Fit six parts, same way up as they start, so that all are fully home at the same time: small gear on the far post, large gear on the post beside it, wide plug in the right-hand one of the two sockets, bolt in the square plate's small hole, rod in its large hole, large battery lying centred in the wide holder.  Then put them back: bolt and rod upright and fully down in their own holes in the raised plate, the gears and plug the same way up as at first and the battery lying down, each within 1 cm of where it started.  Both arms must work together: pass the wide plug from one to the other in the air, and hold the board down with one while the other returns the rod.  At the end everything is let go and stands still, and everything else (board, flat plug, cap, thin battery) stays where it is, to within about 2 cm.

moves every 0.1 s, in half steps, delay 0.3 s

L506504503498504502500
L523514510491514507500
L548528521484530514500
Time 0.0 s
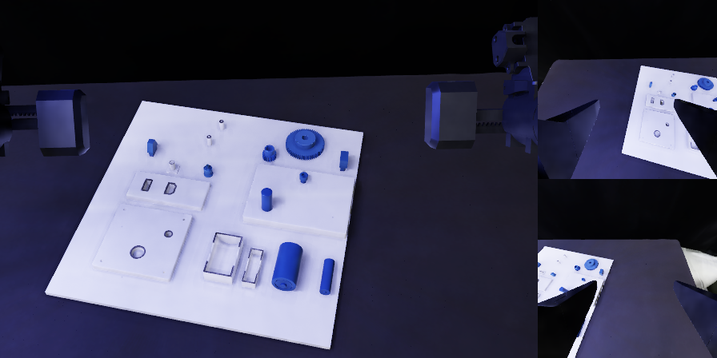C550 R558610365498564577600501502087 L431612364498565576600501502087

L575542528477546524500
L597558530473558529500
L614570526468570533500
L629580518466580535500
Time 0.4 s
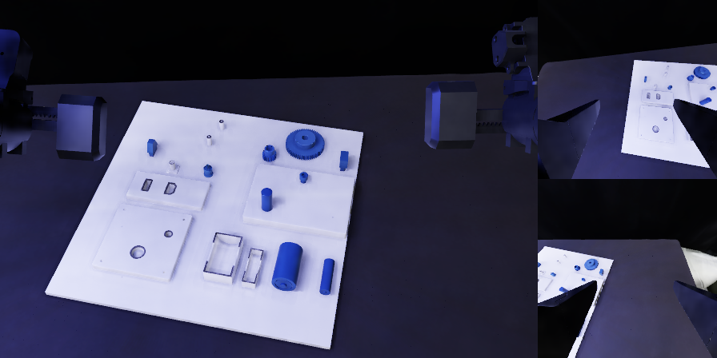C550 R558610365498564577600501502086 L438616366504570571599507488086

L640588503468586535500
L644594487470590535500
L642596473470590533500
L633596460471590529500
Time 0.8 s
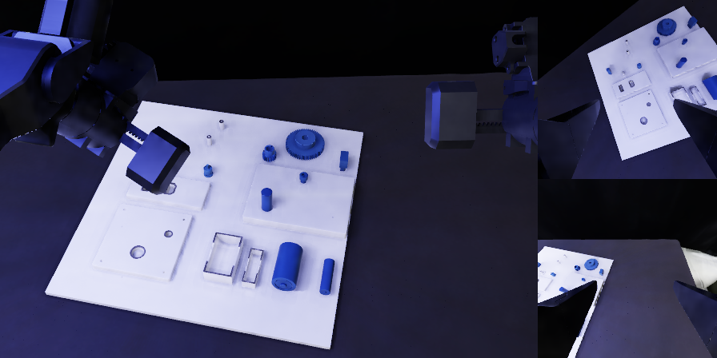C550 R558610365498564577600501502086 L461631370516586547577519439086

L618590450473584525500
L600582446478574522500
L580568450482562518500
L558552460485546512500
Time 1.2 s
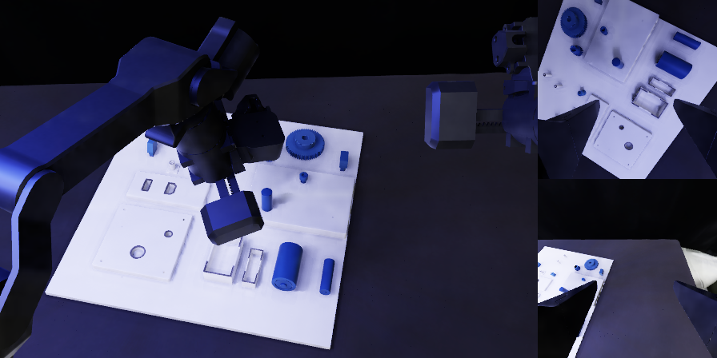C550 R558610365498564577600501502086 L489651364517597516522513403086

L533530475491526507500
L513510489498510502500
hold
hold
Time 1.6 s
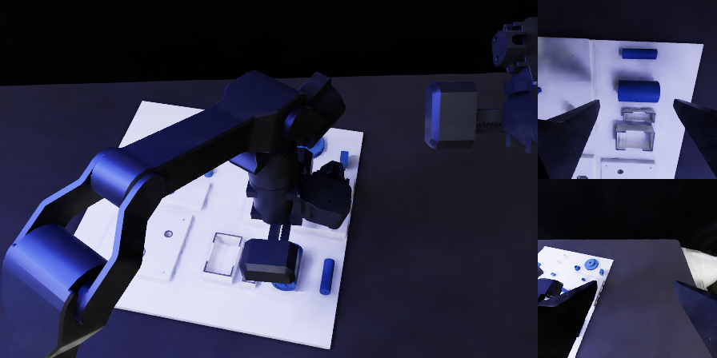C550 R558610365498564577600501502086 L504664354508600497480499402086

hold
hold
hold
L500502502500500500492
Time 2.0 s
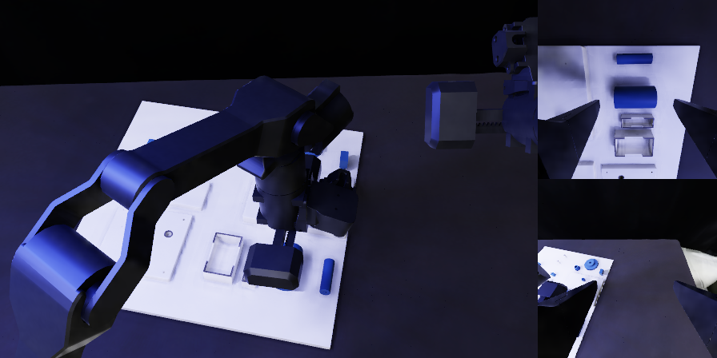C550 R558610365498564577600501502086 L504664353508600498480499402086

L498508502500500500492
L500510502
L500510502
L500510502
L500508500
L500508500
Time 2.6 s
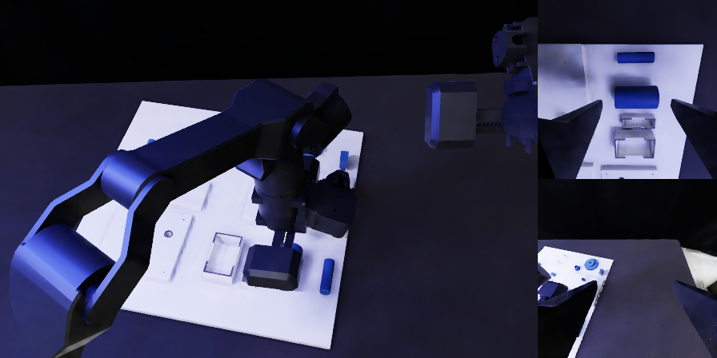C550 R558610365498564577600501502086 L504665354509600498480500402079

L500508500
L502510498
L500512498
L500510500
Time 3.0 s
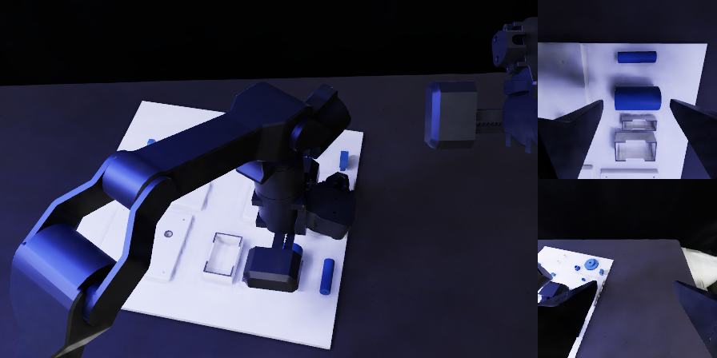C550 R558610365498564577600501502086 L504667354509600498480500402078

L500510500
L502508500
L502506500
hold
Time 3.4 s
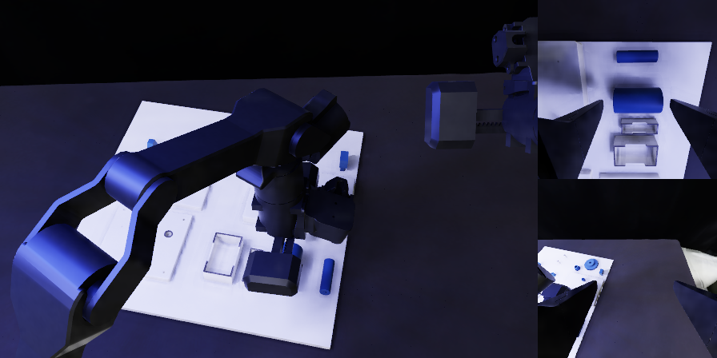C550 R558610365498564577600501502086 L504669354509600498480500402078

hold
hold
L500502498500500500460
L500500500500500500460
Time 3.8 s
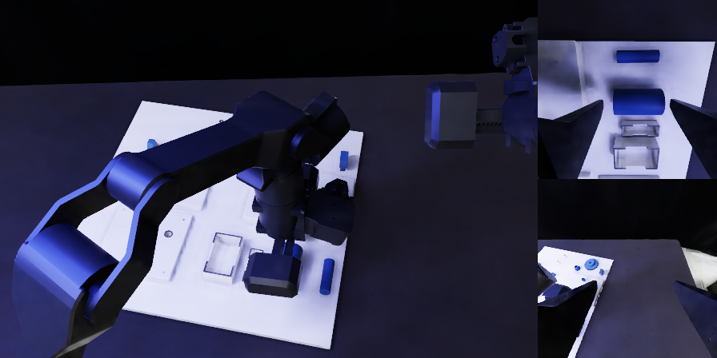C550 R558610365498564577600501502086 L504670354509600498480500402078

L500500500500500500460
L500500500500500500460
L500500500500500500460
L500500500500500500460
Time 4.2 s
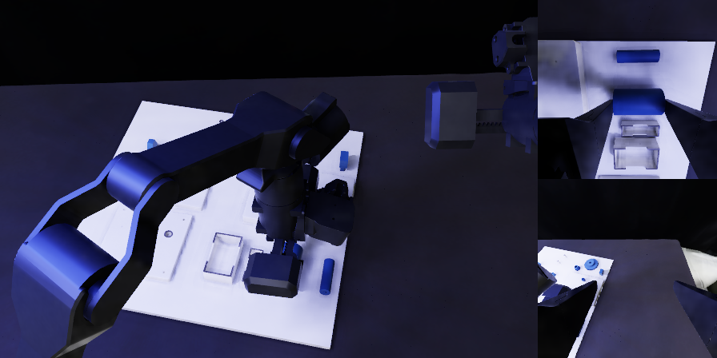C550 R558610365498564577600501502086 L504670354509600498480500402054

L500490500
L500480498
L492468501
L483460504
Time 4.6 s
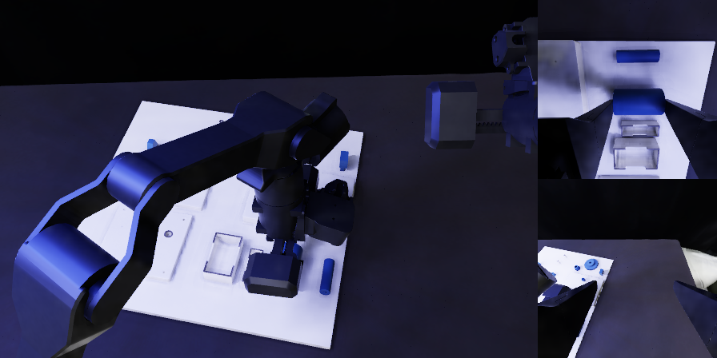C550 R558610365498564577600501502086 L504670354509600498480500402054

L473456505
L465458506
L475476505
L492492503
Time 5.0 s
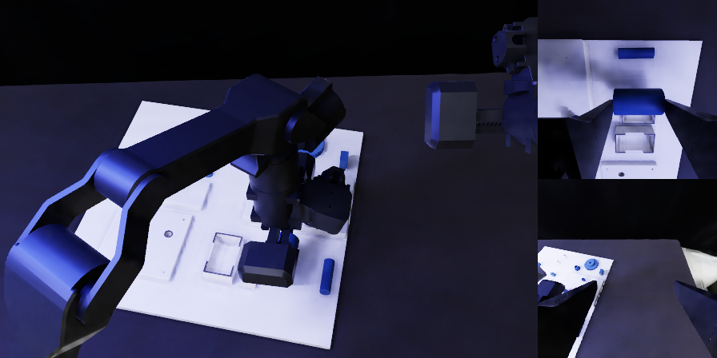C550 R558610365498564577600501502086 L502663354508600498480500402054

hold
hold
hold
hold
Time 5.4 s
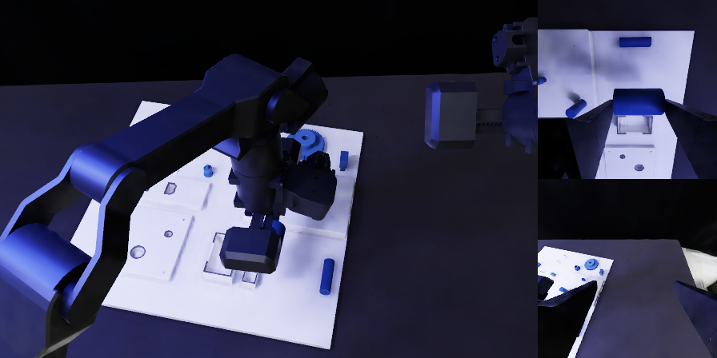C550 R558610365498564577600501502086 L498659355509600498480500402054

L467510511
L407528524500502502490
L389534523
L436520511
L488502501
L502498498
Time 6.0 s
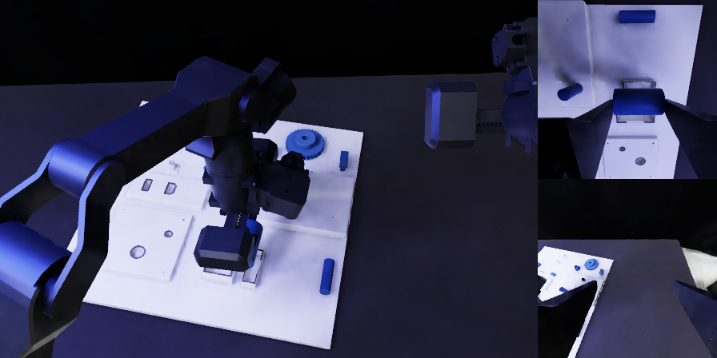C550 R558610365498564577600501502086 L483663358508600497479499402054

hold
hold
hold
hold
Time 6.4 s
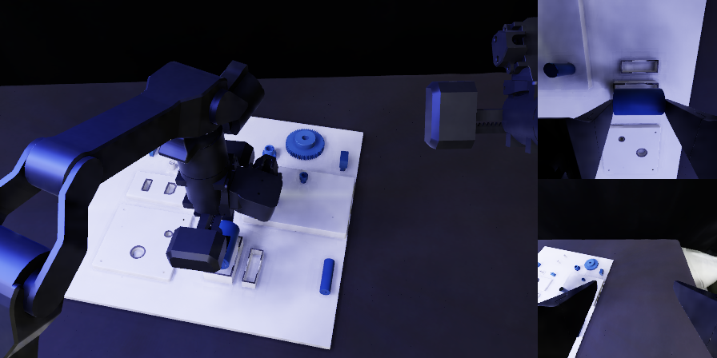C550 R558610365498564577600501502086 L482663358508600498479499402054

L500504500
L502506502
L502508502
L500510500
L500510500
L500508500
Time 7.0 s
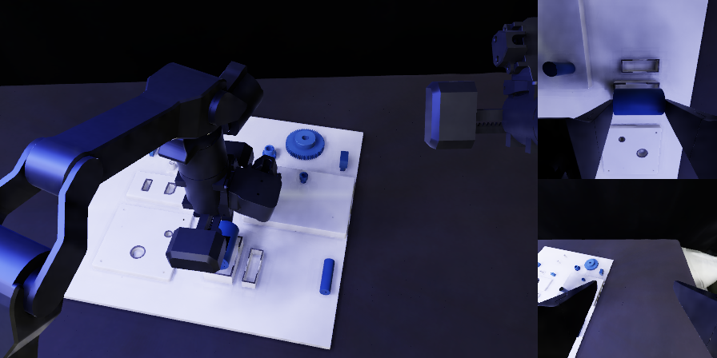C550 R558610365498564577600501502086 L482664359508600498479500402054

L500508500
L502508502
L502510504
L500506502
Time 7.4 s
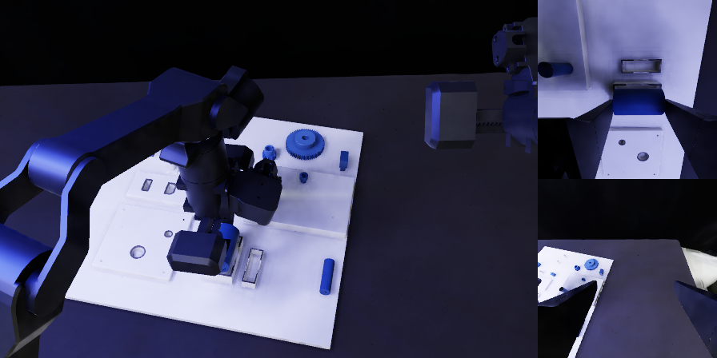C550 R558610365498564577600501502086 L482666359508600498479500402054

L500506502
L502508500
L502510500
L500510500
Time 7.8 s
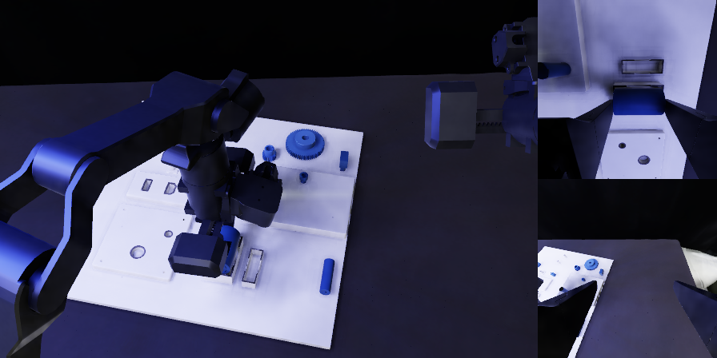C550 R558610365498564577600501502086 L482667359508600498479499402054

L500510500
L500510500
L500506500
hold
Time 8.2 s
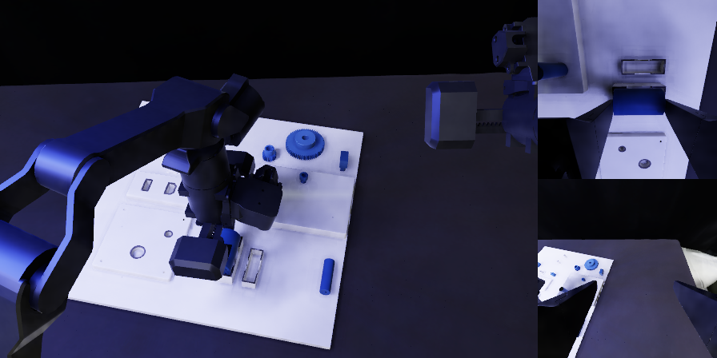C550 R558610365498564577600501502086 L482669359508600498479499402054

hold
hold
hold
L500500502500500498520
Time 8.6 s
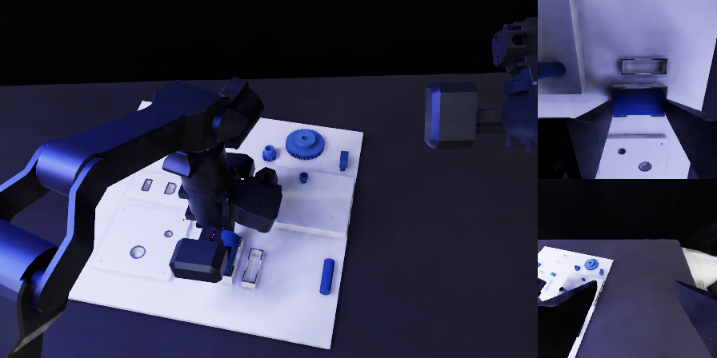C550 R558610365498564577600501502086 L482670359508600498479499402054

L500500502500500498520
L502500500500502500519
hold
hold
hold
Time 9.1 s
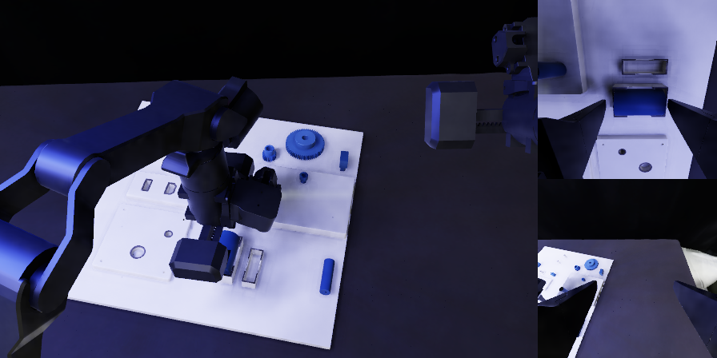C550 R558610365498564577600501502086 L482670359509600498479500402074

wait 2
L498484498
L500462500
L504458504502494498500
L507466509504488498500
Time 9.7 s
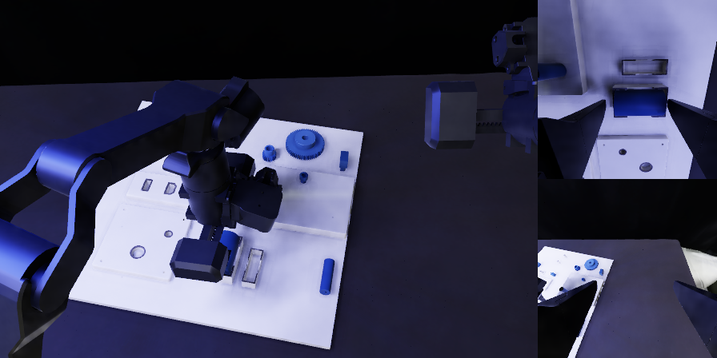C550 R558610365498564577600501502086 L483669359509600498478500402072

L512472515504484498500
L514472518504484498500
L509482511502490498500
L504494504
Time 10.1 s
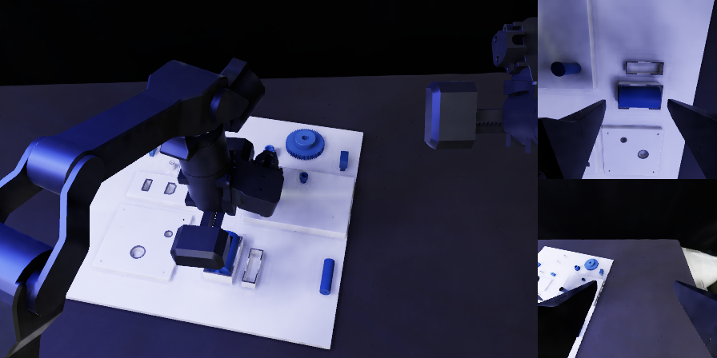C550 R558610365498564577600501502086 L484662360509600500484501401072

hold
hold
hold
hold
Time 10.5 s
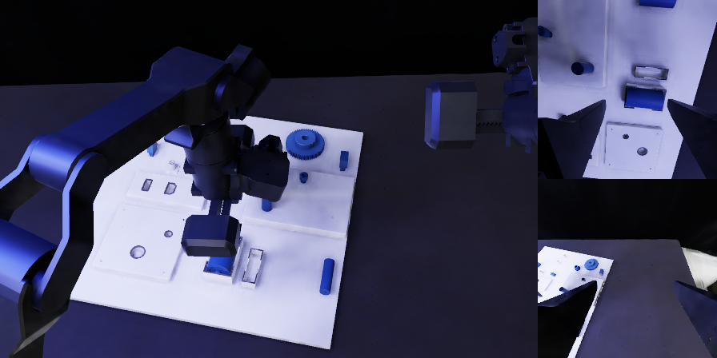C550 R558610365498564577600501502086 L485660362510600501489502401072

L502500502502498500500
L507500509502492498500
L512504519502482498500
L521504530504472496500
L528506537507466495500
L532508542509460493500
L535506548509454489500
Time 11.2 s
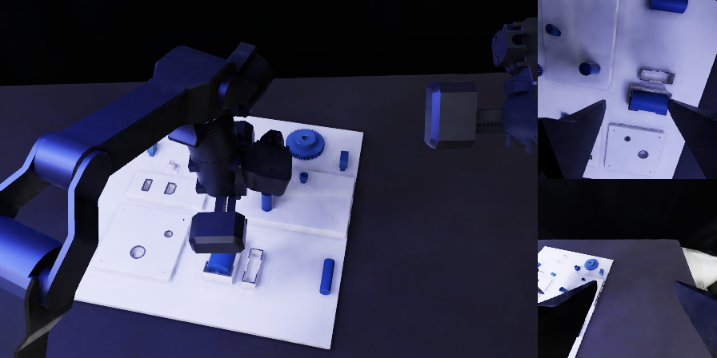C550 R558610365498564577600501502086 L487660364511599503497504400072

L541508551509450487500
L541508551508448485500
L543508551508448483500
L543506549508450483500
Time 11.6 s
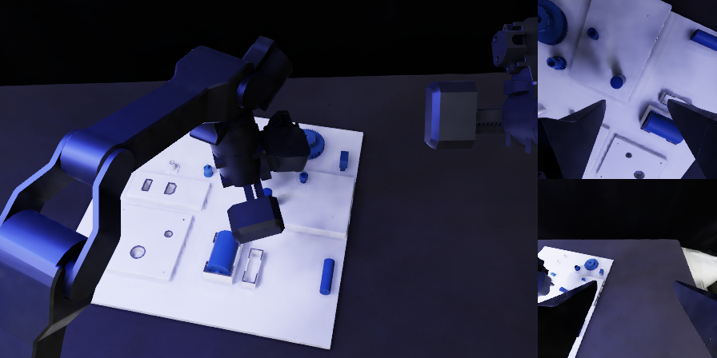C550 R558610365498564577600501502086 L493662373514598512526508404072

L543506547506452481500
L540508542506454481500
L536506538504458480500
L533504534504464482500
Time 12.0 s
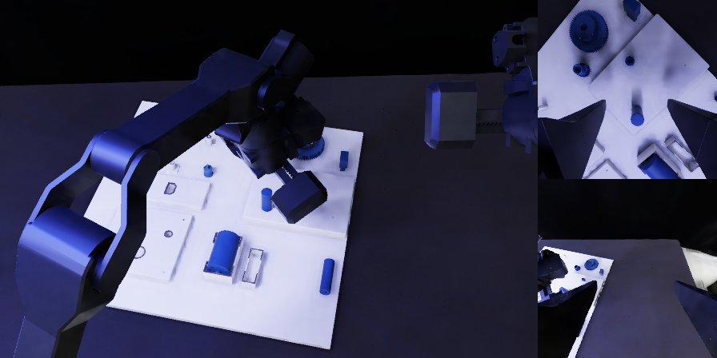C550 R558610365498564577600501502086 L502664383518596523559509419072

L528504525501472486500
L518502520501478488500
L511500511501486492500
L503500506502494498500
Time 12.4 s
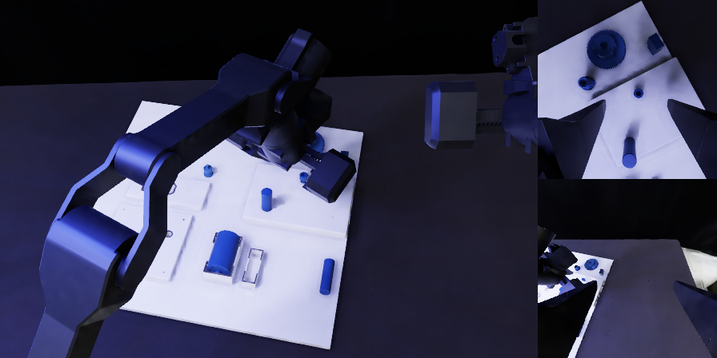C550 R558610365498564577600501502086 L509665390522592532579502439072

hold
hold
hold
hold
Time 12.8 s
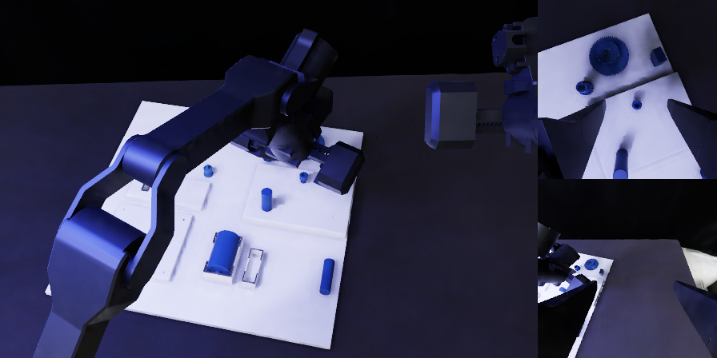C550 R558610365498564577600501502086 L511666392522591534584500446072

L500504500500500500460
L502508500500500500460
L502508500500500500472
L502508500498500500494
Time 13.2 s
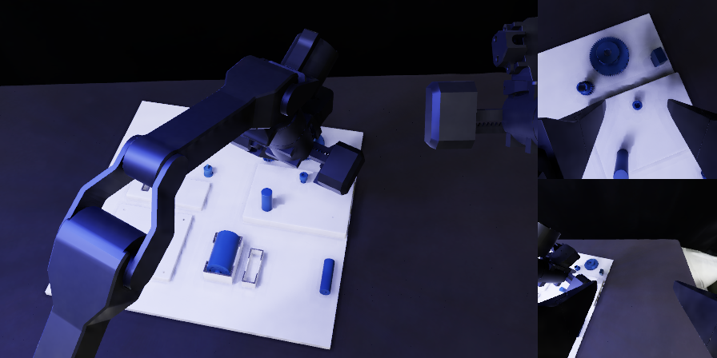C550 R558610365498564577600501502086 L511666392522591534584500446065

L500510500500500500510
L500510500
L500512498
L500510500
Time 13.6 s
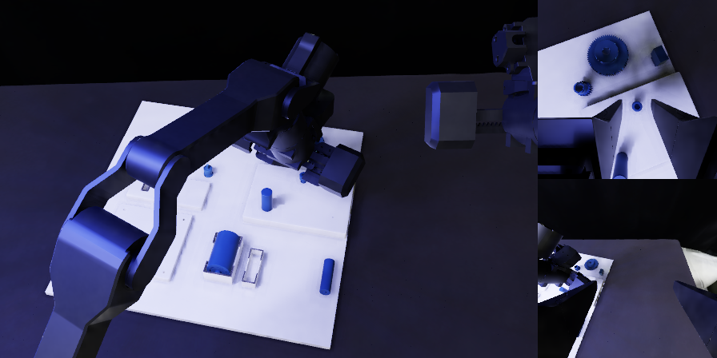C550 R558610365498564577600501502086 L511668392522591534584500446029

L500510500
L500508500
L500510500
L500510500
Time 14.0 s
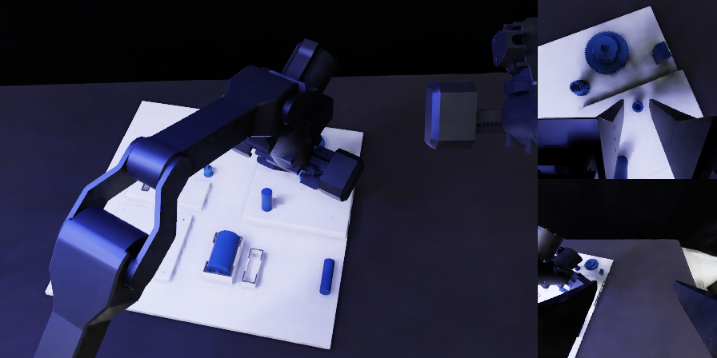C550 R558610365498564577600501502086 L511669392522591534584500446029

L500506500
hold
hold
hold
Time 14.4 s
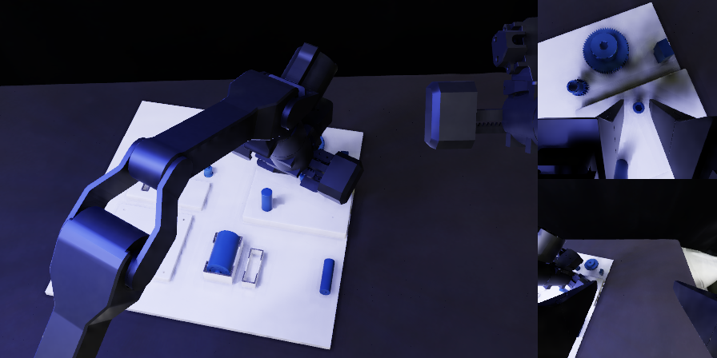C550 R558610365498564577600501502086 L511671392522591534584500446029

L500502498498500500471
L500500500500500500471
L500500500500500500485
L500502500500500500491
L500502500500500500491
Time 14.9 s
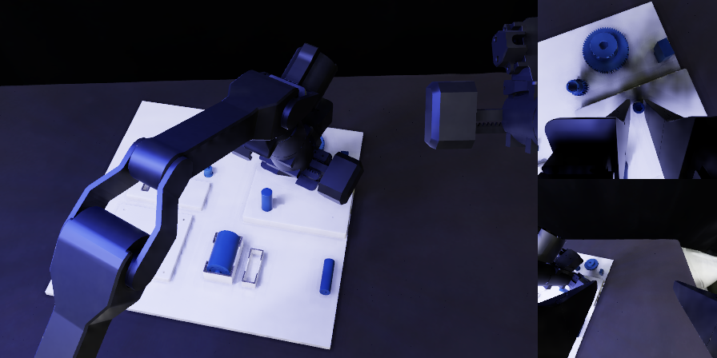C550 R558610365498564577600501502086 L511671392522591534584500446012

L500500500500500500491
L502490498
L500480500
L500470500
L500466500
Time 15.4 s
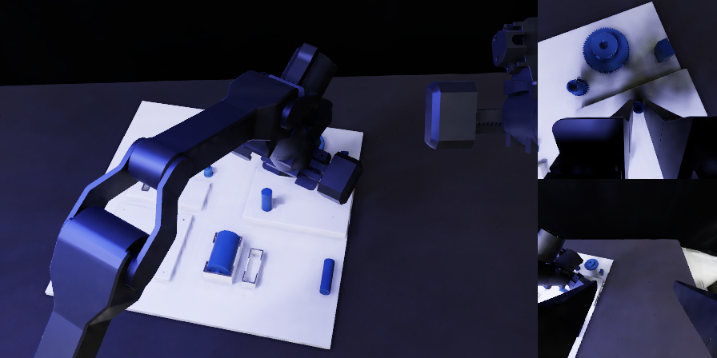C550 R558610365498564577600501502086 L511671392522591534584500446010

L494466497
L490470495500498500491
L483474492498496502491
L477472492
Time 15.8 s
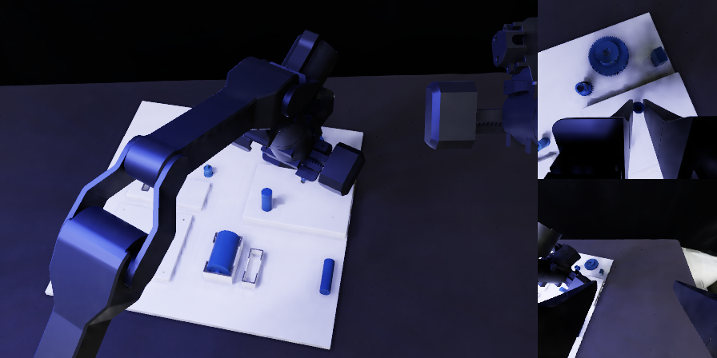C550 R558610365498564577600501502086 L511666392522591534584500446009

L485482494
L494494499
hold
hold
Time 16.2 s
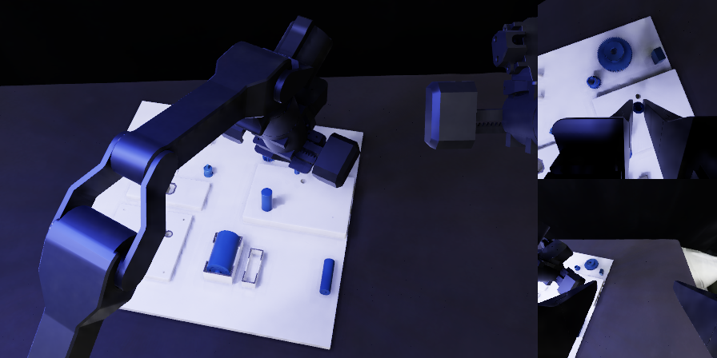C550 R558610365498564577600501502086 L508660391521592534585500447009

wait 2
L494500499500498500491
L474500497498494500491
L450502493496492502491
L427506488496488504491
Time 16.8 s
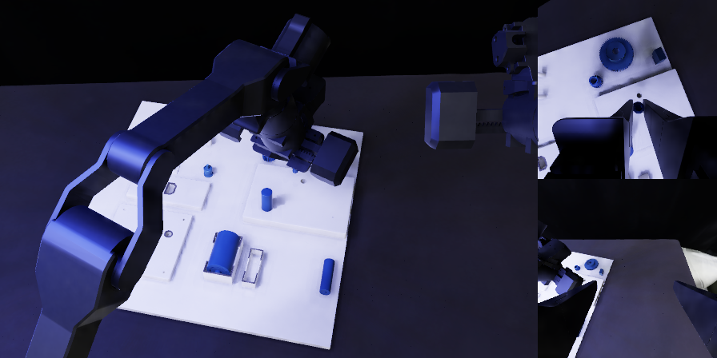C550 R558610365498564577600501502086 L508660390521592533585500447009

L412510479496486504491
L401514469494484503491
L396518459492482503491
L397520451492482503491
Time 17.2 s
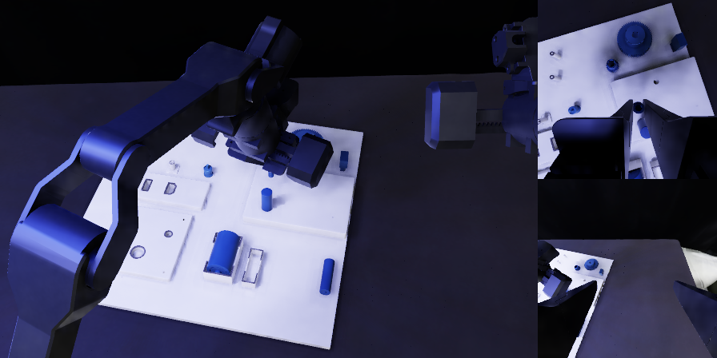C550 R558610365498564577600501502086 L497661388518593532588500453009

L403522446494484503491
L415522445494486503491
L429520448494486501491
L446516458496490502491
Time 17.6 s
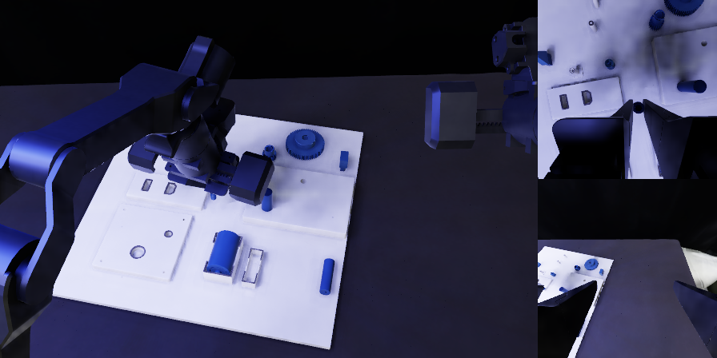C550 R558610365498564577600501502086 L476664380512595529593500464009

L468510475498494502491
L489504489
hold
hold
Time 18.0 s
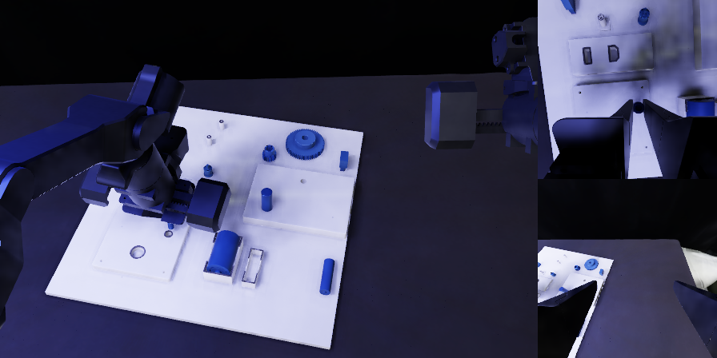C550 R558610365498564577600501502086 L463667371508596527596500472009

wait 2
L500502500
L500508498
L502506500
L502506500
L500508502
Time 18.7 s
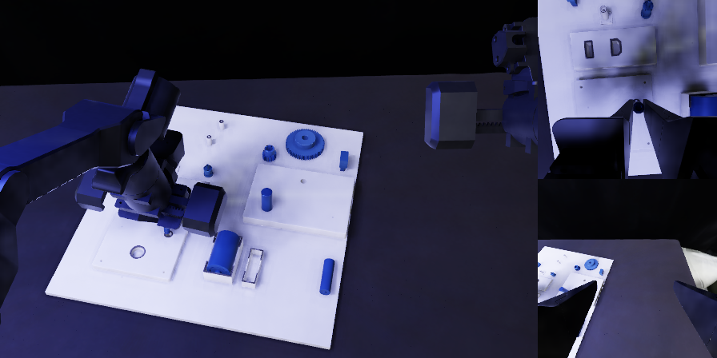C550 R558610365498564577600501502086 L462668370508596526596500472009

L500508502502500498491
L502508504504500498491
L502506502510500497491
L498508500515500495491
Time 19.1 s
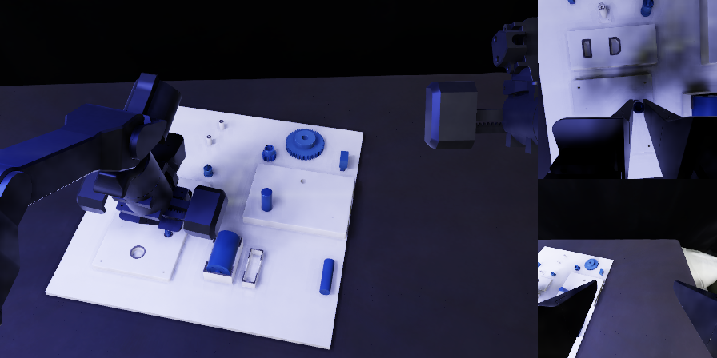C550 R558610365498564577600501502086 L462669370508596527596500472009

L498508498517500496491
L498506498515500495491
L500504498510500497491
hold
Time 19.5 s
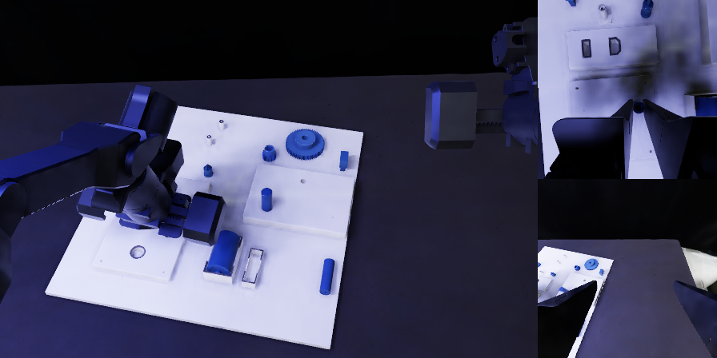C550 R558610365498564577600501502086 L462671370510594534596500472009

hold
hold
hold
hold
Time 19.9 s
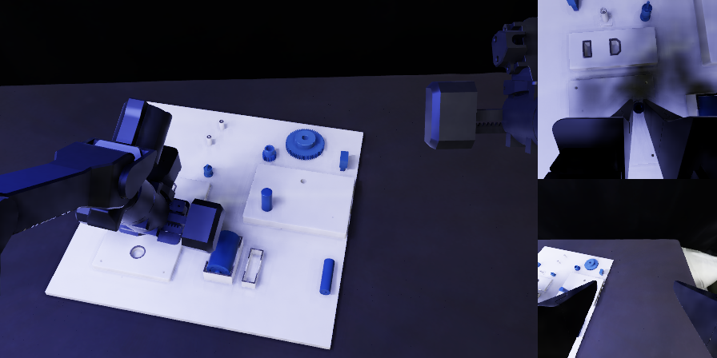C550 R558610365498564577600501502086 L462671370512591539596500472009

hold
L500502500500500500524
L500500500500500500524
L500500500500500500521
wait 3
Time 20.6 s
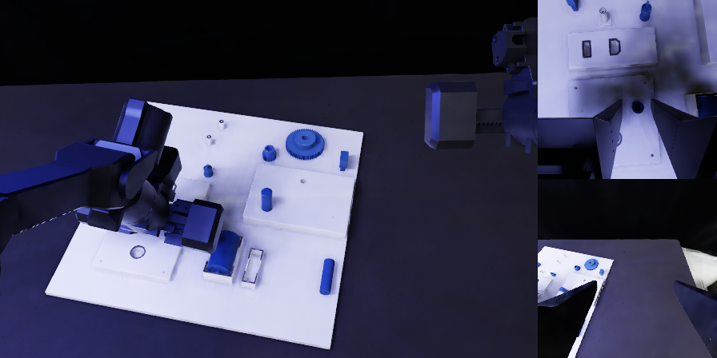C550 R558610365498564577600501502086 L462671369512591539596500472033

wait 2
L500478500
L498458498
L504456500
L510468501502502500500
L517472506502504498500
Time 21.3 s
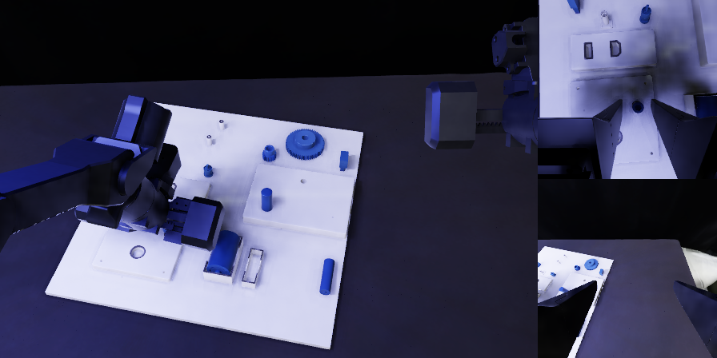C550 R558610365498564577600501502086 L462667370512591539596500472033

L523472506
L516482504
L506496501
hold
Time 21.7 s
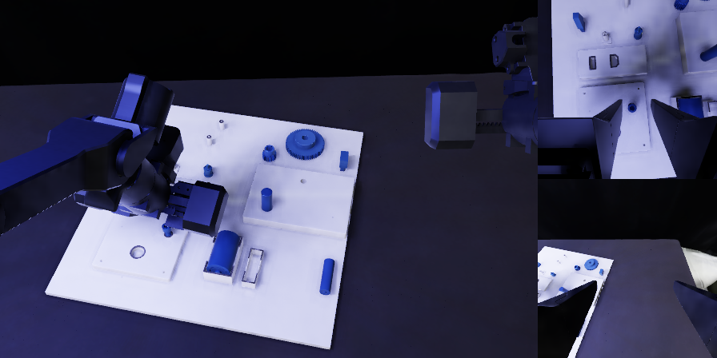C550 R558610365498564577600501502086 L464662370512591540596500470033

hold
hold
hold
L537498516502510500500
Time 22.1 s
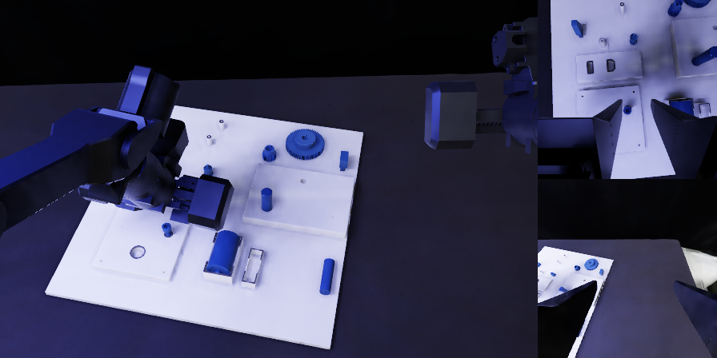C550 R558610365498564577600501502086 L466660371513591540596500470033

L622494549510528497500
L695496561517540494500
L675500542515534494500
L585500515506516497500
L516500504
hold
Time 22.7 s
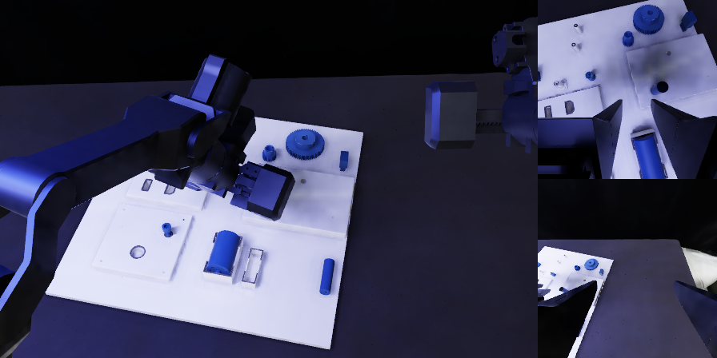C550 R558610365498564577600501502086 L496661379525587543587500450033

hold
hold
hold
hold
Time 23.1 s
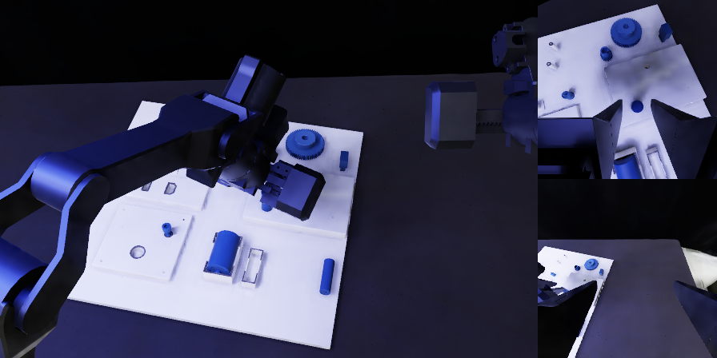C550 R558610365498564577600501502086 L497661380525586543586500450033

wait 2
L500504502
L502506502
L502508502
L500508500
L500508500
L500510500
L500510500
L502510500
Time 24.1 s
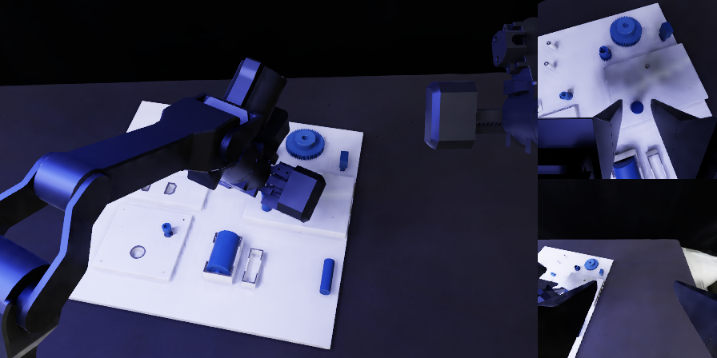C550 R558610365498564577600501502086 L498662380525586543586500449033

L502510500
L500510500
L500510500
L500508500
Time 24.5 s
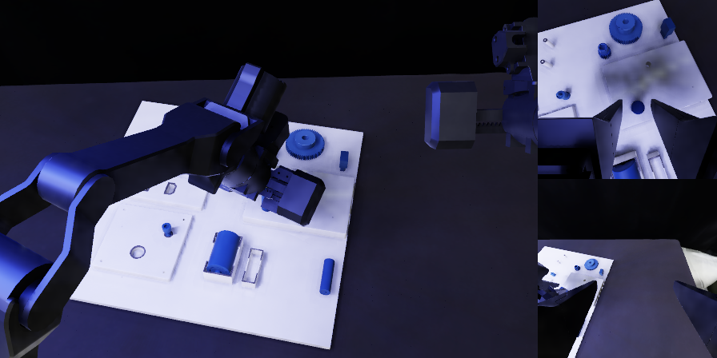C550 R558610365498564577600501502086 L498664380525586543586500449033

L500510500
L500510502
L500510500
L500510500
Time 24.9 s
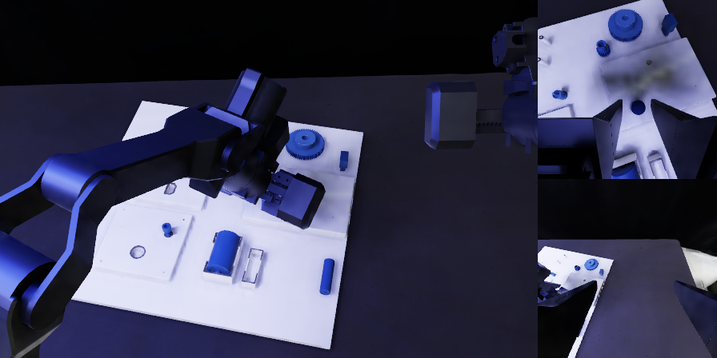C550 R558610365498564577600501502086 L498666380525586543586500449033

L502510500
L500510500
L500504500
hold
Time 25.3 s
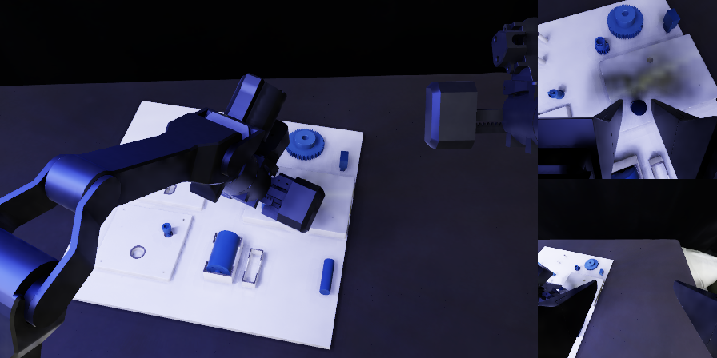C550 R558610365498564577600501502086 L498668380525586543586500449033

hold
hold
hold
hold
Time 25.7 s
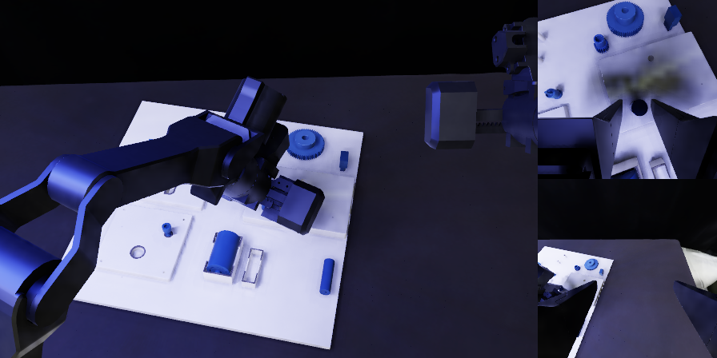C550 R558610365498564577600501502086 L498669380525586543586500449033

L500500500498500500467
L500500498498500500467
L500500500500500500482
L500500500500500500488
L500500500500500500488
L500500500500500500488
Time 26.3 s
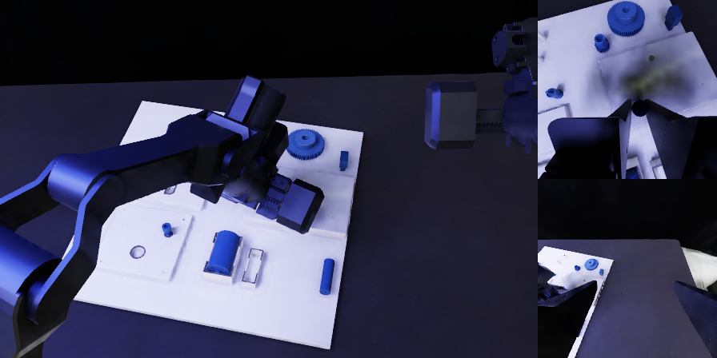C550 R558610365498564577600501502086 L497668380525587543586500450013

L500490500
L500480500
L500470500
L500466500
L490456497500498500490
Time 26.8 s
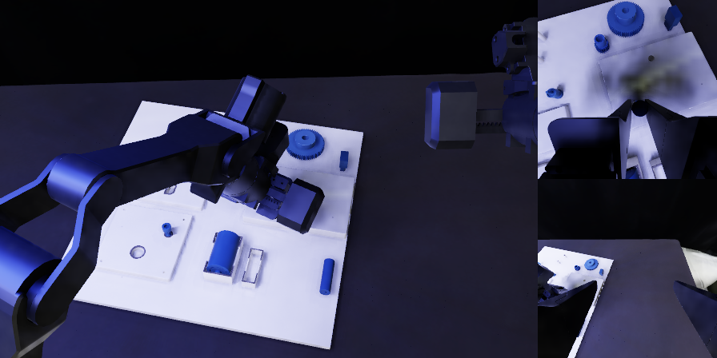C550 R558610365498564577600501502086 L497668380525587543586500450013

L481448492500494500490
L475442489498492500490
L475442489498494500490
L463444486498494502490
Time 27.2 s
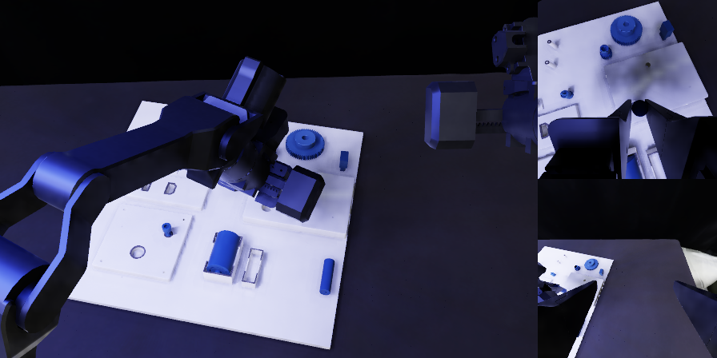C550 R558610365498564577600501502086 L497660380525587543587500450013

L454444483498492502490
L448446480498490502490
L450444481500490500490
L471466487
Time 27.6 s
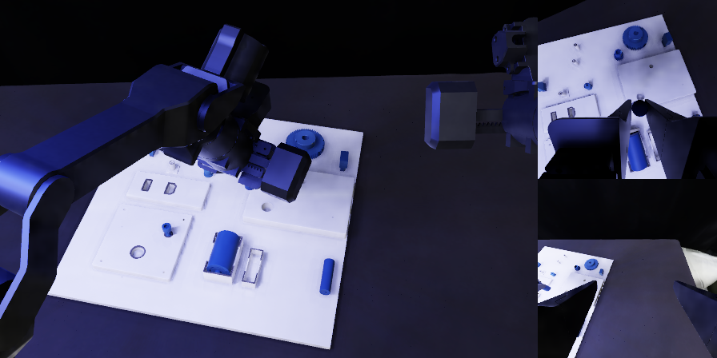C550 R558610365498564577600501502086 L490649377522588543589500454013

L488488497
L500500500
hold
hold
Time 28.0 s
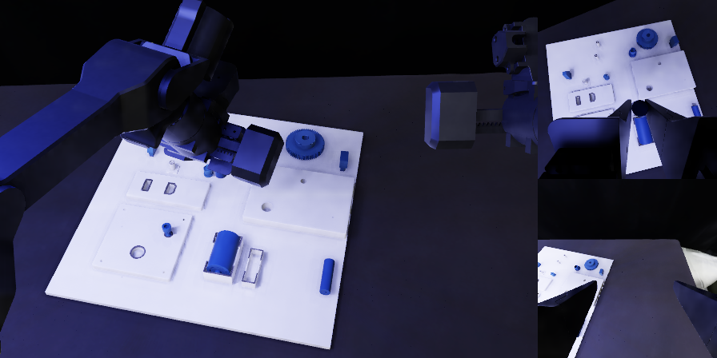C550 R558610365498564577600501502086 L483640374520588544591500459013

hold
L494506499
L474520497498496502490
L448542493496490502490
L425558486496484502490
L414568477496482502490
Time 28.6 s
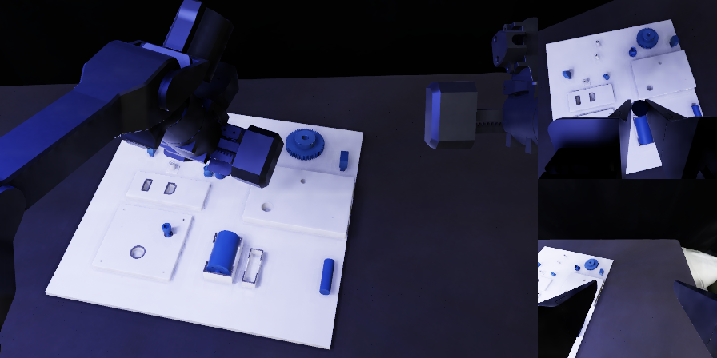C550 R558610365498564577600501502086 L482641374520588543591500459013

L411574467496482502490
L414572461496482502490
L424566458496484502490
L441550464496486500490
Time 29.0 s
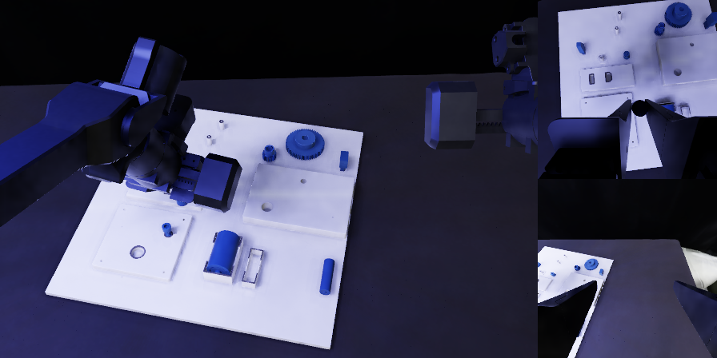C550 R558610365498564577600501502086 L467653371514589543595500470013

L466532476498492500490
L487512491
L498502498
hold
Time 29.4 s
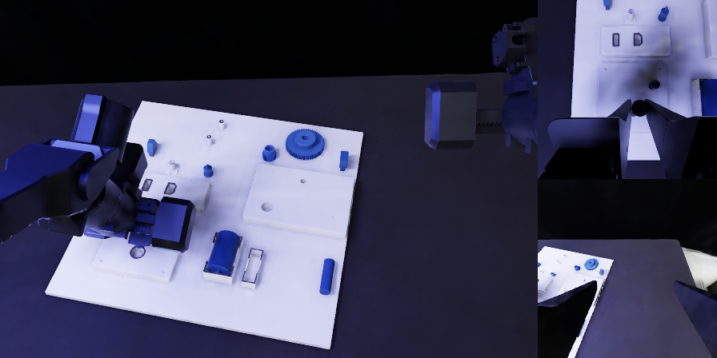C550 R558610365498564577600501502086 L453664363509591541598500480013

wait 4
L500504498
L500508498
L498508500
L500508500
L500510500
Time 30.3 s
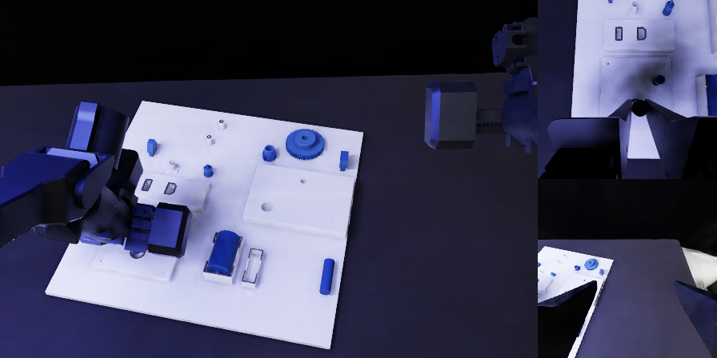C550 R558610365498564577600501502086 L452665362509591541598500480013

L502508502502500500490
L500506504504500500490
L500504502508500499490
L500506500510500497490
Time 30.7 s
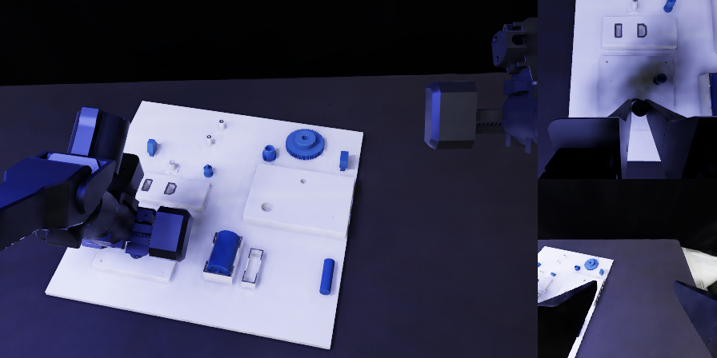C550 R558610365498564577600501502086 L452667362509590542598500480013

L498506498512500497490
L500506498510500497490
hold
hold
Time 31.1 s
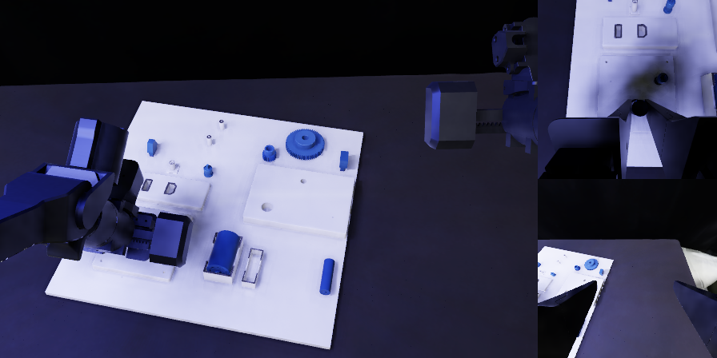C550 R558610365498564577600501502086 L452668362509588546598500480013

hold
hold
L500500500500500500524
L500500500500500500524
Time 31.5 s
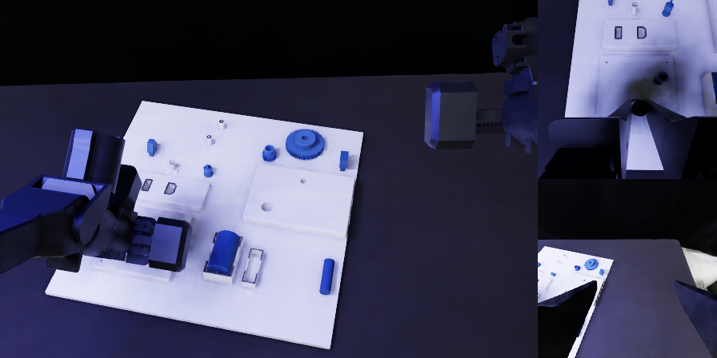C550 R558610365498564577600501502086 L452669362510586550598500480013

L500500500500500500521
hold
hold
hold
hold
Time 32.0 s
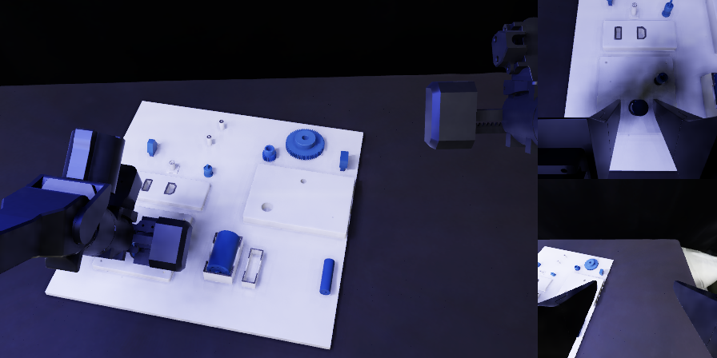C550 R558610365498564577600501502086 L452669362510586550598500480036

hold
L500466500
L500434500
L504436504
L507460507
L513472511502502500500
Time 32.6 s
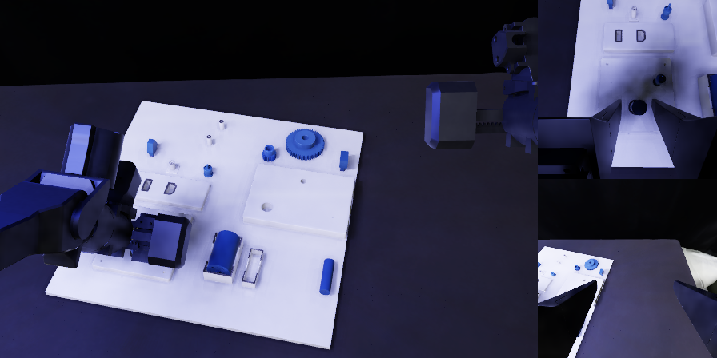C550 R558610365498564577600501502086 L452665362510586549598500480035

L516470518
L511482513
L504494504
hold
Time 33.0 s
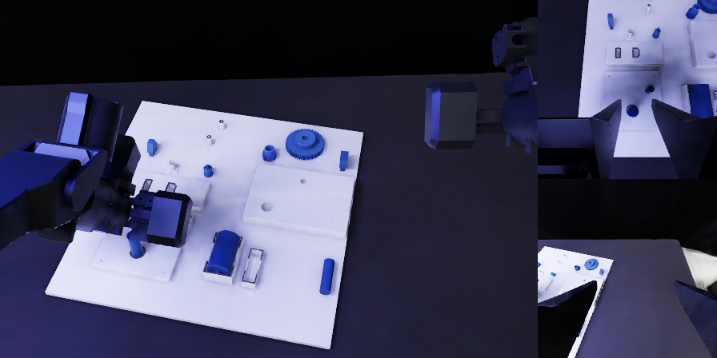C550 R558610365498564577600501502086 L454656364511586550598500479035

hold
hold
L503498508500502500500
L517494528502504500500
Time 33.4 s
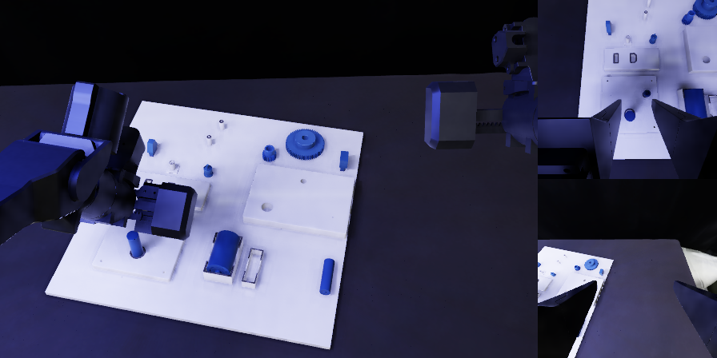C550 R558610365498564577600501502086 L455655365511586550598500479035

L537492554504508498500
L556494578506510499500
L572498596508512499500
L588506604508514497500
L595516607508516497500
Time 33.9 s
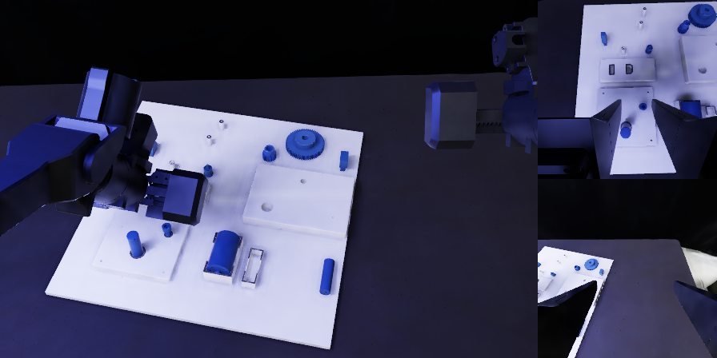C550 R558610365498564577600501502086 L460654372513585551597500476035

L602526601508516497500
L601534589508514497500
L597538574508512497500
L582538559506510497500
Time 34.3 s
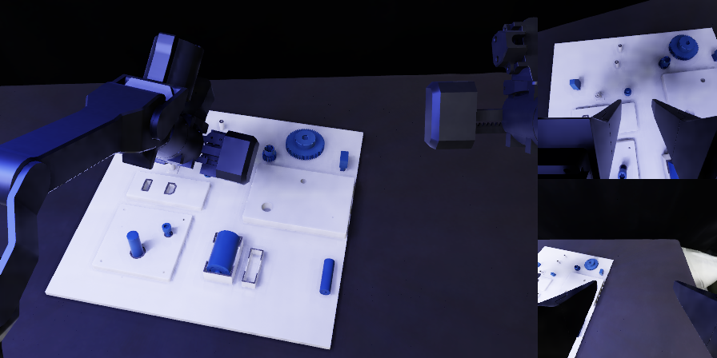C550 R558610365498564577600501502086 L477657393519582554594500467035

L564534541504508498500
L538520524502506498500
L515508510
L504500502
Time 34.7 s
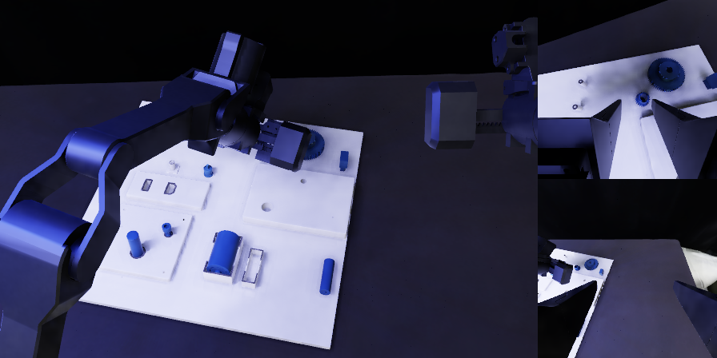C550 R558610365498564577600501502086 L495666406525579555591500458035

hold
hold
hold
L502504500
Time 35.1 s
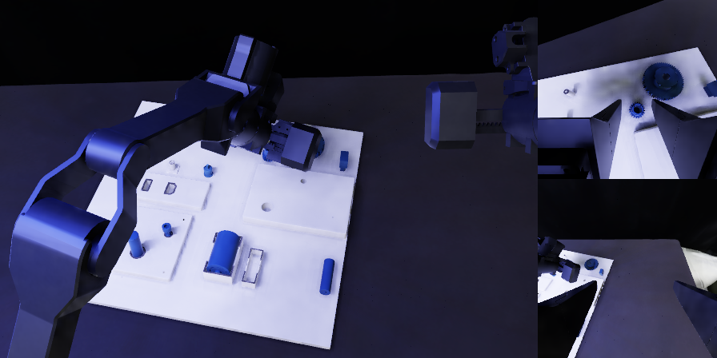C550 R558610365498564577600501502086 L498668408527579556590500457035

L502508502
L500508502
L500508500
L500510498
L500510500
L500510500
L500508500
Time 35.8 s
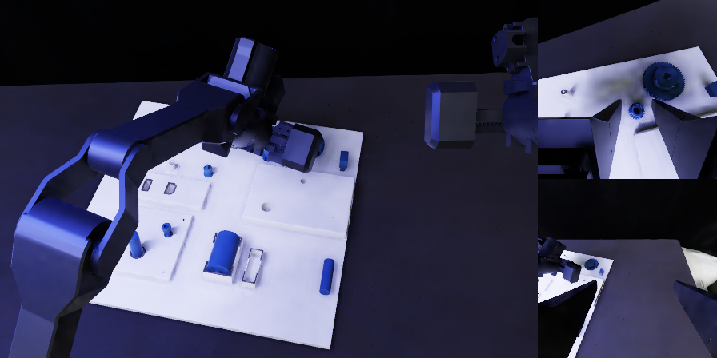C550 R558610365498564577600501502086 L499669408527579556590500457035

L500510500
L500508500
L500506500
hold
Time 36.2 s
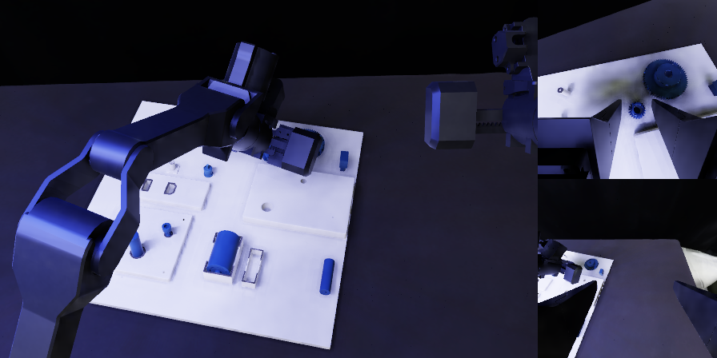C550 R558610365498564577600501502086 L499671408527579556590500457035

hold
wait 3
L500500500502500500465
L500500500500500502465
L500500500500500502480
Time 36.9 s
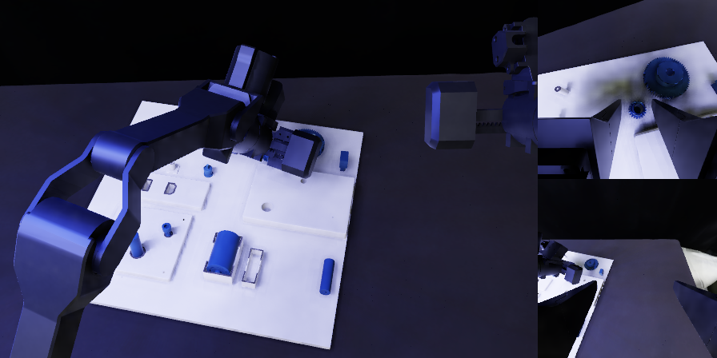C550 R558610365498564577600501502086 L499672408527579555590500457035

L500498500500500500489
L498500500500500500489
L500500500500500500489
L498490500
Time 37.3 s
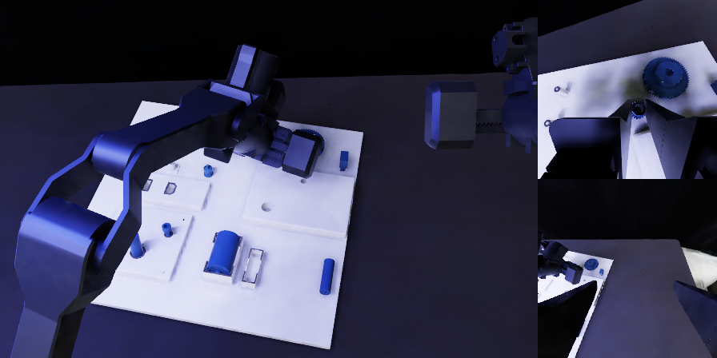C550 R558610365498564577600501502086 L499672408527579556590500457012

L500480500
L496472504
L491472507500498500490
L485472510500496500490
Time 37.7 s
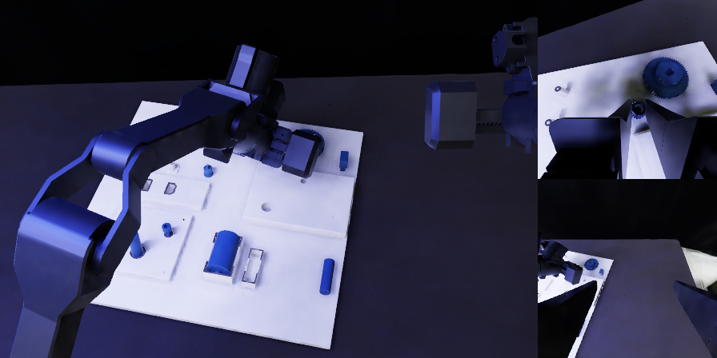C550 R558610365498564577600501502086 L499671408526579555590500457012

L480472514
L487484509
L496496504
hold
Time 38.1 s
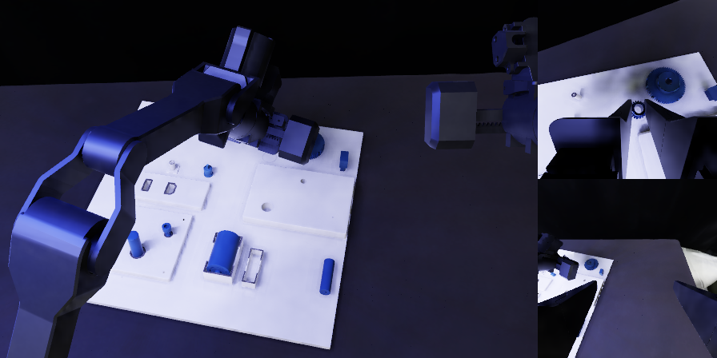C550 R558610365498564577600501502086 L497665410526579556591500458012

hold
hold
hold
hold
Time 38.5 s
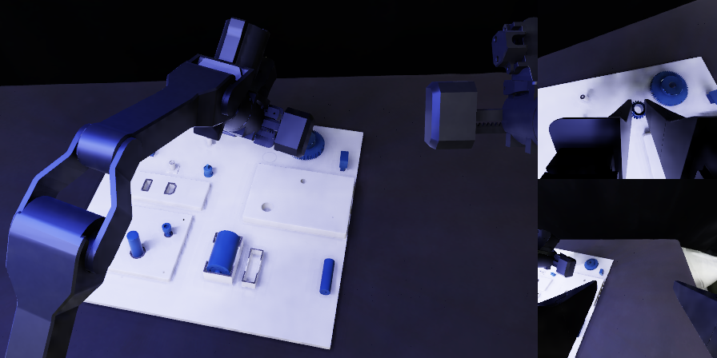C550 R558610365498564577600501502086 L496663411525579556591500459012

L480502518500494500490
L436506558500484500490
L395512585500476500490
L404510572500478500490
L454506531500490500490
L493500505
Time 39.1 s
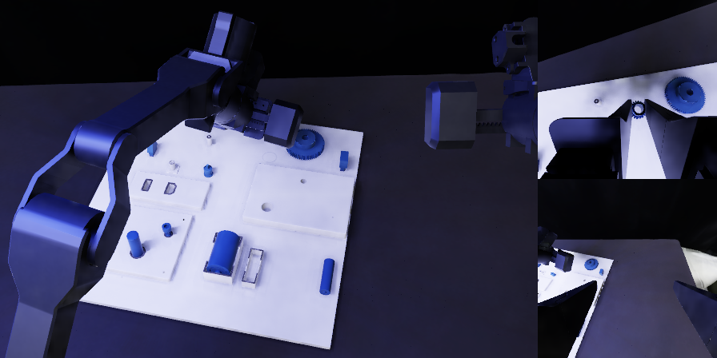C550 R558610365498564577600501502086 L488664418522579558594500465012

L504502498
hold
hold
hold
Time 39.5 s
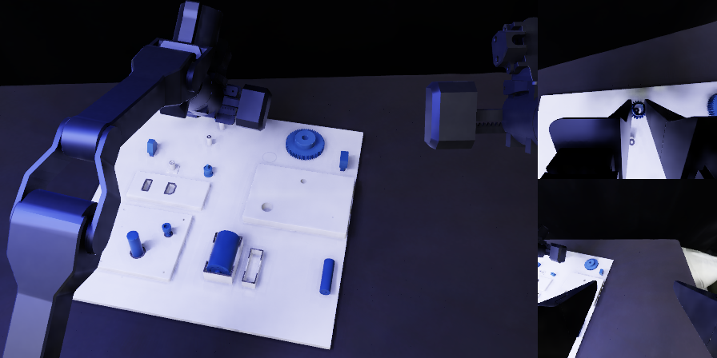C550 R558610365498564577600501502086 L479666424518579559596500471012

hold
L500504498
L500508498
L500508498
L498506500
L498506502
L500508500
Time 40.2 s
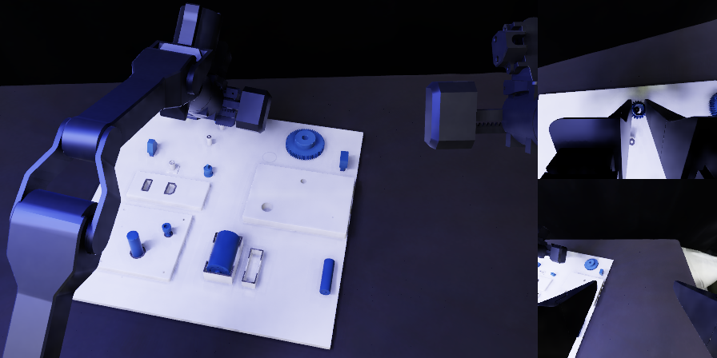C550 R558610365498564577600501502086 L479667424517579559596500471012

L500508502
L500510502
L500508502
L500506500
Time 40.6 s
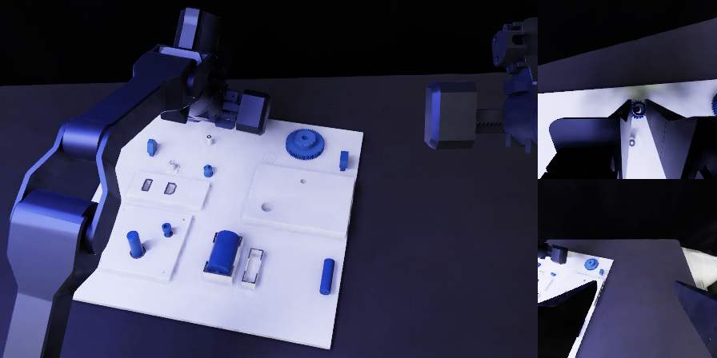C550 R558610365498564577600501502086 L479668424518579559596500471012

L500510500
L500508502
L500510500
L500510500
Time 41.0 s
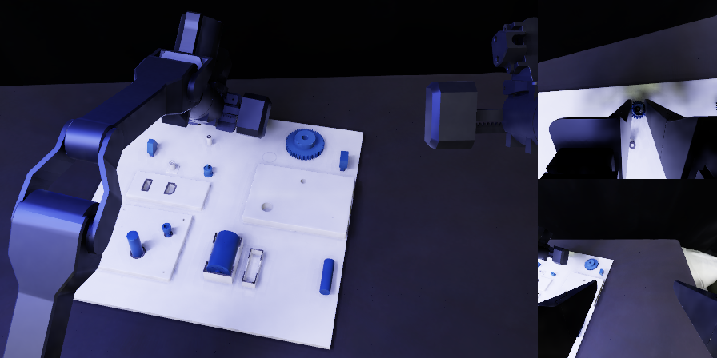C550 R558610365498564577600501502086 L479670424518579559596500471012

L500508500
hold
hold
hold
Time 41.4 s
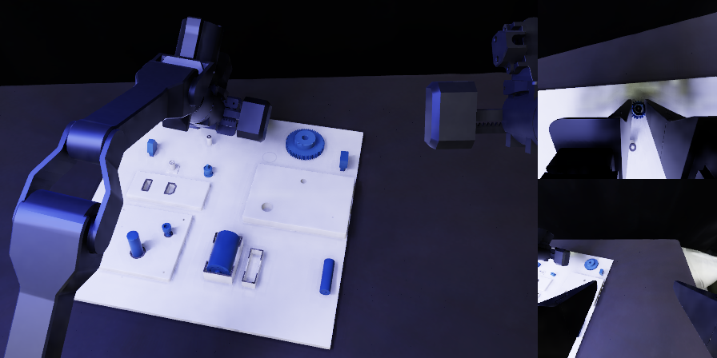C550 R558610365498564577600501502086 L479672425518579559596500471012

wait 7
L500498500500500500540
L500500500500500500540
L500502500500500500534
L500498500500500500512
hold
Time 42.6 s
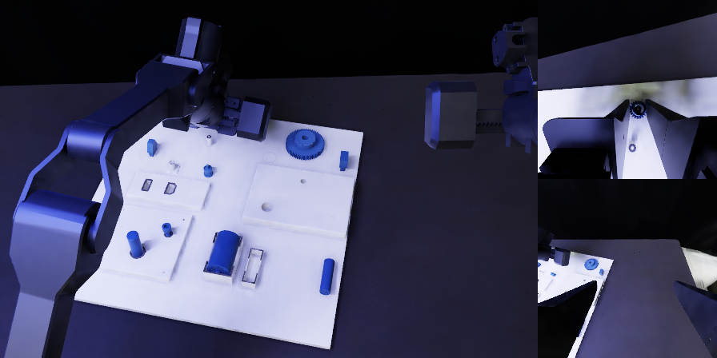C550 R558610365498564577600501502086 L479672425518579559596500471028

hold
hold
hold
L500480500
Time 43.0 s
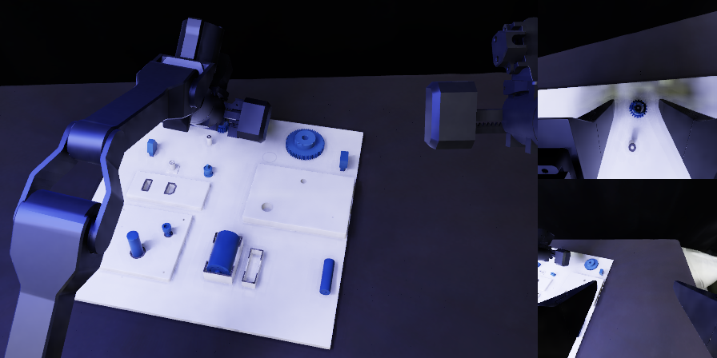C550 R558610365498564577600501502086 L479672424518579559596500471051

L500462500
L506460499
L510468497
L517474494500504500500
L521472492502504498500
L515484495
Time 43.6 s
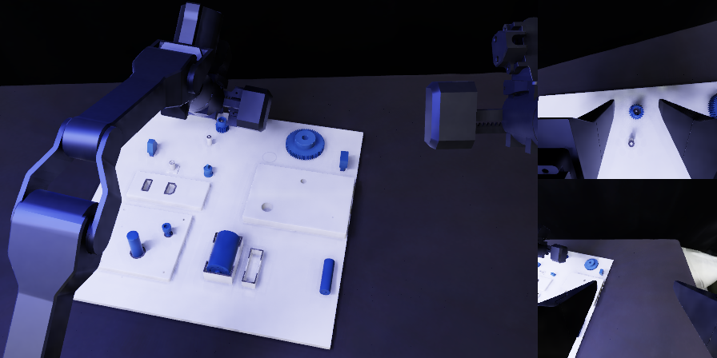C550 R558610365498564577600501502086 L479666425518579559596500471051

L506496497
hold
hold
hold
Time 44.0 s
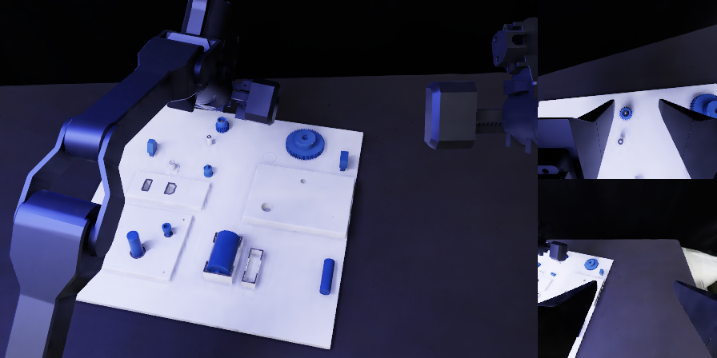C550 R558610365498564577600501502086 L483661424519578560595500469051

hold
L539508494504508498500
L624524473512524497500
L691536444517536494500
L669530439515532494500
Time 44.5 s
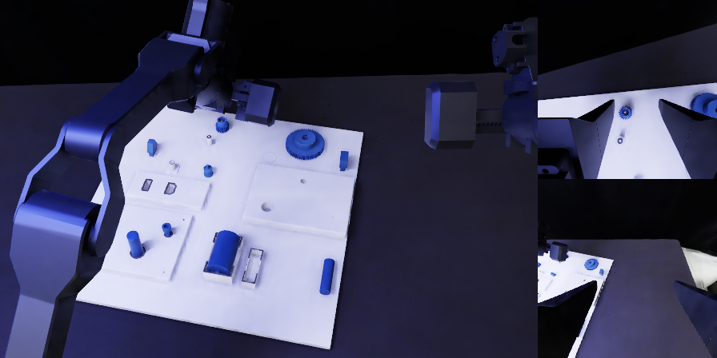C550 R558610365498564577600501502086 L483662423520578560595500469051

L578514468506514497500
L510502497
L496498504
hold
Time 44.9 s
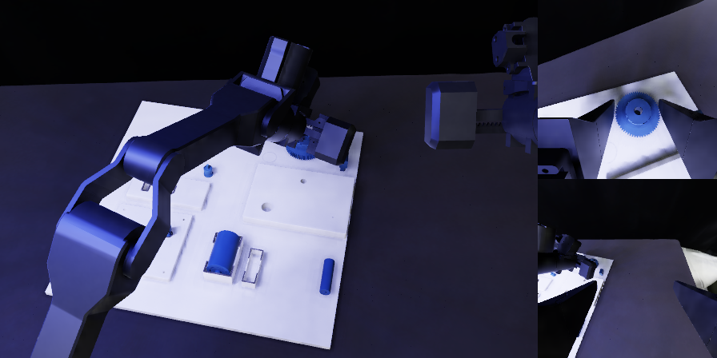C550 R558610365498564577600501502086 L513668414535571561587500451051

hold
hold
hold
hold
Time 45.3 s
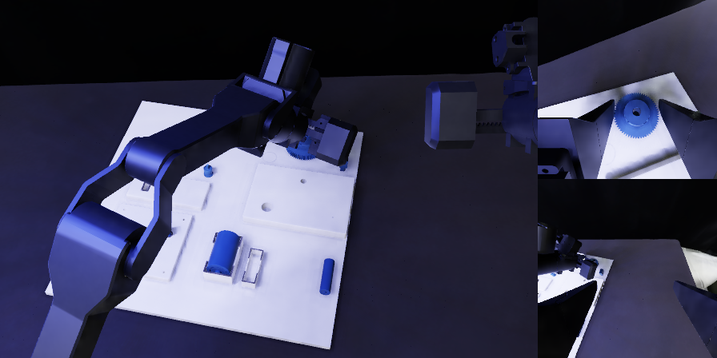C550 R558610365498564577600501502086 L513667414534571562587500451051

L500502500
L500506500
L500508500
L500508500
L500508500
L500508500
L500510500
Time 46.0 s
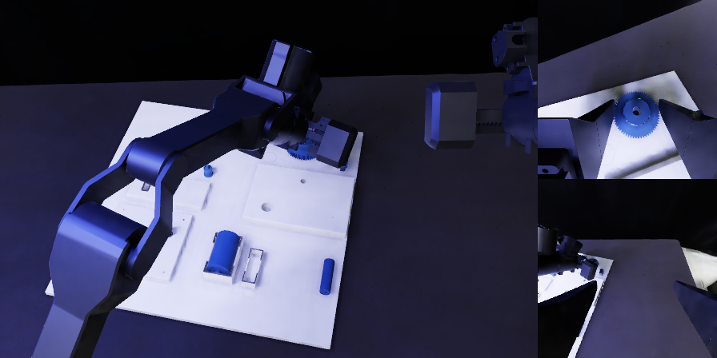C550 R558610365498564577600501502086 L513669414534571561587500451051

L500510502
L500510502
L500506500
hold
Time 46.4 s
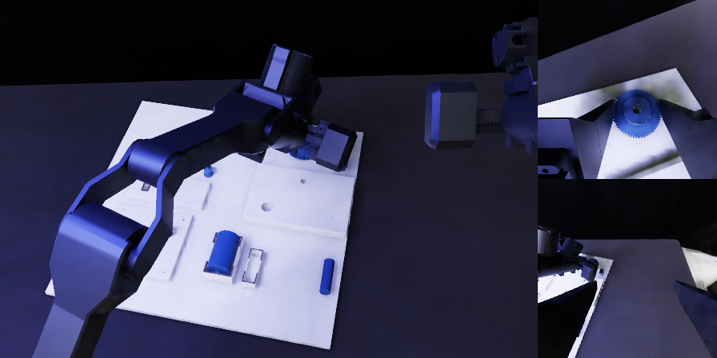C550 R558610365498564577600501502086 L513670414534571561587500451051

hold
hold
hold
L500500500502500498460
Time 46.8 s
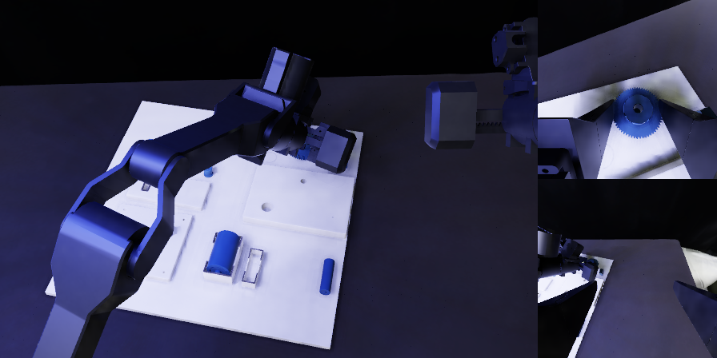C550 R558610365498564577600501502086 L513671414534571561587500451051

L500500500502500498460
L500500500500500500464
L500500500500500500472
L500500500500500500472
L500500500500500500472
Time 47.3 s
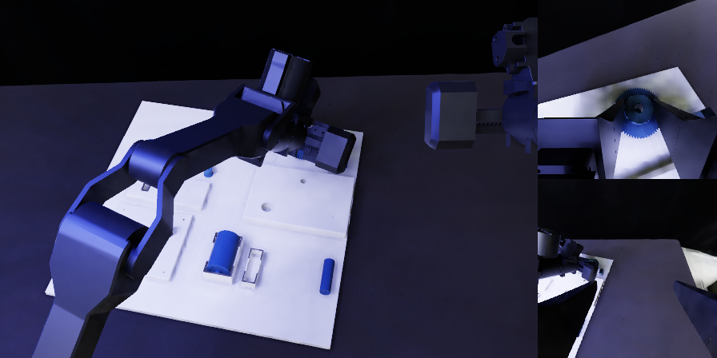C550 R558610365498564577600501502086 L513671414534570562587500451029

L500488502
L500480500
L492468501
L482460500500498500490
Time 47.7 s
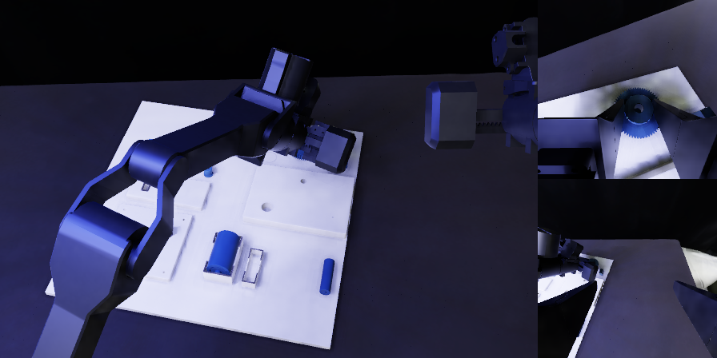C550 R558610365498564577600501502086 L513671414534571562587500451029

L472456501500496500490
L464458500500494500490
L476476499
L492492499
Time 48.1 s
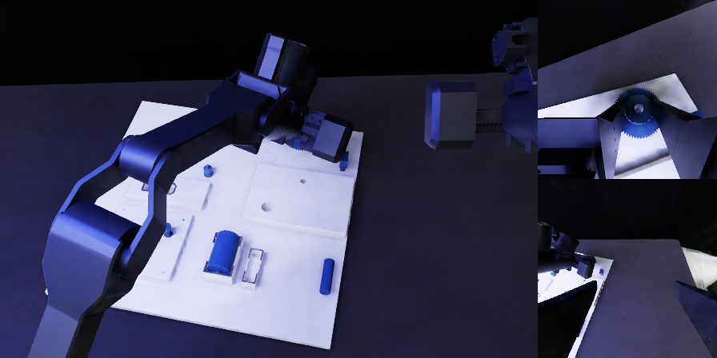C550 R558610365498564577600501502086 L510663414533571562588500453029

L502504498
hold
hold
hold
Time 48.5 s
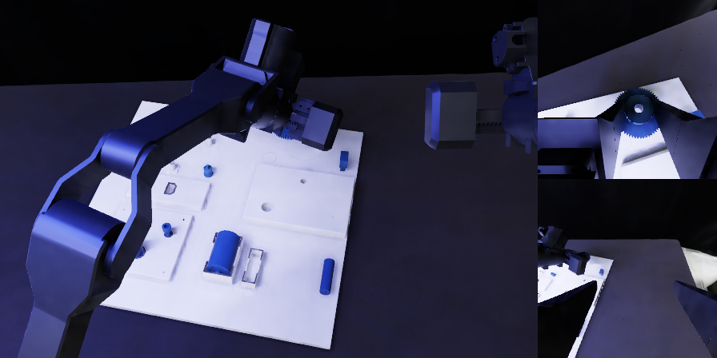C550 R558610365498564577600501502086 L507660414533571563589500454029

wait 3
L481502504500496500490
L432508511500488500490
L376518513500480500490
L342526510500474500490
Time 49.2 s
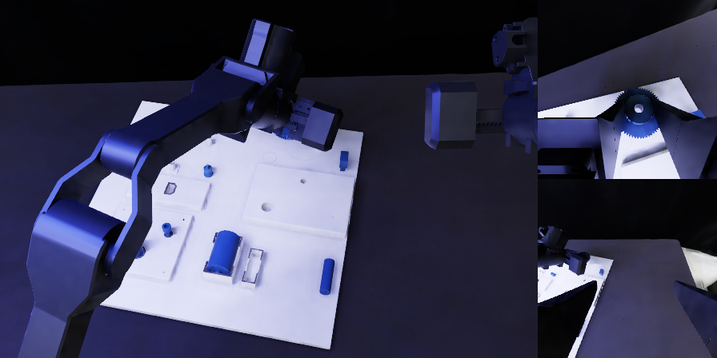C550 R558610365498564577600501502086 L507660414532571563589500454029

L355526499498474500490
L402516494498482500490
L460506494500494500490
L494500497
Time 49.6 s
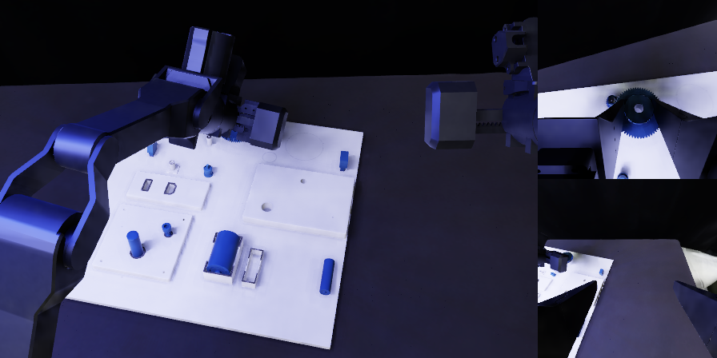C550 R558610365498564577600501502086 L482664416523571567595500468029

hold
hold
hold
hold
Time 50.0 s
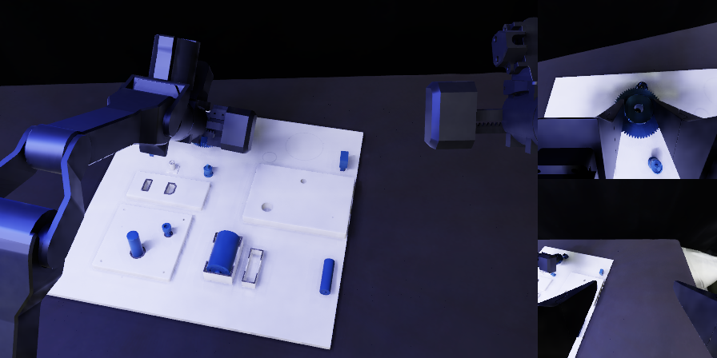C550 R558610365498564577600501502086 L474665416519571568596500473029

L502504498
L500506500
L500510498
L500508500
L500508500
L500508500
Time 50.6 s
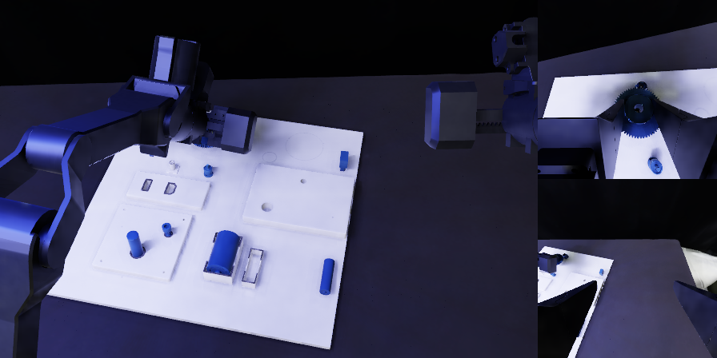C550 R558610365498564577600501502086 L474666416519571568596500473029

L500510500
L500510500
L500510500
L500512500
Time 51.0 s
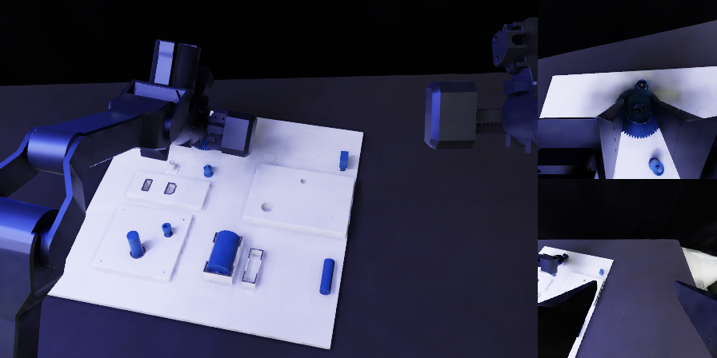C550 R558610365498564577600501502086 L474667416519571568596500473029

L500514500
L500510500
L500512500
L498510500
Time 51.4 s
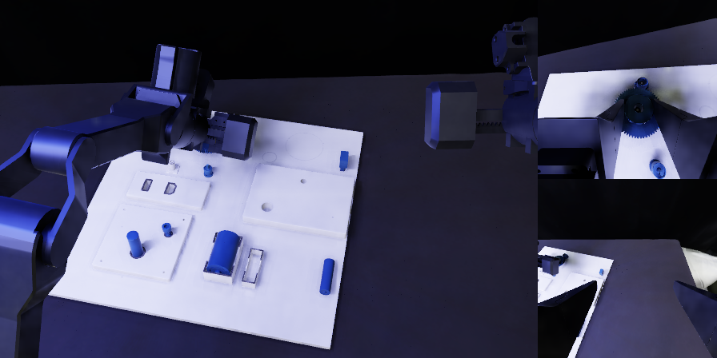C550 R558610365498564577600501502086 L474669416520571568596500473029

L498512500
L498510500
L498506500
hold
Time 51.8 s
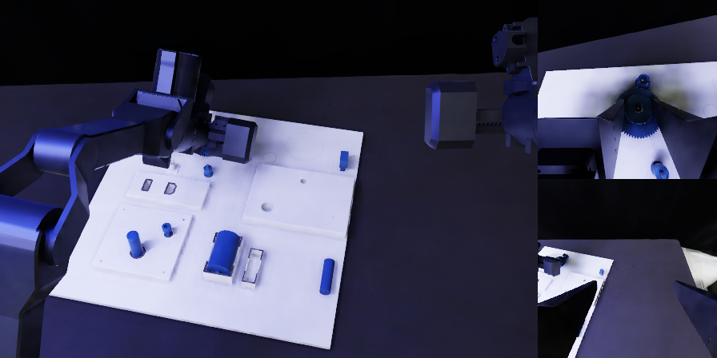C550 R558610365498564577600501502086 L474671416520571568596500473029

hold
hold
L500500500500498502520
L500500500500500500520
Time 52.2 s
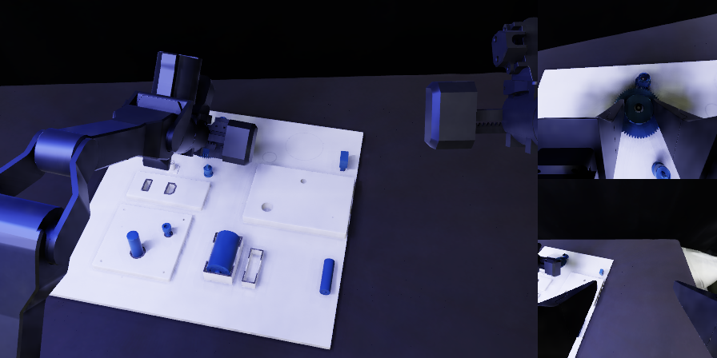C550 R558610365498564577600501502086 L474671416520571568596500473029

L500500500500500500519
hold
hold
hold
hold
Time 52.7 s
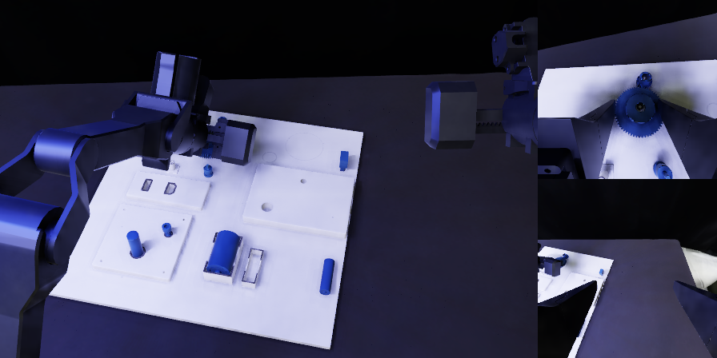C550 R558610365498564577600501502086 L474671415519571568596500473048

hold
L500482500
L500466500
L504462498
L510466497
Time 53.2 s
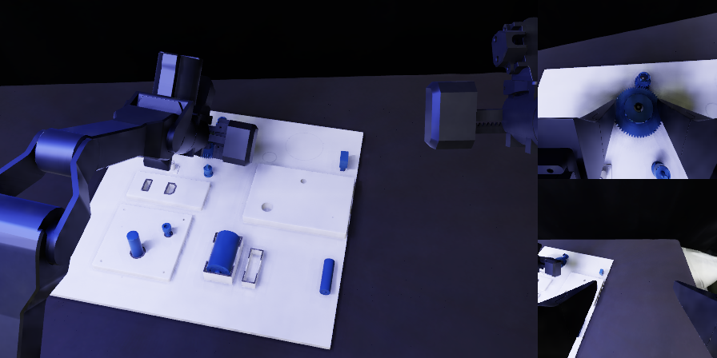C550 R558610365498564577600501502086 L474671415519571568596500473048

L517472496498500500500
L523470494
L517480496
L504494498
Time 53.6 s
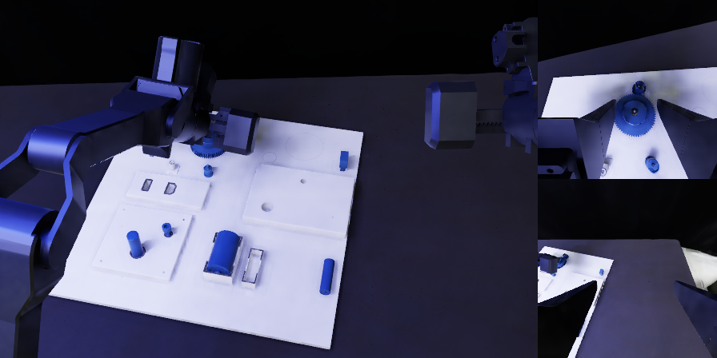C550 R558610365498564577600501502086 L475665415519571568596500472048

hold
hold
hold
hold
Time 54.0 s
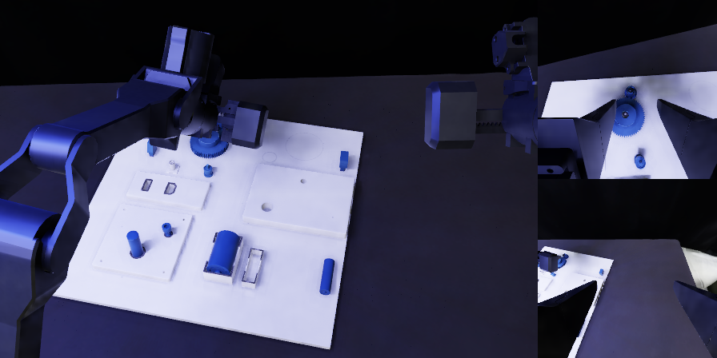C550 R558610365498564577600501502086 L478662415519571567596500472048

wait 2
L514500501
L552502499496498500500
L599506494494496499500
L638508484494496499500
L658510472
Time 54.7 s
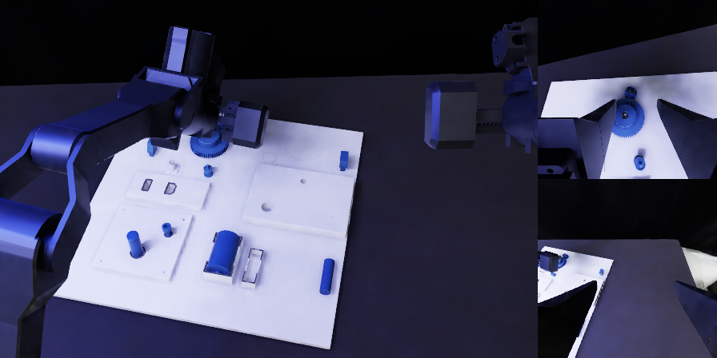C550 R558610365498564577600501502086 L481662415519572567596500473048

L659510460498496500500
L646510451
L616508452
L570504467500498500500
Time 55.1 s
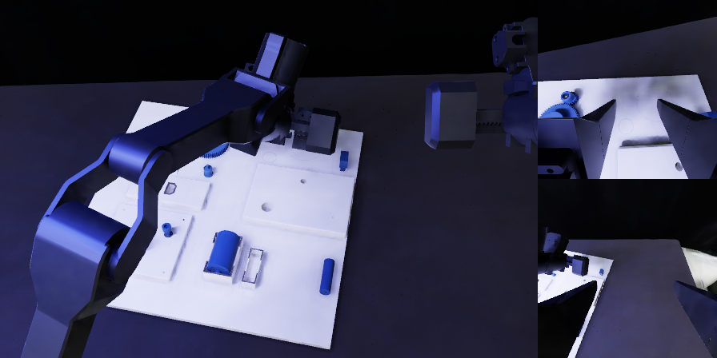C550 R558610365498564577600501502086 L507664411517574565597500475048

L528500487
hold
L498498504
hold
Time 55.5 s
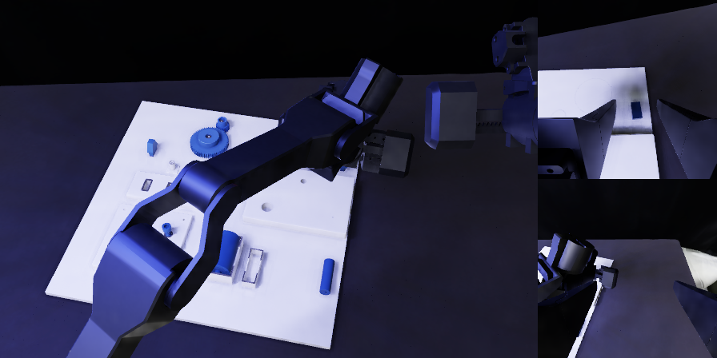C550 R558610365498564577600501502086 L527666402516574565597500476048

hold
hold
hold
L498504500500500500485
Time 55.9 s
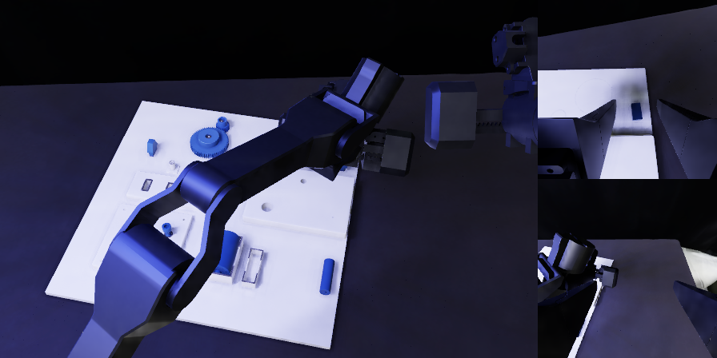C550 R558610365498564577600501502086 L527666403516574565597500477048

L498508500500500500485
L498510500500500502495
L502506500500500500506
L502506500
L500510500
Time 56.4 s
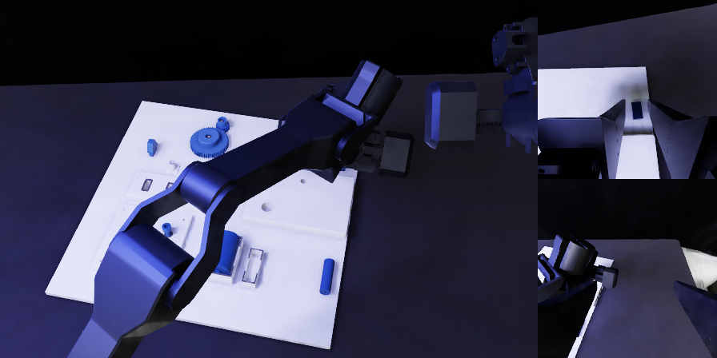C550 R558610365498564577600501502086 L527667403516574565597500477030

L500512500
L500512500
L500512500
L500512500
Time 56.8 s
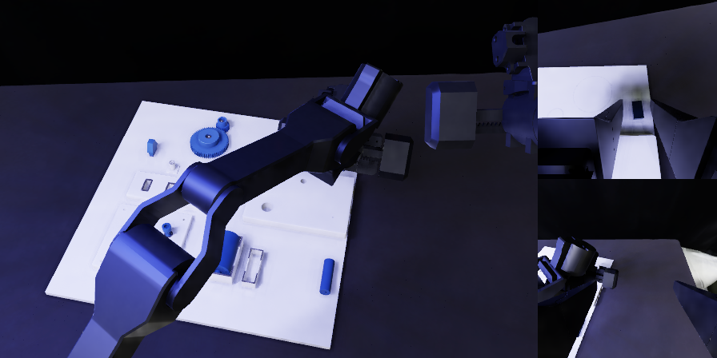C550 R558610365498564577600501502086 L527668403515574565597500477031

L500510500
L500510500
L500512500
L500508500
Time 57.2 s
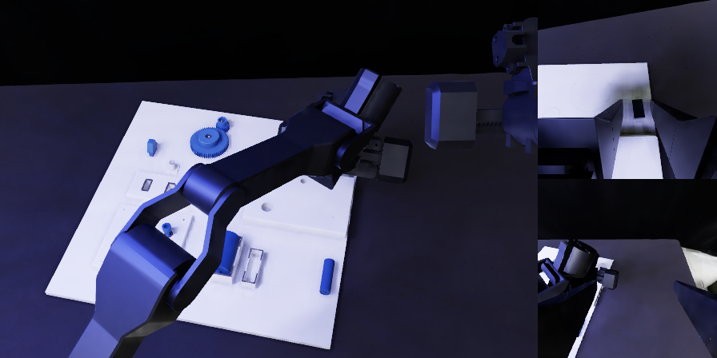C550 R558610365498564577600501502086 L527670403515574565597500477031

L500504500
hold
hold
hold
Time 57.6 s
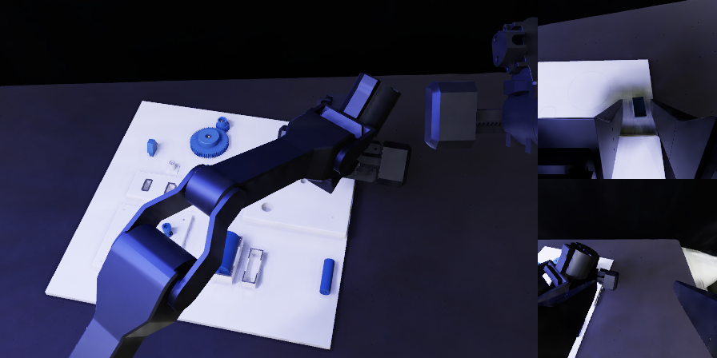C550 R558610365498564577600501502086 L527672403515574565597500477031

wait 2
L500502500500500500469
L502498500500500500469
L500502500500500500483
L500500500500500500491
L500500500500500500491
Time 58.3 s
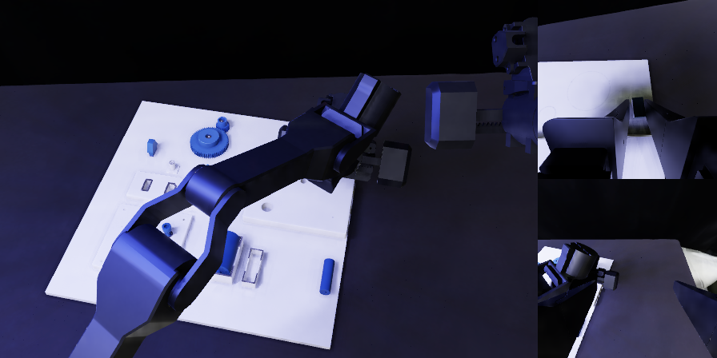C550 R558610365498564577600501502086 L527672403516574565597500477013

L500500500500500500491
L500490500
L500482500
L484452496
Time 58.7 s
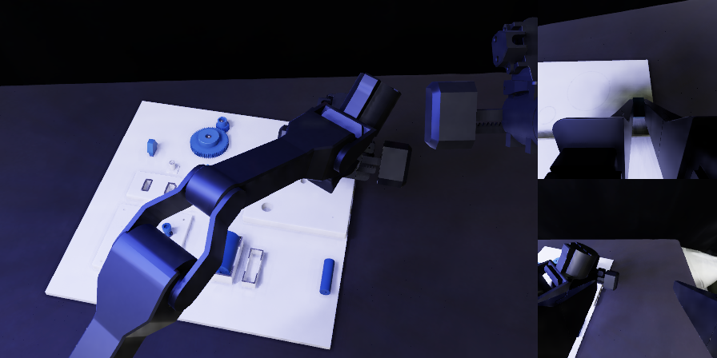C550 R558610365498564577600501502086 L527672403516574565597500477009

L469426493
L445416488
L429420487498500502491
L453454491
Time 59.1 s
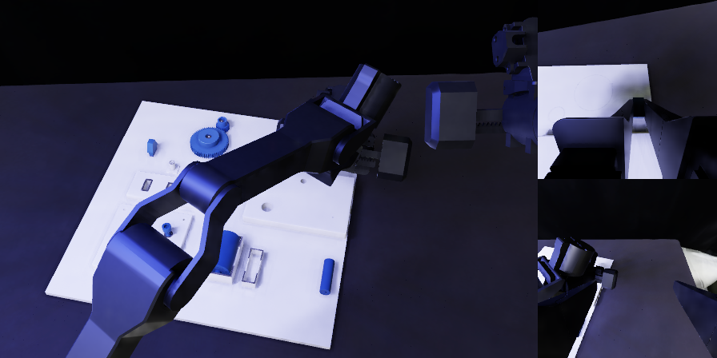C550 R558610365498564577600501502086 L526666402516574565597500477009

L484484496
L502504498
hold
hold
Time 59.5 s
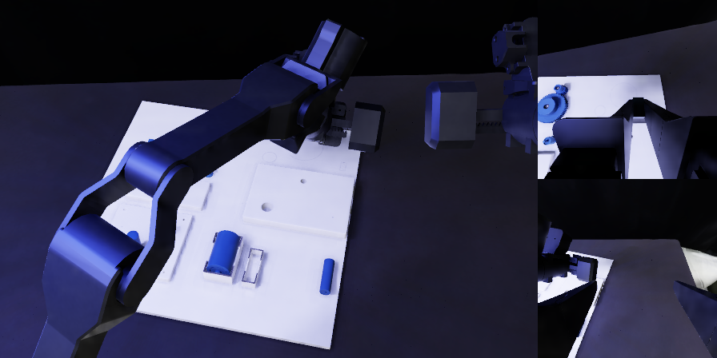C550 R558610365498564577600501502086 L515652401515575565597500477009

hold
hold
hold
hold
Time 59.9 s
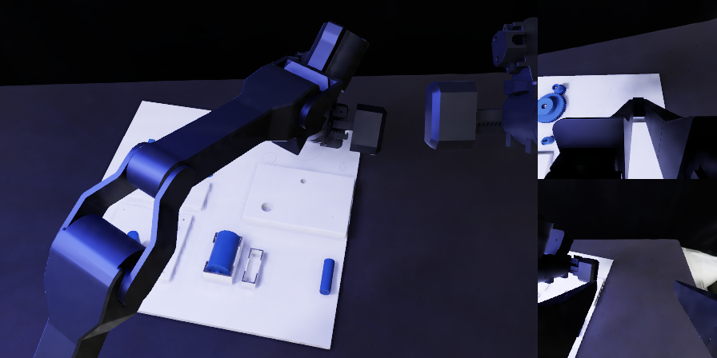C550 R558610365498564577600501502086 L516653401515575564597500477009

L494502501
L479506504
L457512508
L432518511
L417520509
L403524504
L396528495500502500491
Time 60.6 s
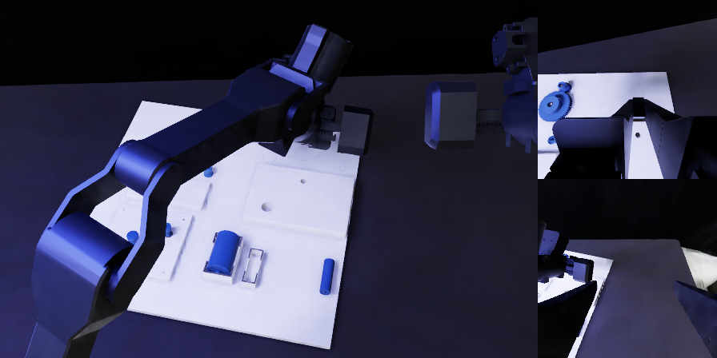C550 R558610365498564577600501502086 L510655402515575564597500477009

L391532489
L390532478
L396530471500502500491
L405530464
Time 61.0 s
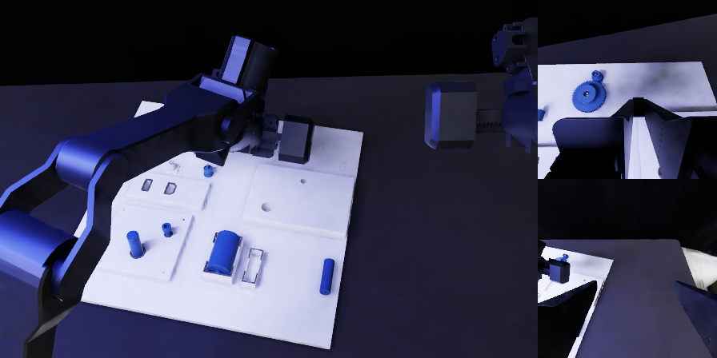C550 R558610365498564577600501502086 L487660401516575564597500477009

L417524463502502500491
L433522465
L453516471504502500491
L472510481
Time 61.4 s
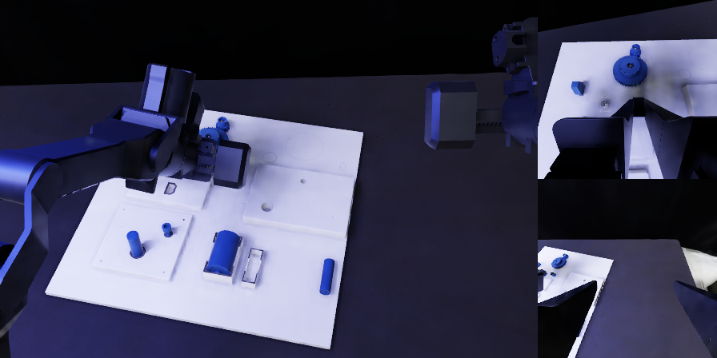C550 R558610365498564577600501502086 L469665396516575564597499476009

L491502491
hold
hold
hold
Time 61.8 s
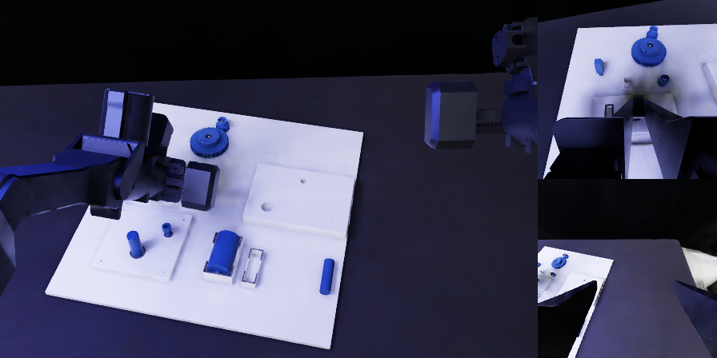C550 R558610365498564577600501502086 L461668391517574565597500475009

hold
L500504500500498500491
L500506502
L500510500
L500510500
L500510500
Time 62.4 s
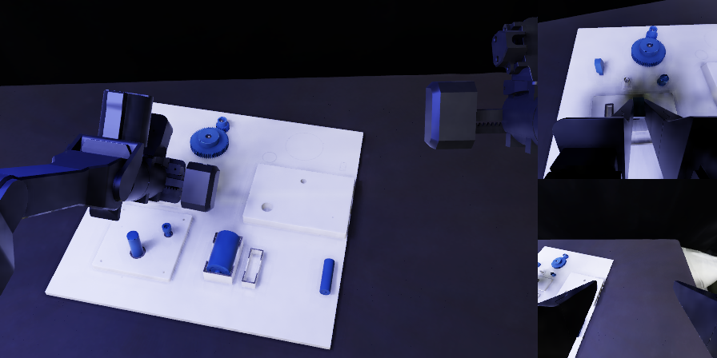C550 R558610365498564577600501502086 L461668391517574565597500475009

L500510500
L498510502
L500510500
L500510500
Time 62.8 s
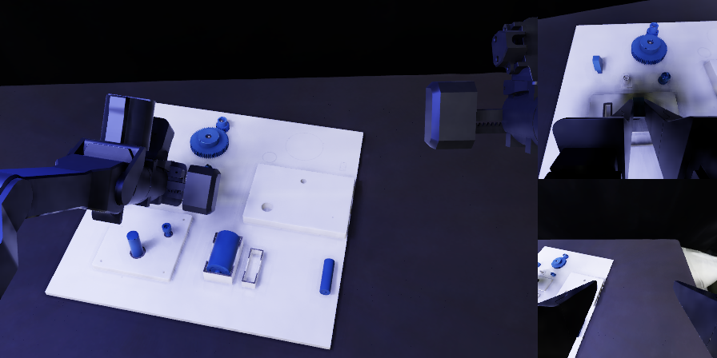C550 R558610365498564577600501502086 L461670391517574565597500475009

L500506500
hold
hold
hold
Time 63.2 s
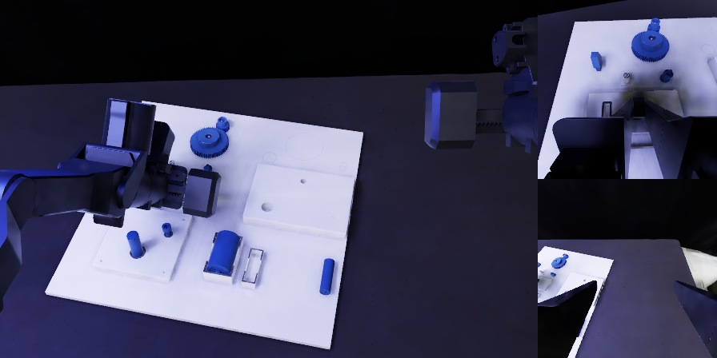C550 R558610365498564577600501502086 L461672391517574565597500475009

hold
L500500500500498500540
L500500500500498500540
L498500500500500500537
L500500500500500500515
hold
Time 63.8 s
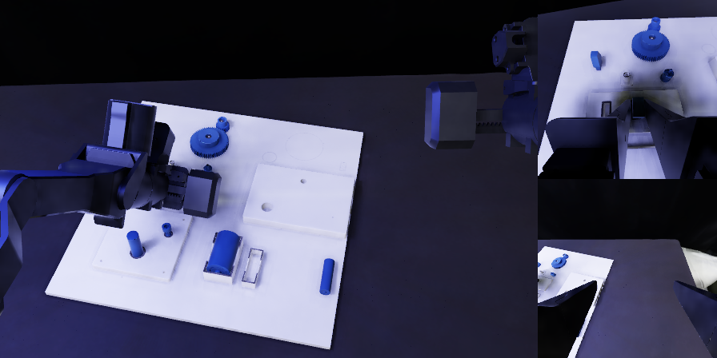C550 R558610365498564577600501502086 L461672391516574565597500476026

hold
hold
hold
hold
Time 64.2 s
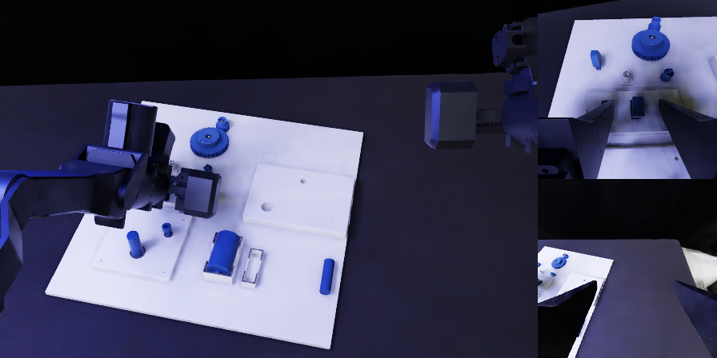C550 R558610365498564577600501502086 L461672391516574565597500476051

L498476500
L498452500
L502452504
L505464509
L508472515
L512472519
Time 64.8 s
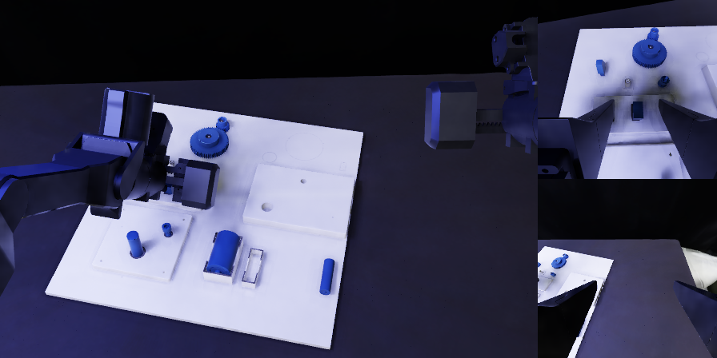C550 R558610365498564577600501502086 L461666391516574565597500476051

L507482513
L502496504
hold
hold
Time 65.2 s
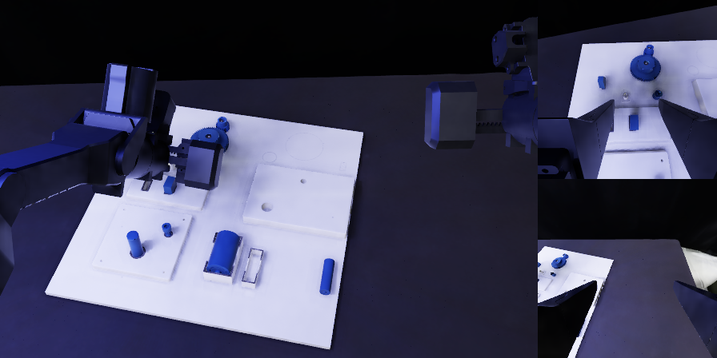C550 R558610365498564577600501502086 L463660394516574565597500476051

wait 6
L507502513502502500500
L523506549504502498500
L543514585506504499500
L554522602506504499500
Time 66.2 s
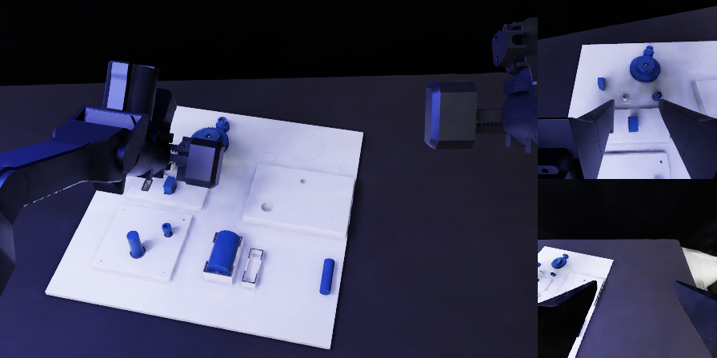C550 R558610365498564577600501502086 L463661395516574565597500476051

L551530592506504499500
L536524562
L515512526
L503502506
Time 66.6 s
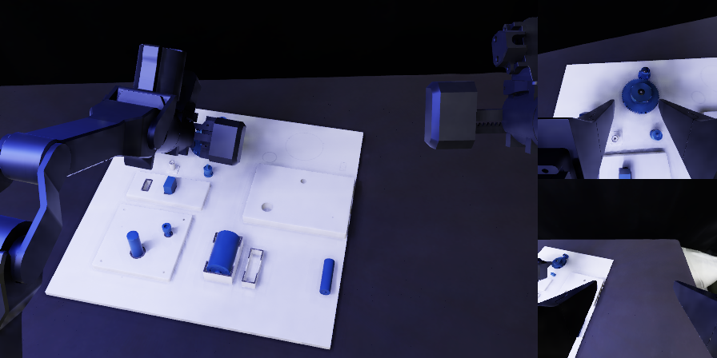C550 R558610365498564577600501502086 L471665411518572567596500474051

hold
hold
hold
hold
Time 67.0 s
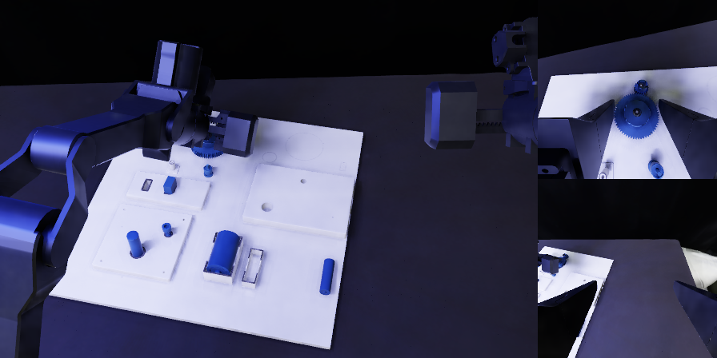C550 R558610365498564577600501502086 L474667416519571568596500473051

L500502500
L500508498
L500508498
L500508498
L500508500
L500510500
L500510500
L500510500
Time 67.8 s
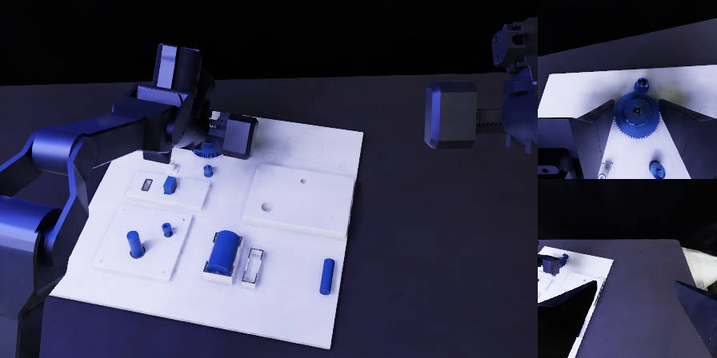C550 R558610365498564577600501502086 L474669416519571568596500473051

L500510498
L500508498
hold
hold
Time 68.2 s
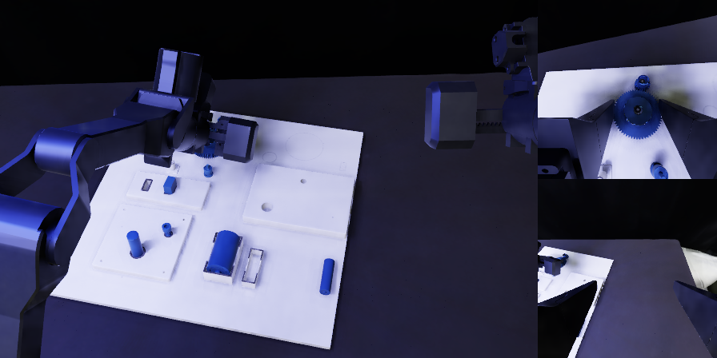C550 R558610365498564577600501502086 L474671416519571568596500473051

hold
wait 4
L502500500500502500460
L500500502500500500460
L500498500500500500463
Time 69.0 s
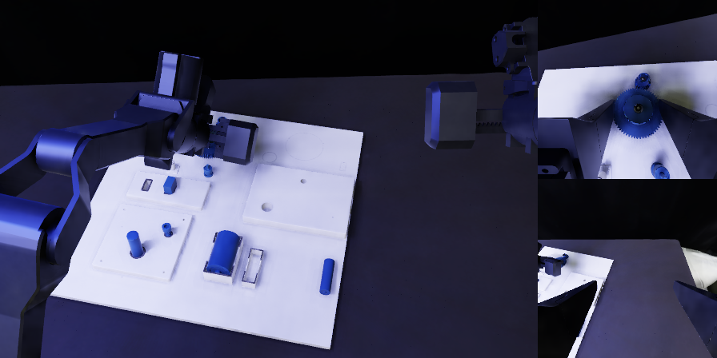C550 R558610365498564577600501502086 L474671416519571568596500473051

L500498500500500500472
L500500500500502500472
L500498500500500500472
L500488500
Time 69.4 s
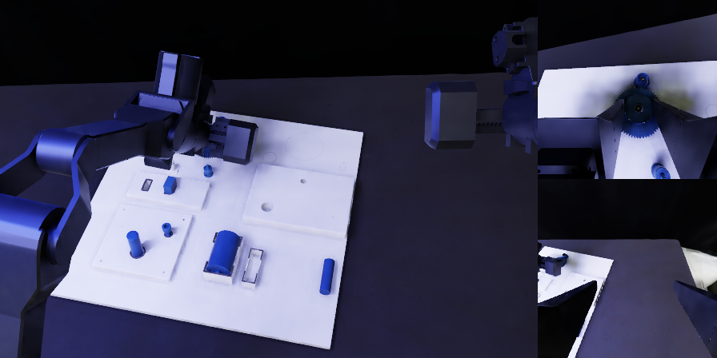C550 R558610365498564577600501502086 L474671416519571568596500473029

L500476500
L500464500
L500462500
L506464501502502500490
L510468499
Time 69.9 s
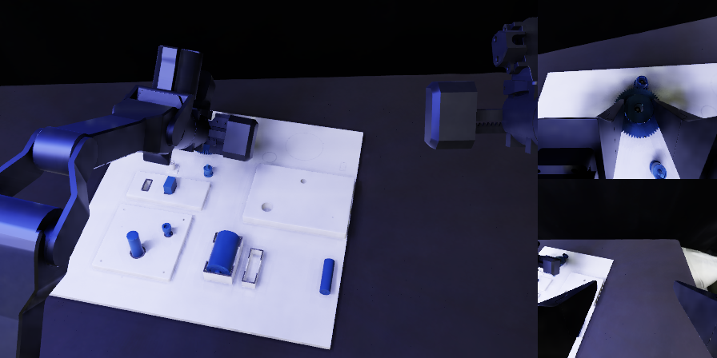C550 R558610365498564577600501502086 L474668416519571568596500473029

L518472498500504500490
L522470498
L516482500
L504494500
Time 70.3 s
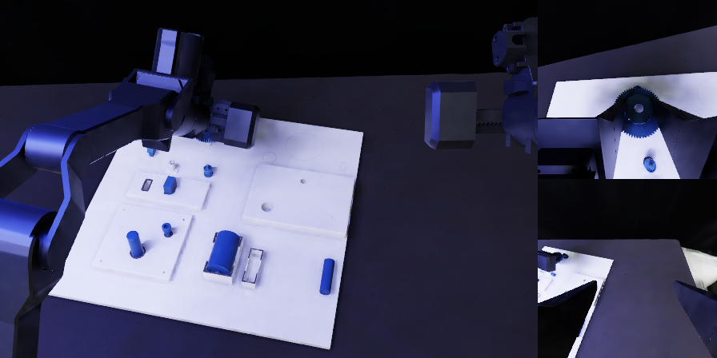C550 R558610365498564577600501502086 L476662416520571568596500472029

hold
hold
hold
hold
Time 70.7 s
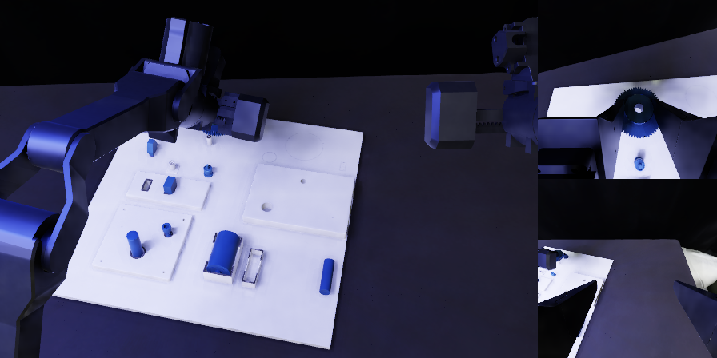C550 R558610365498564577600501502086 L478659416520571568596500471029

hold
L544510505500510500490
L640540507500526500490
L718562495500538500490
L693558482500534500490
L592528487500516500490
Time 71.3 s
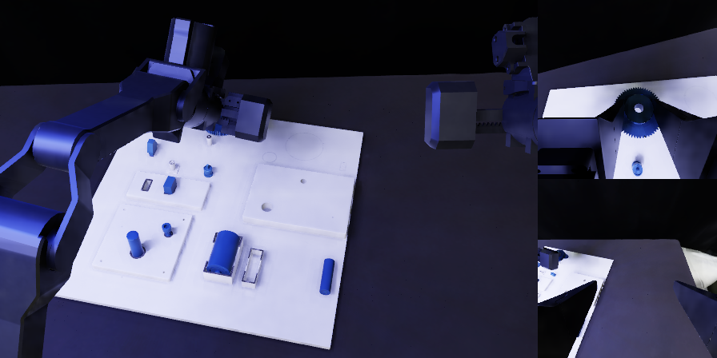C550 R558610365498564577600501502086 L484661417523570567595500468029

L514504501
L493498505
hold
L504498498
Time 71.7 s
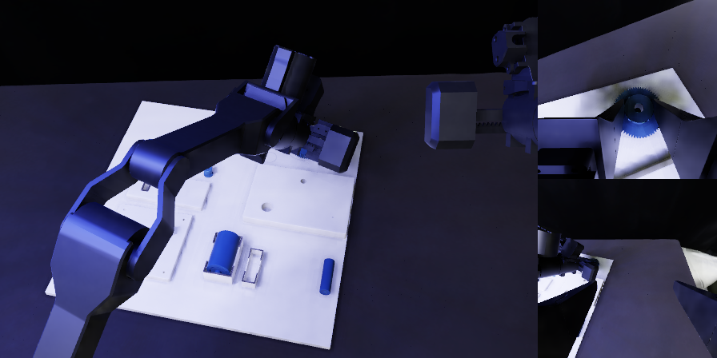C550 R558610365498564577600501502086 L514670414535571561587500451029

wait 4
L500504500
L500506500
L500508500
L500508500
L500508500
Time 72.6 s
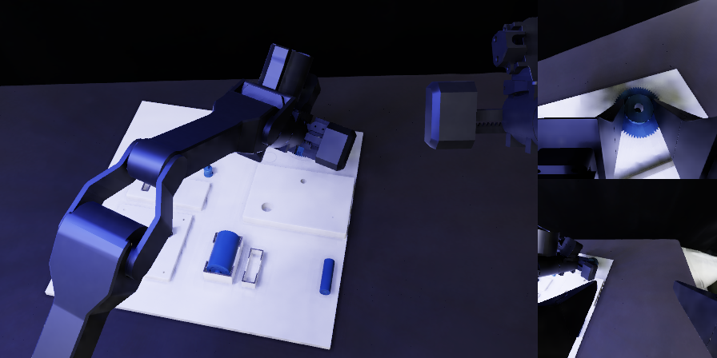C550 R558610365498564577600501502086 L513670414534571562587500451029

L500508500
L500504500
hold
hold
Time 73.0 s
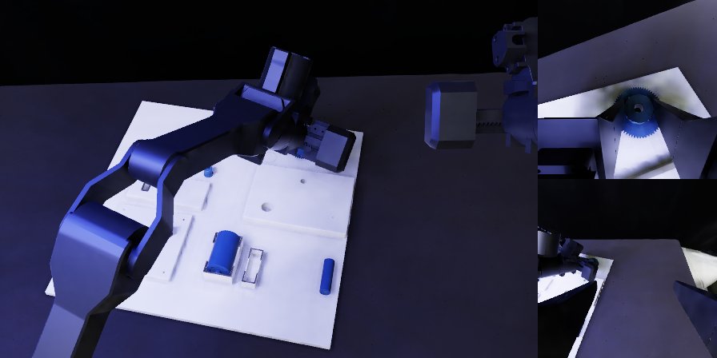C550 R558610365498564577600501502086 L513671414534571562587500451029

hold
L500502500500502500520
L500502500500502500520
L500502498500500500519
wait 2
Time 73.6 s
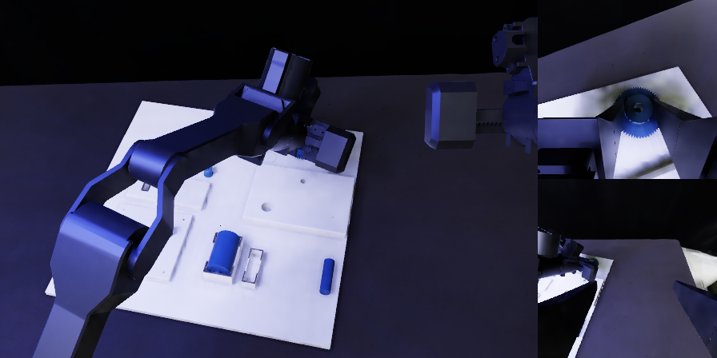C550 R558610365498564577600501502086 L513671414535571562587500451039

hold
hold
hold
L500484500
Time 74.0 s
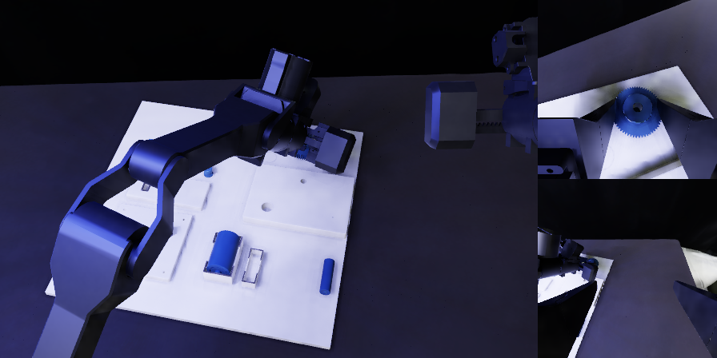C550 R558610365498564577600501502086 L513672414535571562587500451048

L498464500
L494458501
L490464503498498500500
L483472506
L477472508498496500500
L485482505
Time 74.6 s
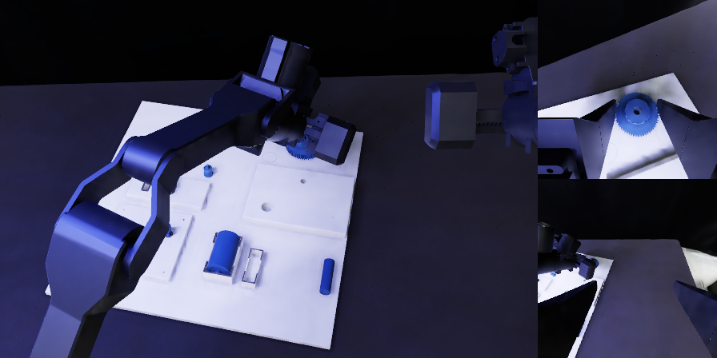C550 R558610365498564577600501502086 L512666414534571562587500451048

L496490502
hold
hold
hold
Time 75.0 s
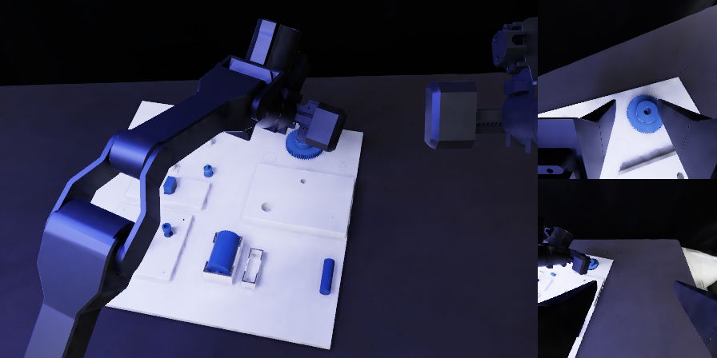C550 R558610365498564577600501502086 L509662415533572561588500453048

hold
L439512526496488504500
L321536560483466508500
L280540563479458508500
L370522533489476505500
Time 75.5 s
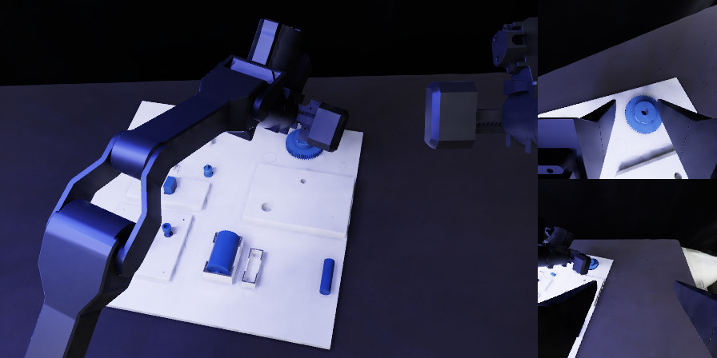C550 R558610365498564577600501502086 L508662416533572561588500453048

L477504506
L515500495
hold
hold
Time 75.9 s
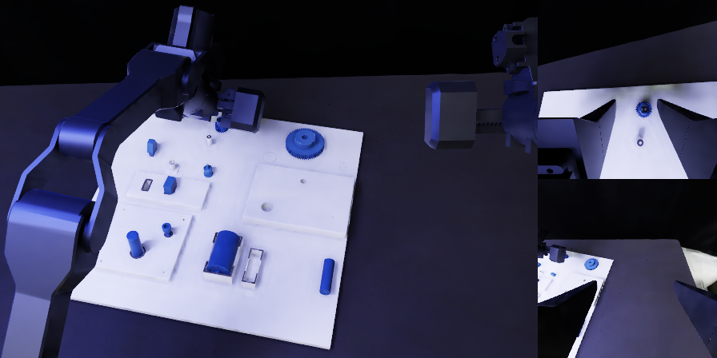C550 R558610365498564577600501502086 L478668425517579559596500472048

hold
hold
hold
hold
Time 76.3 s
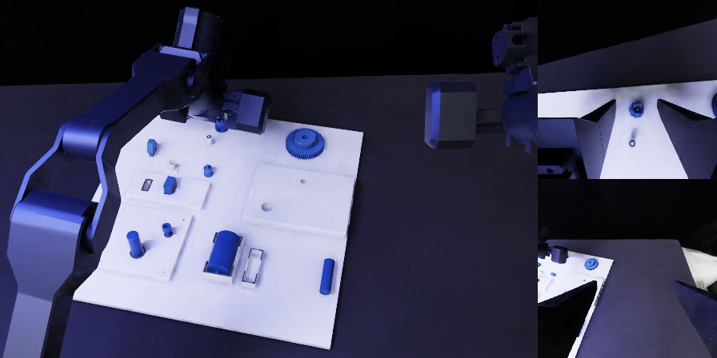C550 R558610365498564577600501502086 L479668424518579559596500471048

L498502502500498500486
L502508502498500500486
L502506502
L500506502500500500506
L500508500
L500510500
L498510500
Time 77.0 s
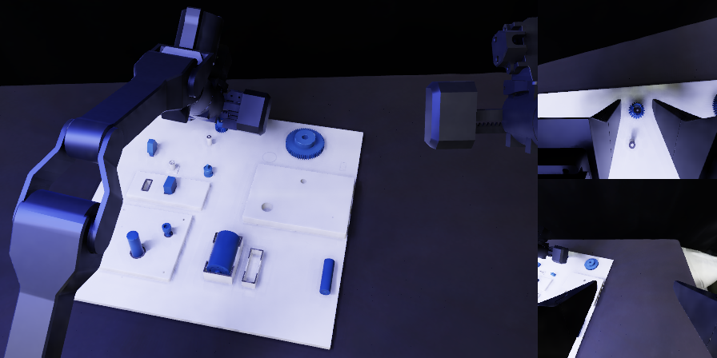C550 R558610365498564577600501502086 L479668425517579559596500472035

L500512500
L500512500
L500508500
L500506498
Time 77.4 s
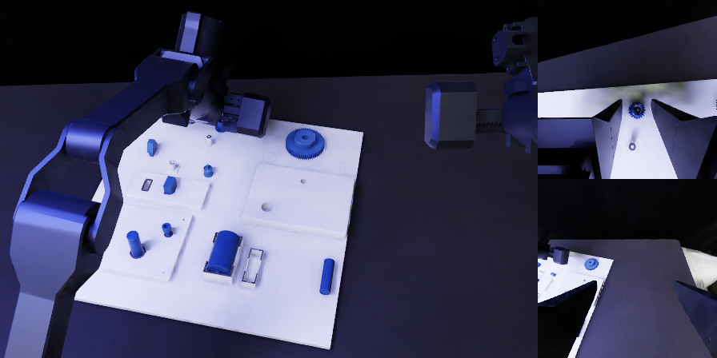C550 R558610365498564577600501502086 L479670425517579559596500472033

hold
hold
hold
hold
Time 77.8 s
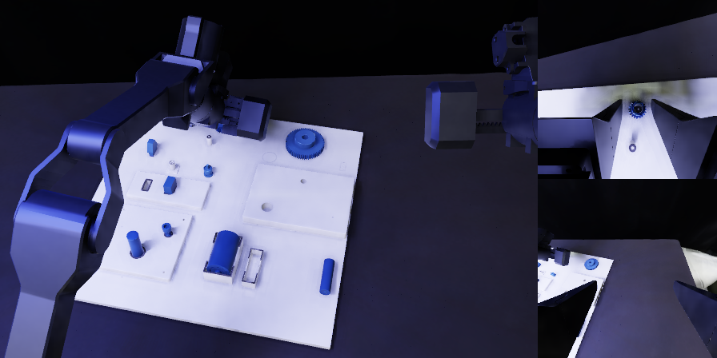C550 R558610365498564577600501502086 L479671425517579559596500472033

L500500500500500500467
L498500502500500500467
L500500500500500500481
L500500500500500500489
L500500500500500500489
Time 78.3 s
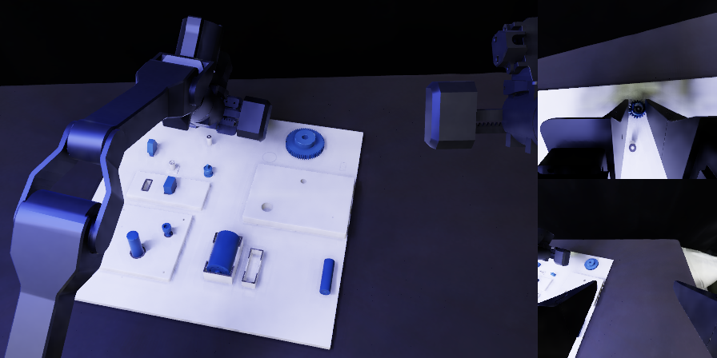C550 R558610365498564577600501502086 L479672425517579559596500471016

L500500500500500500489
L500488500
L500474500
L500464500
L500460500
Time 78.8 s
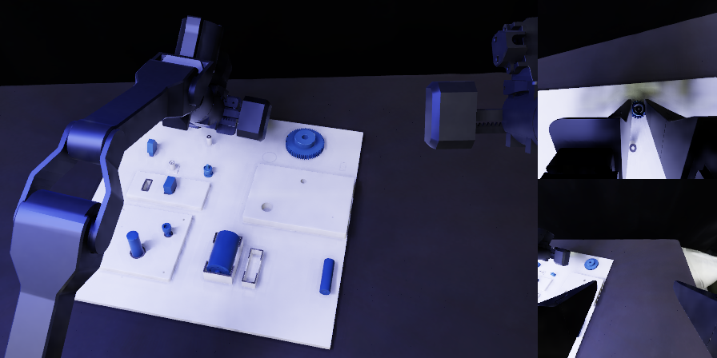C550 R558610365498564577600501502086 L479671425517579559596500472012

L504466496
L507470493500502500490
L515472488500504500490
L520472484
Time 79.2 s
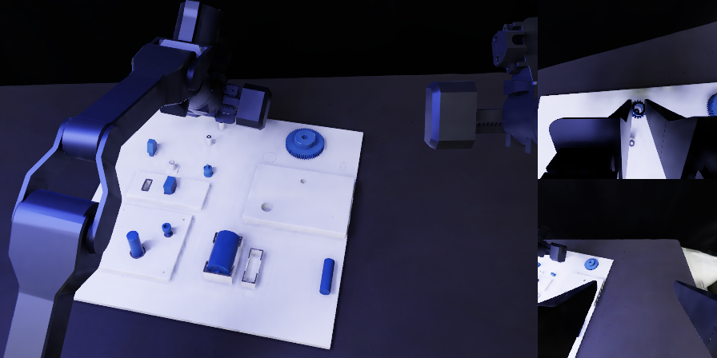C550 R558610365498564577600501502086 L479664425517579559596500471012

L513482489
L504494496
hold
hold
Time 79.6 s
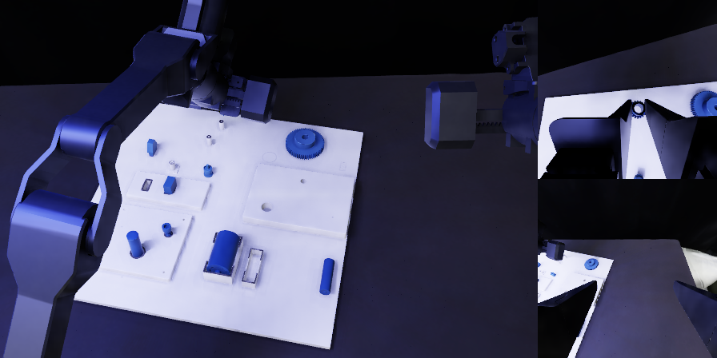C550 R558610365498564577600501502086 L482660423519579558595500470012

hold
hold
L511506493500504500490
L537524476500510500490
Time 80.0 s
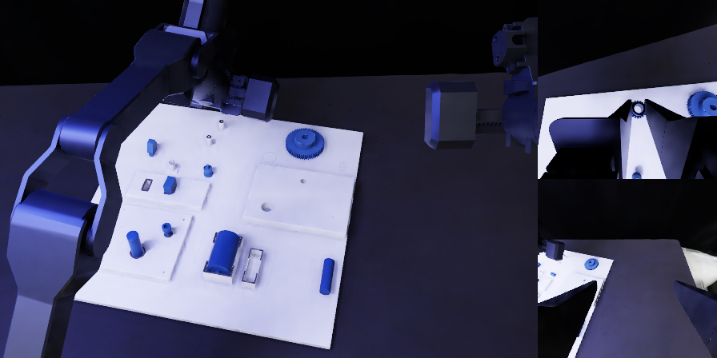C550 R558610365498564577600501502086 L482659422518579559595500470012

L567544453500516500490
L581554438500518500490
L571548435500516500490
L547530453500512500490
L518512480
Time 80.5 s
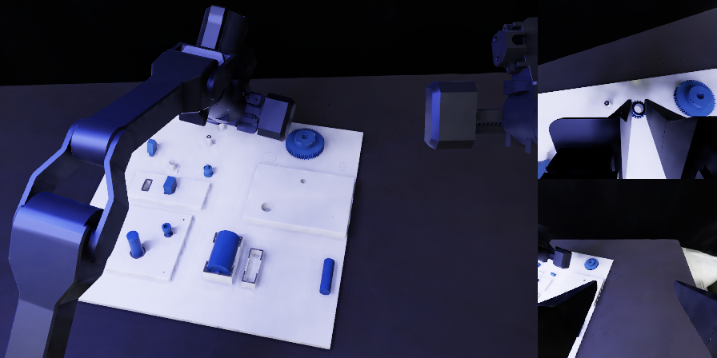C550 R558610365498564577600501502086 L490665416522579557593500463012

hold
hold
hold
hold
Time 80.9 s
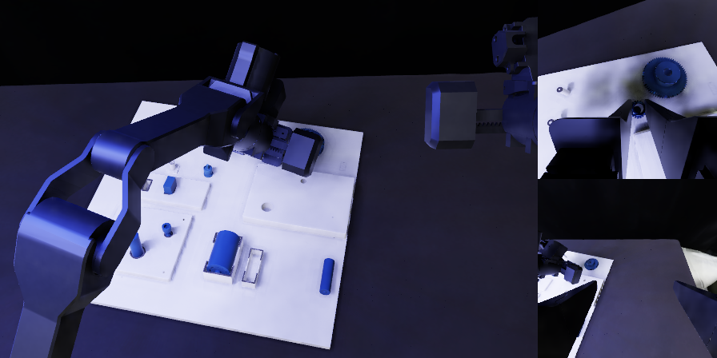C550 R558610365498564577600501502086 L499671408526579555590500457012

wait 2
L500502500
L500508498
L500510500
L500508500
L500506500
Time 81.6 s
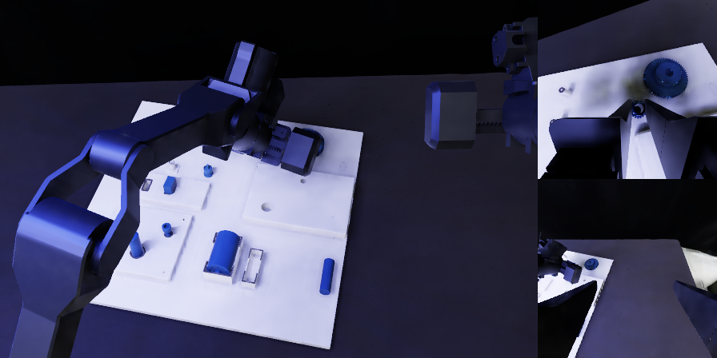C550 R558610365498564577600501502086 L498671408526579556590500457012

hold
hold
hold
L500500500500500498540
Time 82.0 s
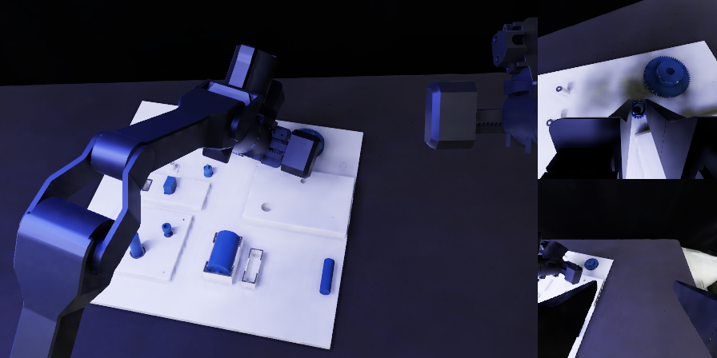C550 R558610365498564577600501502086 L498671408526579556590500457012

L500502500500500498540
L500502500500500500540
L500500500500500500540
L500498500500500500521
L498500500500500500511
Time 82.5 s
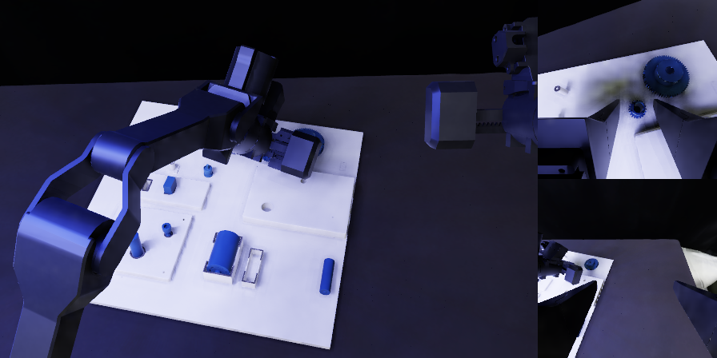C550 R558610365498564577600501502086 L499672408527579555590500457049

hold
hold
hold
hold
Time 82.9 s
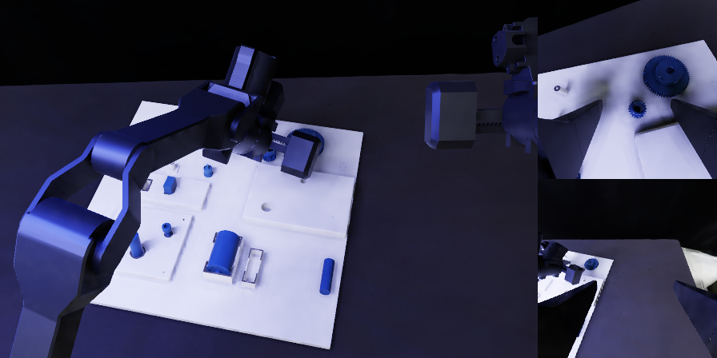C550 R558610365498564577600501502086 L499672408527579555590500457080

L500482500
L500466498
L495440485497512510500
L489426469494524517500
L488434463496526520500
L490450463496520516500
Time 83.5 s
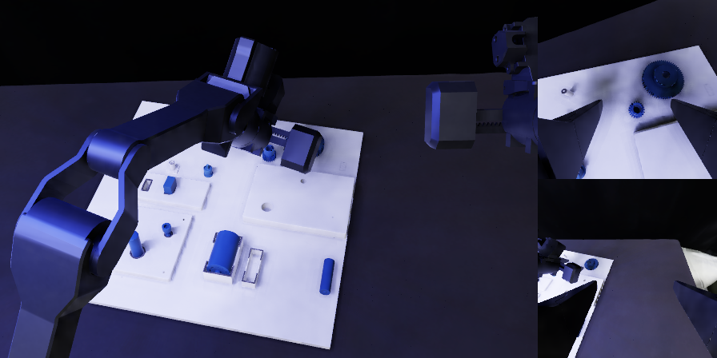C550 R558610365498564577600501502086 L498667408526579555590500456080

L490462461495518514500
L488462461495518514500
L492474479499512508500
L497492494
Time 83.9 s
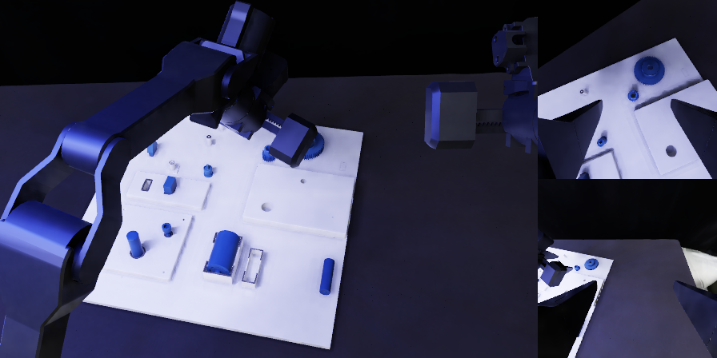C550 R558610365498564577600501502086 L496655401525584547581508442080

hold
hold
hold
hold
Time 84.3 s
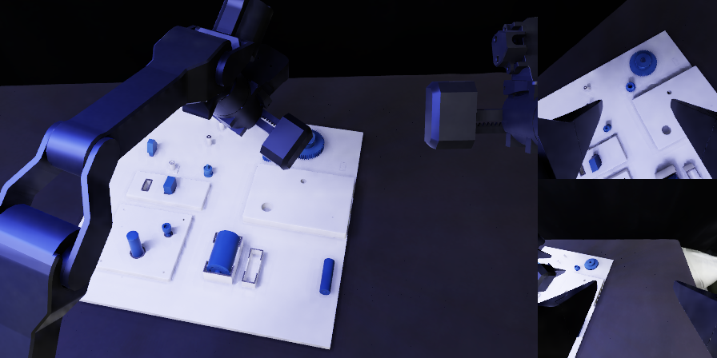C550 R558610365498564577600501502086 L495651397524586545576511436080

hold
L500502498500502502500
L499508488497510508500
L492516477495518514500
L490524463492528519500
L487528452492538523500
L484530442489544525500
L481532436487550525500
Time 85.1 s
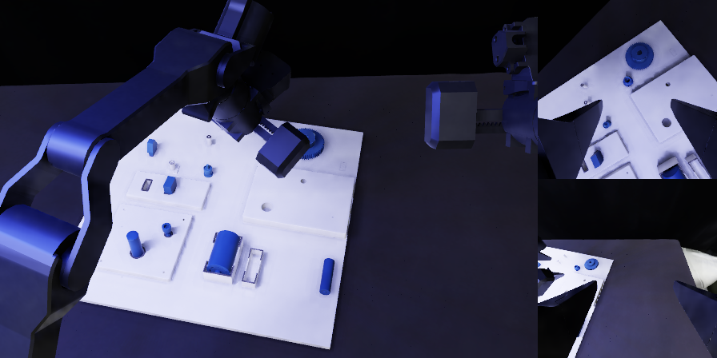C550 R558610365498564577600501502086 L494653394522589540570514430080

L479532433485552525500
L477532431483556524500
L477528429484556520500
L477524429484554516500
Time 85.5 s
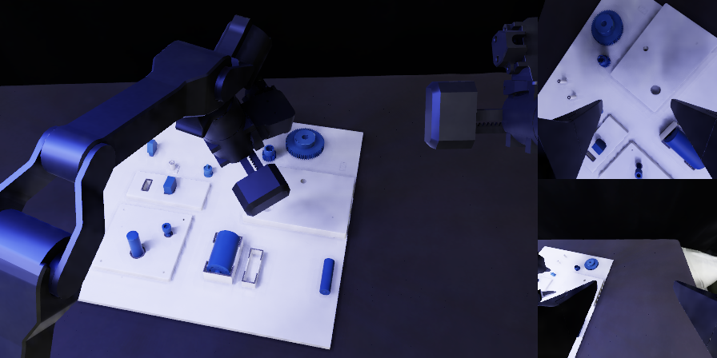C550 R558610365498564577600501502086 L490660380518595524538516409080

L479520435484550514500
L480516442485544512500
L483512450487536509500
L486508462489528505500
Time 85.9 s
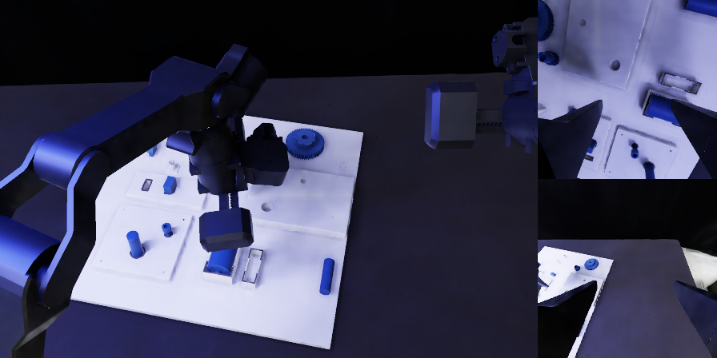C550 R558610365498564577600501502086 L486664368513599509504509400080

L492504479494518503500
L497502492498508502500
hold
hold
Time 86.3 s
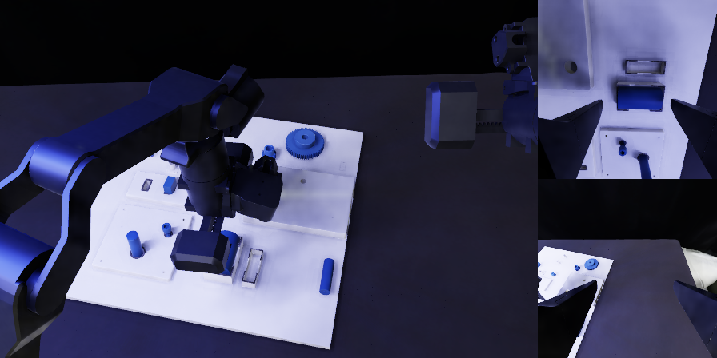C550 R558610365498564577600501502086 L482666359509600498480500402080

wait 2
L500504500
L502506502500498500500
L500506500
L502508500
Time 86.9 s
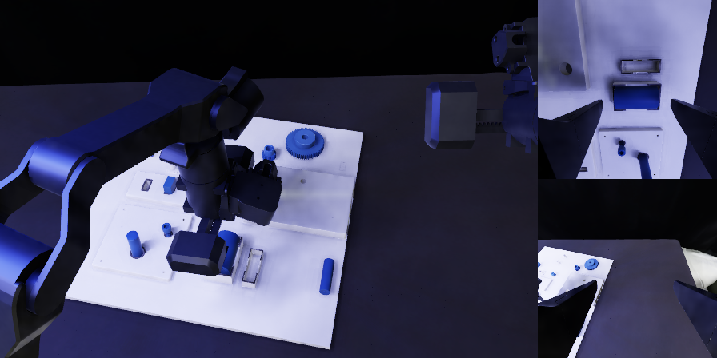C550 R558610365498564577600501502086 L482666359508600498478499402080

L500510500
L500510502
L500510500
L500510500
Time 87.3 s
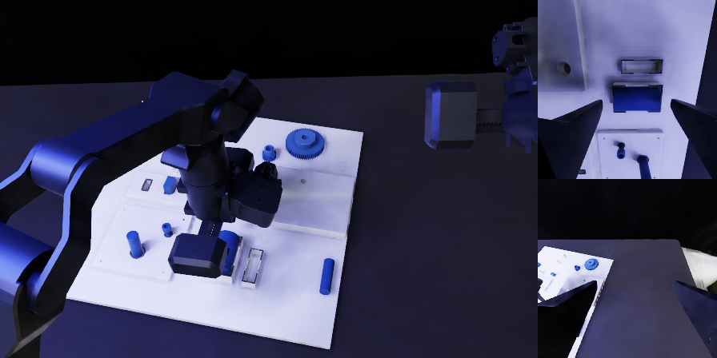C550 R558610365498564577600501502086 L482667359508600498479499402080

L500510500
L500508502
L500504502
hold
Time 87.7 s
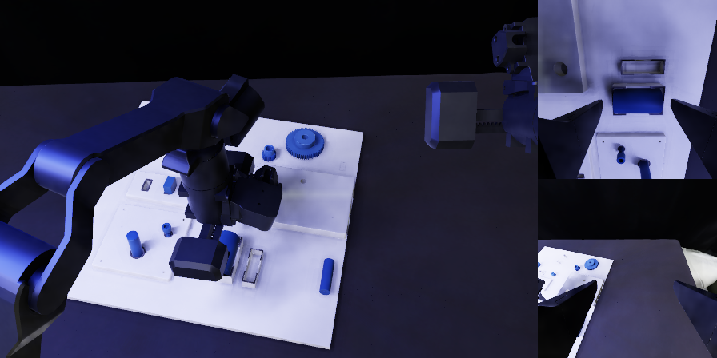C550 R558610365498564577600501502086 L482669359508600498479499402080

hold
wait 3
L500502498500500500460
L500500500500500500460
L500502500500500500460
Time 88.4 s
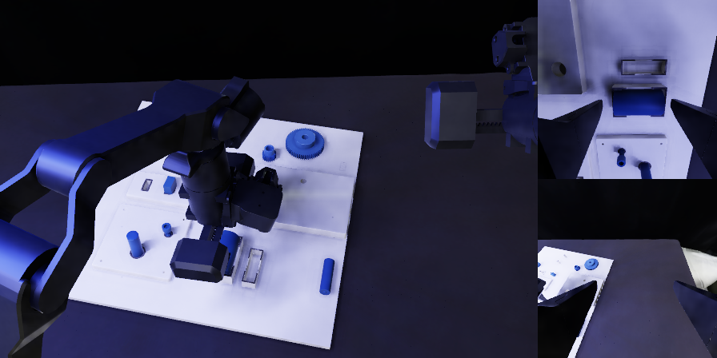C550 R558610365498564577600501502086 L482670359508600498479499402080

L500500502502500498460
L500500500500500500460
L500500498500500500460
L500486500
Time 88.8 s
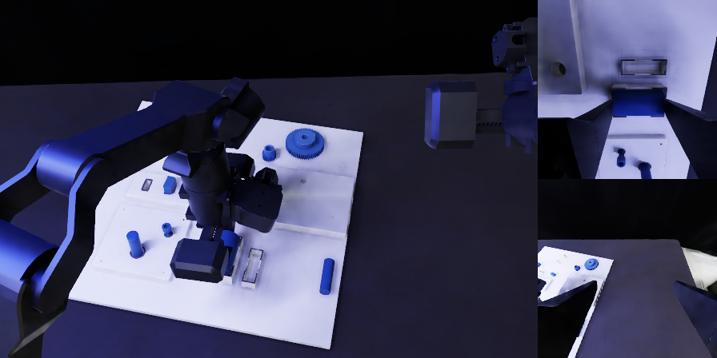C550 R558610365498564577600501502086 L482670359508600498479500402054

L498474500
L500462500
L500458498
L506462499
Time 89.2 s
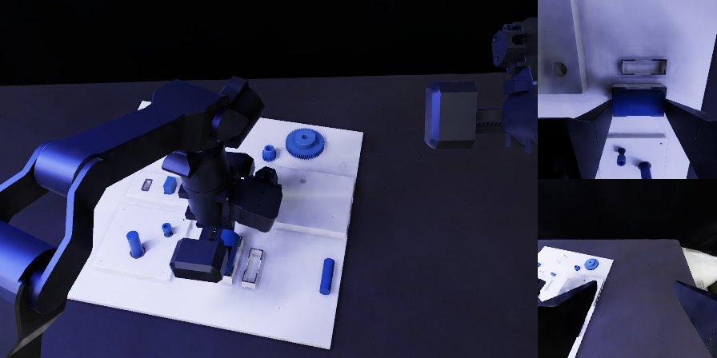C550 R558610365498564577600501502086 L482668359508600498479500402054

L510470497
L519472494
L523472494
L515482495
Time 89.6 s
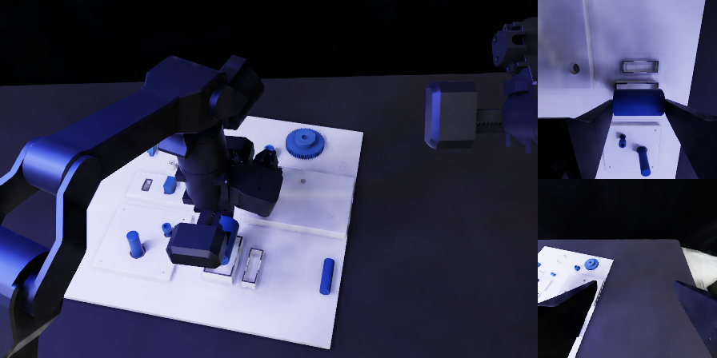C550 R558610365498564577600501502086 L483661359508600498479500402054

L504494498
hold
hold
hold
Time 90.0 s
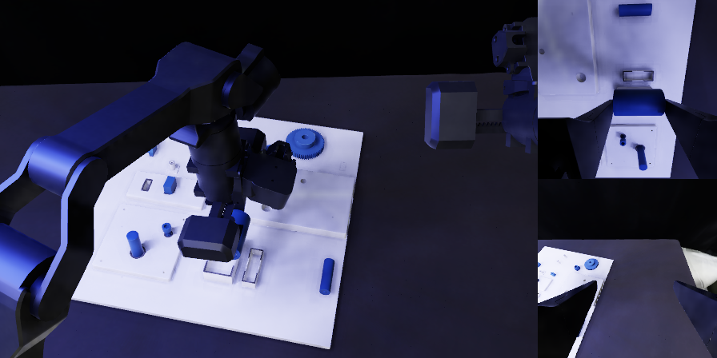C550 R558610365498564577600501502086 L486657358508600498479500402054

hold
L537522496
L609564481500498500490
L630578469
L575546480
L516508498
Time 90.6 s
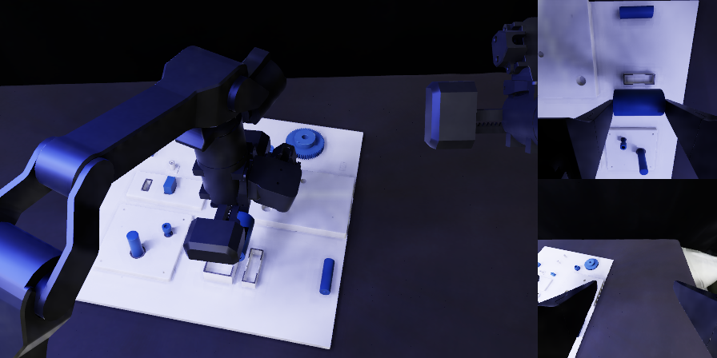C550 R558610365498564577600501502086 L495662357508600498479500402054

L498498504
hold
hold
hold
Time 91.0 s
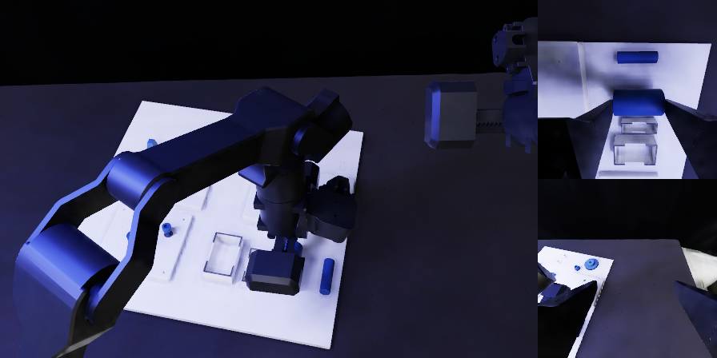C550 R558610365498564577600501502086 L504668354508600498481500402054

hold
L500502502
L500506500500502498490
L500508500
L500508500
L500506500
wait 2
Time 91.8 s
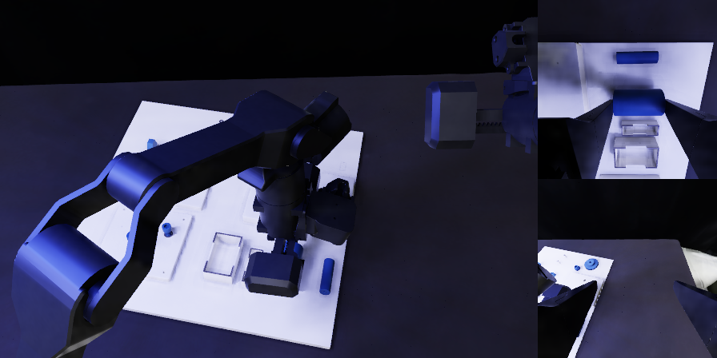C550 R558610365498564577600501502086 L504669354509600498480500402054

hold
hold
L500500500500500500520
L500500500500500500520
L500500500498500500519
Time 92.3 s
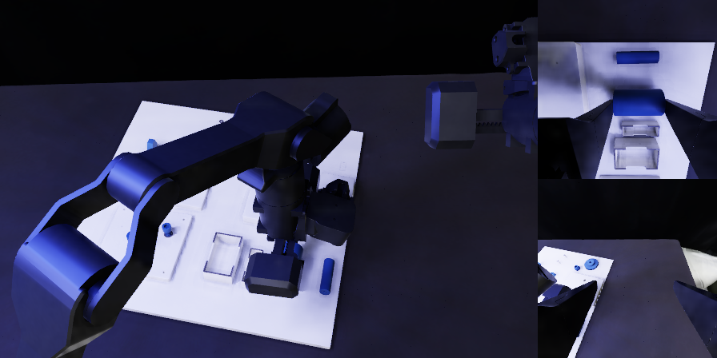C550 R558610365498564577600501502086 L504670354509600499480500402054

hold
hold
hold
hold
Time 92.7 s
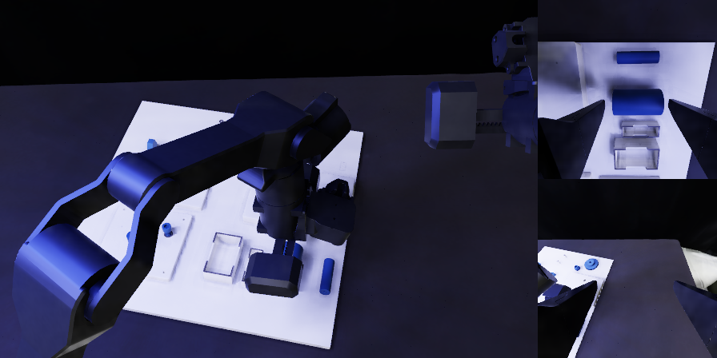C550 R558610365498564577600501502086 L504670354509600498480500402073

hold
L500482500
L500466498
L496462500502494498500
L490468501504488498500
L481472504504484498500
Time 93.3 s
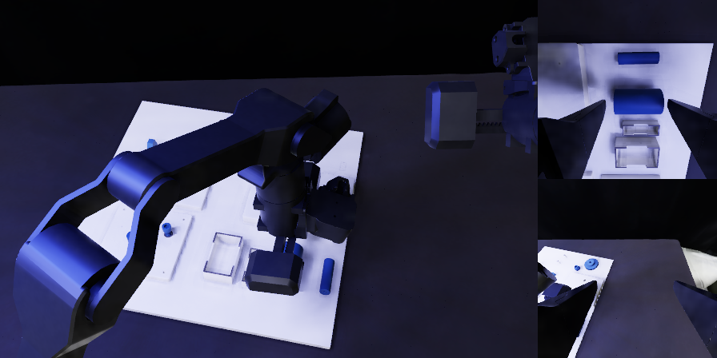C550 R558610365498564577600501502086 L504668354509600498480500402072

L476474503502482496500
L484484502502488498500
L494494501
hold
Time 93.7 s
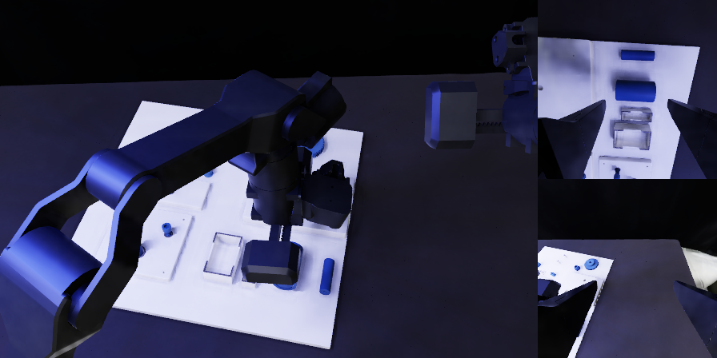C550 R558610365498564577600501502086 L501660354510599501489502401072

hold
hold
hold
hold
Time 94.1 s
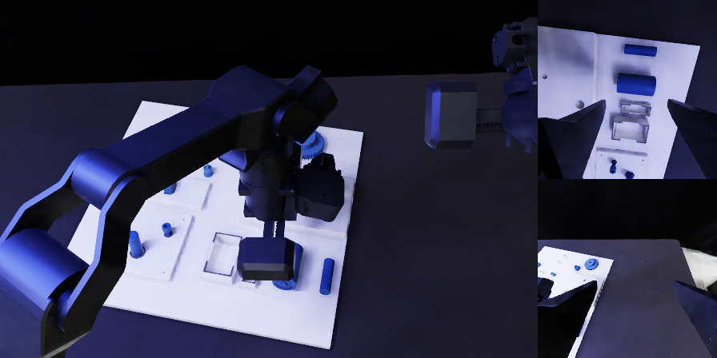C550 R558610365498564577600501502086 L500660354510599502491503400072

L498500502500496498500
L485500508502486496500
L468498519505472494500
L451498525507456493500
L437498528509444491500
L427500529511436487500
L417500527514430483500
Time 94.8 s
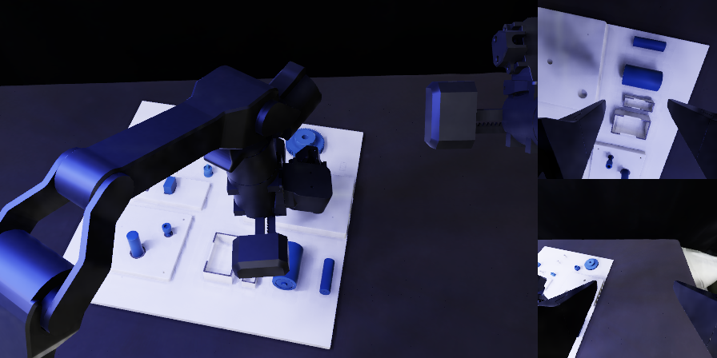C550 R558610365498564577600501502086 L496660357513599505504505400072

L411500523514426481500
L408502516514424479500
L408504511514426477500
L411506503514428477500
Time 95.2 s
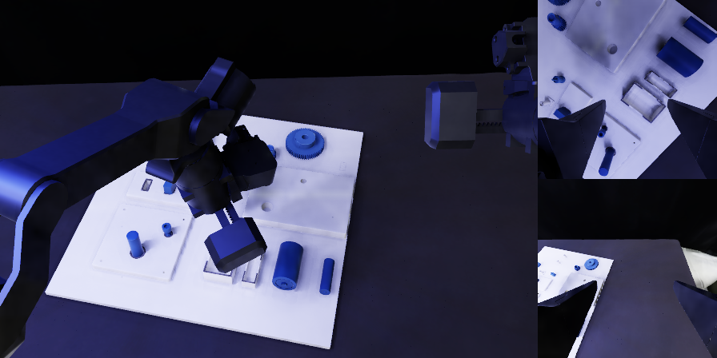C550 R558610365498564577600501502086 L482659362516597520548510413072

L418506497514434479500
L428506492512442481500
L441504492510452483500
L456504493507466487500
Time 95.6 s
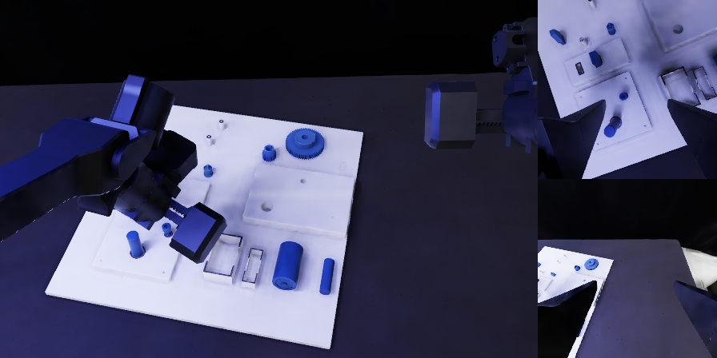C550 R558610365498564577600501502086 L464660364514591538586508450072

L472502495507480491500
L490502497502492496500
hold
hold
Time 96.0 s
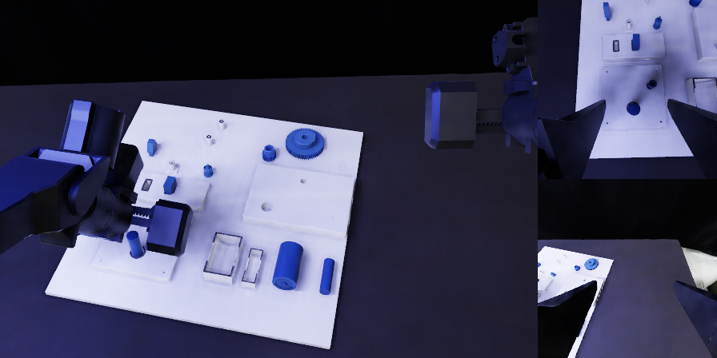C550 R558610365498564577600501502086 L453661363510587548598500478072

hold
hold
R494506501
R479520508500494500500
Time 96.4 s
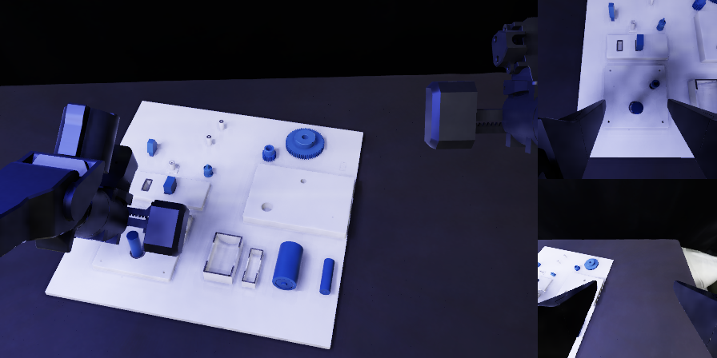C550 R558610365498564577600501502086 L452661362510587549598500480072

R456544514500486500500
R434566515500480500500
R414586511500474500500
R401598500500470500500
R391608485500468500500
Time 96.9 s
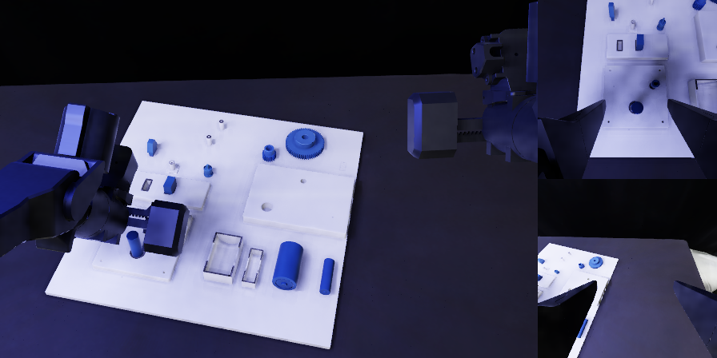C550 R552616366493563577600501508086 L452661362510587549598500480072

R389616466500466500500
R393618449500464500500
R405614432500466500500
R418606421500466500500
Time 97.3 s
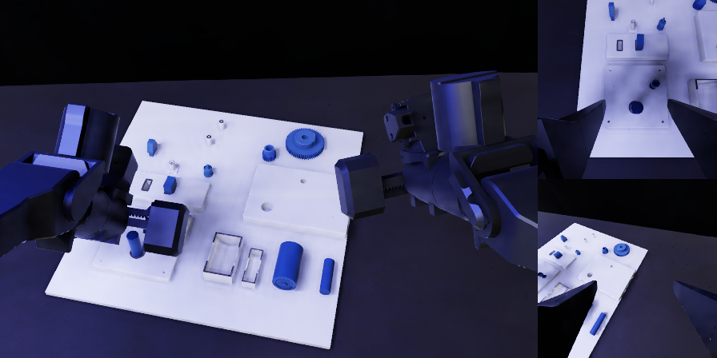C550 R528639364474563573595501533086 L452661362510587549598500480072

R432596416500468500500
R450580418502474500500
R467564428500478500500
R480546446500484500500
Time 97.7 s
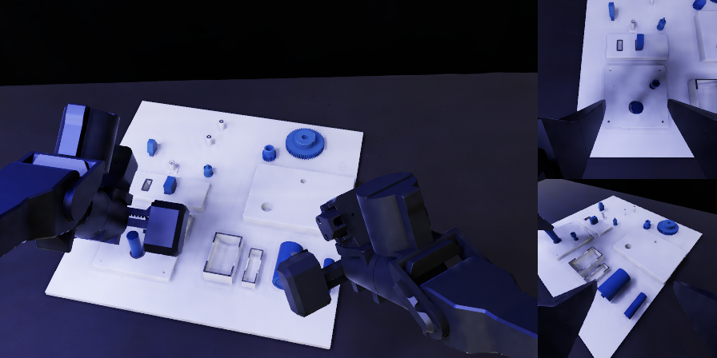C550 R513658351460563567586501551086 L452661362510587549598500480072

R491528467500490500500
R495512485
R500504498
hold
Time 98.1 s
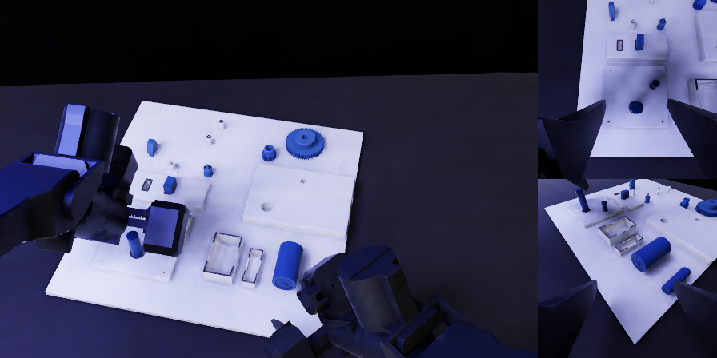C550 R507669338450562560578501563086 L452661362510587549598500480072

hold
hold
R500508502500500500460 L500504500500500500462
R500516504500500500460 L500504500500500500462
R500520502500500500460 L500506500500500500476
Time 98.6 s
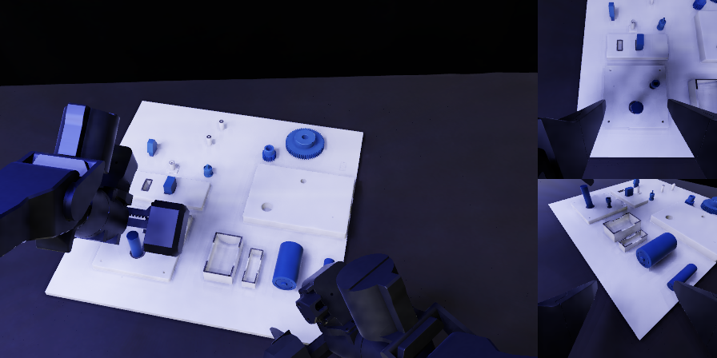C550 R507670337450562560577501564086 L452661362510587549598500480072

R500518502500500500480 L500504500
R500512502 L500502500500498500509
R500506500 L500506500
R500506498 L500510500
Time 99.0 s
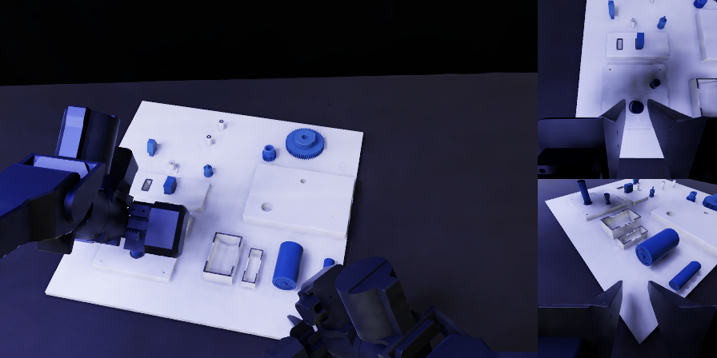C550 R507672338450562560577501564030 L452661362510587549598500480031

R502506496 L500514500
R502506496 L500510502
R502506498 L500510500
R500504498 L502508500
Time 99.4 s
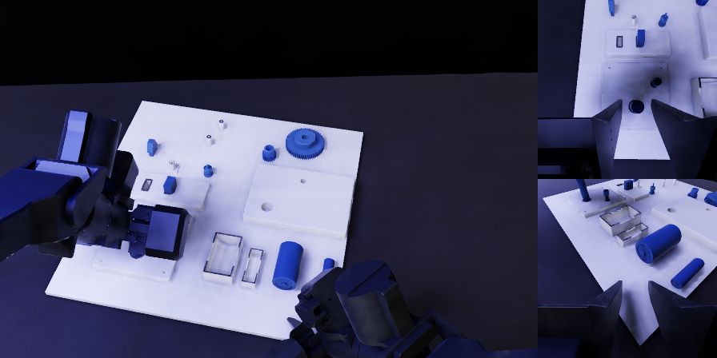C550 R507674338450562560577501564029 L452663362510587549598500480034

R502504498 L500510500
R502506496 L500510502
R502504498 L500510500
R502506498 L500508500
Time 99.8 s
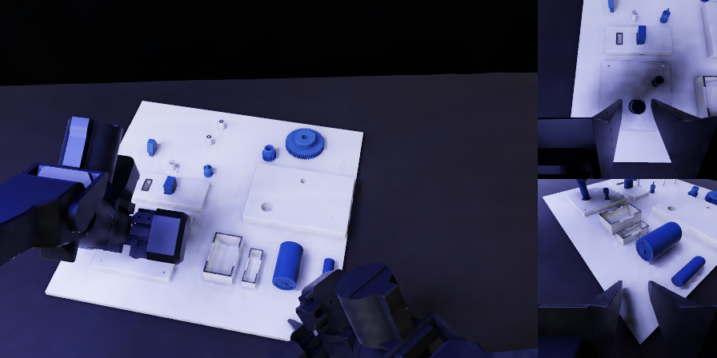C550 R507674337450562560577501564029 L452665362510587549598500480034

R502506498 L500508502
R502506496 L500510500
R502506496 L500510500
R502508496 L500508500
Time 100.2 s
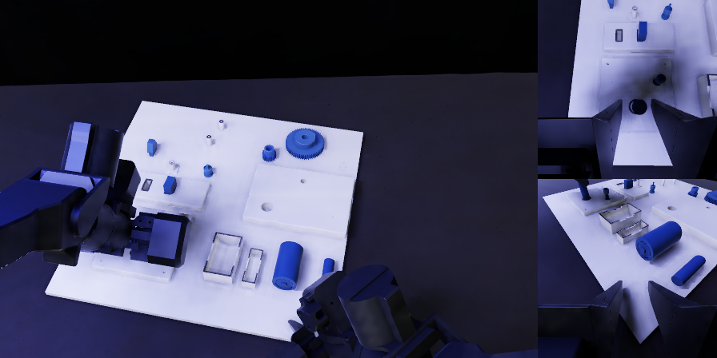C550 R507675337449561561577500564029 L452667362510587549598500480034

R502508496
R502506496
R502504498
R504506496
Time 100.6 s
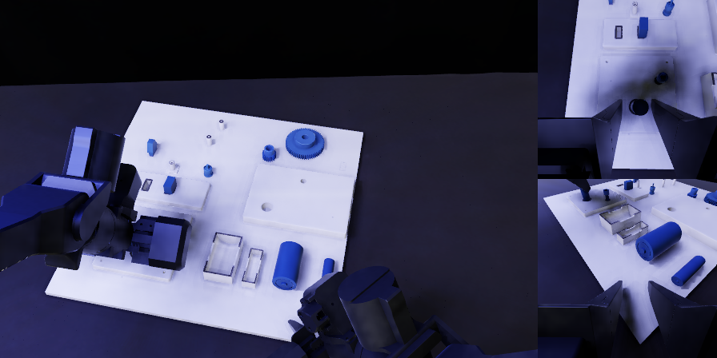C550 R507675337449561561577500564029 L452668362510587549598500480034

R502506496
R502506496
R502506496
R502506496
R502506496
R502508496 L500500500500502500466
R502506496 L500500500502500500466
R502506496 L500500500502500500481
R504506496 L500500500500500500488
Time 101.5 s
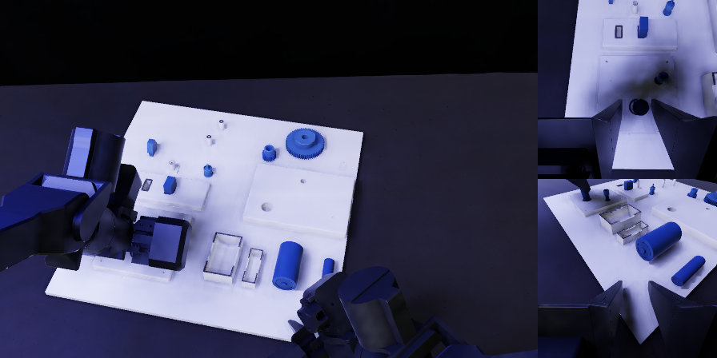C550 R507675337449561561577500564029 L452669362510587549598500480026

R502506496 L500500500500500500488
R502508496 L500500502500500500488
R502506496 L500484500
R504506496 L500462500
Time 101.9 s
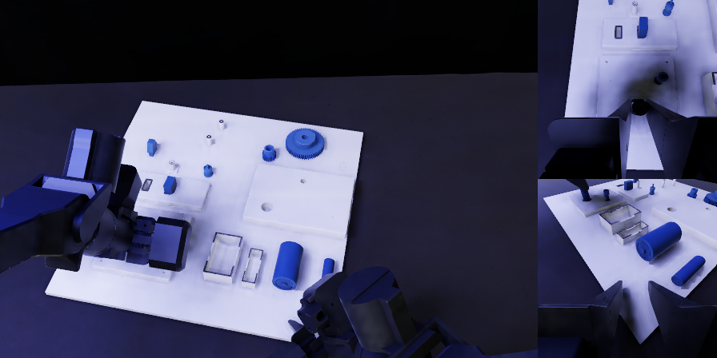C550 R507675337449561561577500564029 L452669362510587549598500480013

R502506496 L504460502
R502506496 L510468503500502500490
R502506496 L517472506500504500490
R504506496 L521472508500506500490
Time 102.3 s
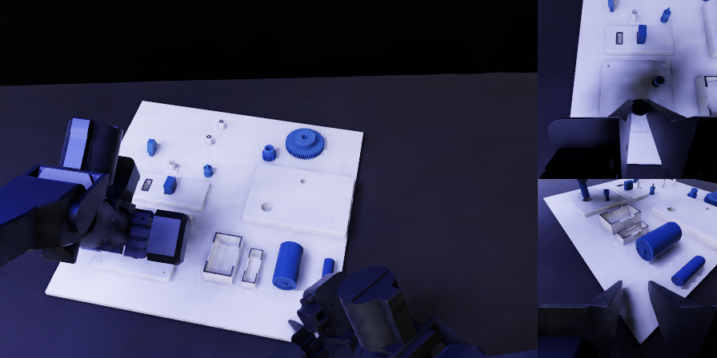C550 R507675337449561561577500564029 L452664362510587549598500480013

R502506496 L514482505
R502506496 L506494503
R502506496
R502506498
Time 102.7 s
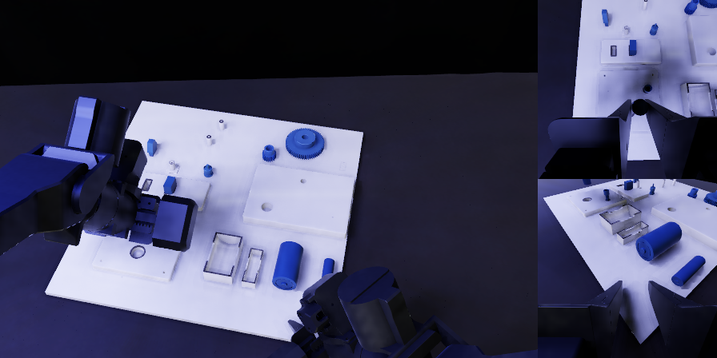C550 R507675337449561561577500564029 L456659364512587549597500477013

R502506498
R502506496
R500504496
R502504498
R502504498 L507498507
R502504498 L530498519498506502490
R502504498 L558494538496514502490
R500504498 L587496551494520501490
R500504496 L609502556494524501490
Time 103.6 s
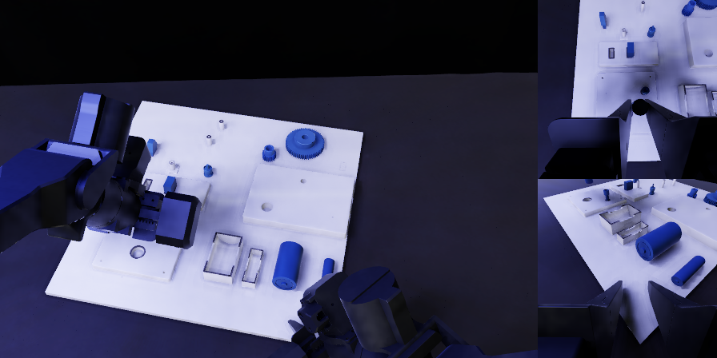C550 R507675337449561561577500564029 L457658365512587548597500476013

R502504498 L621508553494526501490
R502504498 L622516543494526503490
R502506498 L613522530494522503490
R500504498 L593520518496518502490
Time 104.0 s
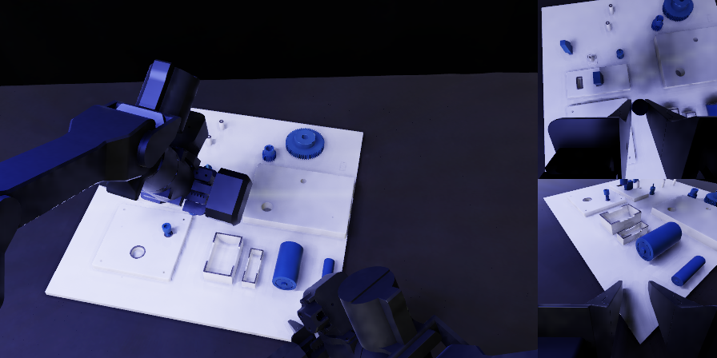C550 R507675337449561561577500564029 L475659375517589543593500463013

R502506496 L555516510498510502490
R502504498 L522506504
R502504498 L504502500
R502504498
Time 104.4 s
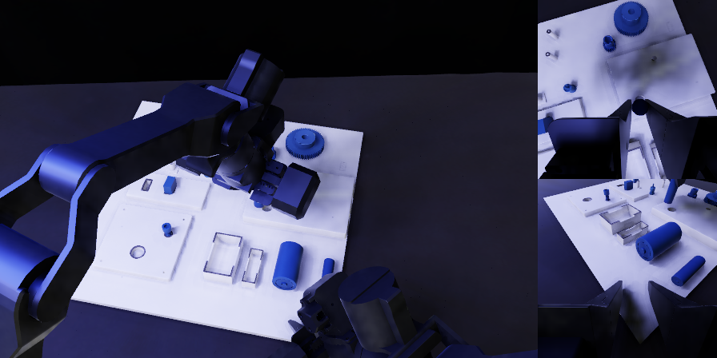C550 R507675337449561561577500564029 L496663380521591537587500450013

R502506496
R502506496
R502504496
R502504496
R500504498
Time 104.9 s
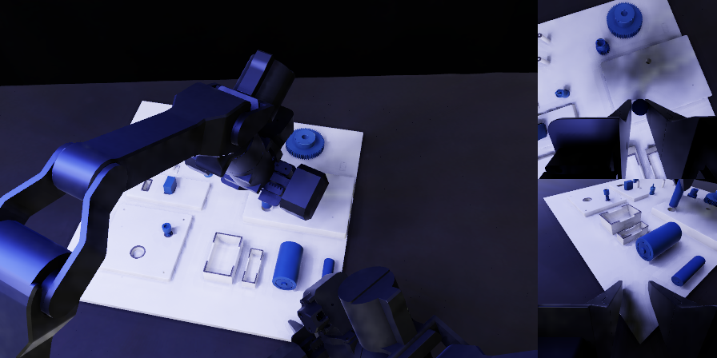C550 R507675337449561561577500564029 L498664380521591536586500449013

R500506498
R502504498
R502504498
R502504498 L500504500
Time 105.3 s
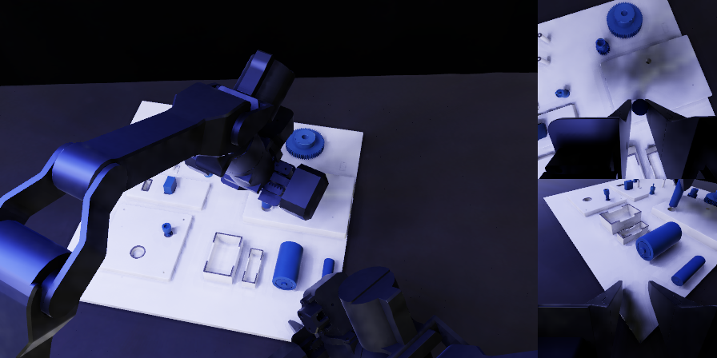C550 R507675337449561561577500564029 L498664380521591536586500449013

R500504498 L498508500
R500504498 L500508502
R500504496 L500508502
R502506496 L500508502
R502506498 L502506502
R502506498 L502506502502500498490
R502504498 L500504500507500495490
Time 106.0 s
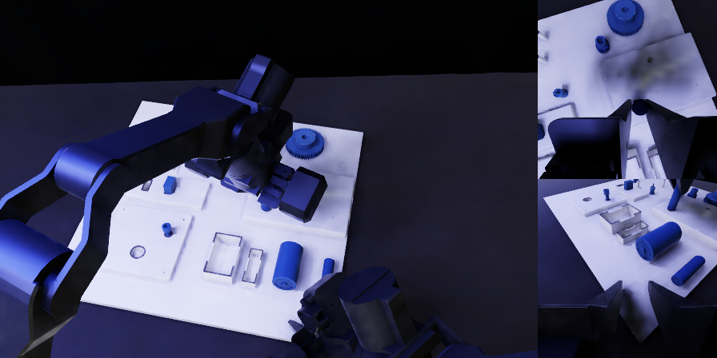C550 R507675337449561561577500564029 L497665380521591536586500450013

R502504498 L498504498511500493490
R502506498 L500504498511500493490
R500504498 L500504500506500497490
R500504496 L500506500
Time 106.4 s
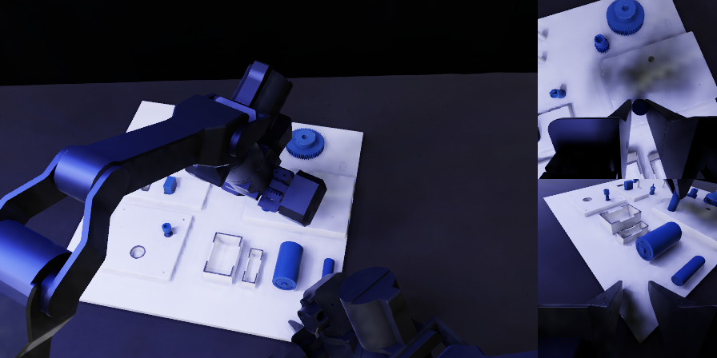C550 R507675337449561561577500564029 L497667381523589539586500450013

R500504498 L500506500502500498490
R502504498 L500510500
R502504498 L498506500
R502504498
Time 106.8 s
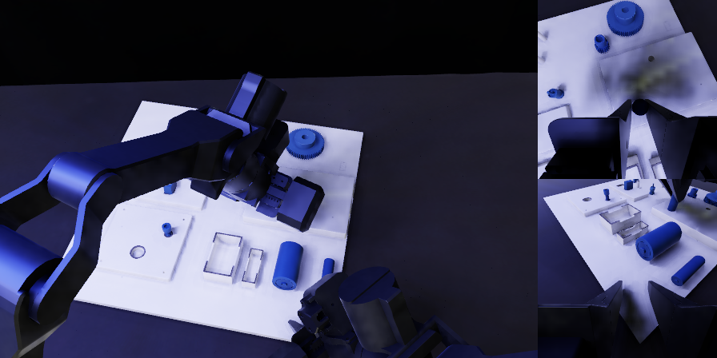C550 R507675337449561561577500564029 L497668380525587542586500449013

R502506496
R500504496
R500506496
R502506498
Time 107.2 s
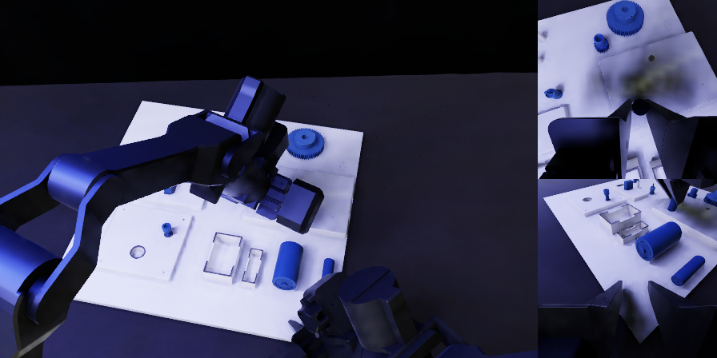C550 R507675337449561561577500564029 L497669380526587543586500449013

R502504498
R502504498
R500504498 L502500500500500500520
R500504498 L500502498500500500520
R502504498 L500500500500500500518
R502504498
R500506498 L502496502
R500504498
R502504496
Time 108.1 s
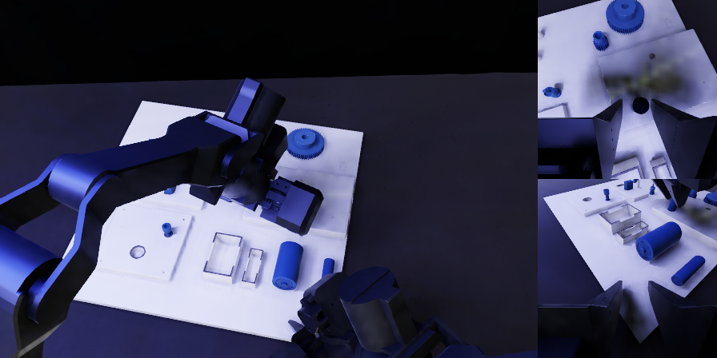C550 R507675337449561561577500564029 L497669380525587542586499449032

R502504498
R502506498 L500464500
R500504498 L500430500
R502504496 L496436498
R502504498 L488462497500498500500
R502506498 L483478492500496502500
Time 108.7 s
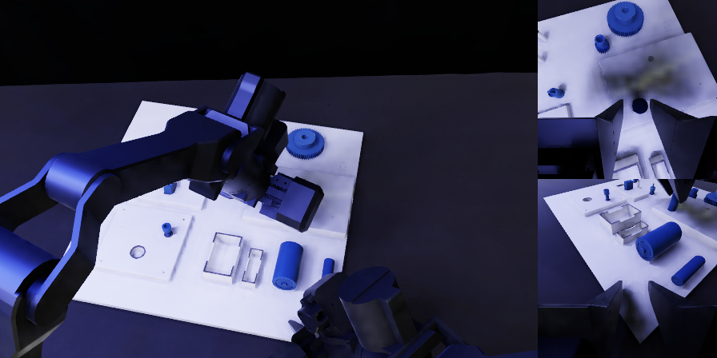C550 R507675337449561561577500564029 L497665380525587542586499449031

R500504498 L477474494
R502504496 L485486494
R502504498 L494496497
R502506498
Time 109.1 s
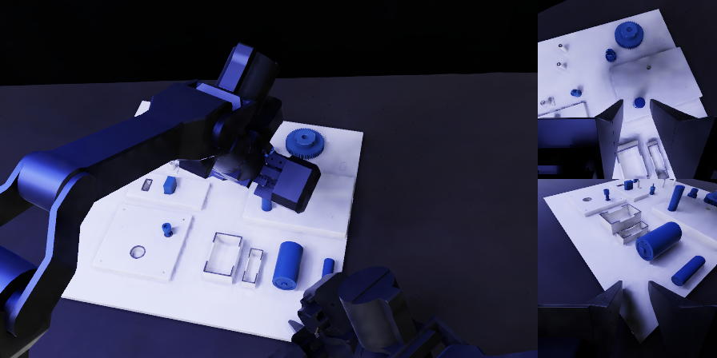C550 R507675337449561561577500564029 L494656379524587544587500451031

R502506496
R502506496
R502506496
R502506496
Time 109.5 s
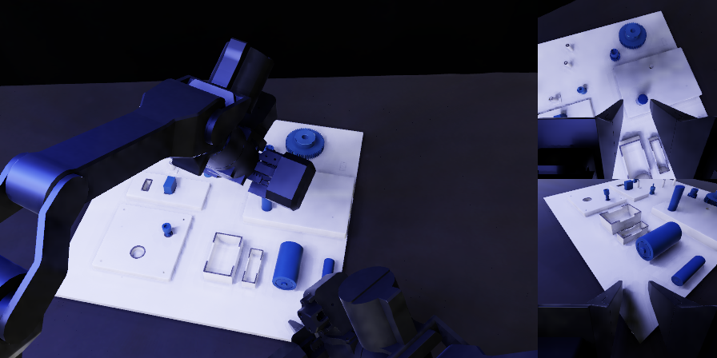C550 R507675337449561561577500564029 L494655379524587544587500451031

R500504498
R502506496
R502504498
R502506498
R500504498
R502504496 L490502499500498500500
R502504498 L466510496500492500500
R502506498 L436520493500486500500
R502506496 L413530485500482500500
R502504496 L400538475500480500500
R500504498 L401540469500480500500
R500504498 L411536467500482500500
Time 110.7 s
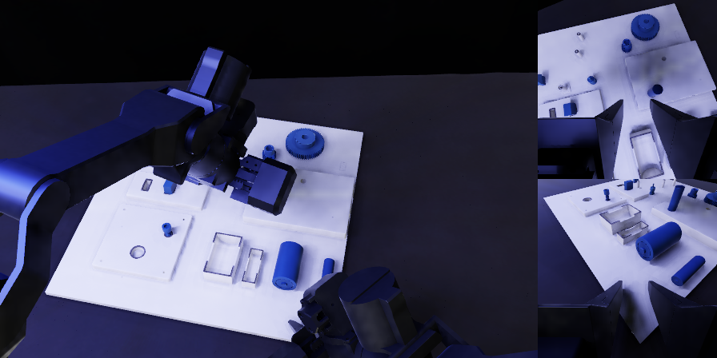C550 R507675337449561561577500564029 L485658378521587545590500457031

R502504498 L429530468500486500500
R502506496 L456520477500492500500
R502504498 L483508490
R502504498
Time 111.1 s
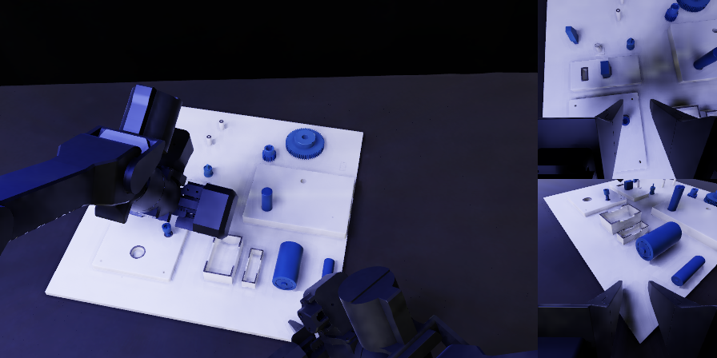C550 R507675337449561561577500564029 L466665372515587547595500470031

R502504498
R500506498
R500506498
R502504498
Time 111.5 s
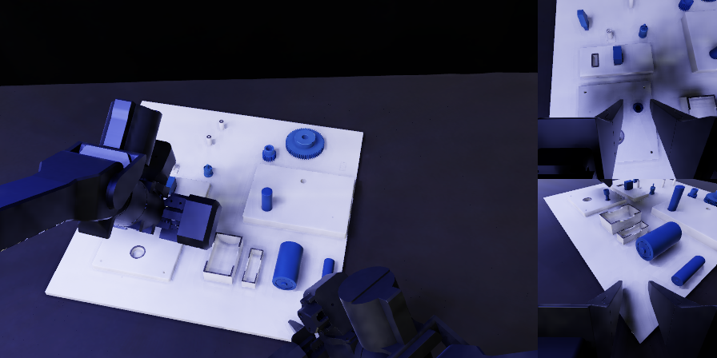C550 R507675337449561561577500564029 L462666370514587548596500472031

R502504498
R502504498
R502504498
R500504496 L500504500
R502506496 L500506500
R502504498 L500506500
R502506498 L502506498
R502504498 L500508500
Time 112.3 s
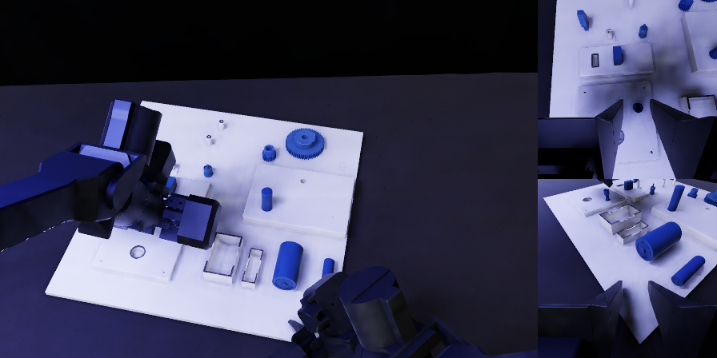C550 R507675337449561561577500564029 L462666370514587548596500472031

R502504498 L500512500
R500504496 L500512500
R500504496 L500510500
R500506498 L500510500
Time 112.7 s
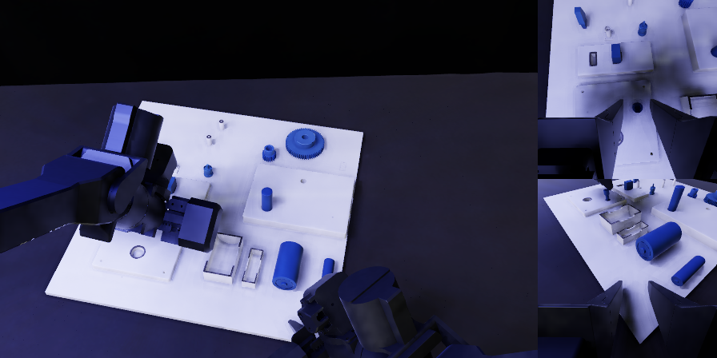C550 R507675337449561561577500564029 L462668370514587548596500472031

R502506498 L502508500
R502504498 L500510498
R502504498 L500510500
R502504496 L500506500
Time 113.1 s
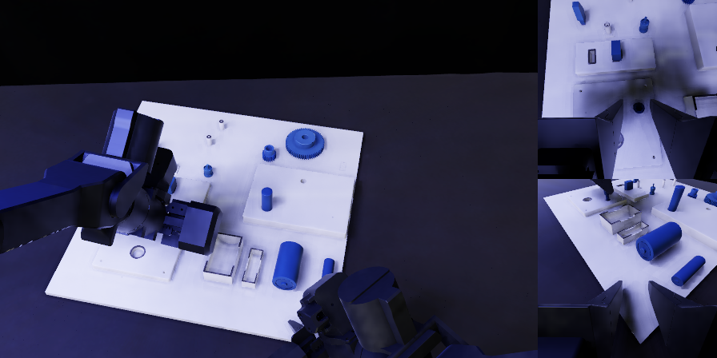C550 R507675337449561561577500564029 L462670370514587548596500472031

R500504498
R502506496
R502504498
R502506498
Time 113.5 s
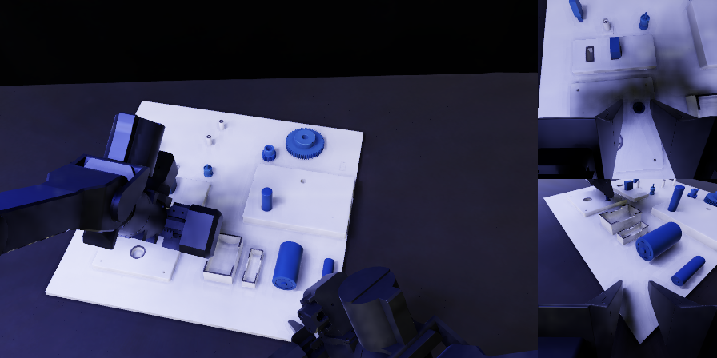C550 R507675337449561561577500564029 L462671370514587548596500472031

R500504498
R502504496
R500504498
R502506498
R502504498
R502504496 L500500500500500498469
R502506496 L500500500500498498469
R502506496 L500500500500498500484
R502506496 L500502498500500500491
R500504498 L500500500500500500491
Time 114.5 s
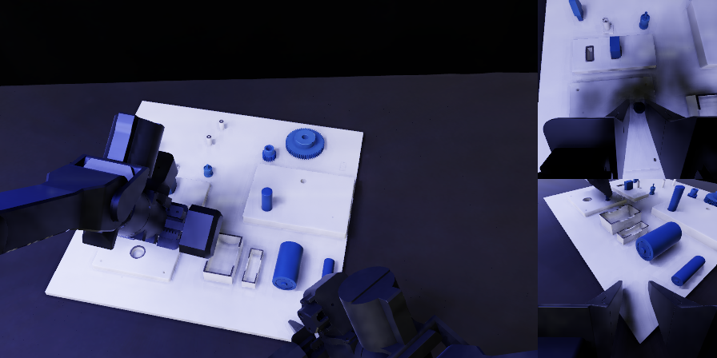C550 R507675337449561561577500564029 L462671370515587548596500472013

R500504498 L500500500500500500491
L500480500
R502504498 L500462500
L506458503
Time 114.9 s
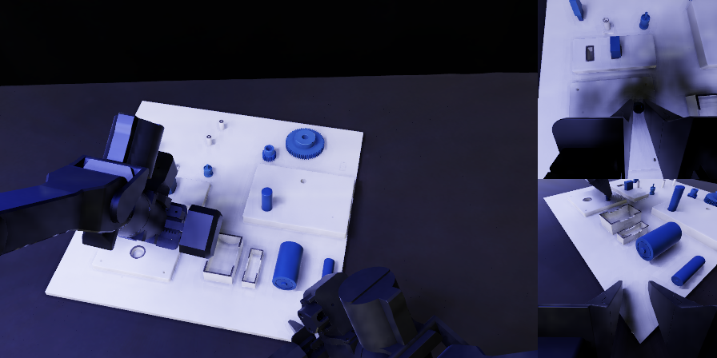C550 R507675337449561561577500564029 L462671370514587548596500472010

R502504498 L510468503498502500491
R502504498 L517472508
R502504498 L521472510498504500491
R502504498 L515484506
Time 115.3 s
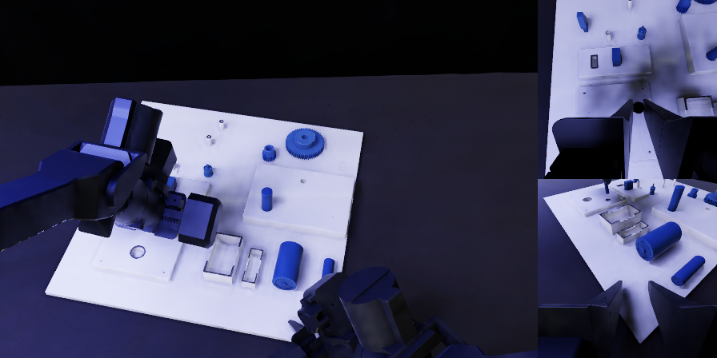C550 R507675337449561561577500564029 L463664370515587548596500471010

R500504496 L506494503
R500504498
R502504498
R502504498
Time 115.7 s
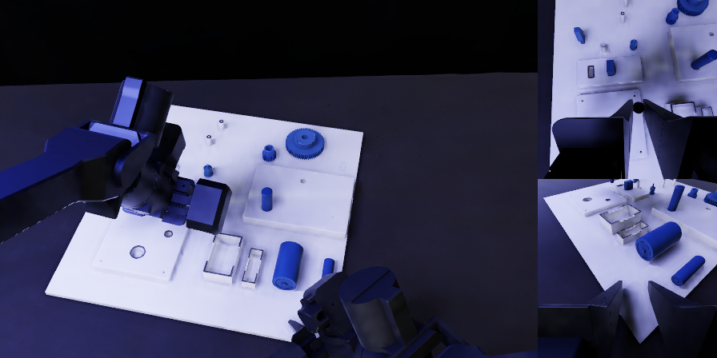C550 R507675337449561561577500564029 L466661371515587547595499470010

R502504498
R502504498
R500504498
R500504498 L502498502
R502504498 L509498509
R502504498 L524494523500504502491
R502504498 L537492532498508502491
R500504498 L548488539496510502491
R500504498 L556490542496510502491
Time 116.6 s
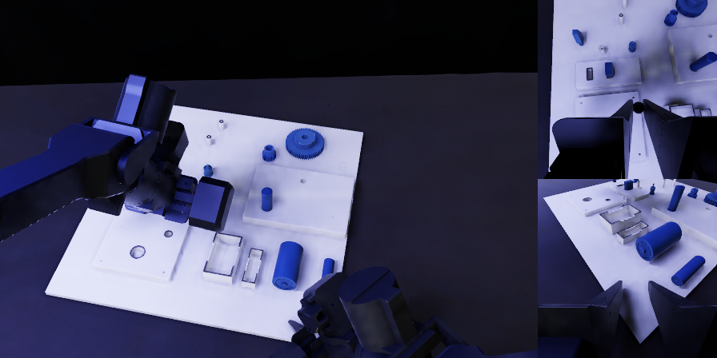C550 R507675337449561561577500564029 L467660373516587546595499469010

R500504498 L566494545496510502491
R502504498 L572498544494512501491
R502504498 L576502542494512503491
R502504498 L578506538496514504491
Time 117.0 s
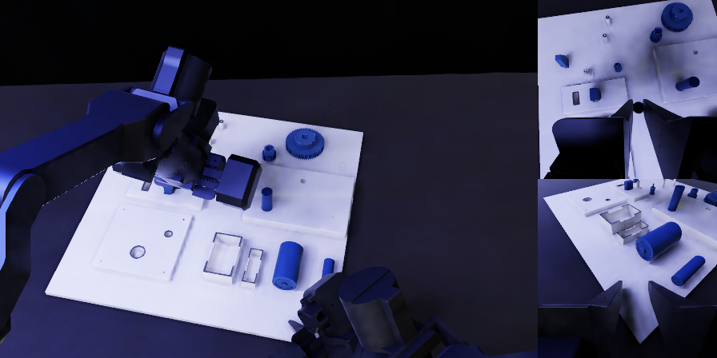C550 R507675337449561561577500564029 L477659381517589543593500464010

R502504498 L579510532496512504491
R500504498 L576512524496512504491
R500504496 L571516517494512501491
R502504498 L563518513496512502491
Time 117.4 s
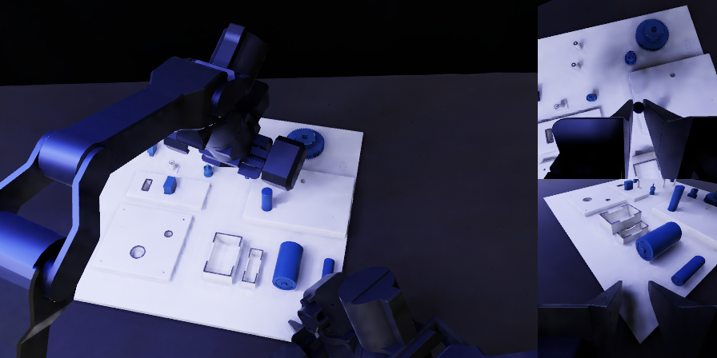C550 R507675337449561561577500564029 L494660390519591537589500455009

R502504498 L553518508496508502491
L546514503498508504491
R500504498 L534510500498506502491
R502504498 L520508500
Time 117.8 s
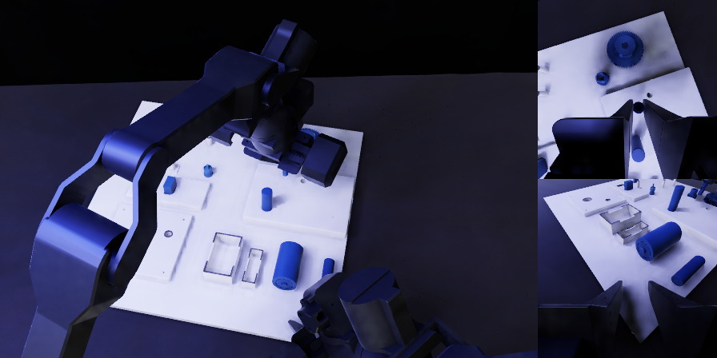C550 R507675337449561561577500564029 L506664392521592533586499449009

R502504498 L508502501
R502504498
hold
R502504498
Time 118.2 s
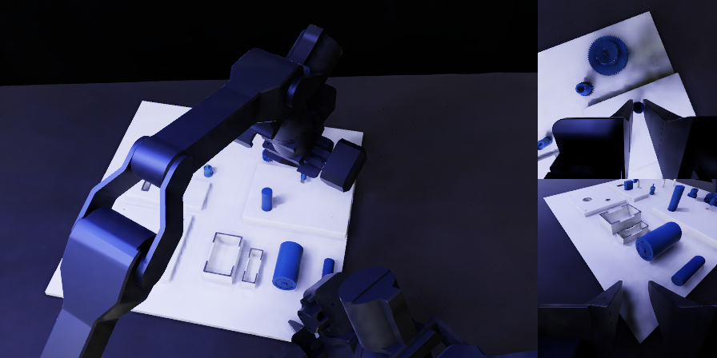C550 R507675337449561561577500564029 L511666393520593532584500446009

R502504498
R500504498
R502504498
R502504498
R502506498
R500504496 L500504500
R500504496 L498508500
R502504498 L498510498
R502504498 L500510500
R502506498 L502510500
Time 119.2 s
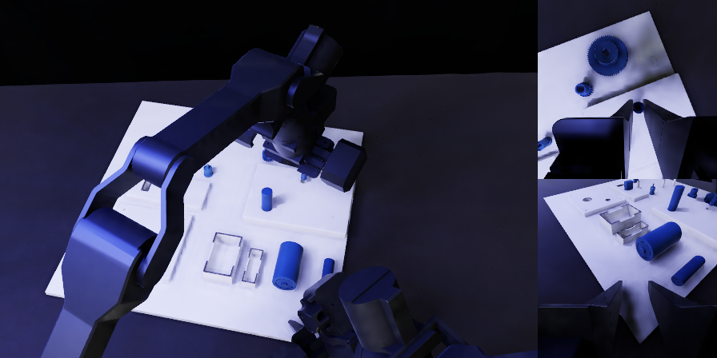C550 R507675337449561561577500564029 L511667393520593531584500446009

R502504498 L502506504
R502504498 L502506504504500498491
R500504498 L500506500509500495491
R500504498 L498506498513500491491
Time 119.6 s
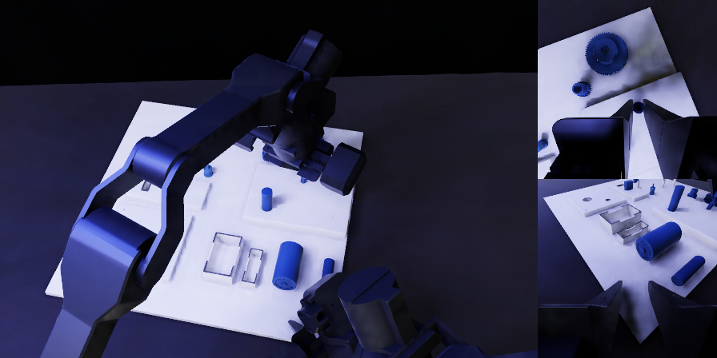C550 R507675337449561561577500564029 L512668393521593532584500446009

L498504498515500490491
R502504498 L498504496511500493491
R502504498 L500504498504500496491
R502504498 L500506500502500498491
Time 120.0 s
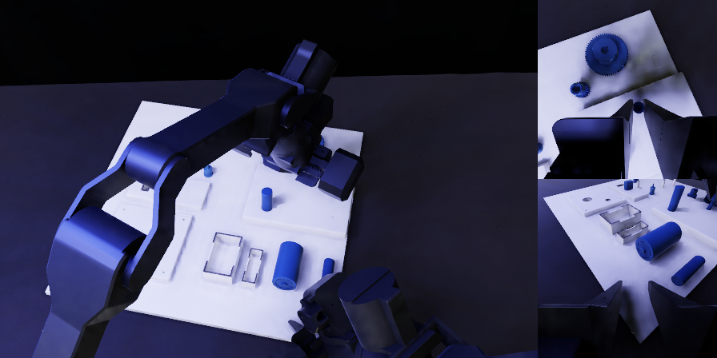C550 R507675337449561561577500564029 L511669393525589539584500446009

R502504498 L500508500
R502504498 L500510498502500498491
L500504500
R502504498
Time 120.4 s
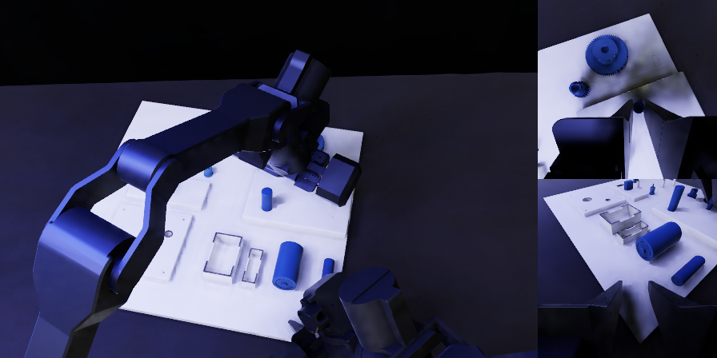C550 R507675337449561561577500564029 L511670392526587541584500446009

R502504498
R502504498
hold
R500504498
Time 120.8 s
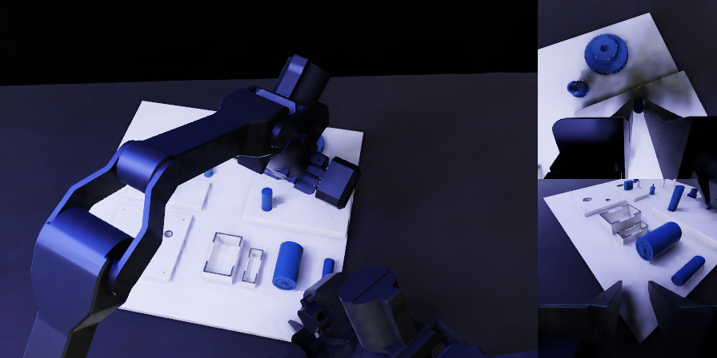C550 R507675337449561561577500564029 L511671392527587542584500446009

R500504498
R500504498
R502504498
R502504498
R502504498 L498502500500500500524
L498502500500500500524
R500504498 L500502500500500500521
R500504498
R502504498
R502504498
R502504498
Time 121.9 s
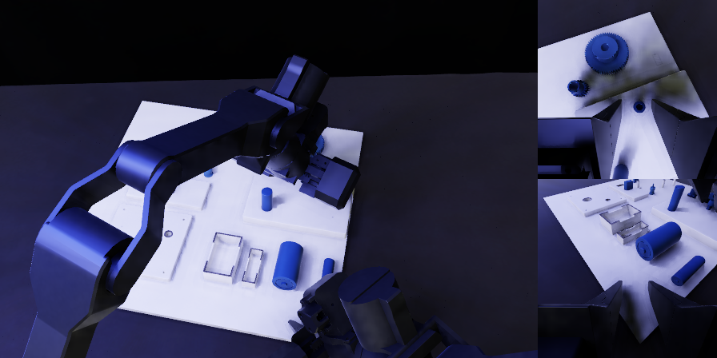C550 R507675337449561561577500564029 L511671392527587542584500446033

R502504498
R502482496 L500476498
R502460498 L498456500
R498454500 L500454500
R498460504 L502462500
R500468502 L498472500
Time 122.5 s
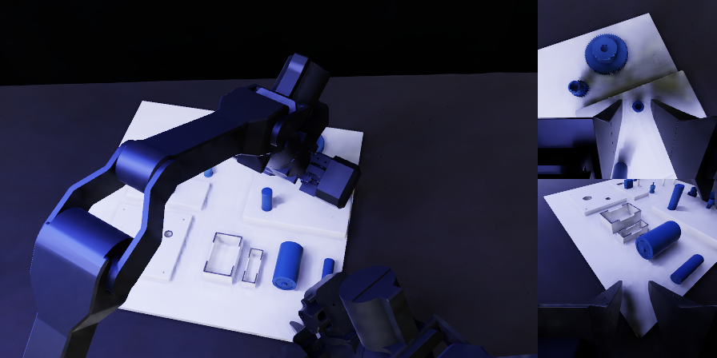C550 R508673336450563559577500564029 L511667392527587542584500446033

R498466502 L500472500
R498478502 L500482500
R498490502 L500494498
R498496502
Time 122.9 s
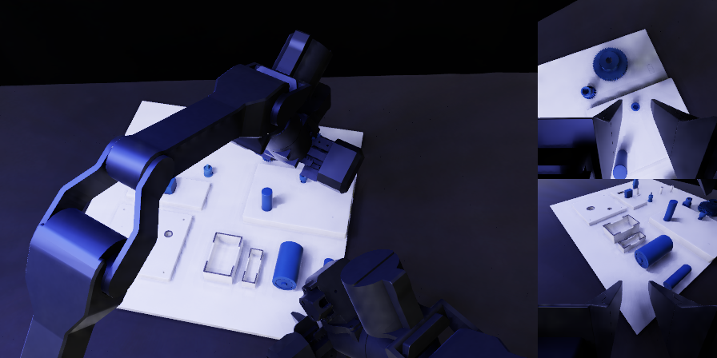C550 R508666336450563560577500564029 L511661392527587542584500446033

R498494502
R500496502
R498494502
R498494502
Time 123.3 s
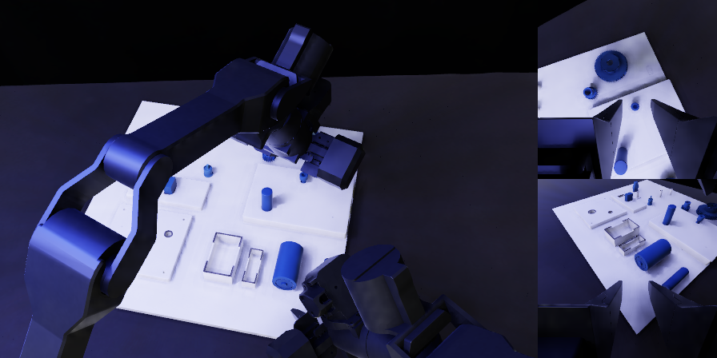C550 R508665336450563560577500564029 L511660392527587542584500446033

hold
hold
hold
hold
L496500504
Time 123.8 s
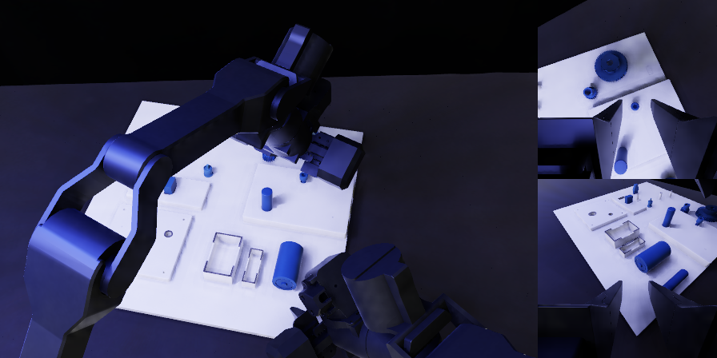C550 R507665337450562560577500564029 L511660392527587542584500446033

L483502508504496498500
L468504513506492497500
L452508517509490495500
L434510519511488493500
L424510518515484494500
L414512513515482492500
L407512504517482492500
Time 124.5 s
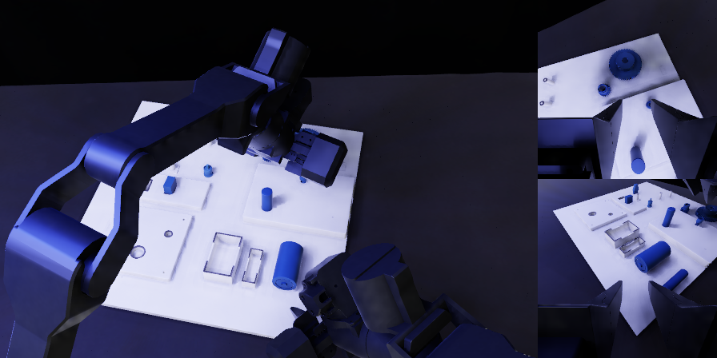C550 R507665337450562560577500564029 L504661395527584547587500450033

L402514496517482494500
L403512488517482494500
L410512478517484494500
L414512473515484495500
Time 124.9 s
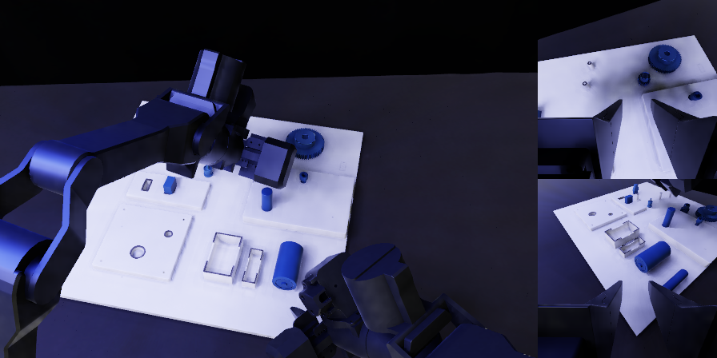C550 R507665337450562560577500564029 L486663397525577559592500461033

L425510470514486497500
L440506474512488497500
L454506477508492497500
L473504485504496498500
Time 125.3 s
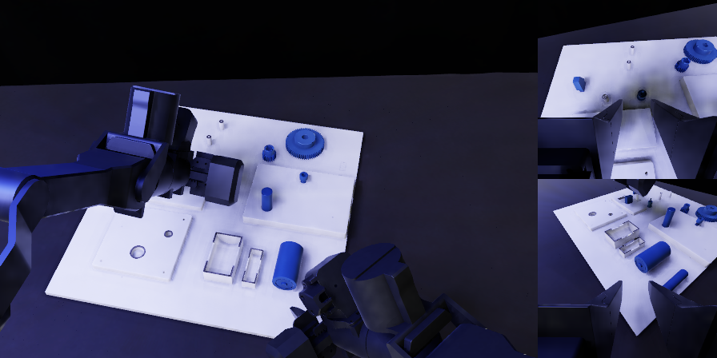C550 R507665337450562560577500564029 L468666392520569570596500473033

L491500493
hold
hold
hold
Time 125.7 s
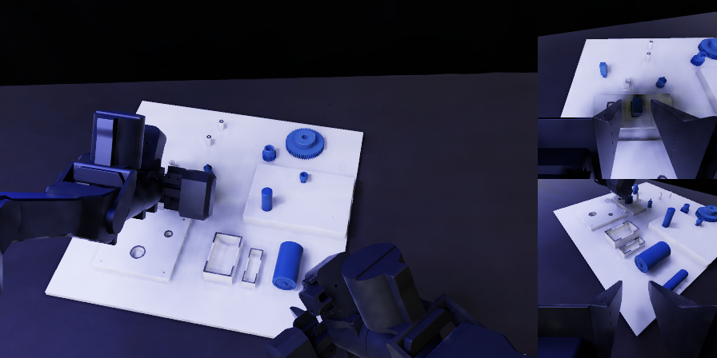C550 R507665337450562560577500564029 L460666389517565574597500478033

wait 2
L500506500
L502508502
L500508500500502500500
L500506500
L500510500
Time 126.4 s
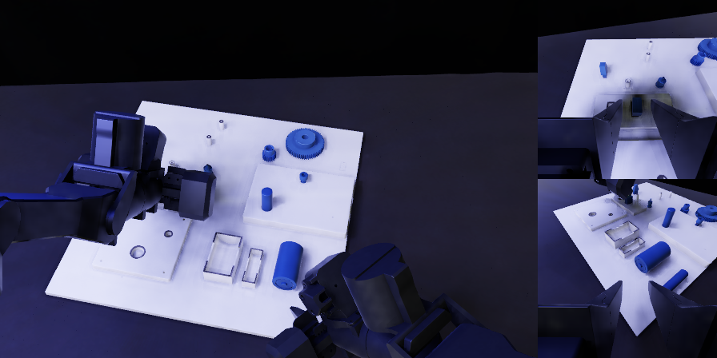C550 R507665337450562560577500564029 L461666389518564575597500477033

L500512500
L500510500
L502508500
L500512498
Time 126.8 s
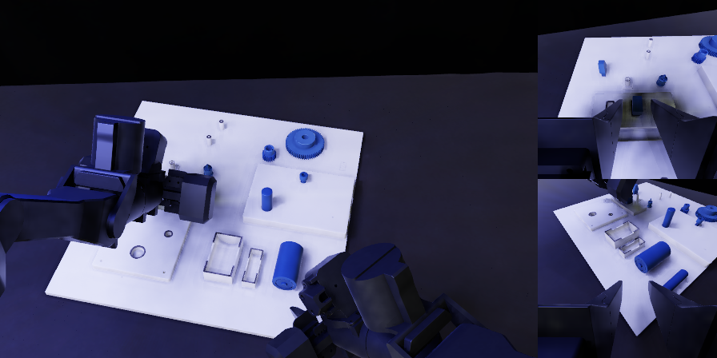C550 R507665337450562560577500564029 L461668389518564575597500477033

L500512500
L500512498
L500508498
hold
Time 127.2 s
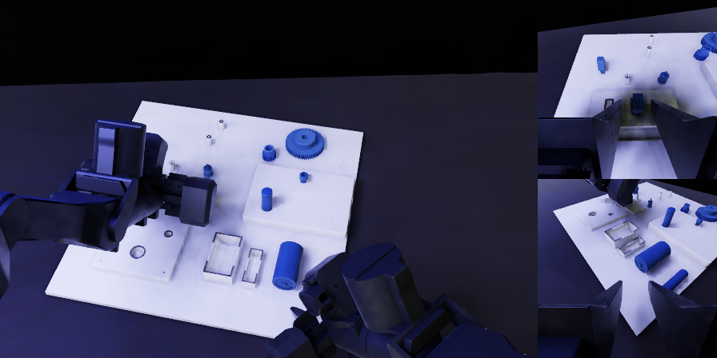C550 R507665337450562560577500564029 L461670389518564575597500477033

hold
hold
hold
hold
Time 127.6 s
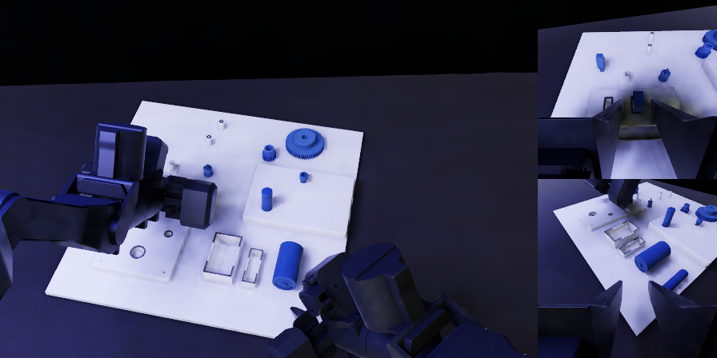C550 R507665337450562560577500564029 L461671389518564575597500477033

L500500502500500500467
L500500500500500500467
L500498500500500500483
L500500500500500500491
L500500500500500500491
L500500500500500500491
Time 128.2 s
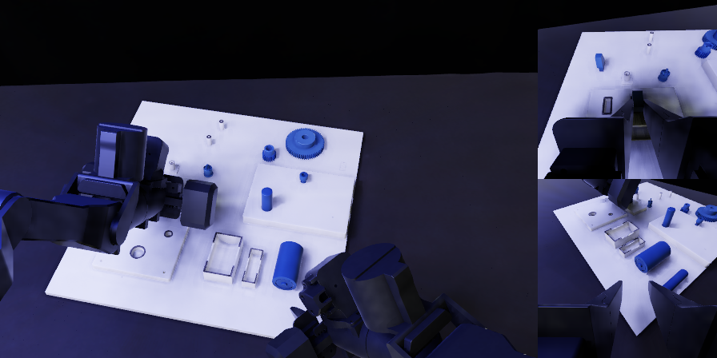C550 R507665337450562560577500564029 L461671389518564574597500477009

L500478500
L498460500
L504460496502506504491
L509468493503510506491
L514474485505514509491
L518472484507516509491
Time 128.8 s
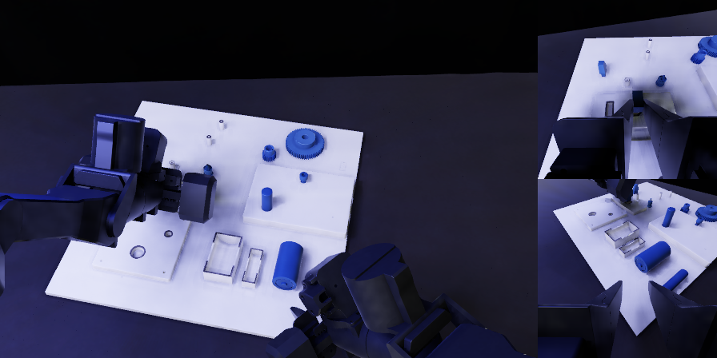C550 R507665337450562560577500564029 L461666389518564575597500476009

L511484489503512506491
L505496494
hold
hold
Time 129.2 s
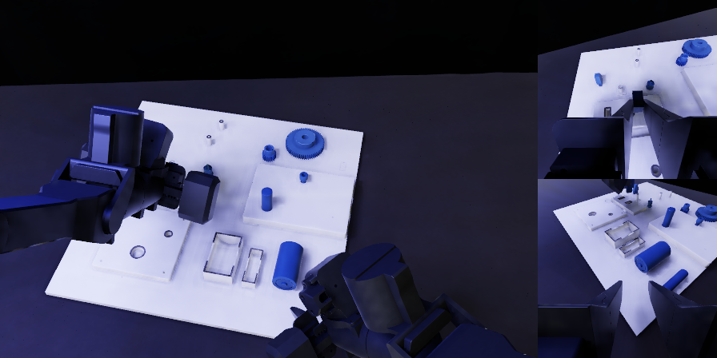C550 R507665337450562560577500564029 L463661386522563575594507467009

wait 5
L502498498502502500491
L511494495504508504491
L521488488507518511491
L532482481510528517491
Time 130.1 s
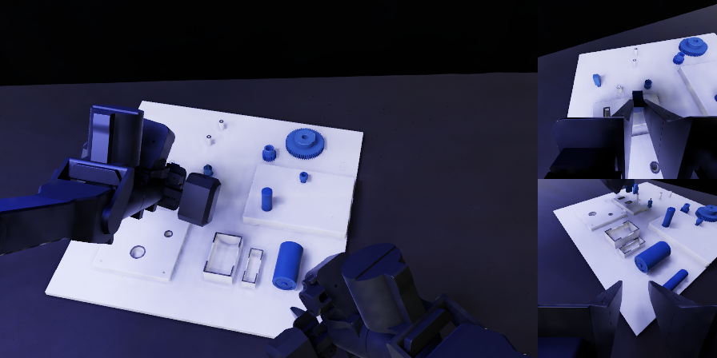C550 R507665337450562560577500564029 L463661386522563575594507466009

L539476472516536522491
L546472467520542524491
L548470461523546527491
L553470457527548531491
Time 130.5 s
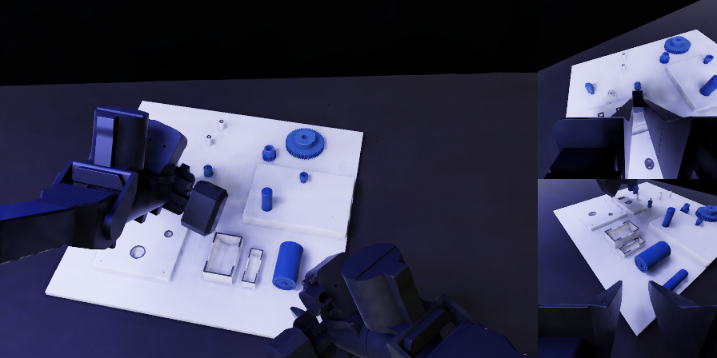C550 R507665337450562560577500564029 L468658383528561574587517454009

L553470451529550531491
L554468449531550531491
L550468447533550530491
L546472446535548528491
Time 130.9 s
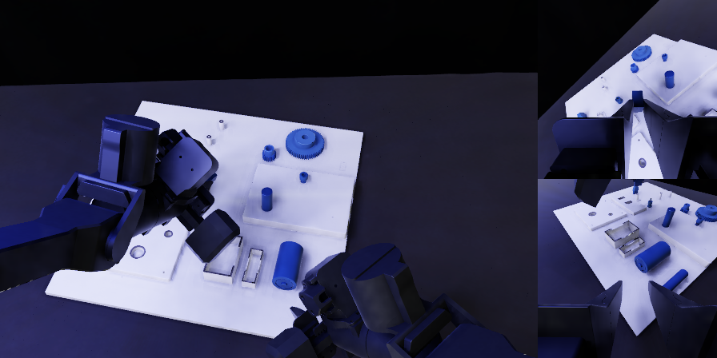C550 R507665337450562560577500564029 L478652375541555572563540433009

L542476448534544526491
L535476453532540523491
L530480459528534519491
L524484464525528515491
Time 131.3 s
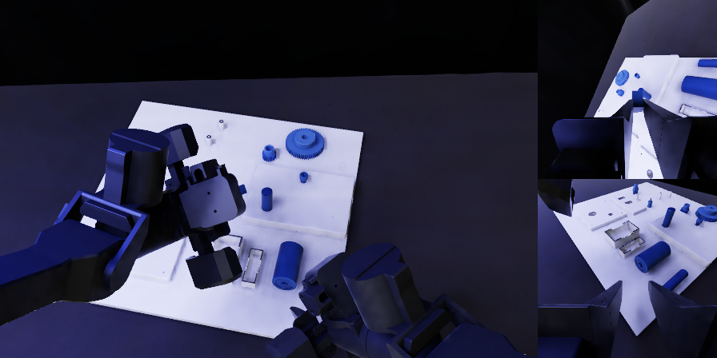C550 R507665337450562560577500564029 L489645363557548567524568431009

L517488474519520510491
L510492485511512507491
L505496494506504503491
hold
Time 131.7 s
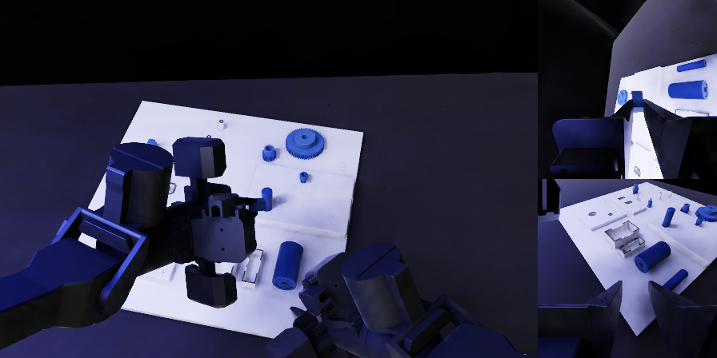C550 R507665337450562560577500564029 L494642357565544562504580440009

hold
hold
hold
R500498504502498498500
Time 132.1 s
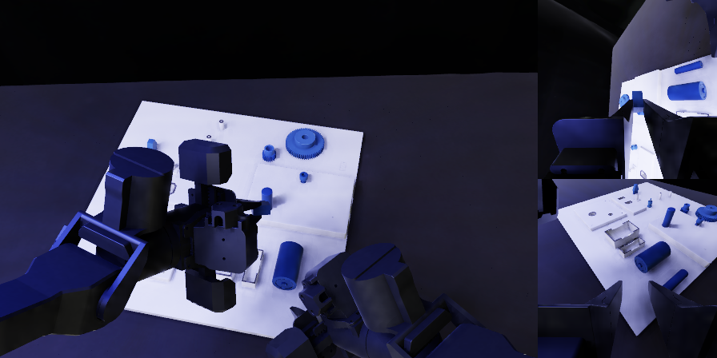C550 R507665337450562560577500564029 L495642355566543561500582443009

R503490512509494495500
R505482525517488488500
R510474537524482482500
R514470544528480479500
R515466546531478477500
R517466546531478475500
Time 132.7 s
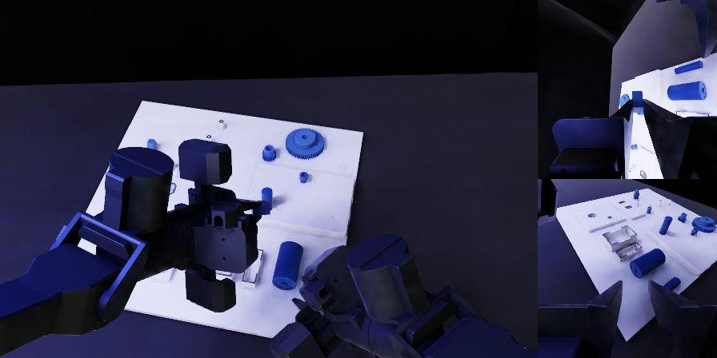C550 R508663340450560562573491568029 L495642355566543561500582443009

R518470542527482477500
R517476532522486480500
R512486519513492489500
R503494506506496497500
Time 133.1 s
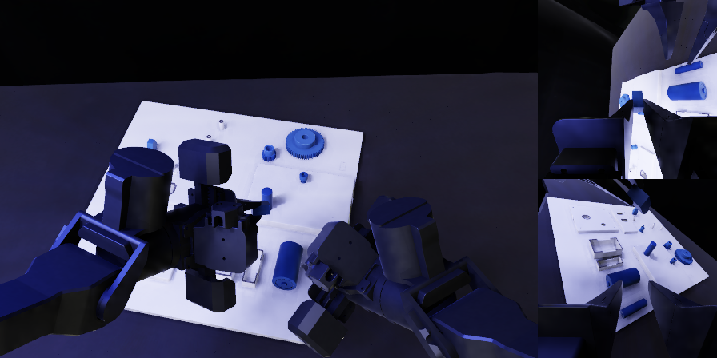C550 R511656349449555566559466574029 L495642355566543561500582443009

hold
hold
hold
hold
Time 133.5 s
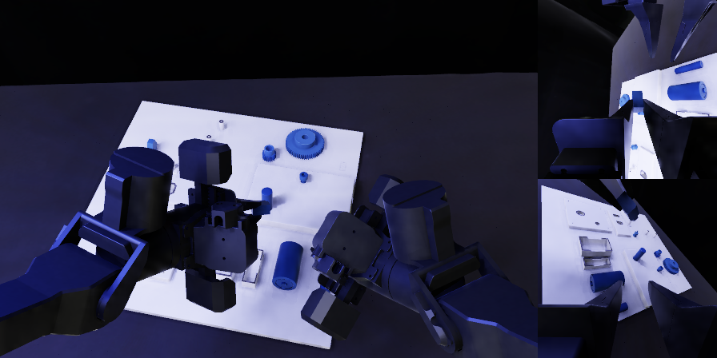C550 R513653353449553568552457573029 L495642355566543561500582443009

R498498502502496496500
R490492501509488491500
R479480504518476486500
R471472505526466479500
R463464506535462475500
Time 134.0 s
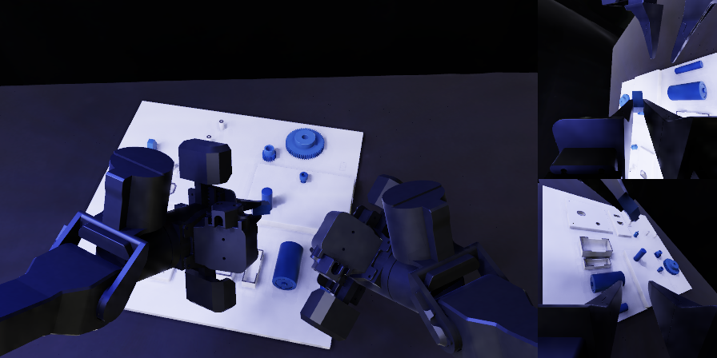C550 R513653353448553567550455574029 L495642355566543561500582443009

R461464504539460474500
R463466504539462476500
R470468503534466479500
R476474501528472483500
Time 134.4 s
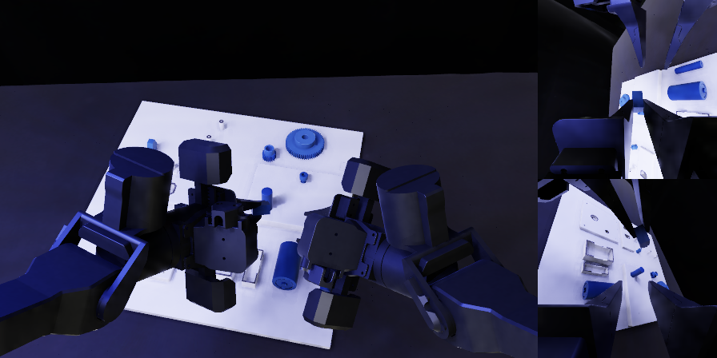C550 R507648354440548564525436572029 L495642355566543561500582443009

R484482500519482490500
R494494499509494495500
hold
hold
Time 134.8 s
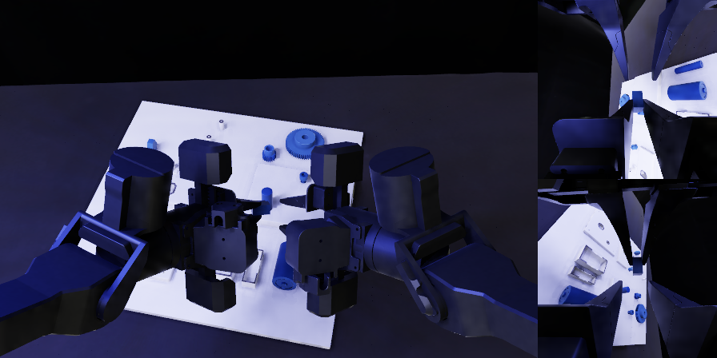C550 R501642355432543559501419559029 L495642355566543561500582443009

hold
hold
hold
R498500504500500500505
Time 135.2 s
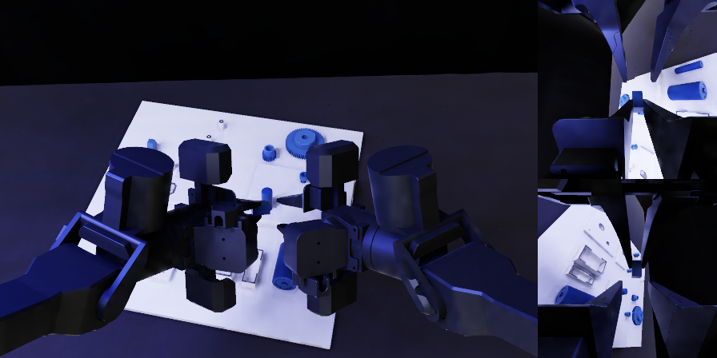C550 R501642355432543559499418558029 L495642355566543562500582443009

R495500506500498500505
R493500507
R491500507
R493502505
R493504505
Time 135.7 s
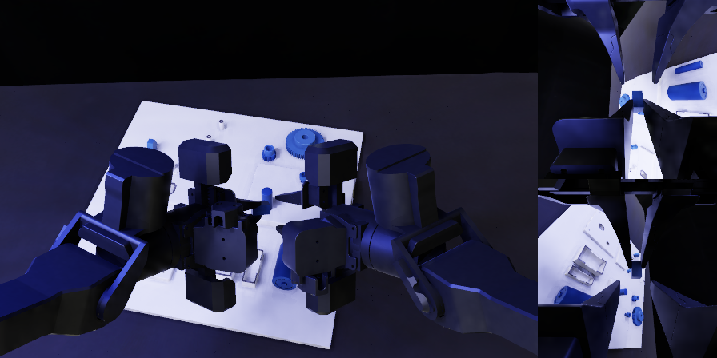C550 R500642355431543559498418558034 L495642355566543562500582443009

R493502505
R493500507
R493504505
R493504505
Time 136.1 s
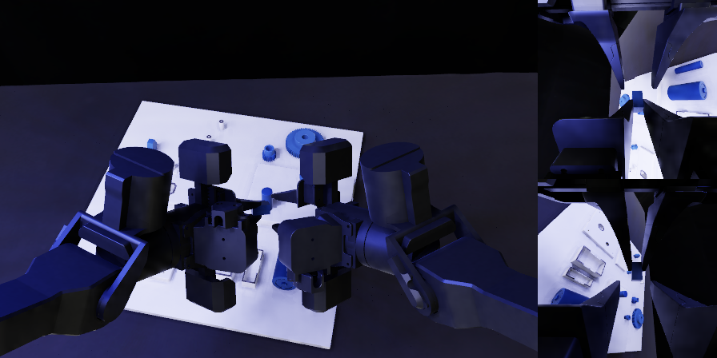C550 R499642356431543559498418558034 L495642355566543562500582443009

R491504505
R493502507
R493502507
R496502504
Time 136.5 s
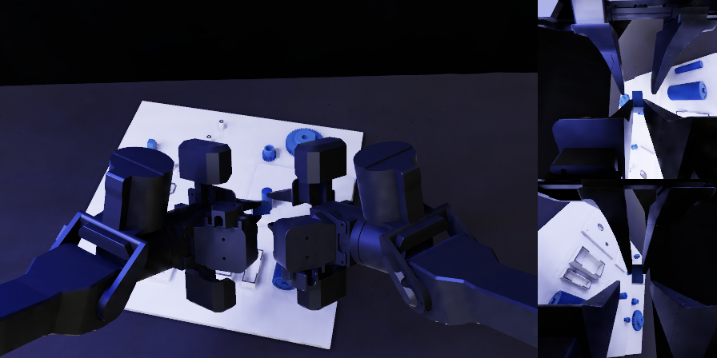C550 R498643357431543559498418558034 L495642355566543562500582443009

hold
hold
hold
hold
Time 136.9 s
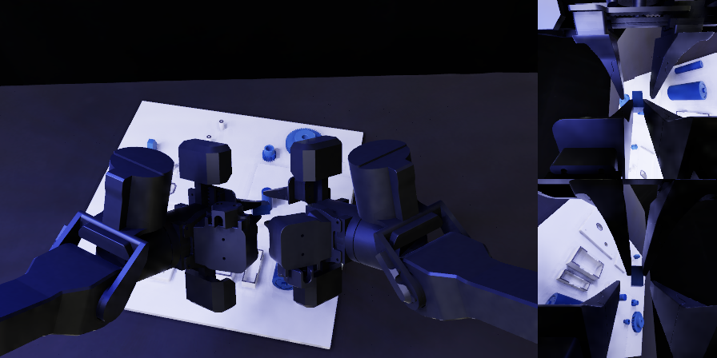C550 R497644358431543559498418558034 L495642355566543562500582443009

hold
R500500500500500502466
R500500500500500502466
R500500500500500500482
R500502500500500500492
R500500500500500500492
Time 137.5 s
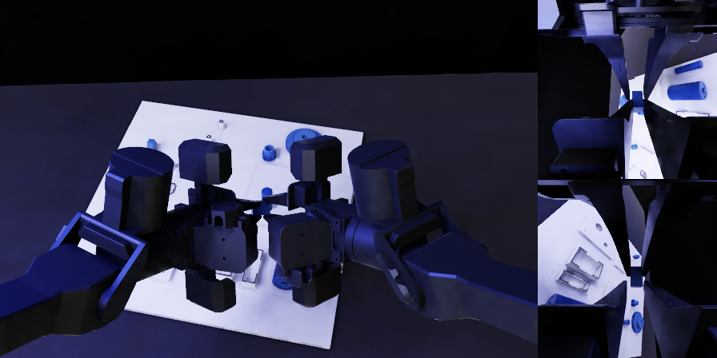C550 R496644358431542559499418557014 L495642355566543562500582443009

R500500500500500500492
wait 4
L498500500500500500526
L498500500500500500526
L500500500500502500522
hold
hold
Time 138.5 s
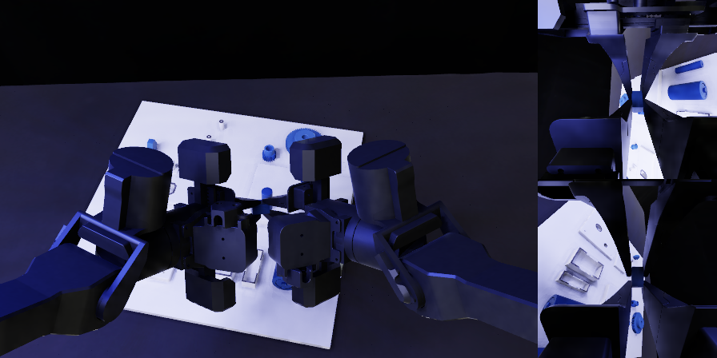C550 R496644358431542559499418558009 L494642355566543562500582443022

hold
hold
hold
L493494491
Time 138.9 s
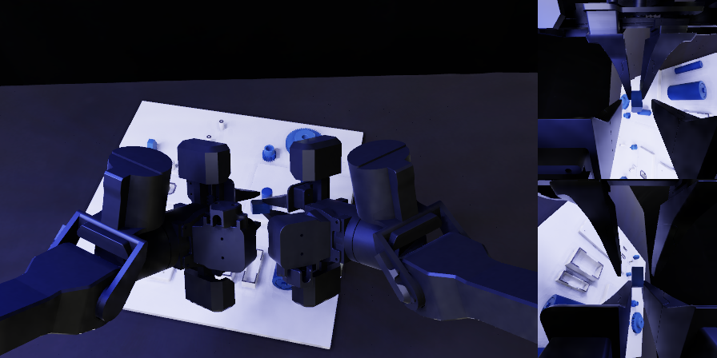C550 R496643358431542559499418557009 L494642355567543561500582443034

L484490484
L480488482
L480490480
L487492487
L477478508500492502500
L463460524502482504500
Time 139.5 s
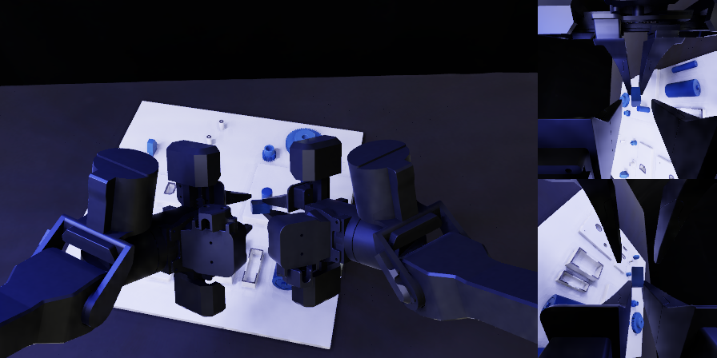C550 R496643358431542559499418557009 L491640353567543561500582443034

L453450529502478504500
L455452529502480504500
L474470517502488502500
L491490507
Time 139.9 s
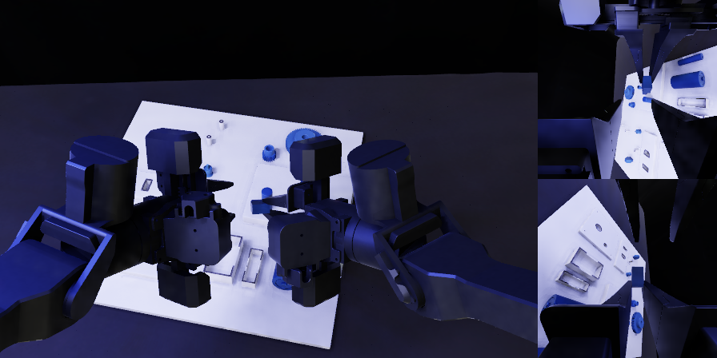C550 R496643358431542559499418557009 L486634355561544566503582443034

hold
hold
hold
R502502502498502500492
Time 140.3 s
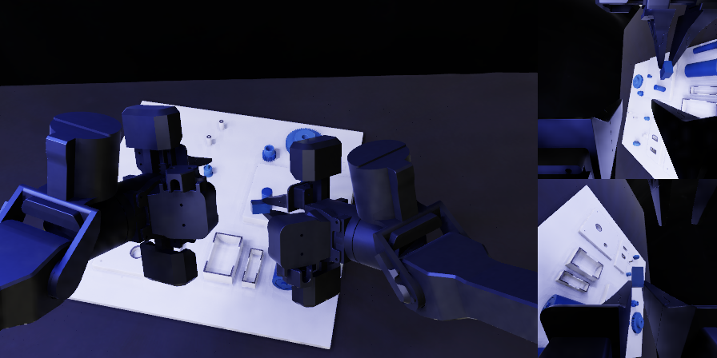C550 R496644358431542559499418557009 L481629358555544571506583444034

R503504508494506503492
R504506517487512505492
R507508529479518508492
R510510537475524509492
R516514544471530511492
R519520548467534513492
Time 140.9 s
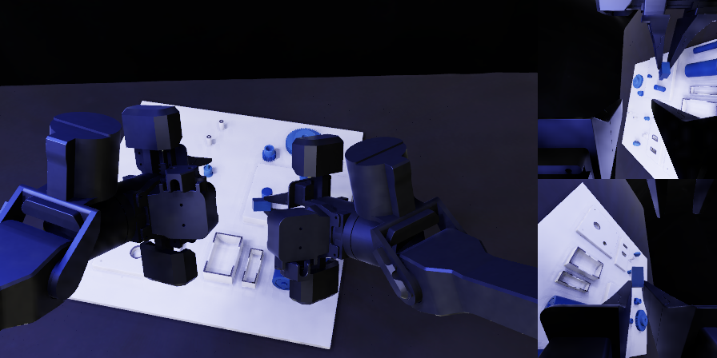C550 R497645360433545560504422562009 L481629358555544571506583444034

R521522552466540517492
R524524555464544518492
R528526557464546518492
R530528557464548518492
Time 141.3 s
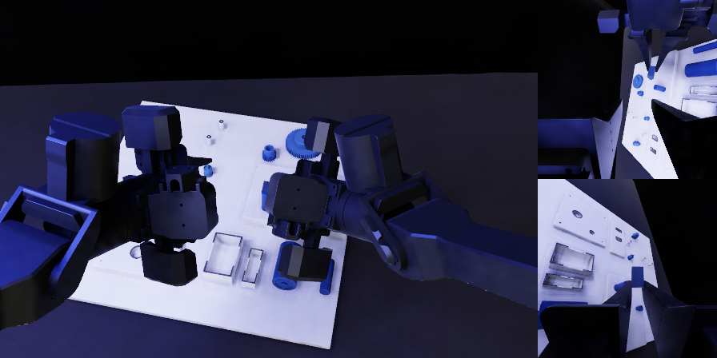C550 R501649370445554564528440575009 L481629358555544571506583444034

R534530558466552519492
R536532556466556519492
R539534552468556519492
R539534548472554519492
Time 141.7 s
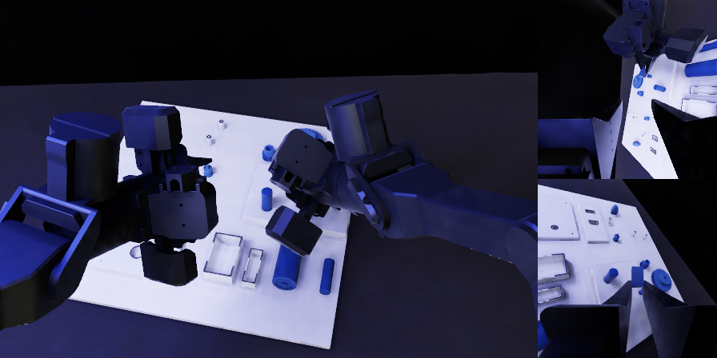C550 R506654380458563565555461574009 L481629358555544571506583444034

R540534544476554518492
R540534542478552516492
R538532538480550514492
R535528532485544512492
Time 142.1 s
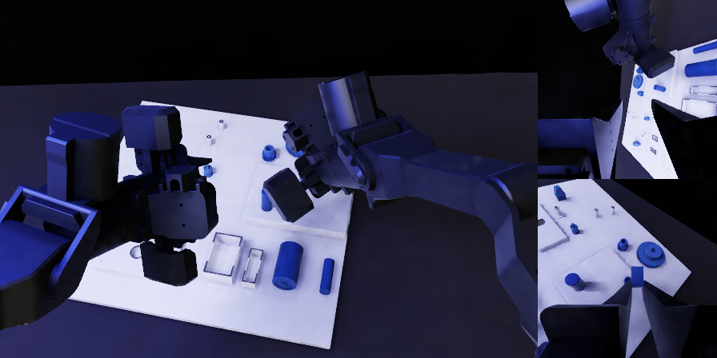C550 R514661390475573564584483552009 L481629358555544571506583444034

R532524525489540511492
R528522521491534509492
R522516518493528507492
R515512514493522505492
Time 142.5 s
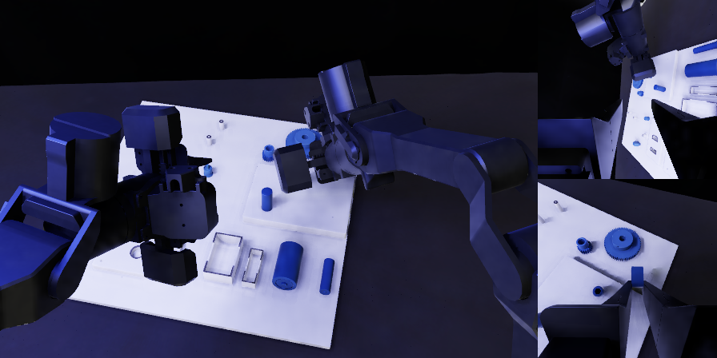C550 R522668397490579560597496522009 L481629358555544571506583444034

R509506507496512502492
R504502502
hold
hold
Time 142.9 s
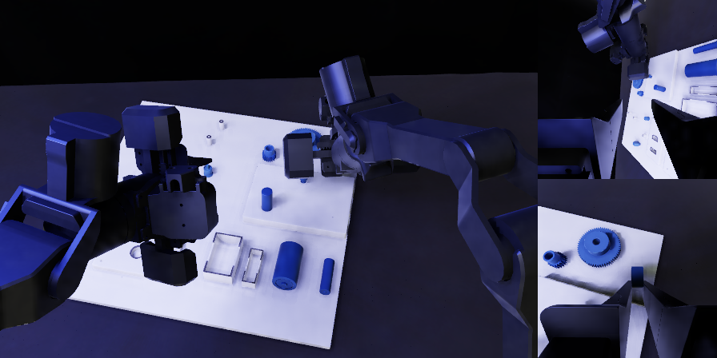C550 R526671400498582557600500503009 L481629358555544571506583444034

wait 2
R500504500
R502508500
R502510498
R502510498
R500508498
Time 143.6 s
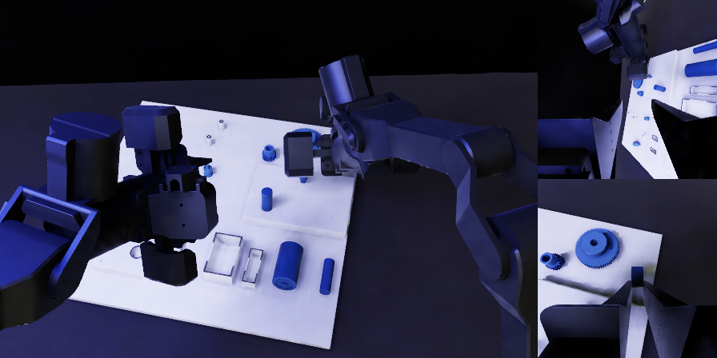C550 R526671400498582557600500503009 L481629358555544571506583444034

R500508500
R500506500
hold
hold
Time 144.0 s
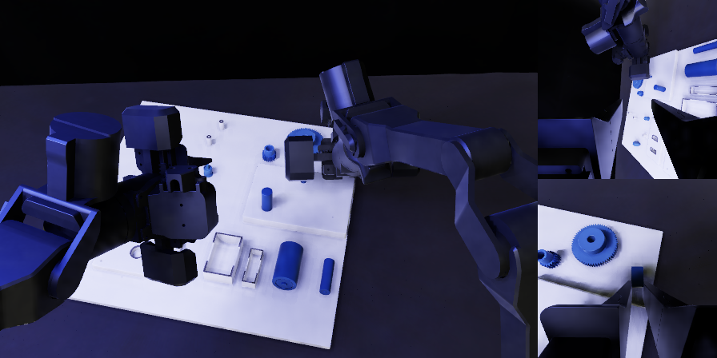C550 R526673400498582557600500503009 L481629358555544571506583444034

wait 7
R498500500500500502520
R500500500500500502520
R500500498500500500518
hold
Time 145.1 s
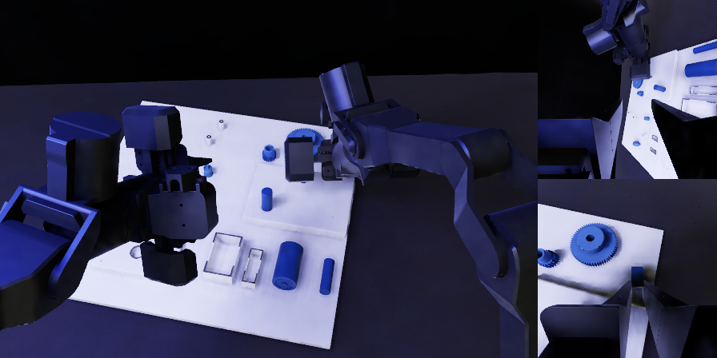C550 R526673400498582557600500503009 L481629358555544571506583444034

hold
hold
hold
R500470500
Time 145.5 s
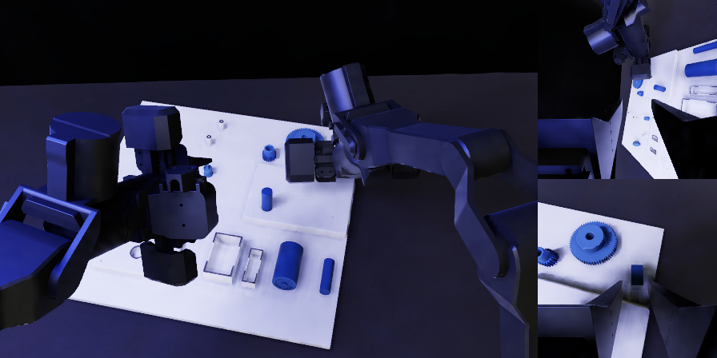C550 R526674400498582557600500503028 L481629358555544571506583444034

R500444500
R499428492
R500432482
R502434478
R502432478
R499458486
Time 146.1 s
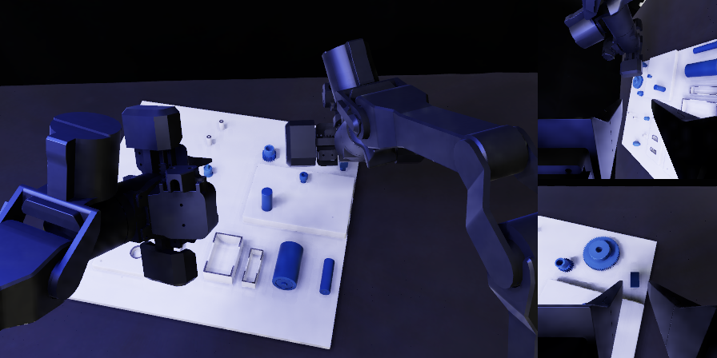C550 R526663399498582557600500503028 L481629358555544571506583444034

R500488496
hold
hold
hold
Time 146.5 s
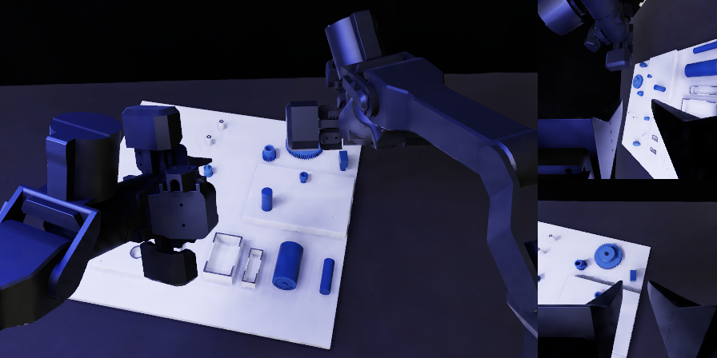C550 R526653396498582557600500504028 L481629358555544571506583444034

hold
hold
hold
hold
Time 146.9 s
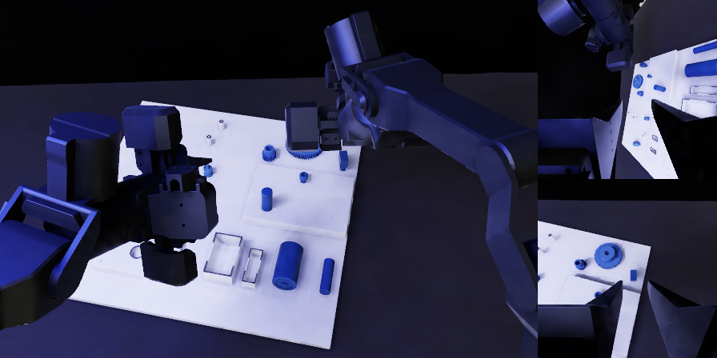C550 R526653396498582557600500504028 L481629358555544571506583444034

hold
hold
hold
hold
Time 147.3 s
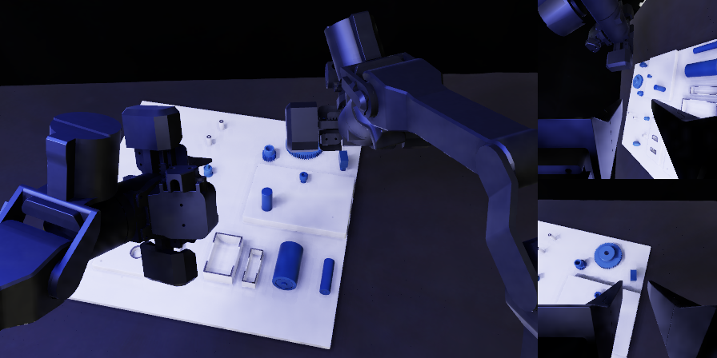C550 R526653396498582557600500504028 L481629358555544571506583444034

hold
hold
hold
hold
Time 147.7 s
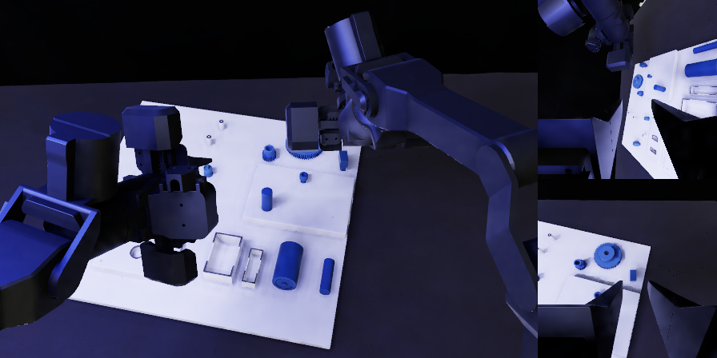C550 R526653396498582557600500503028 L481629358555544571506583444034

done
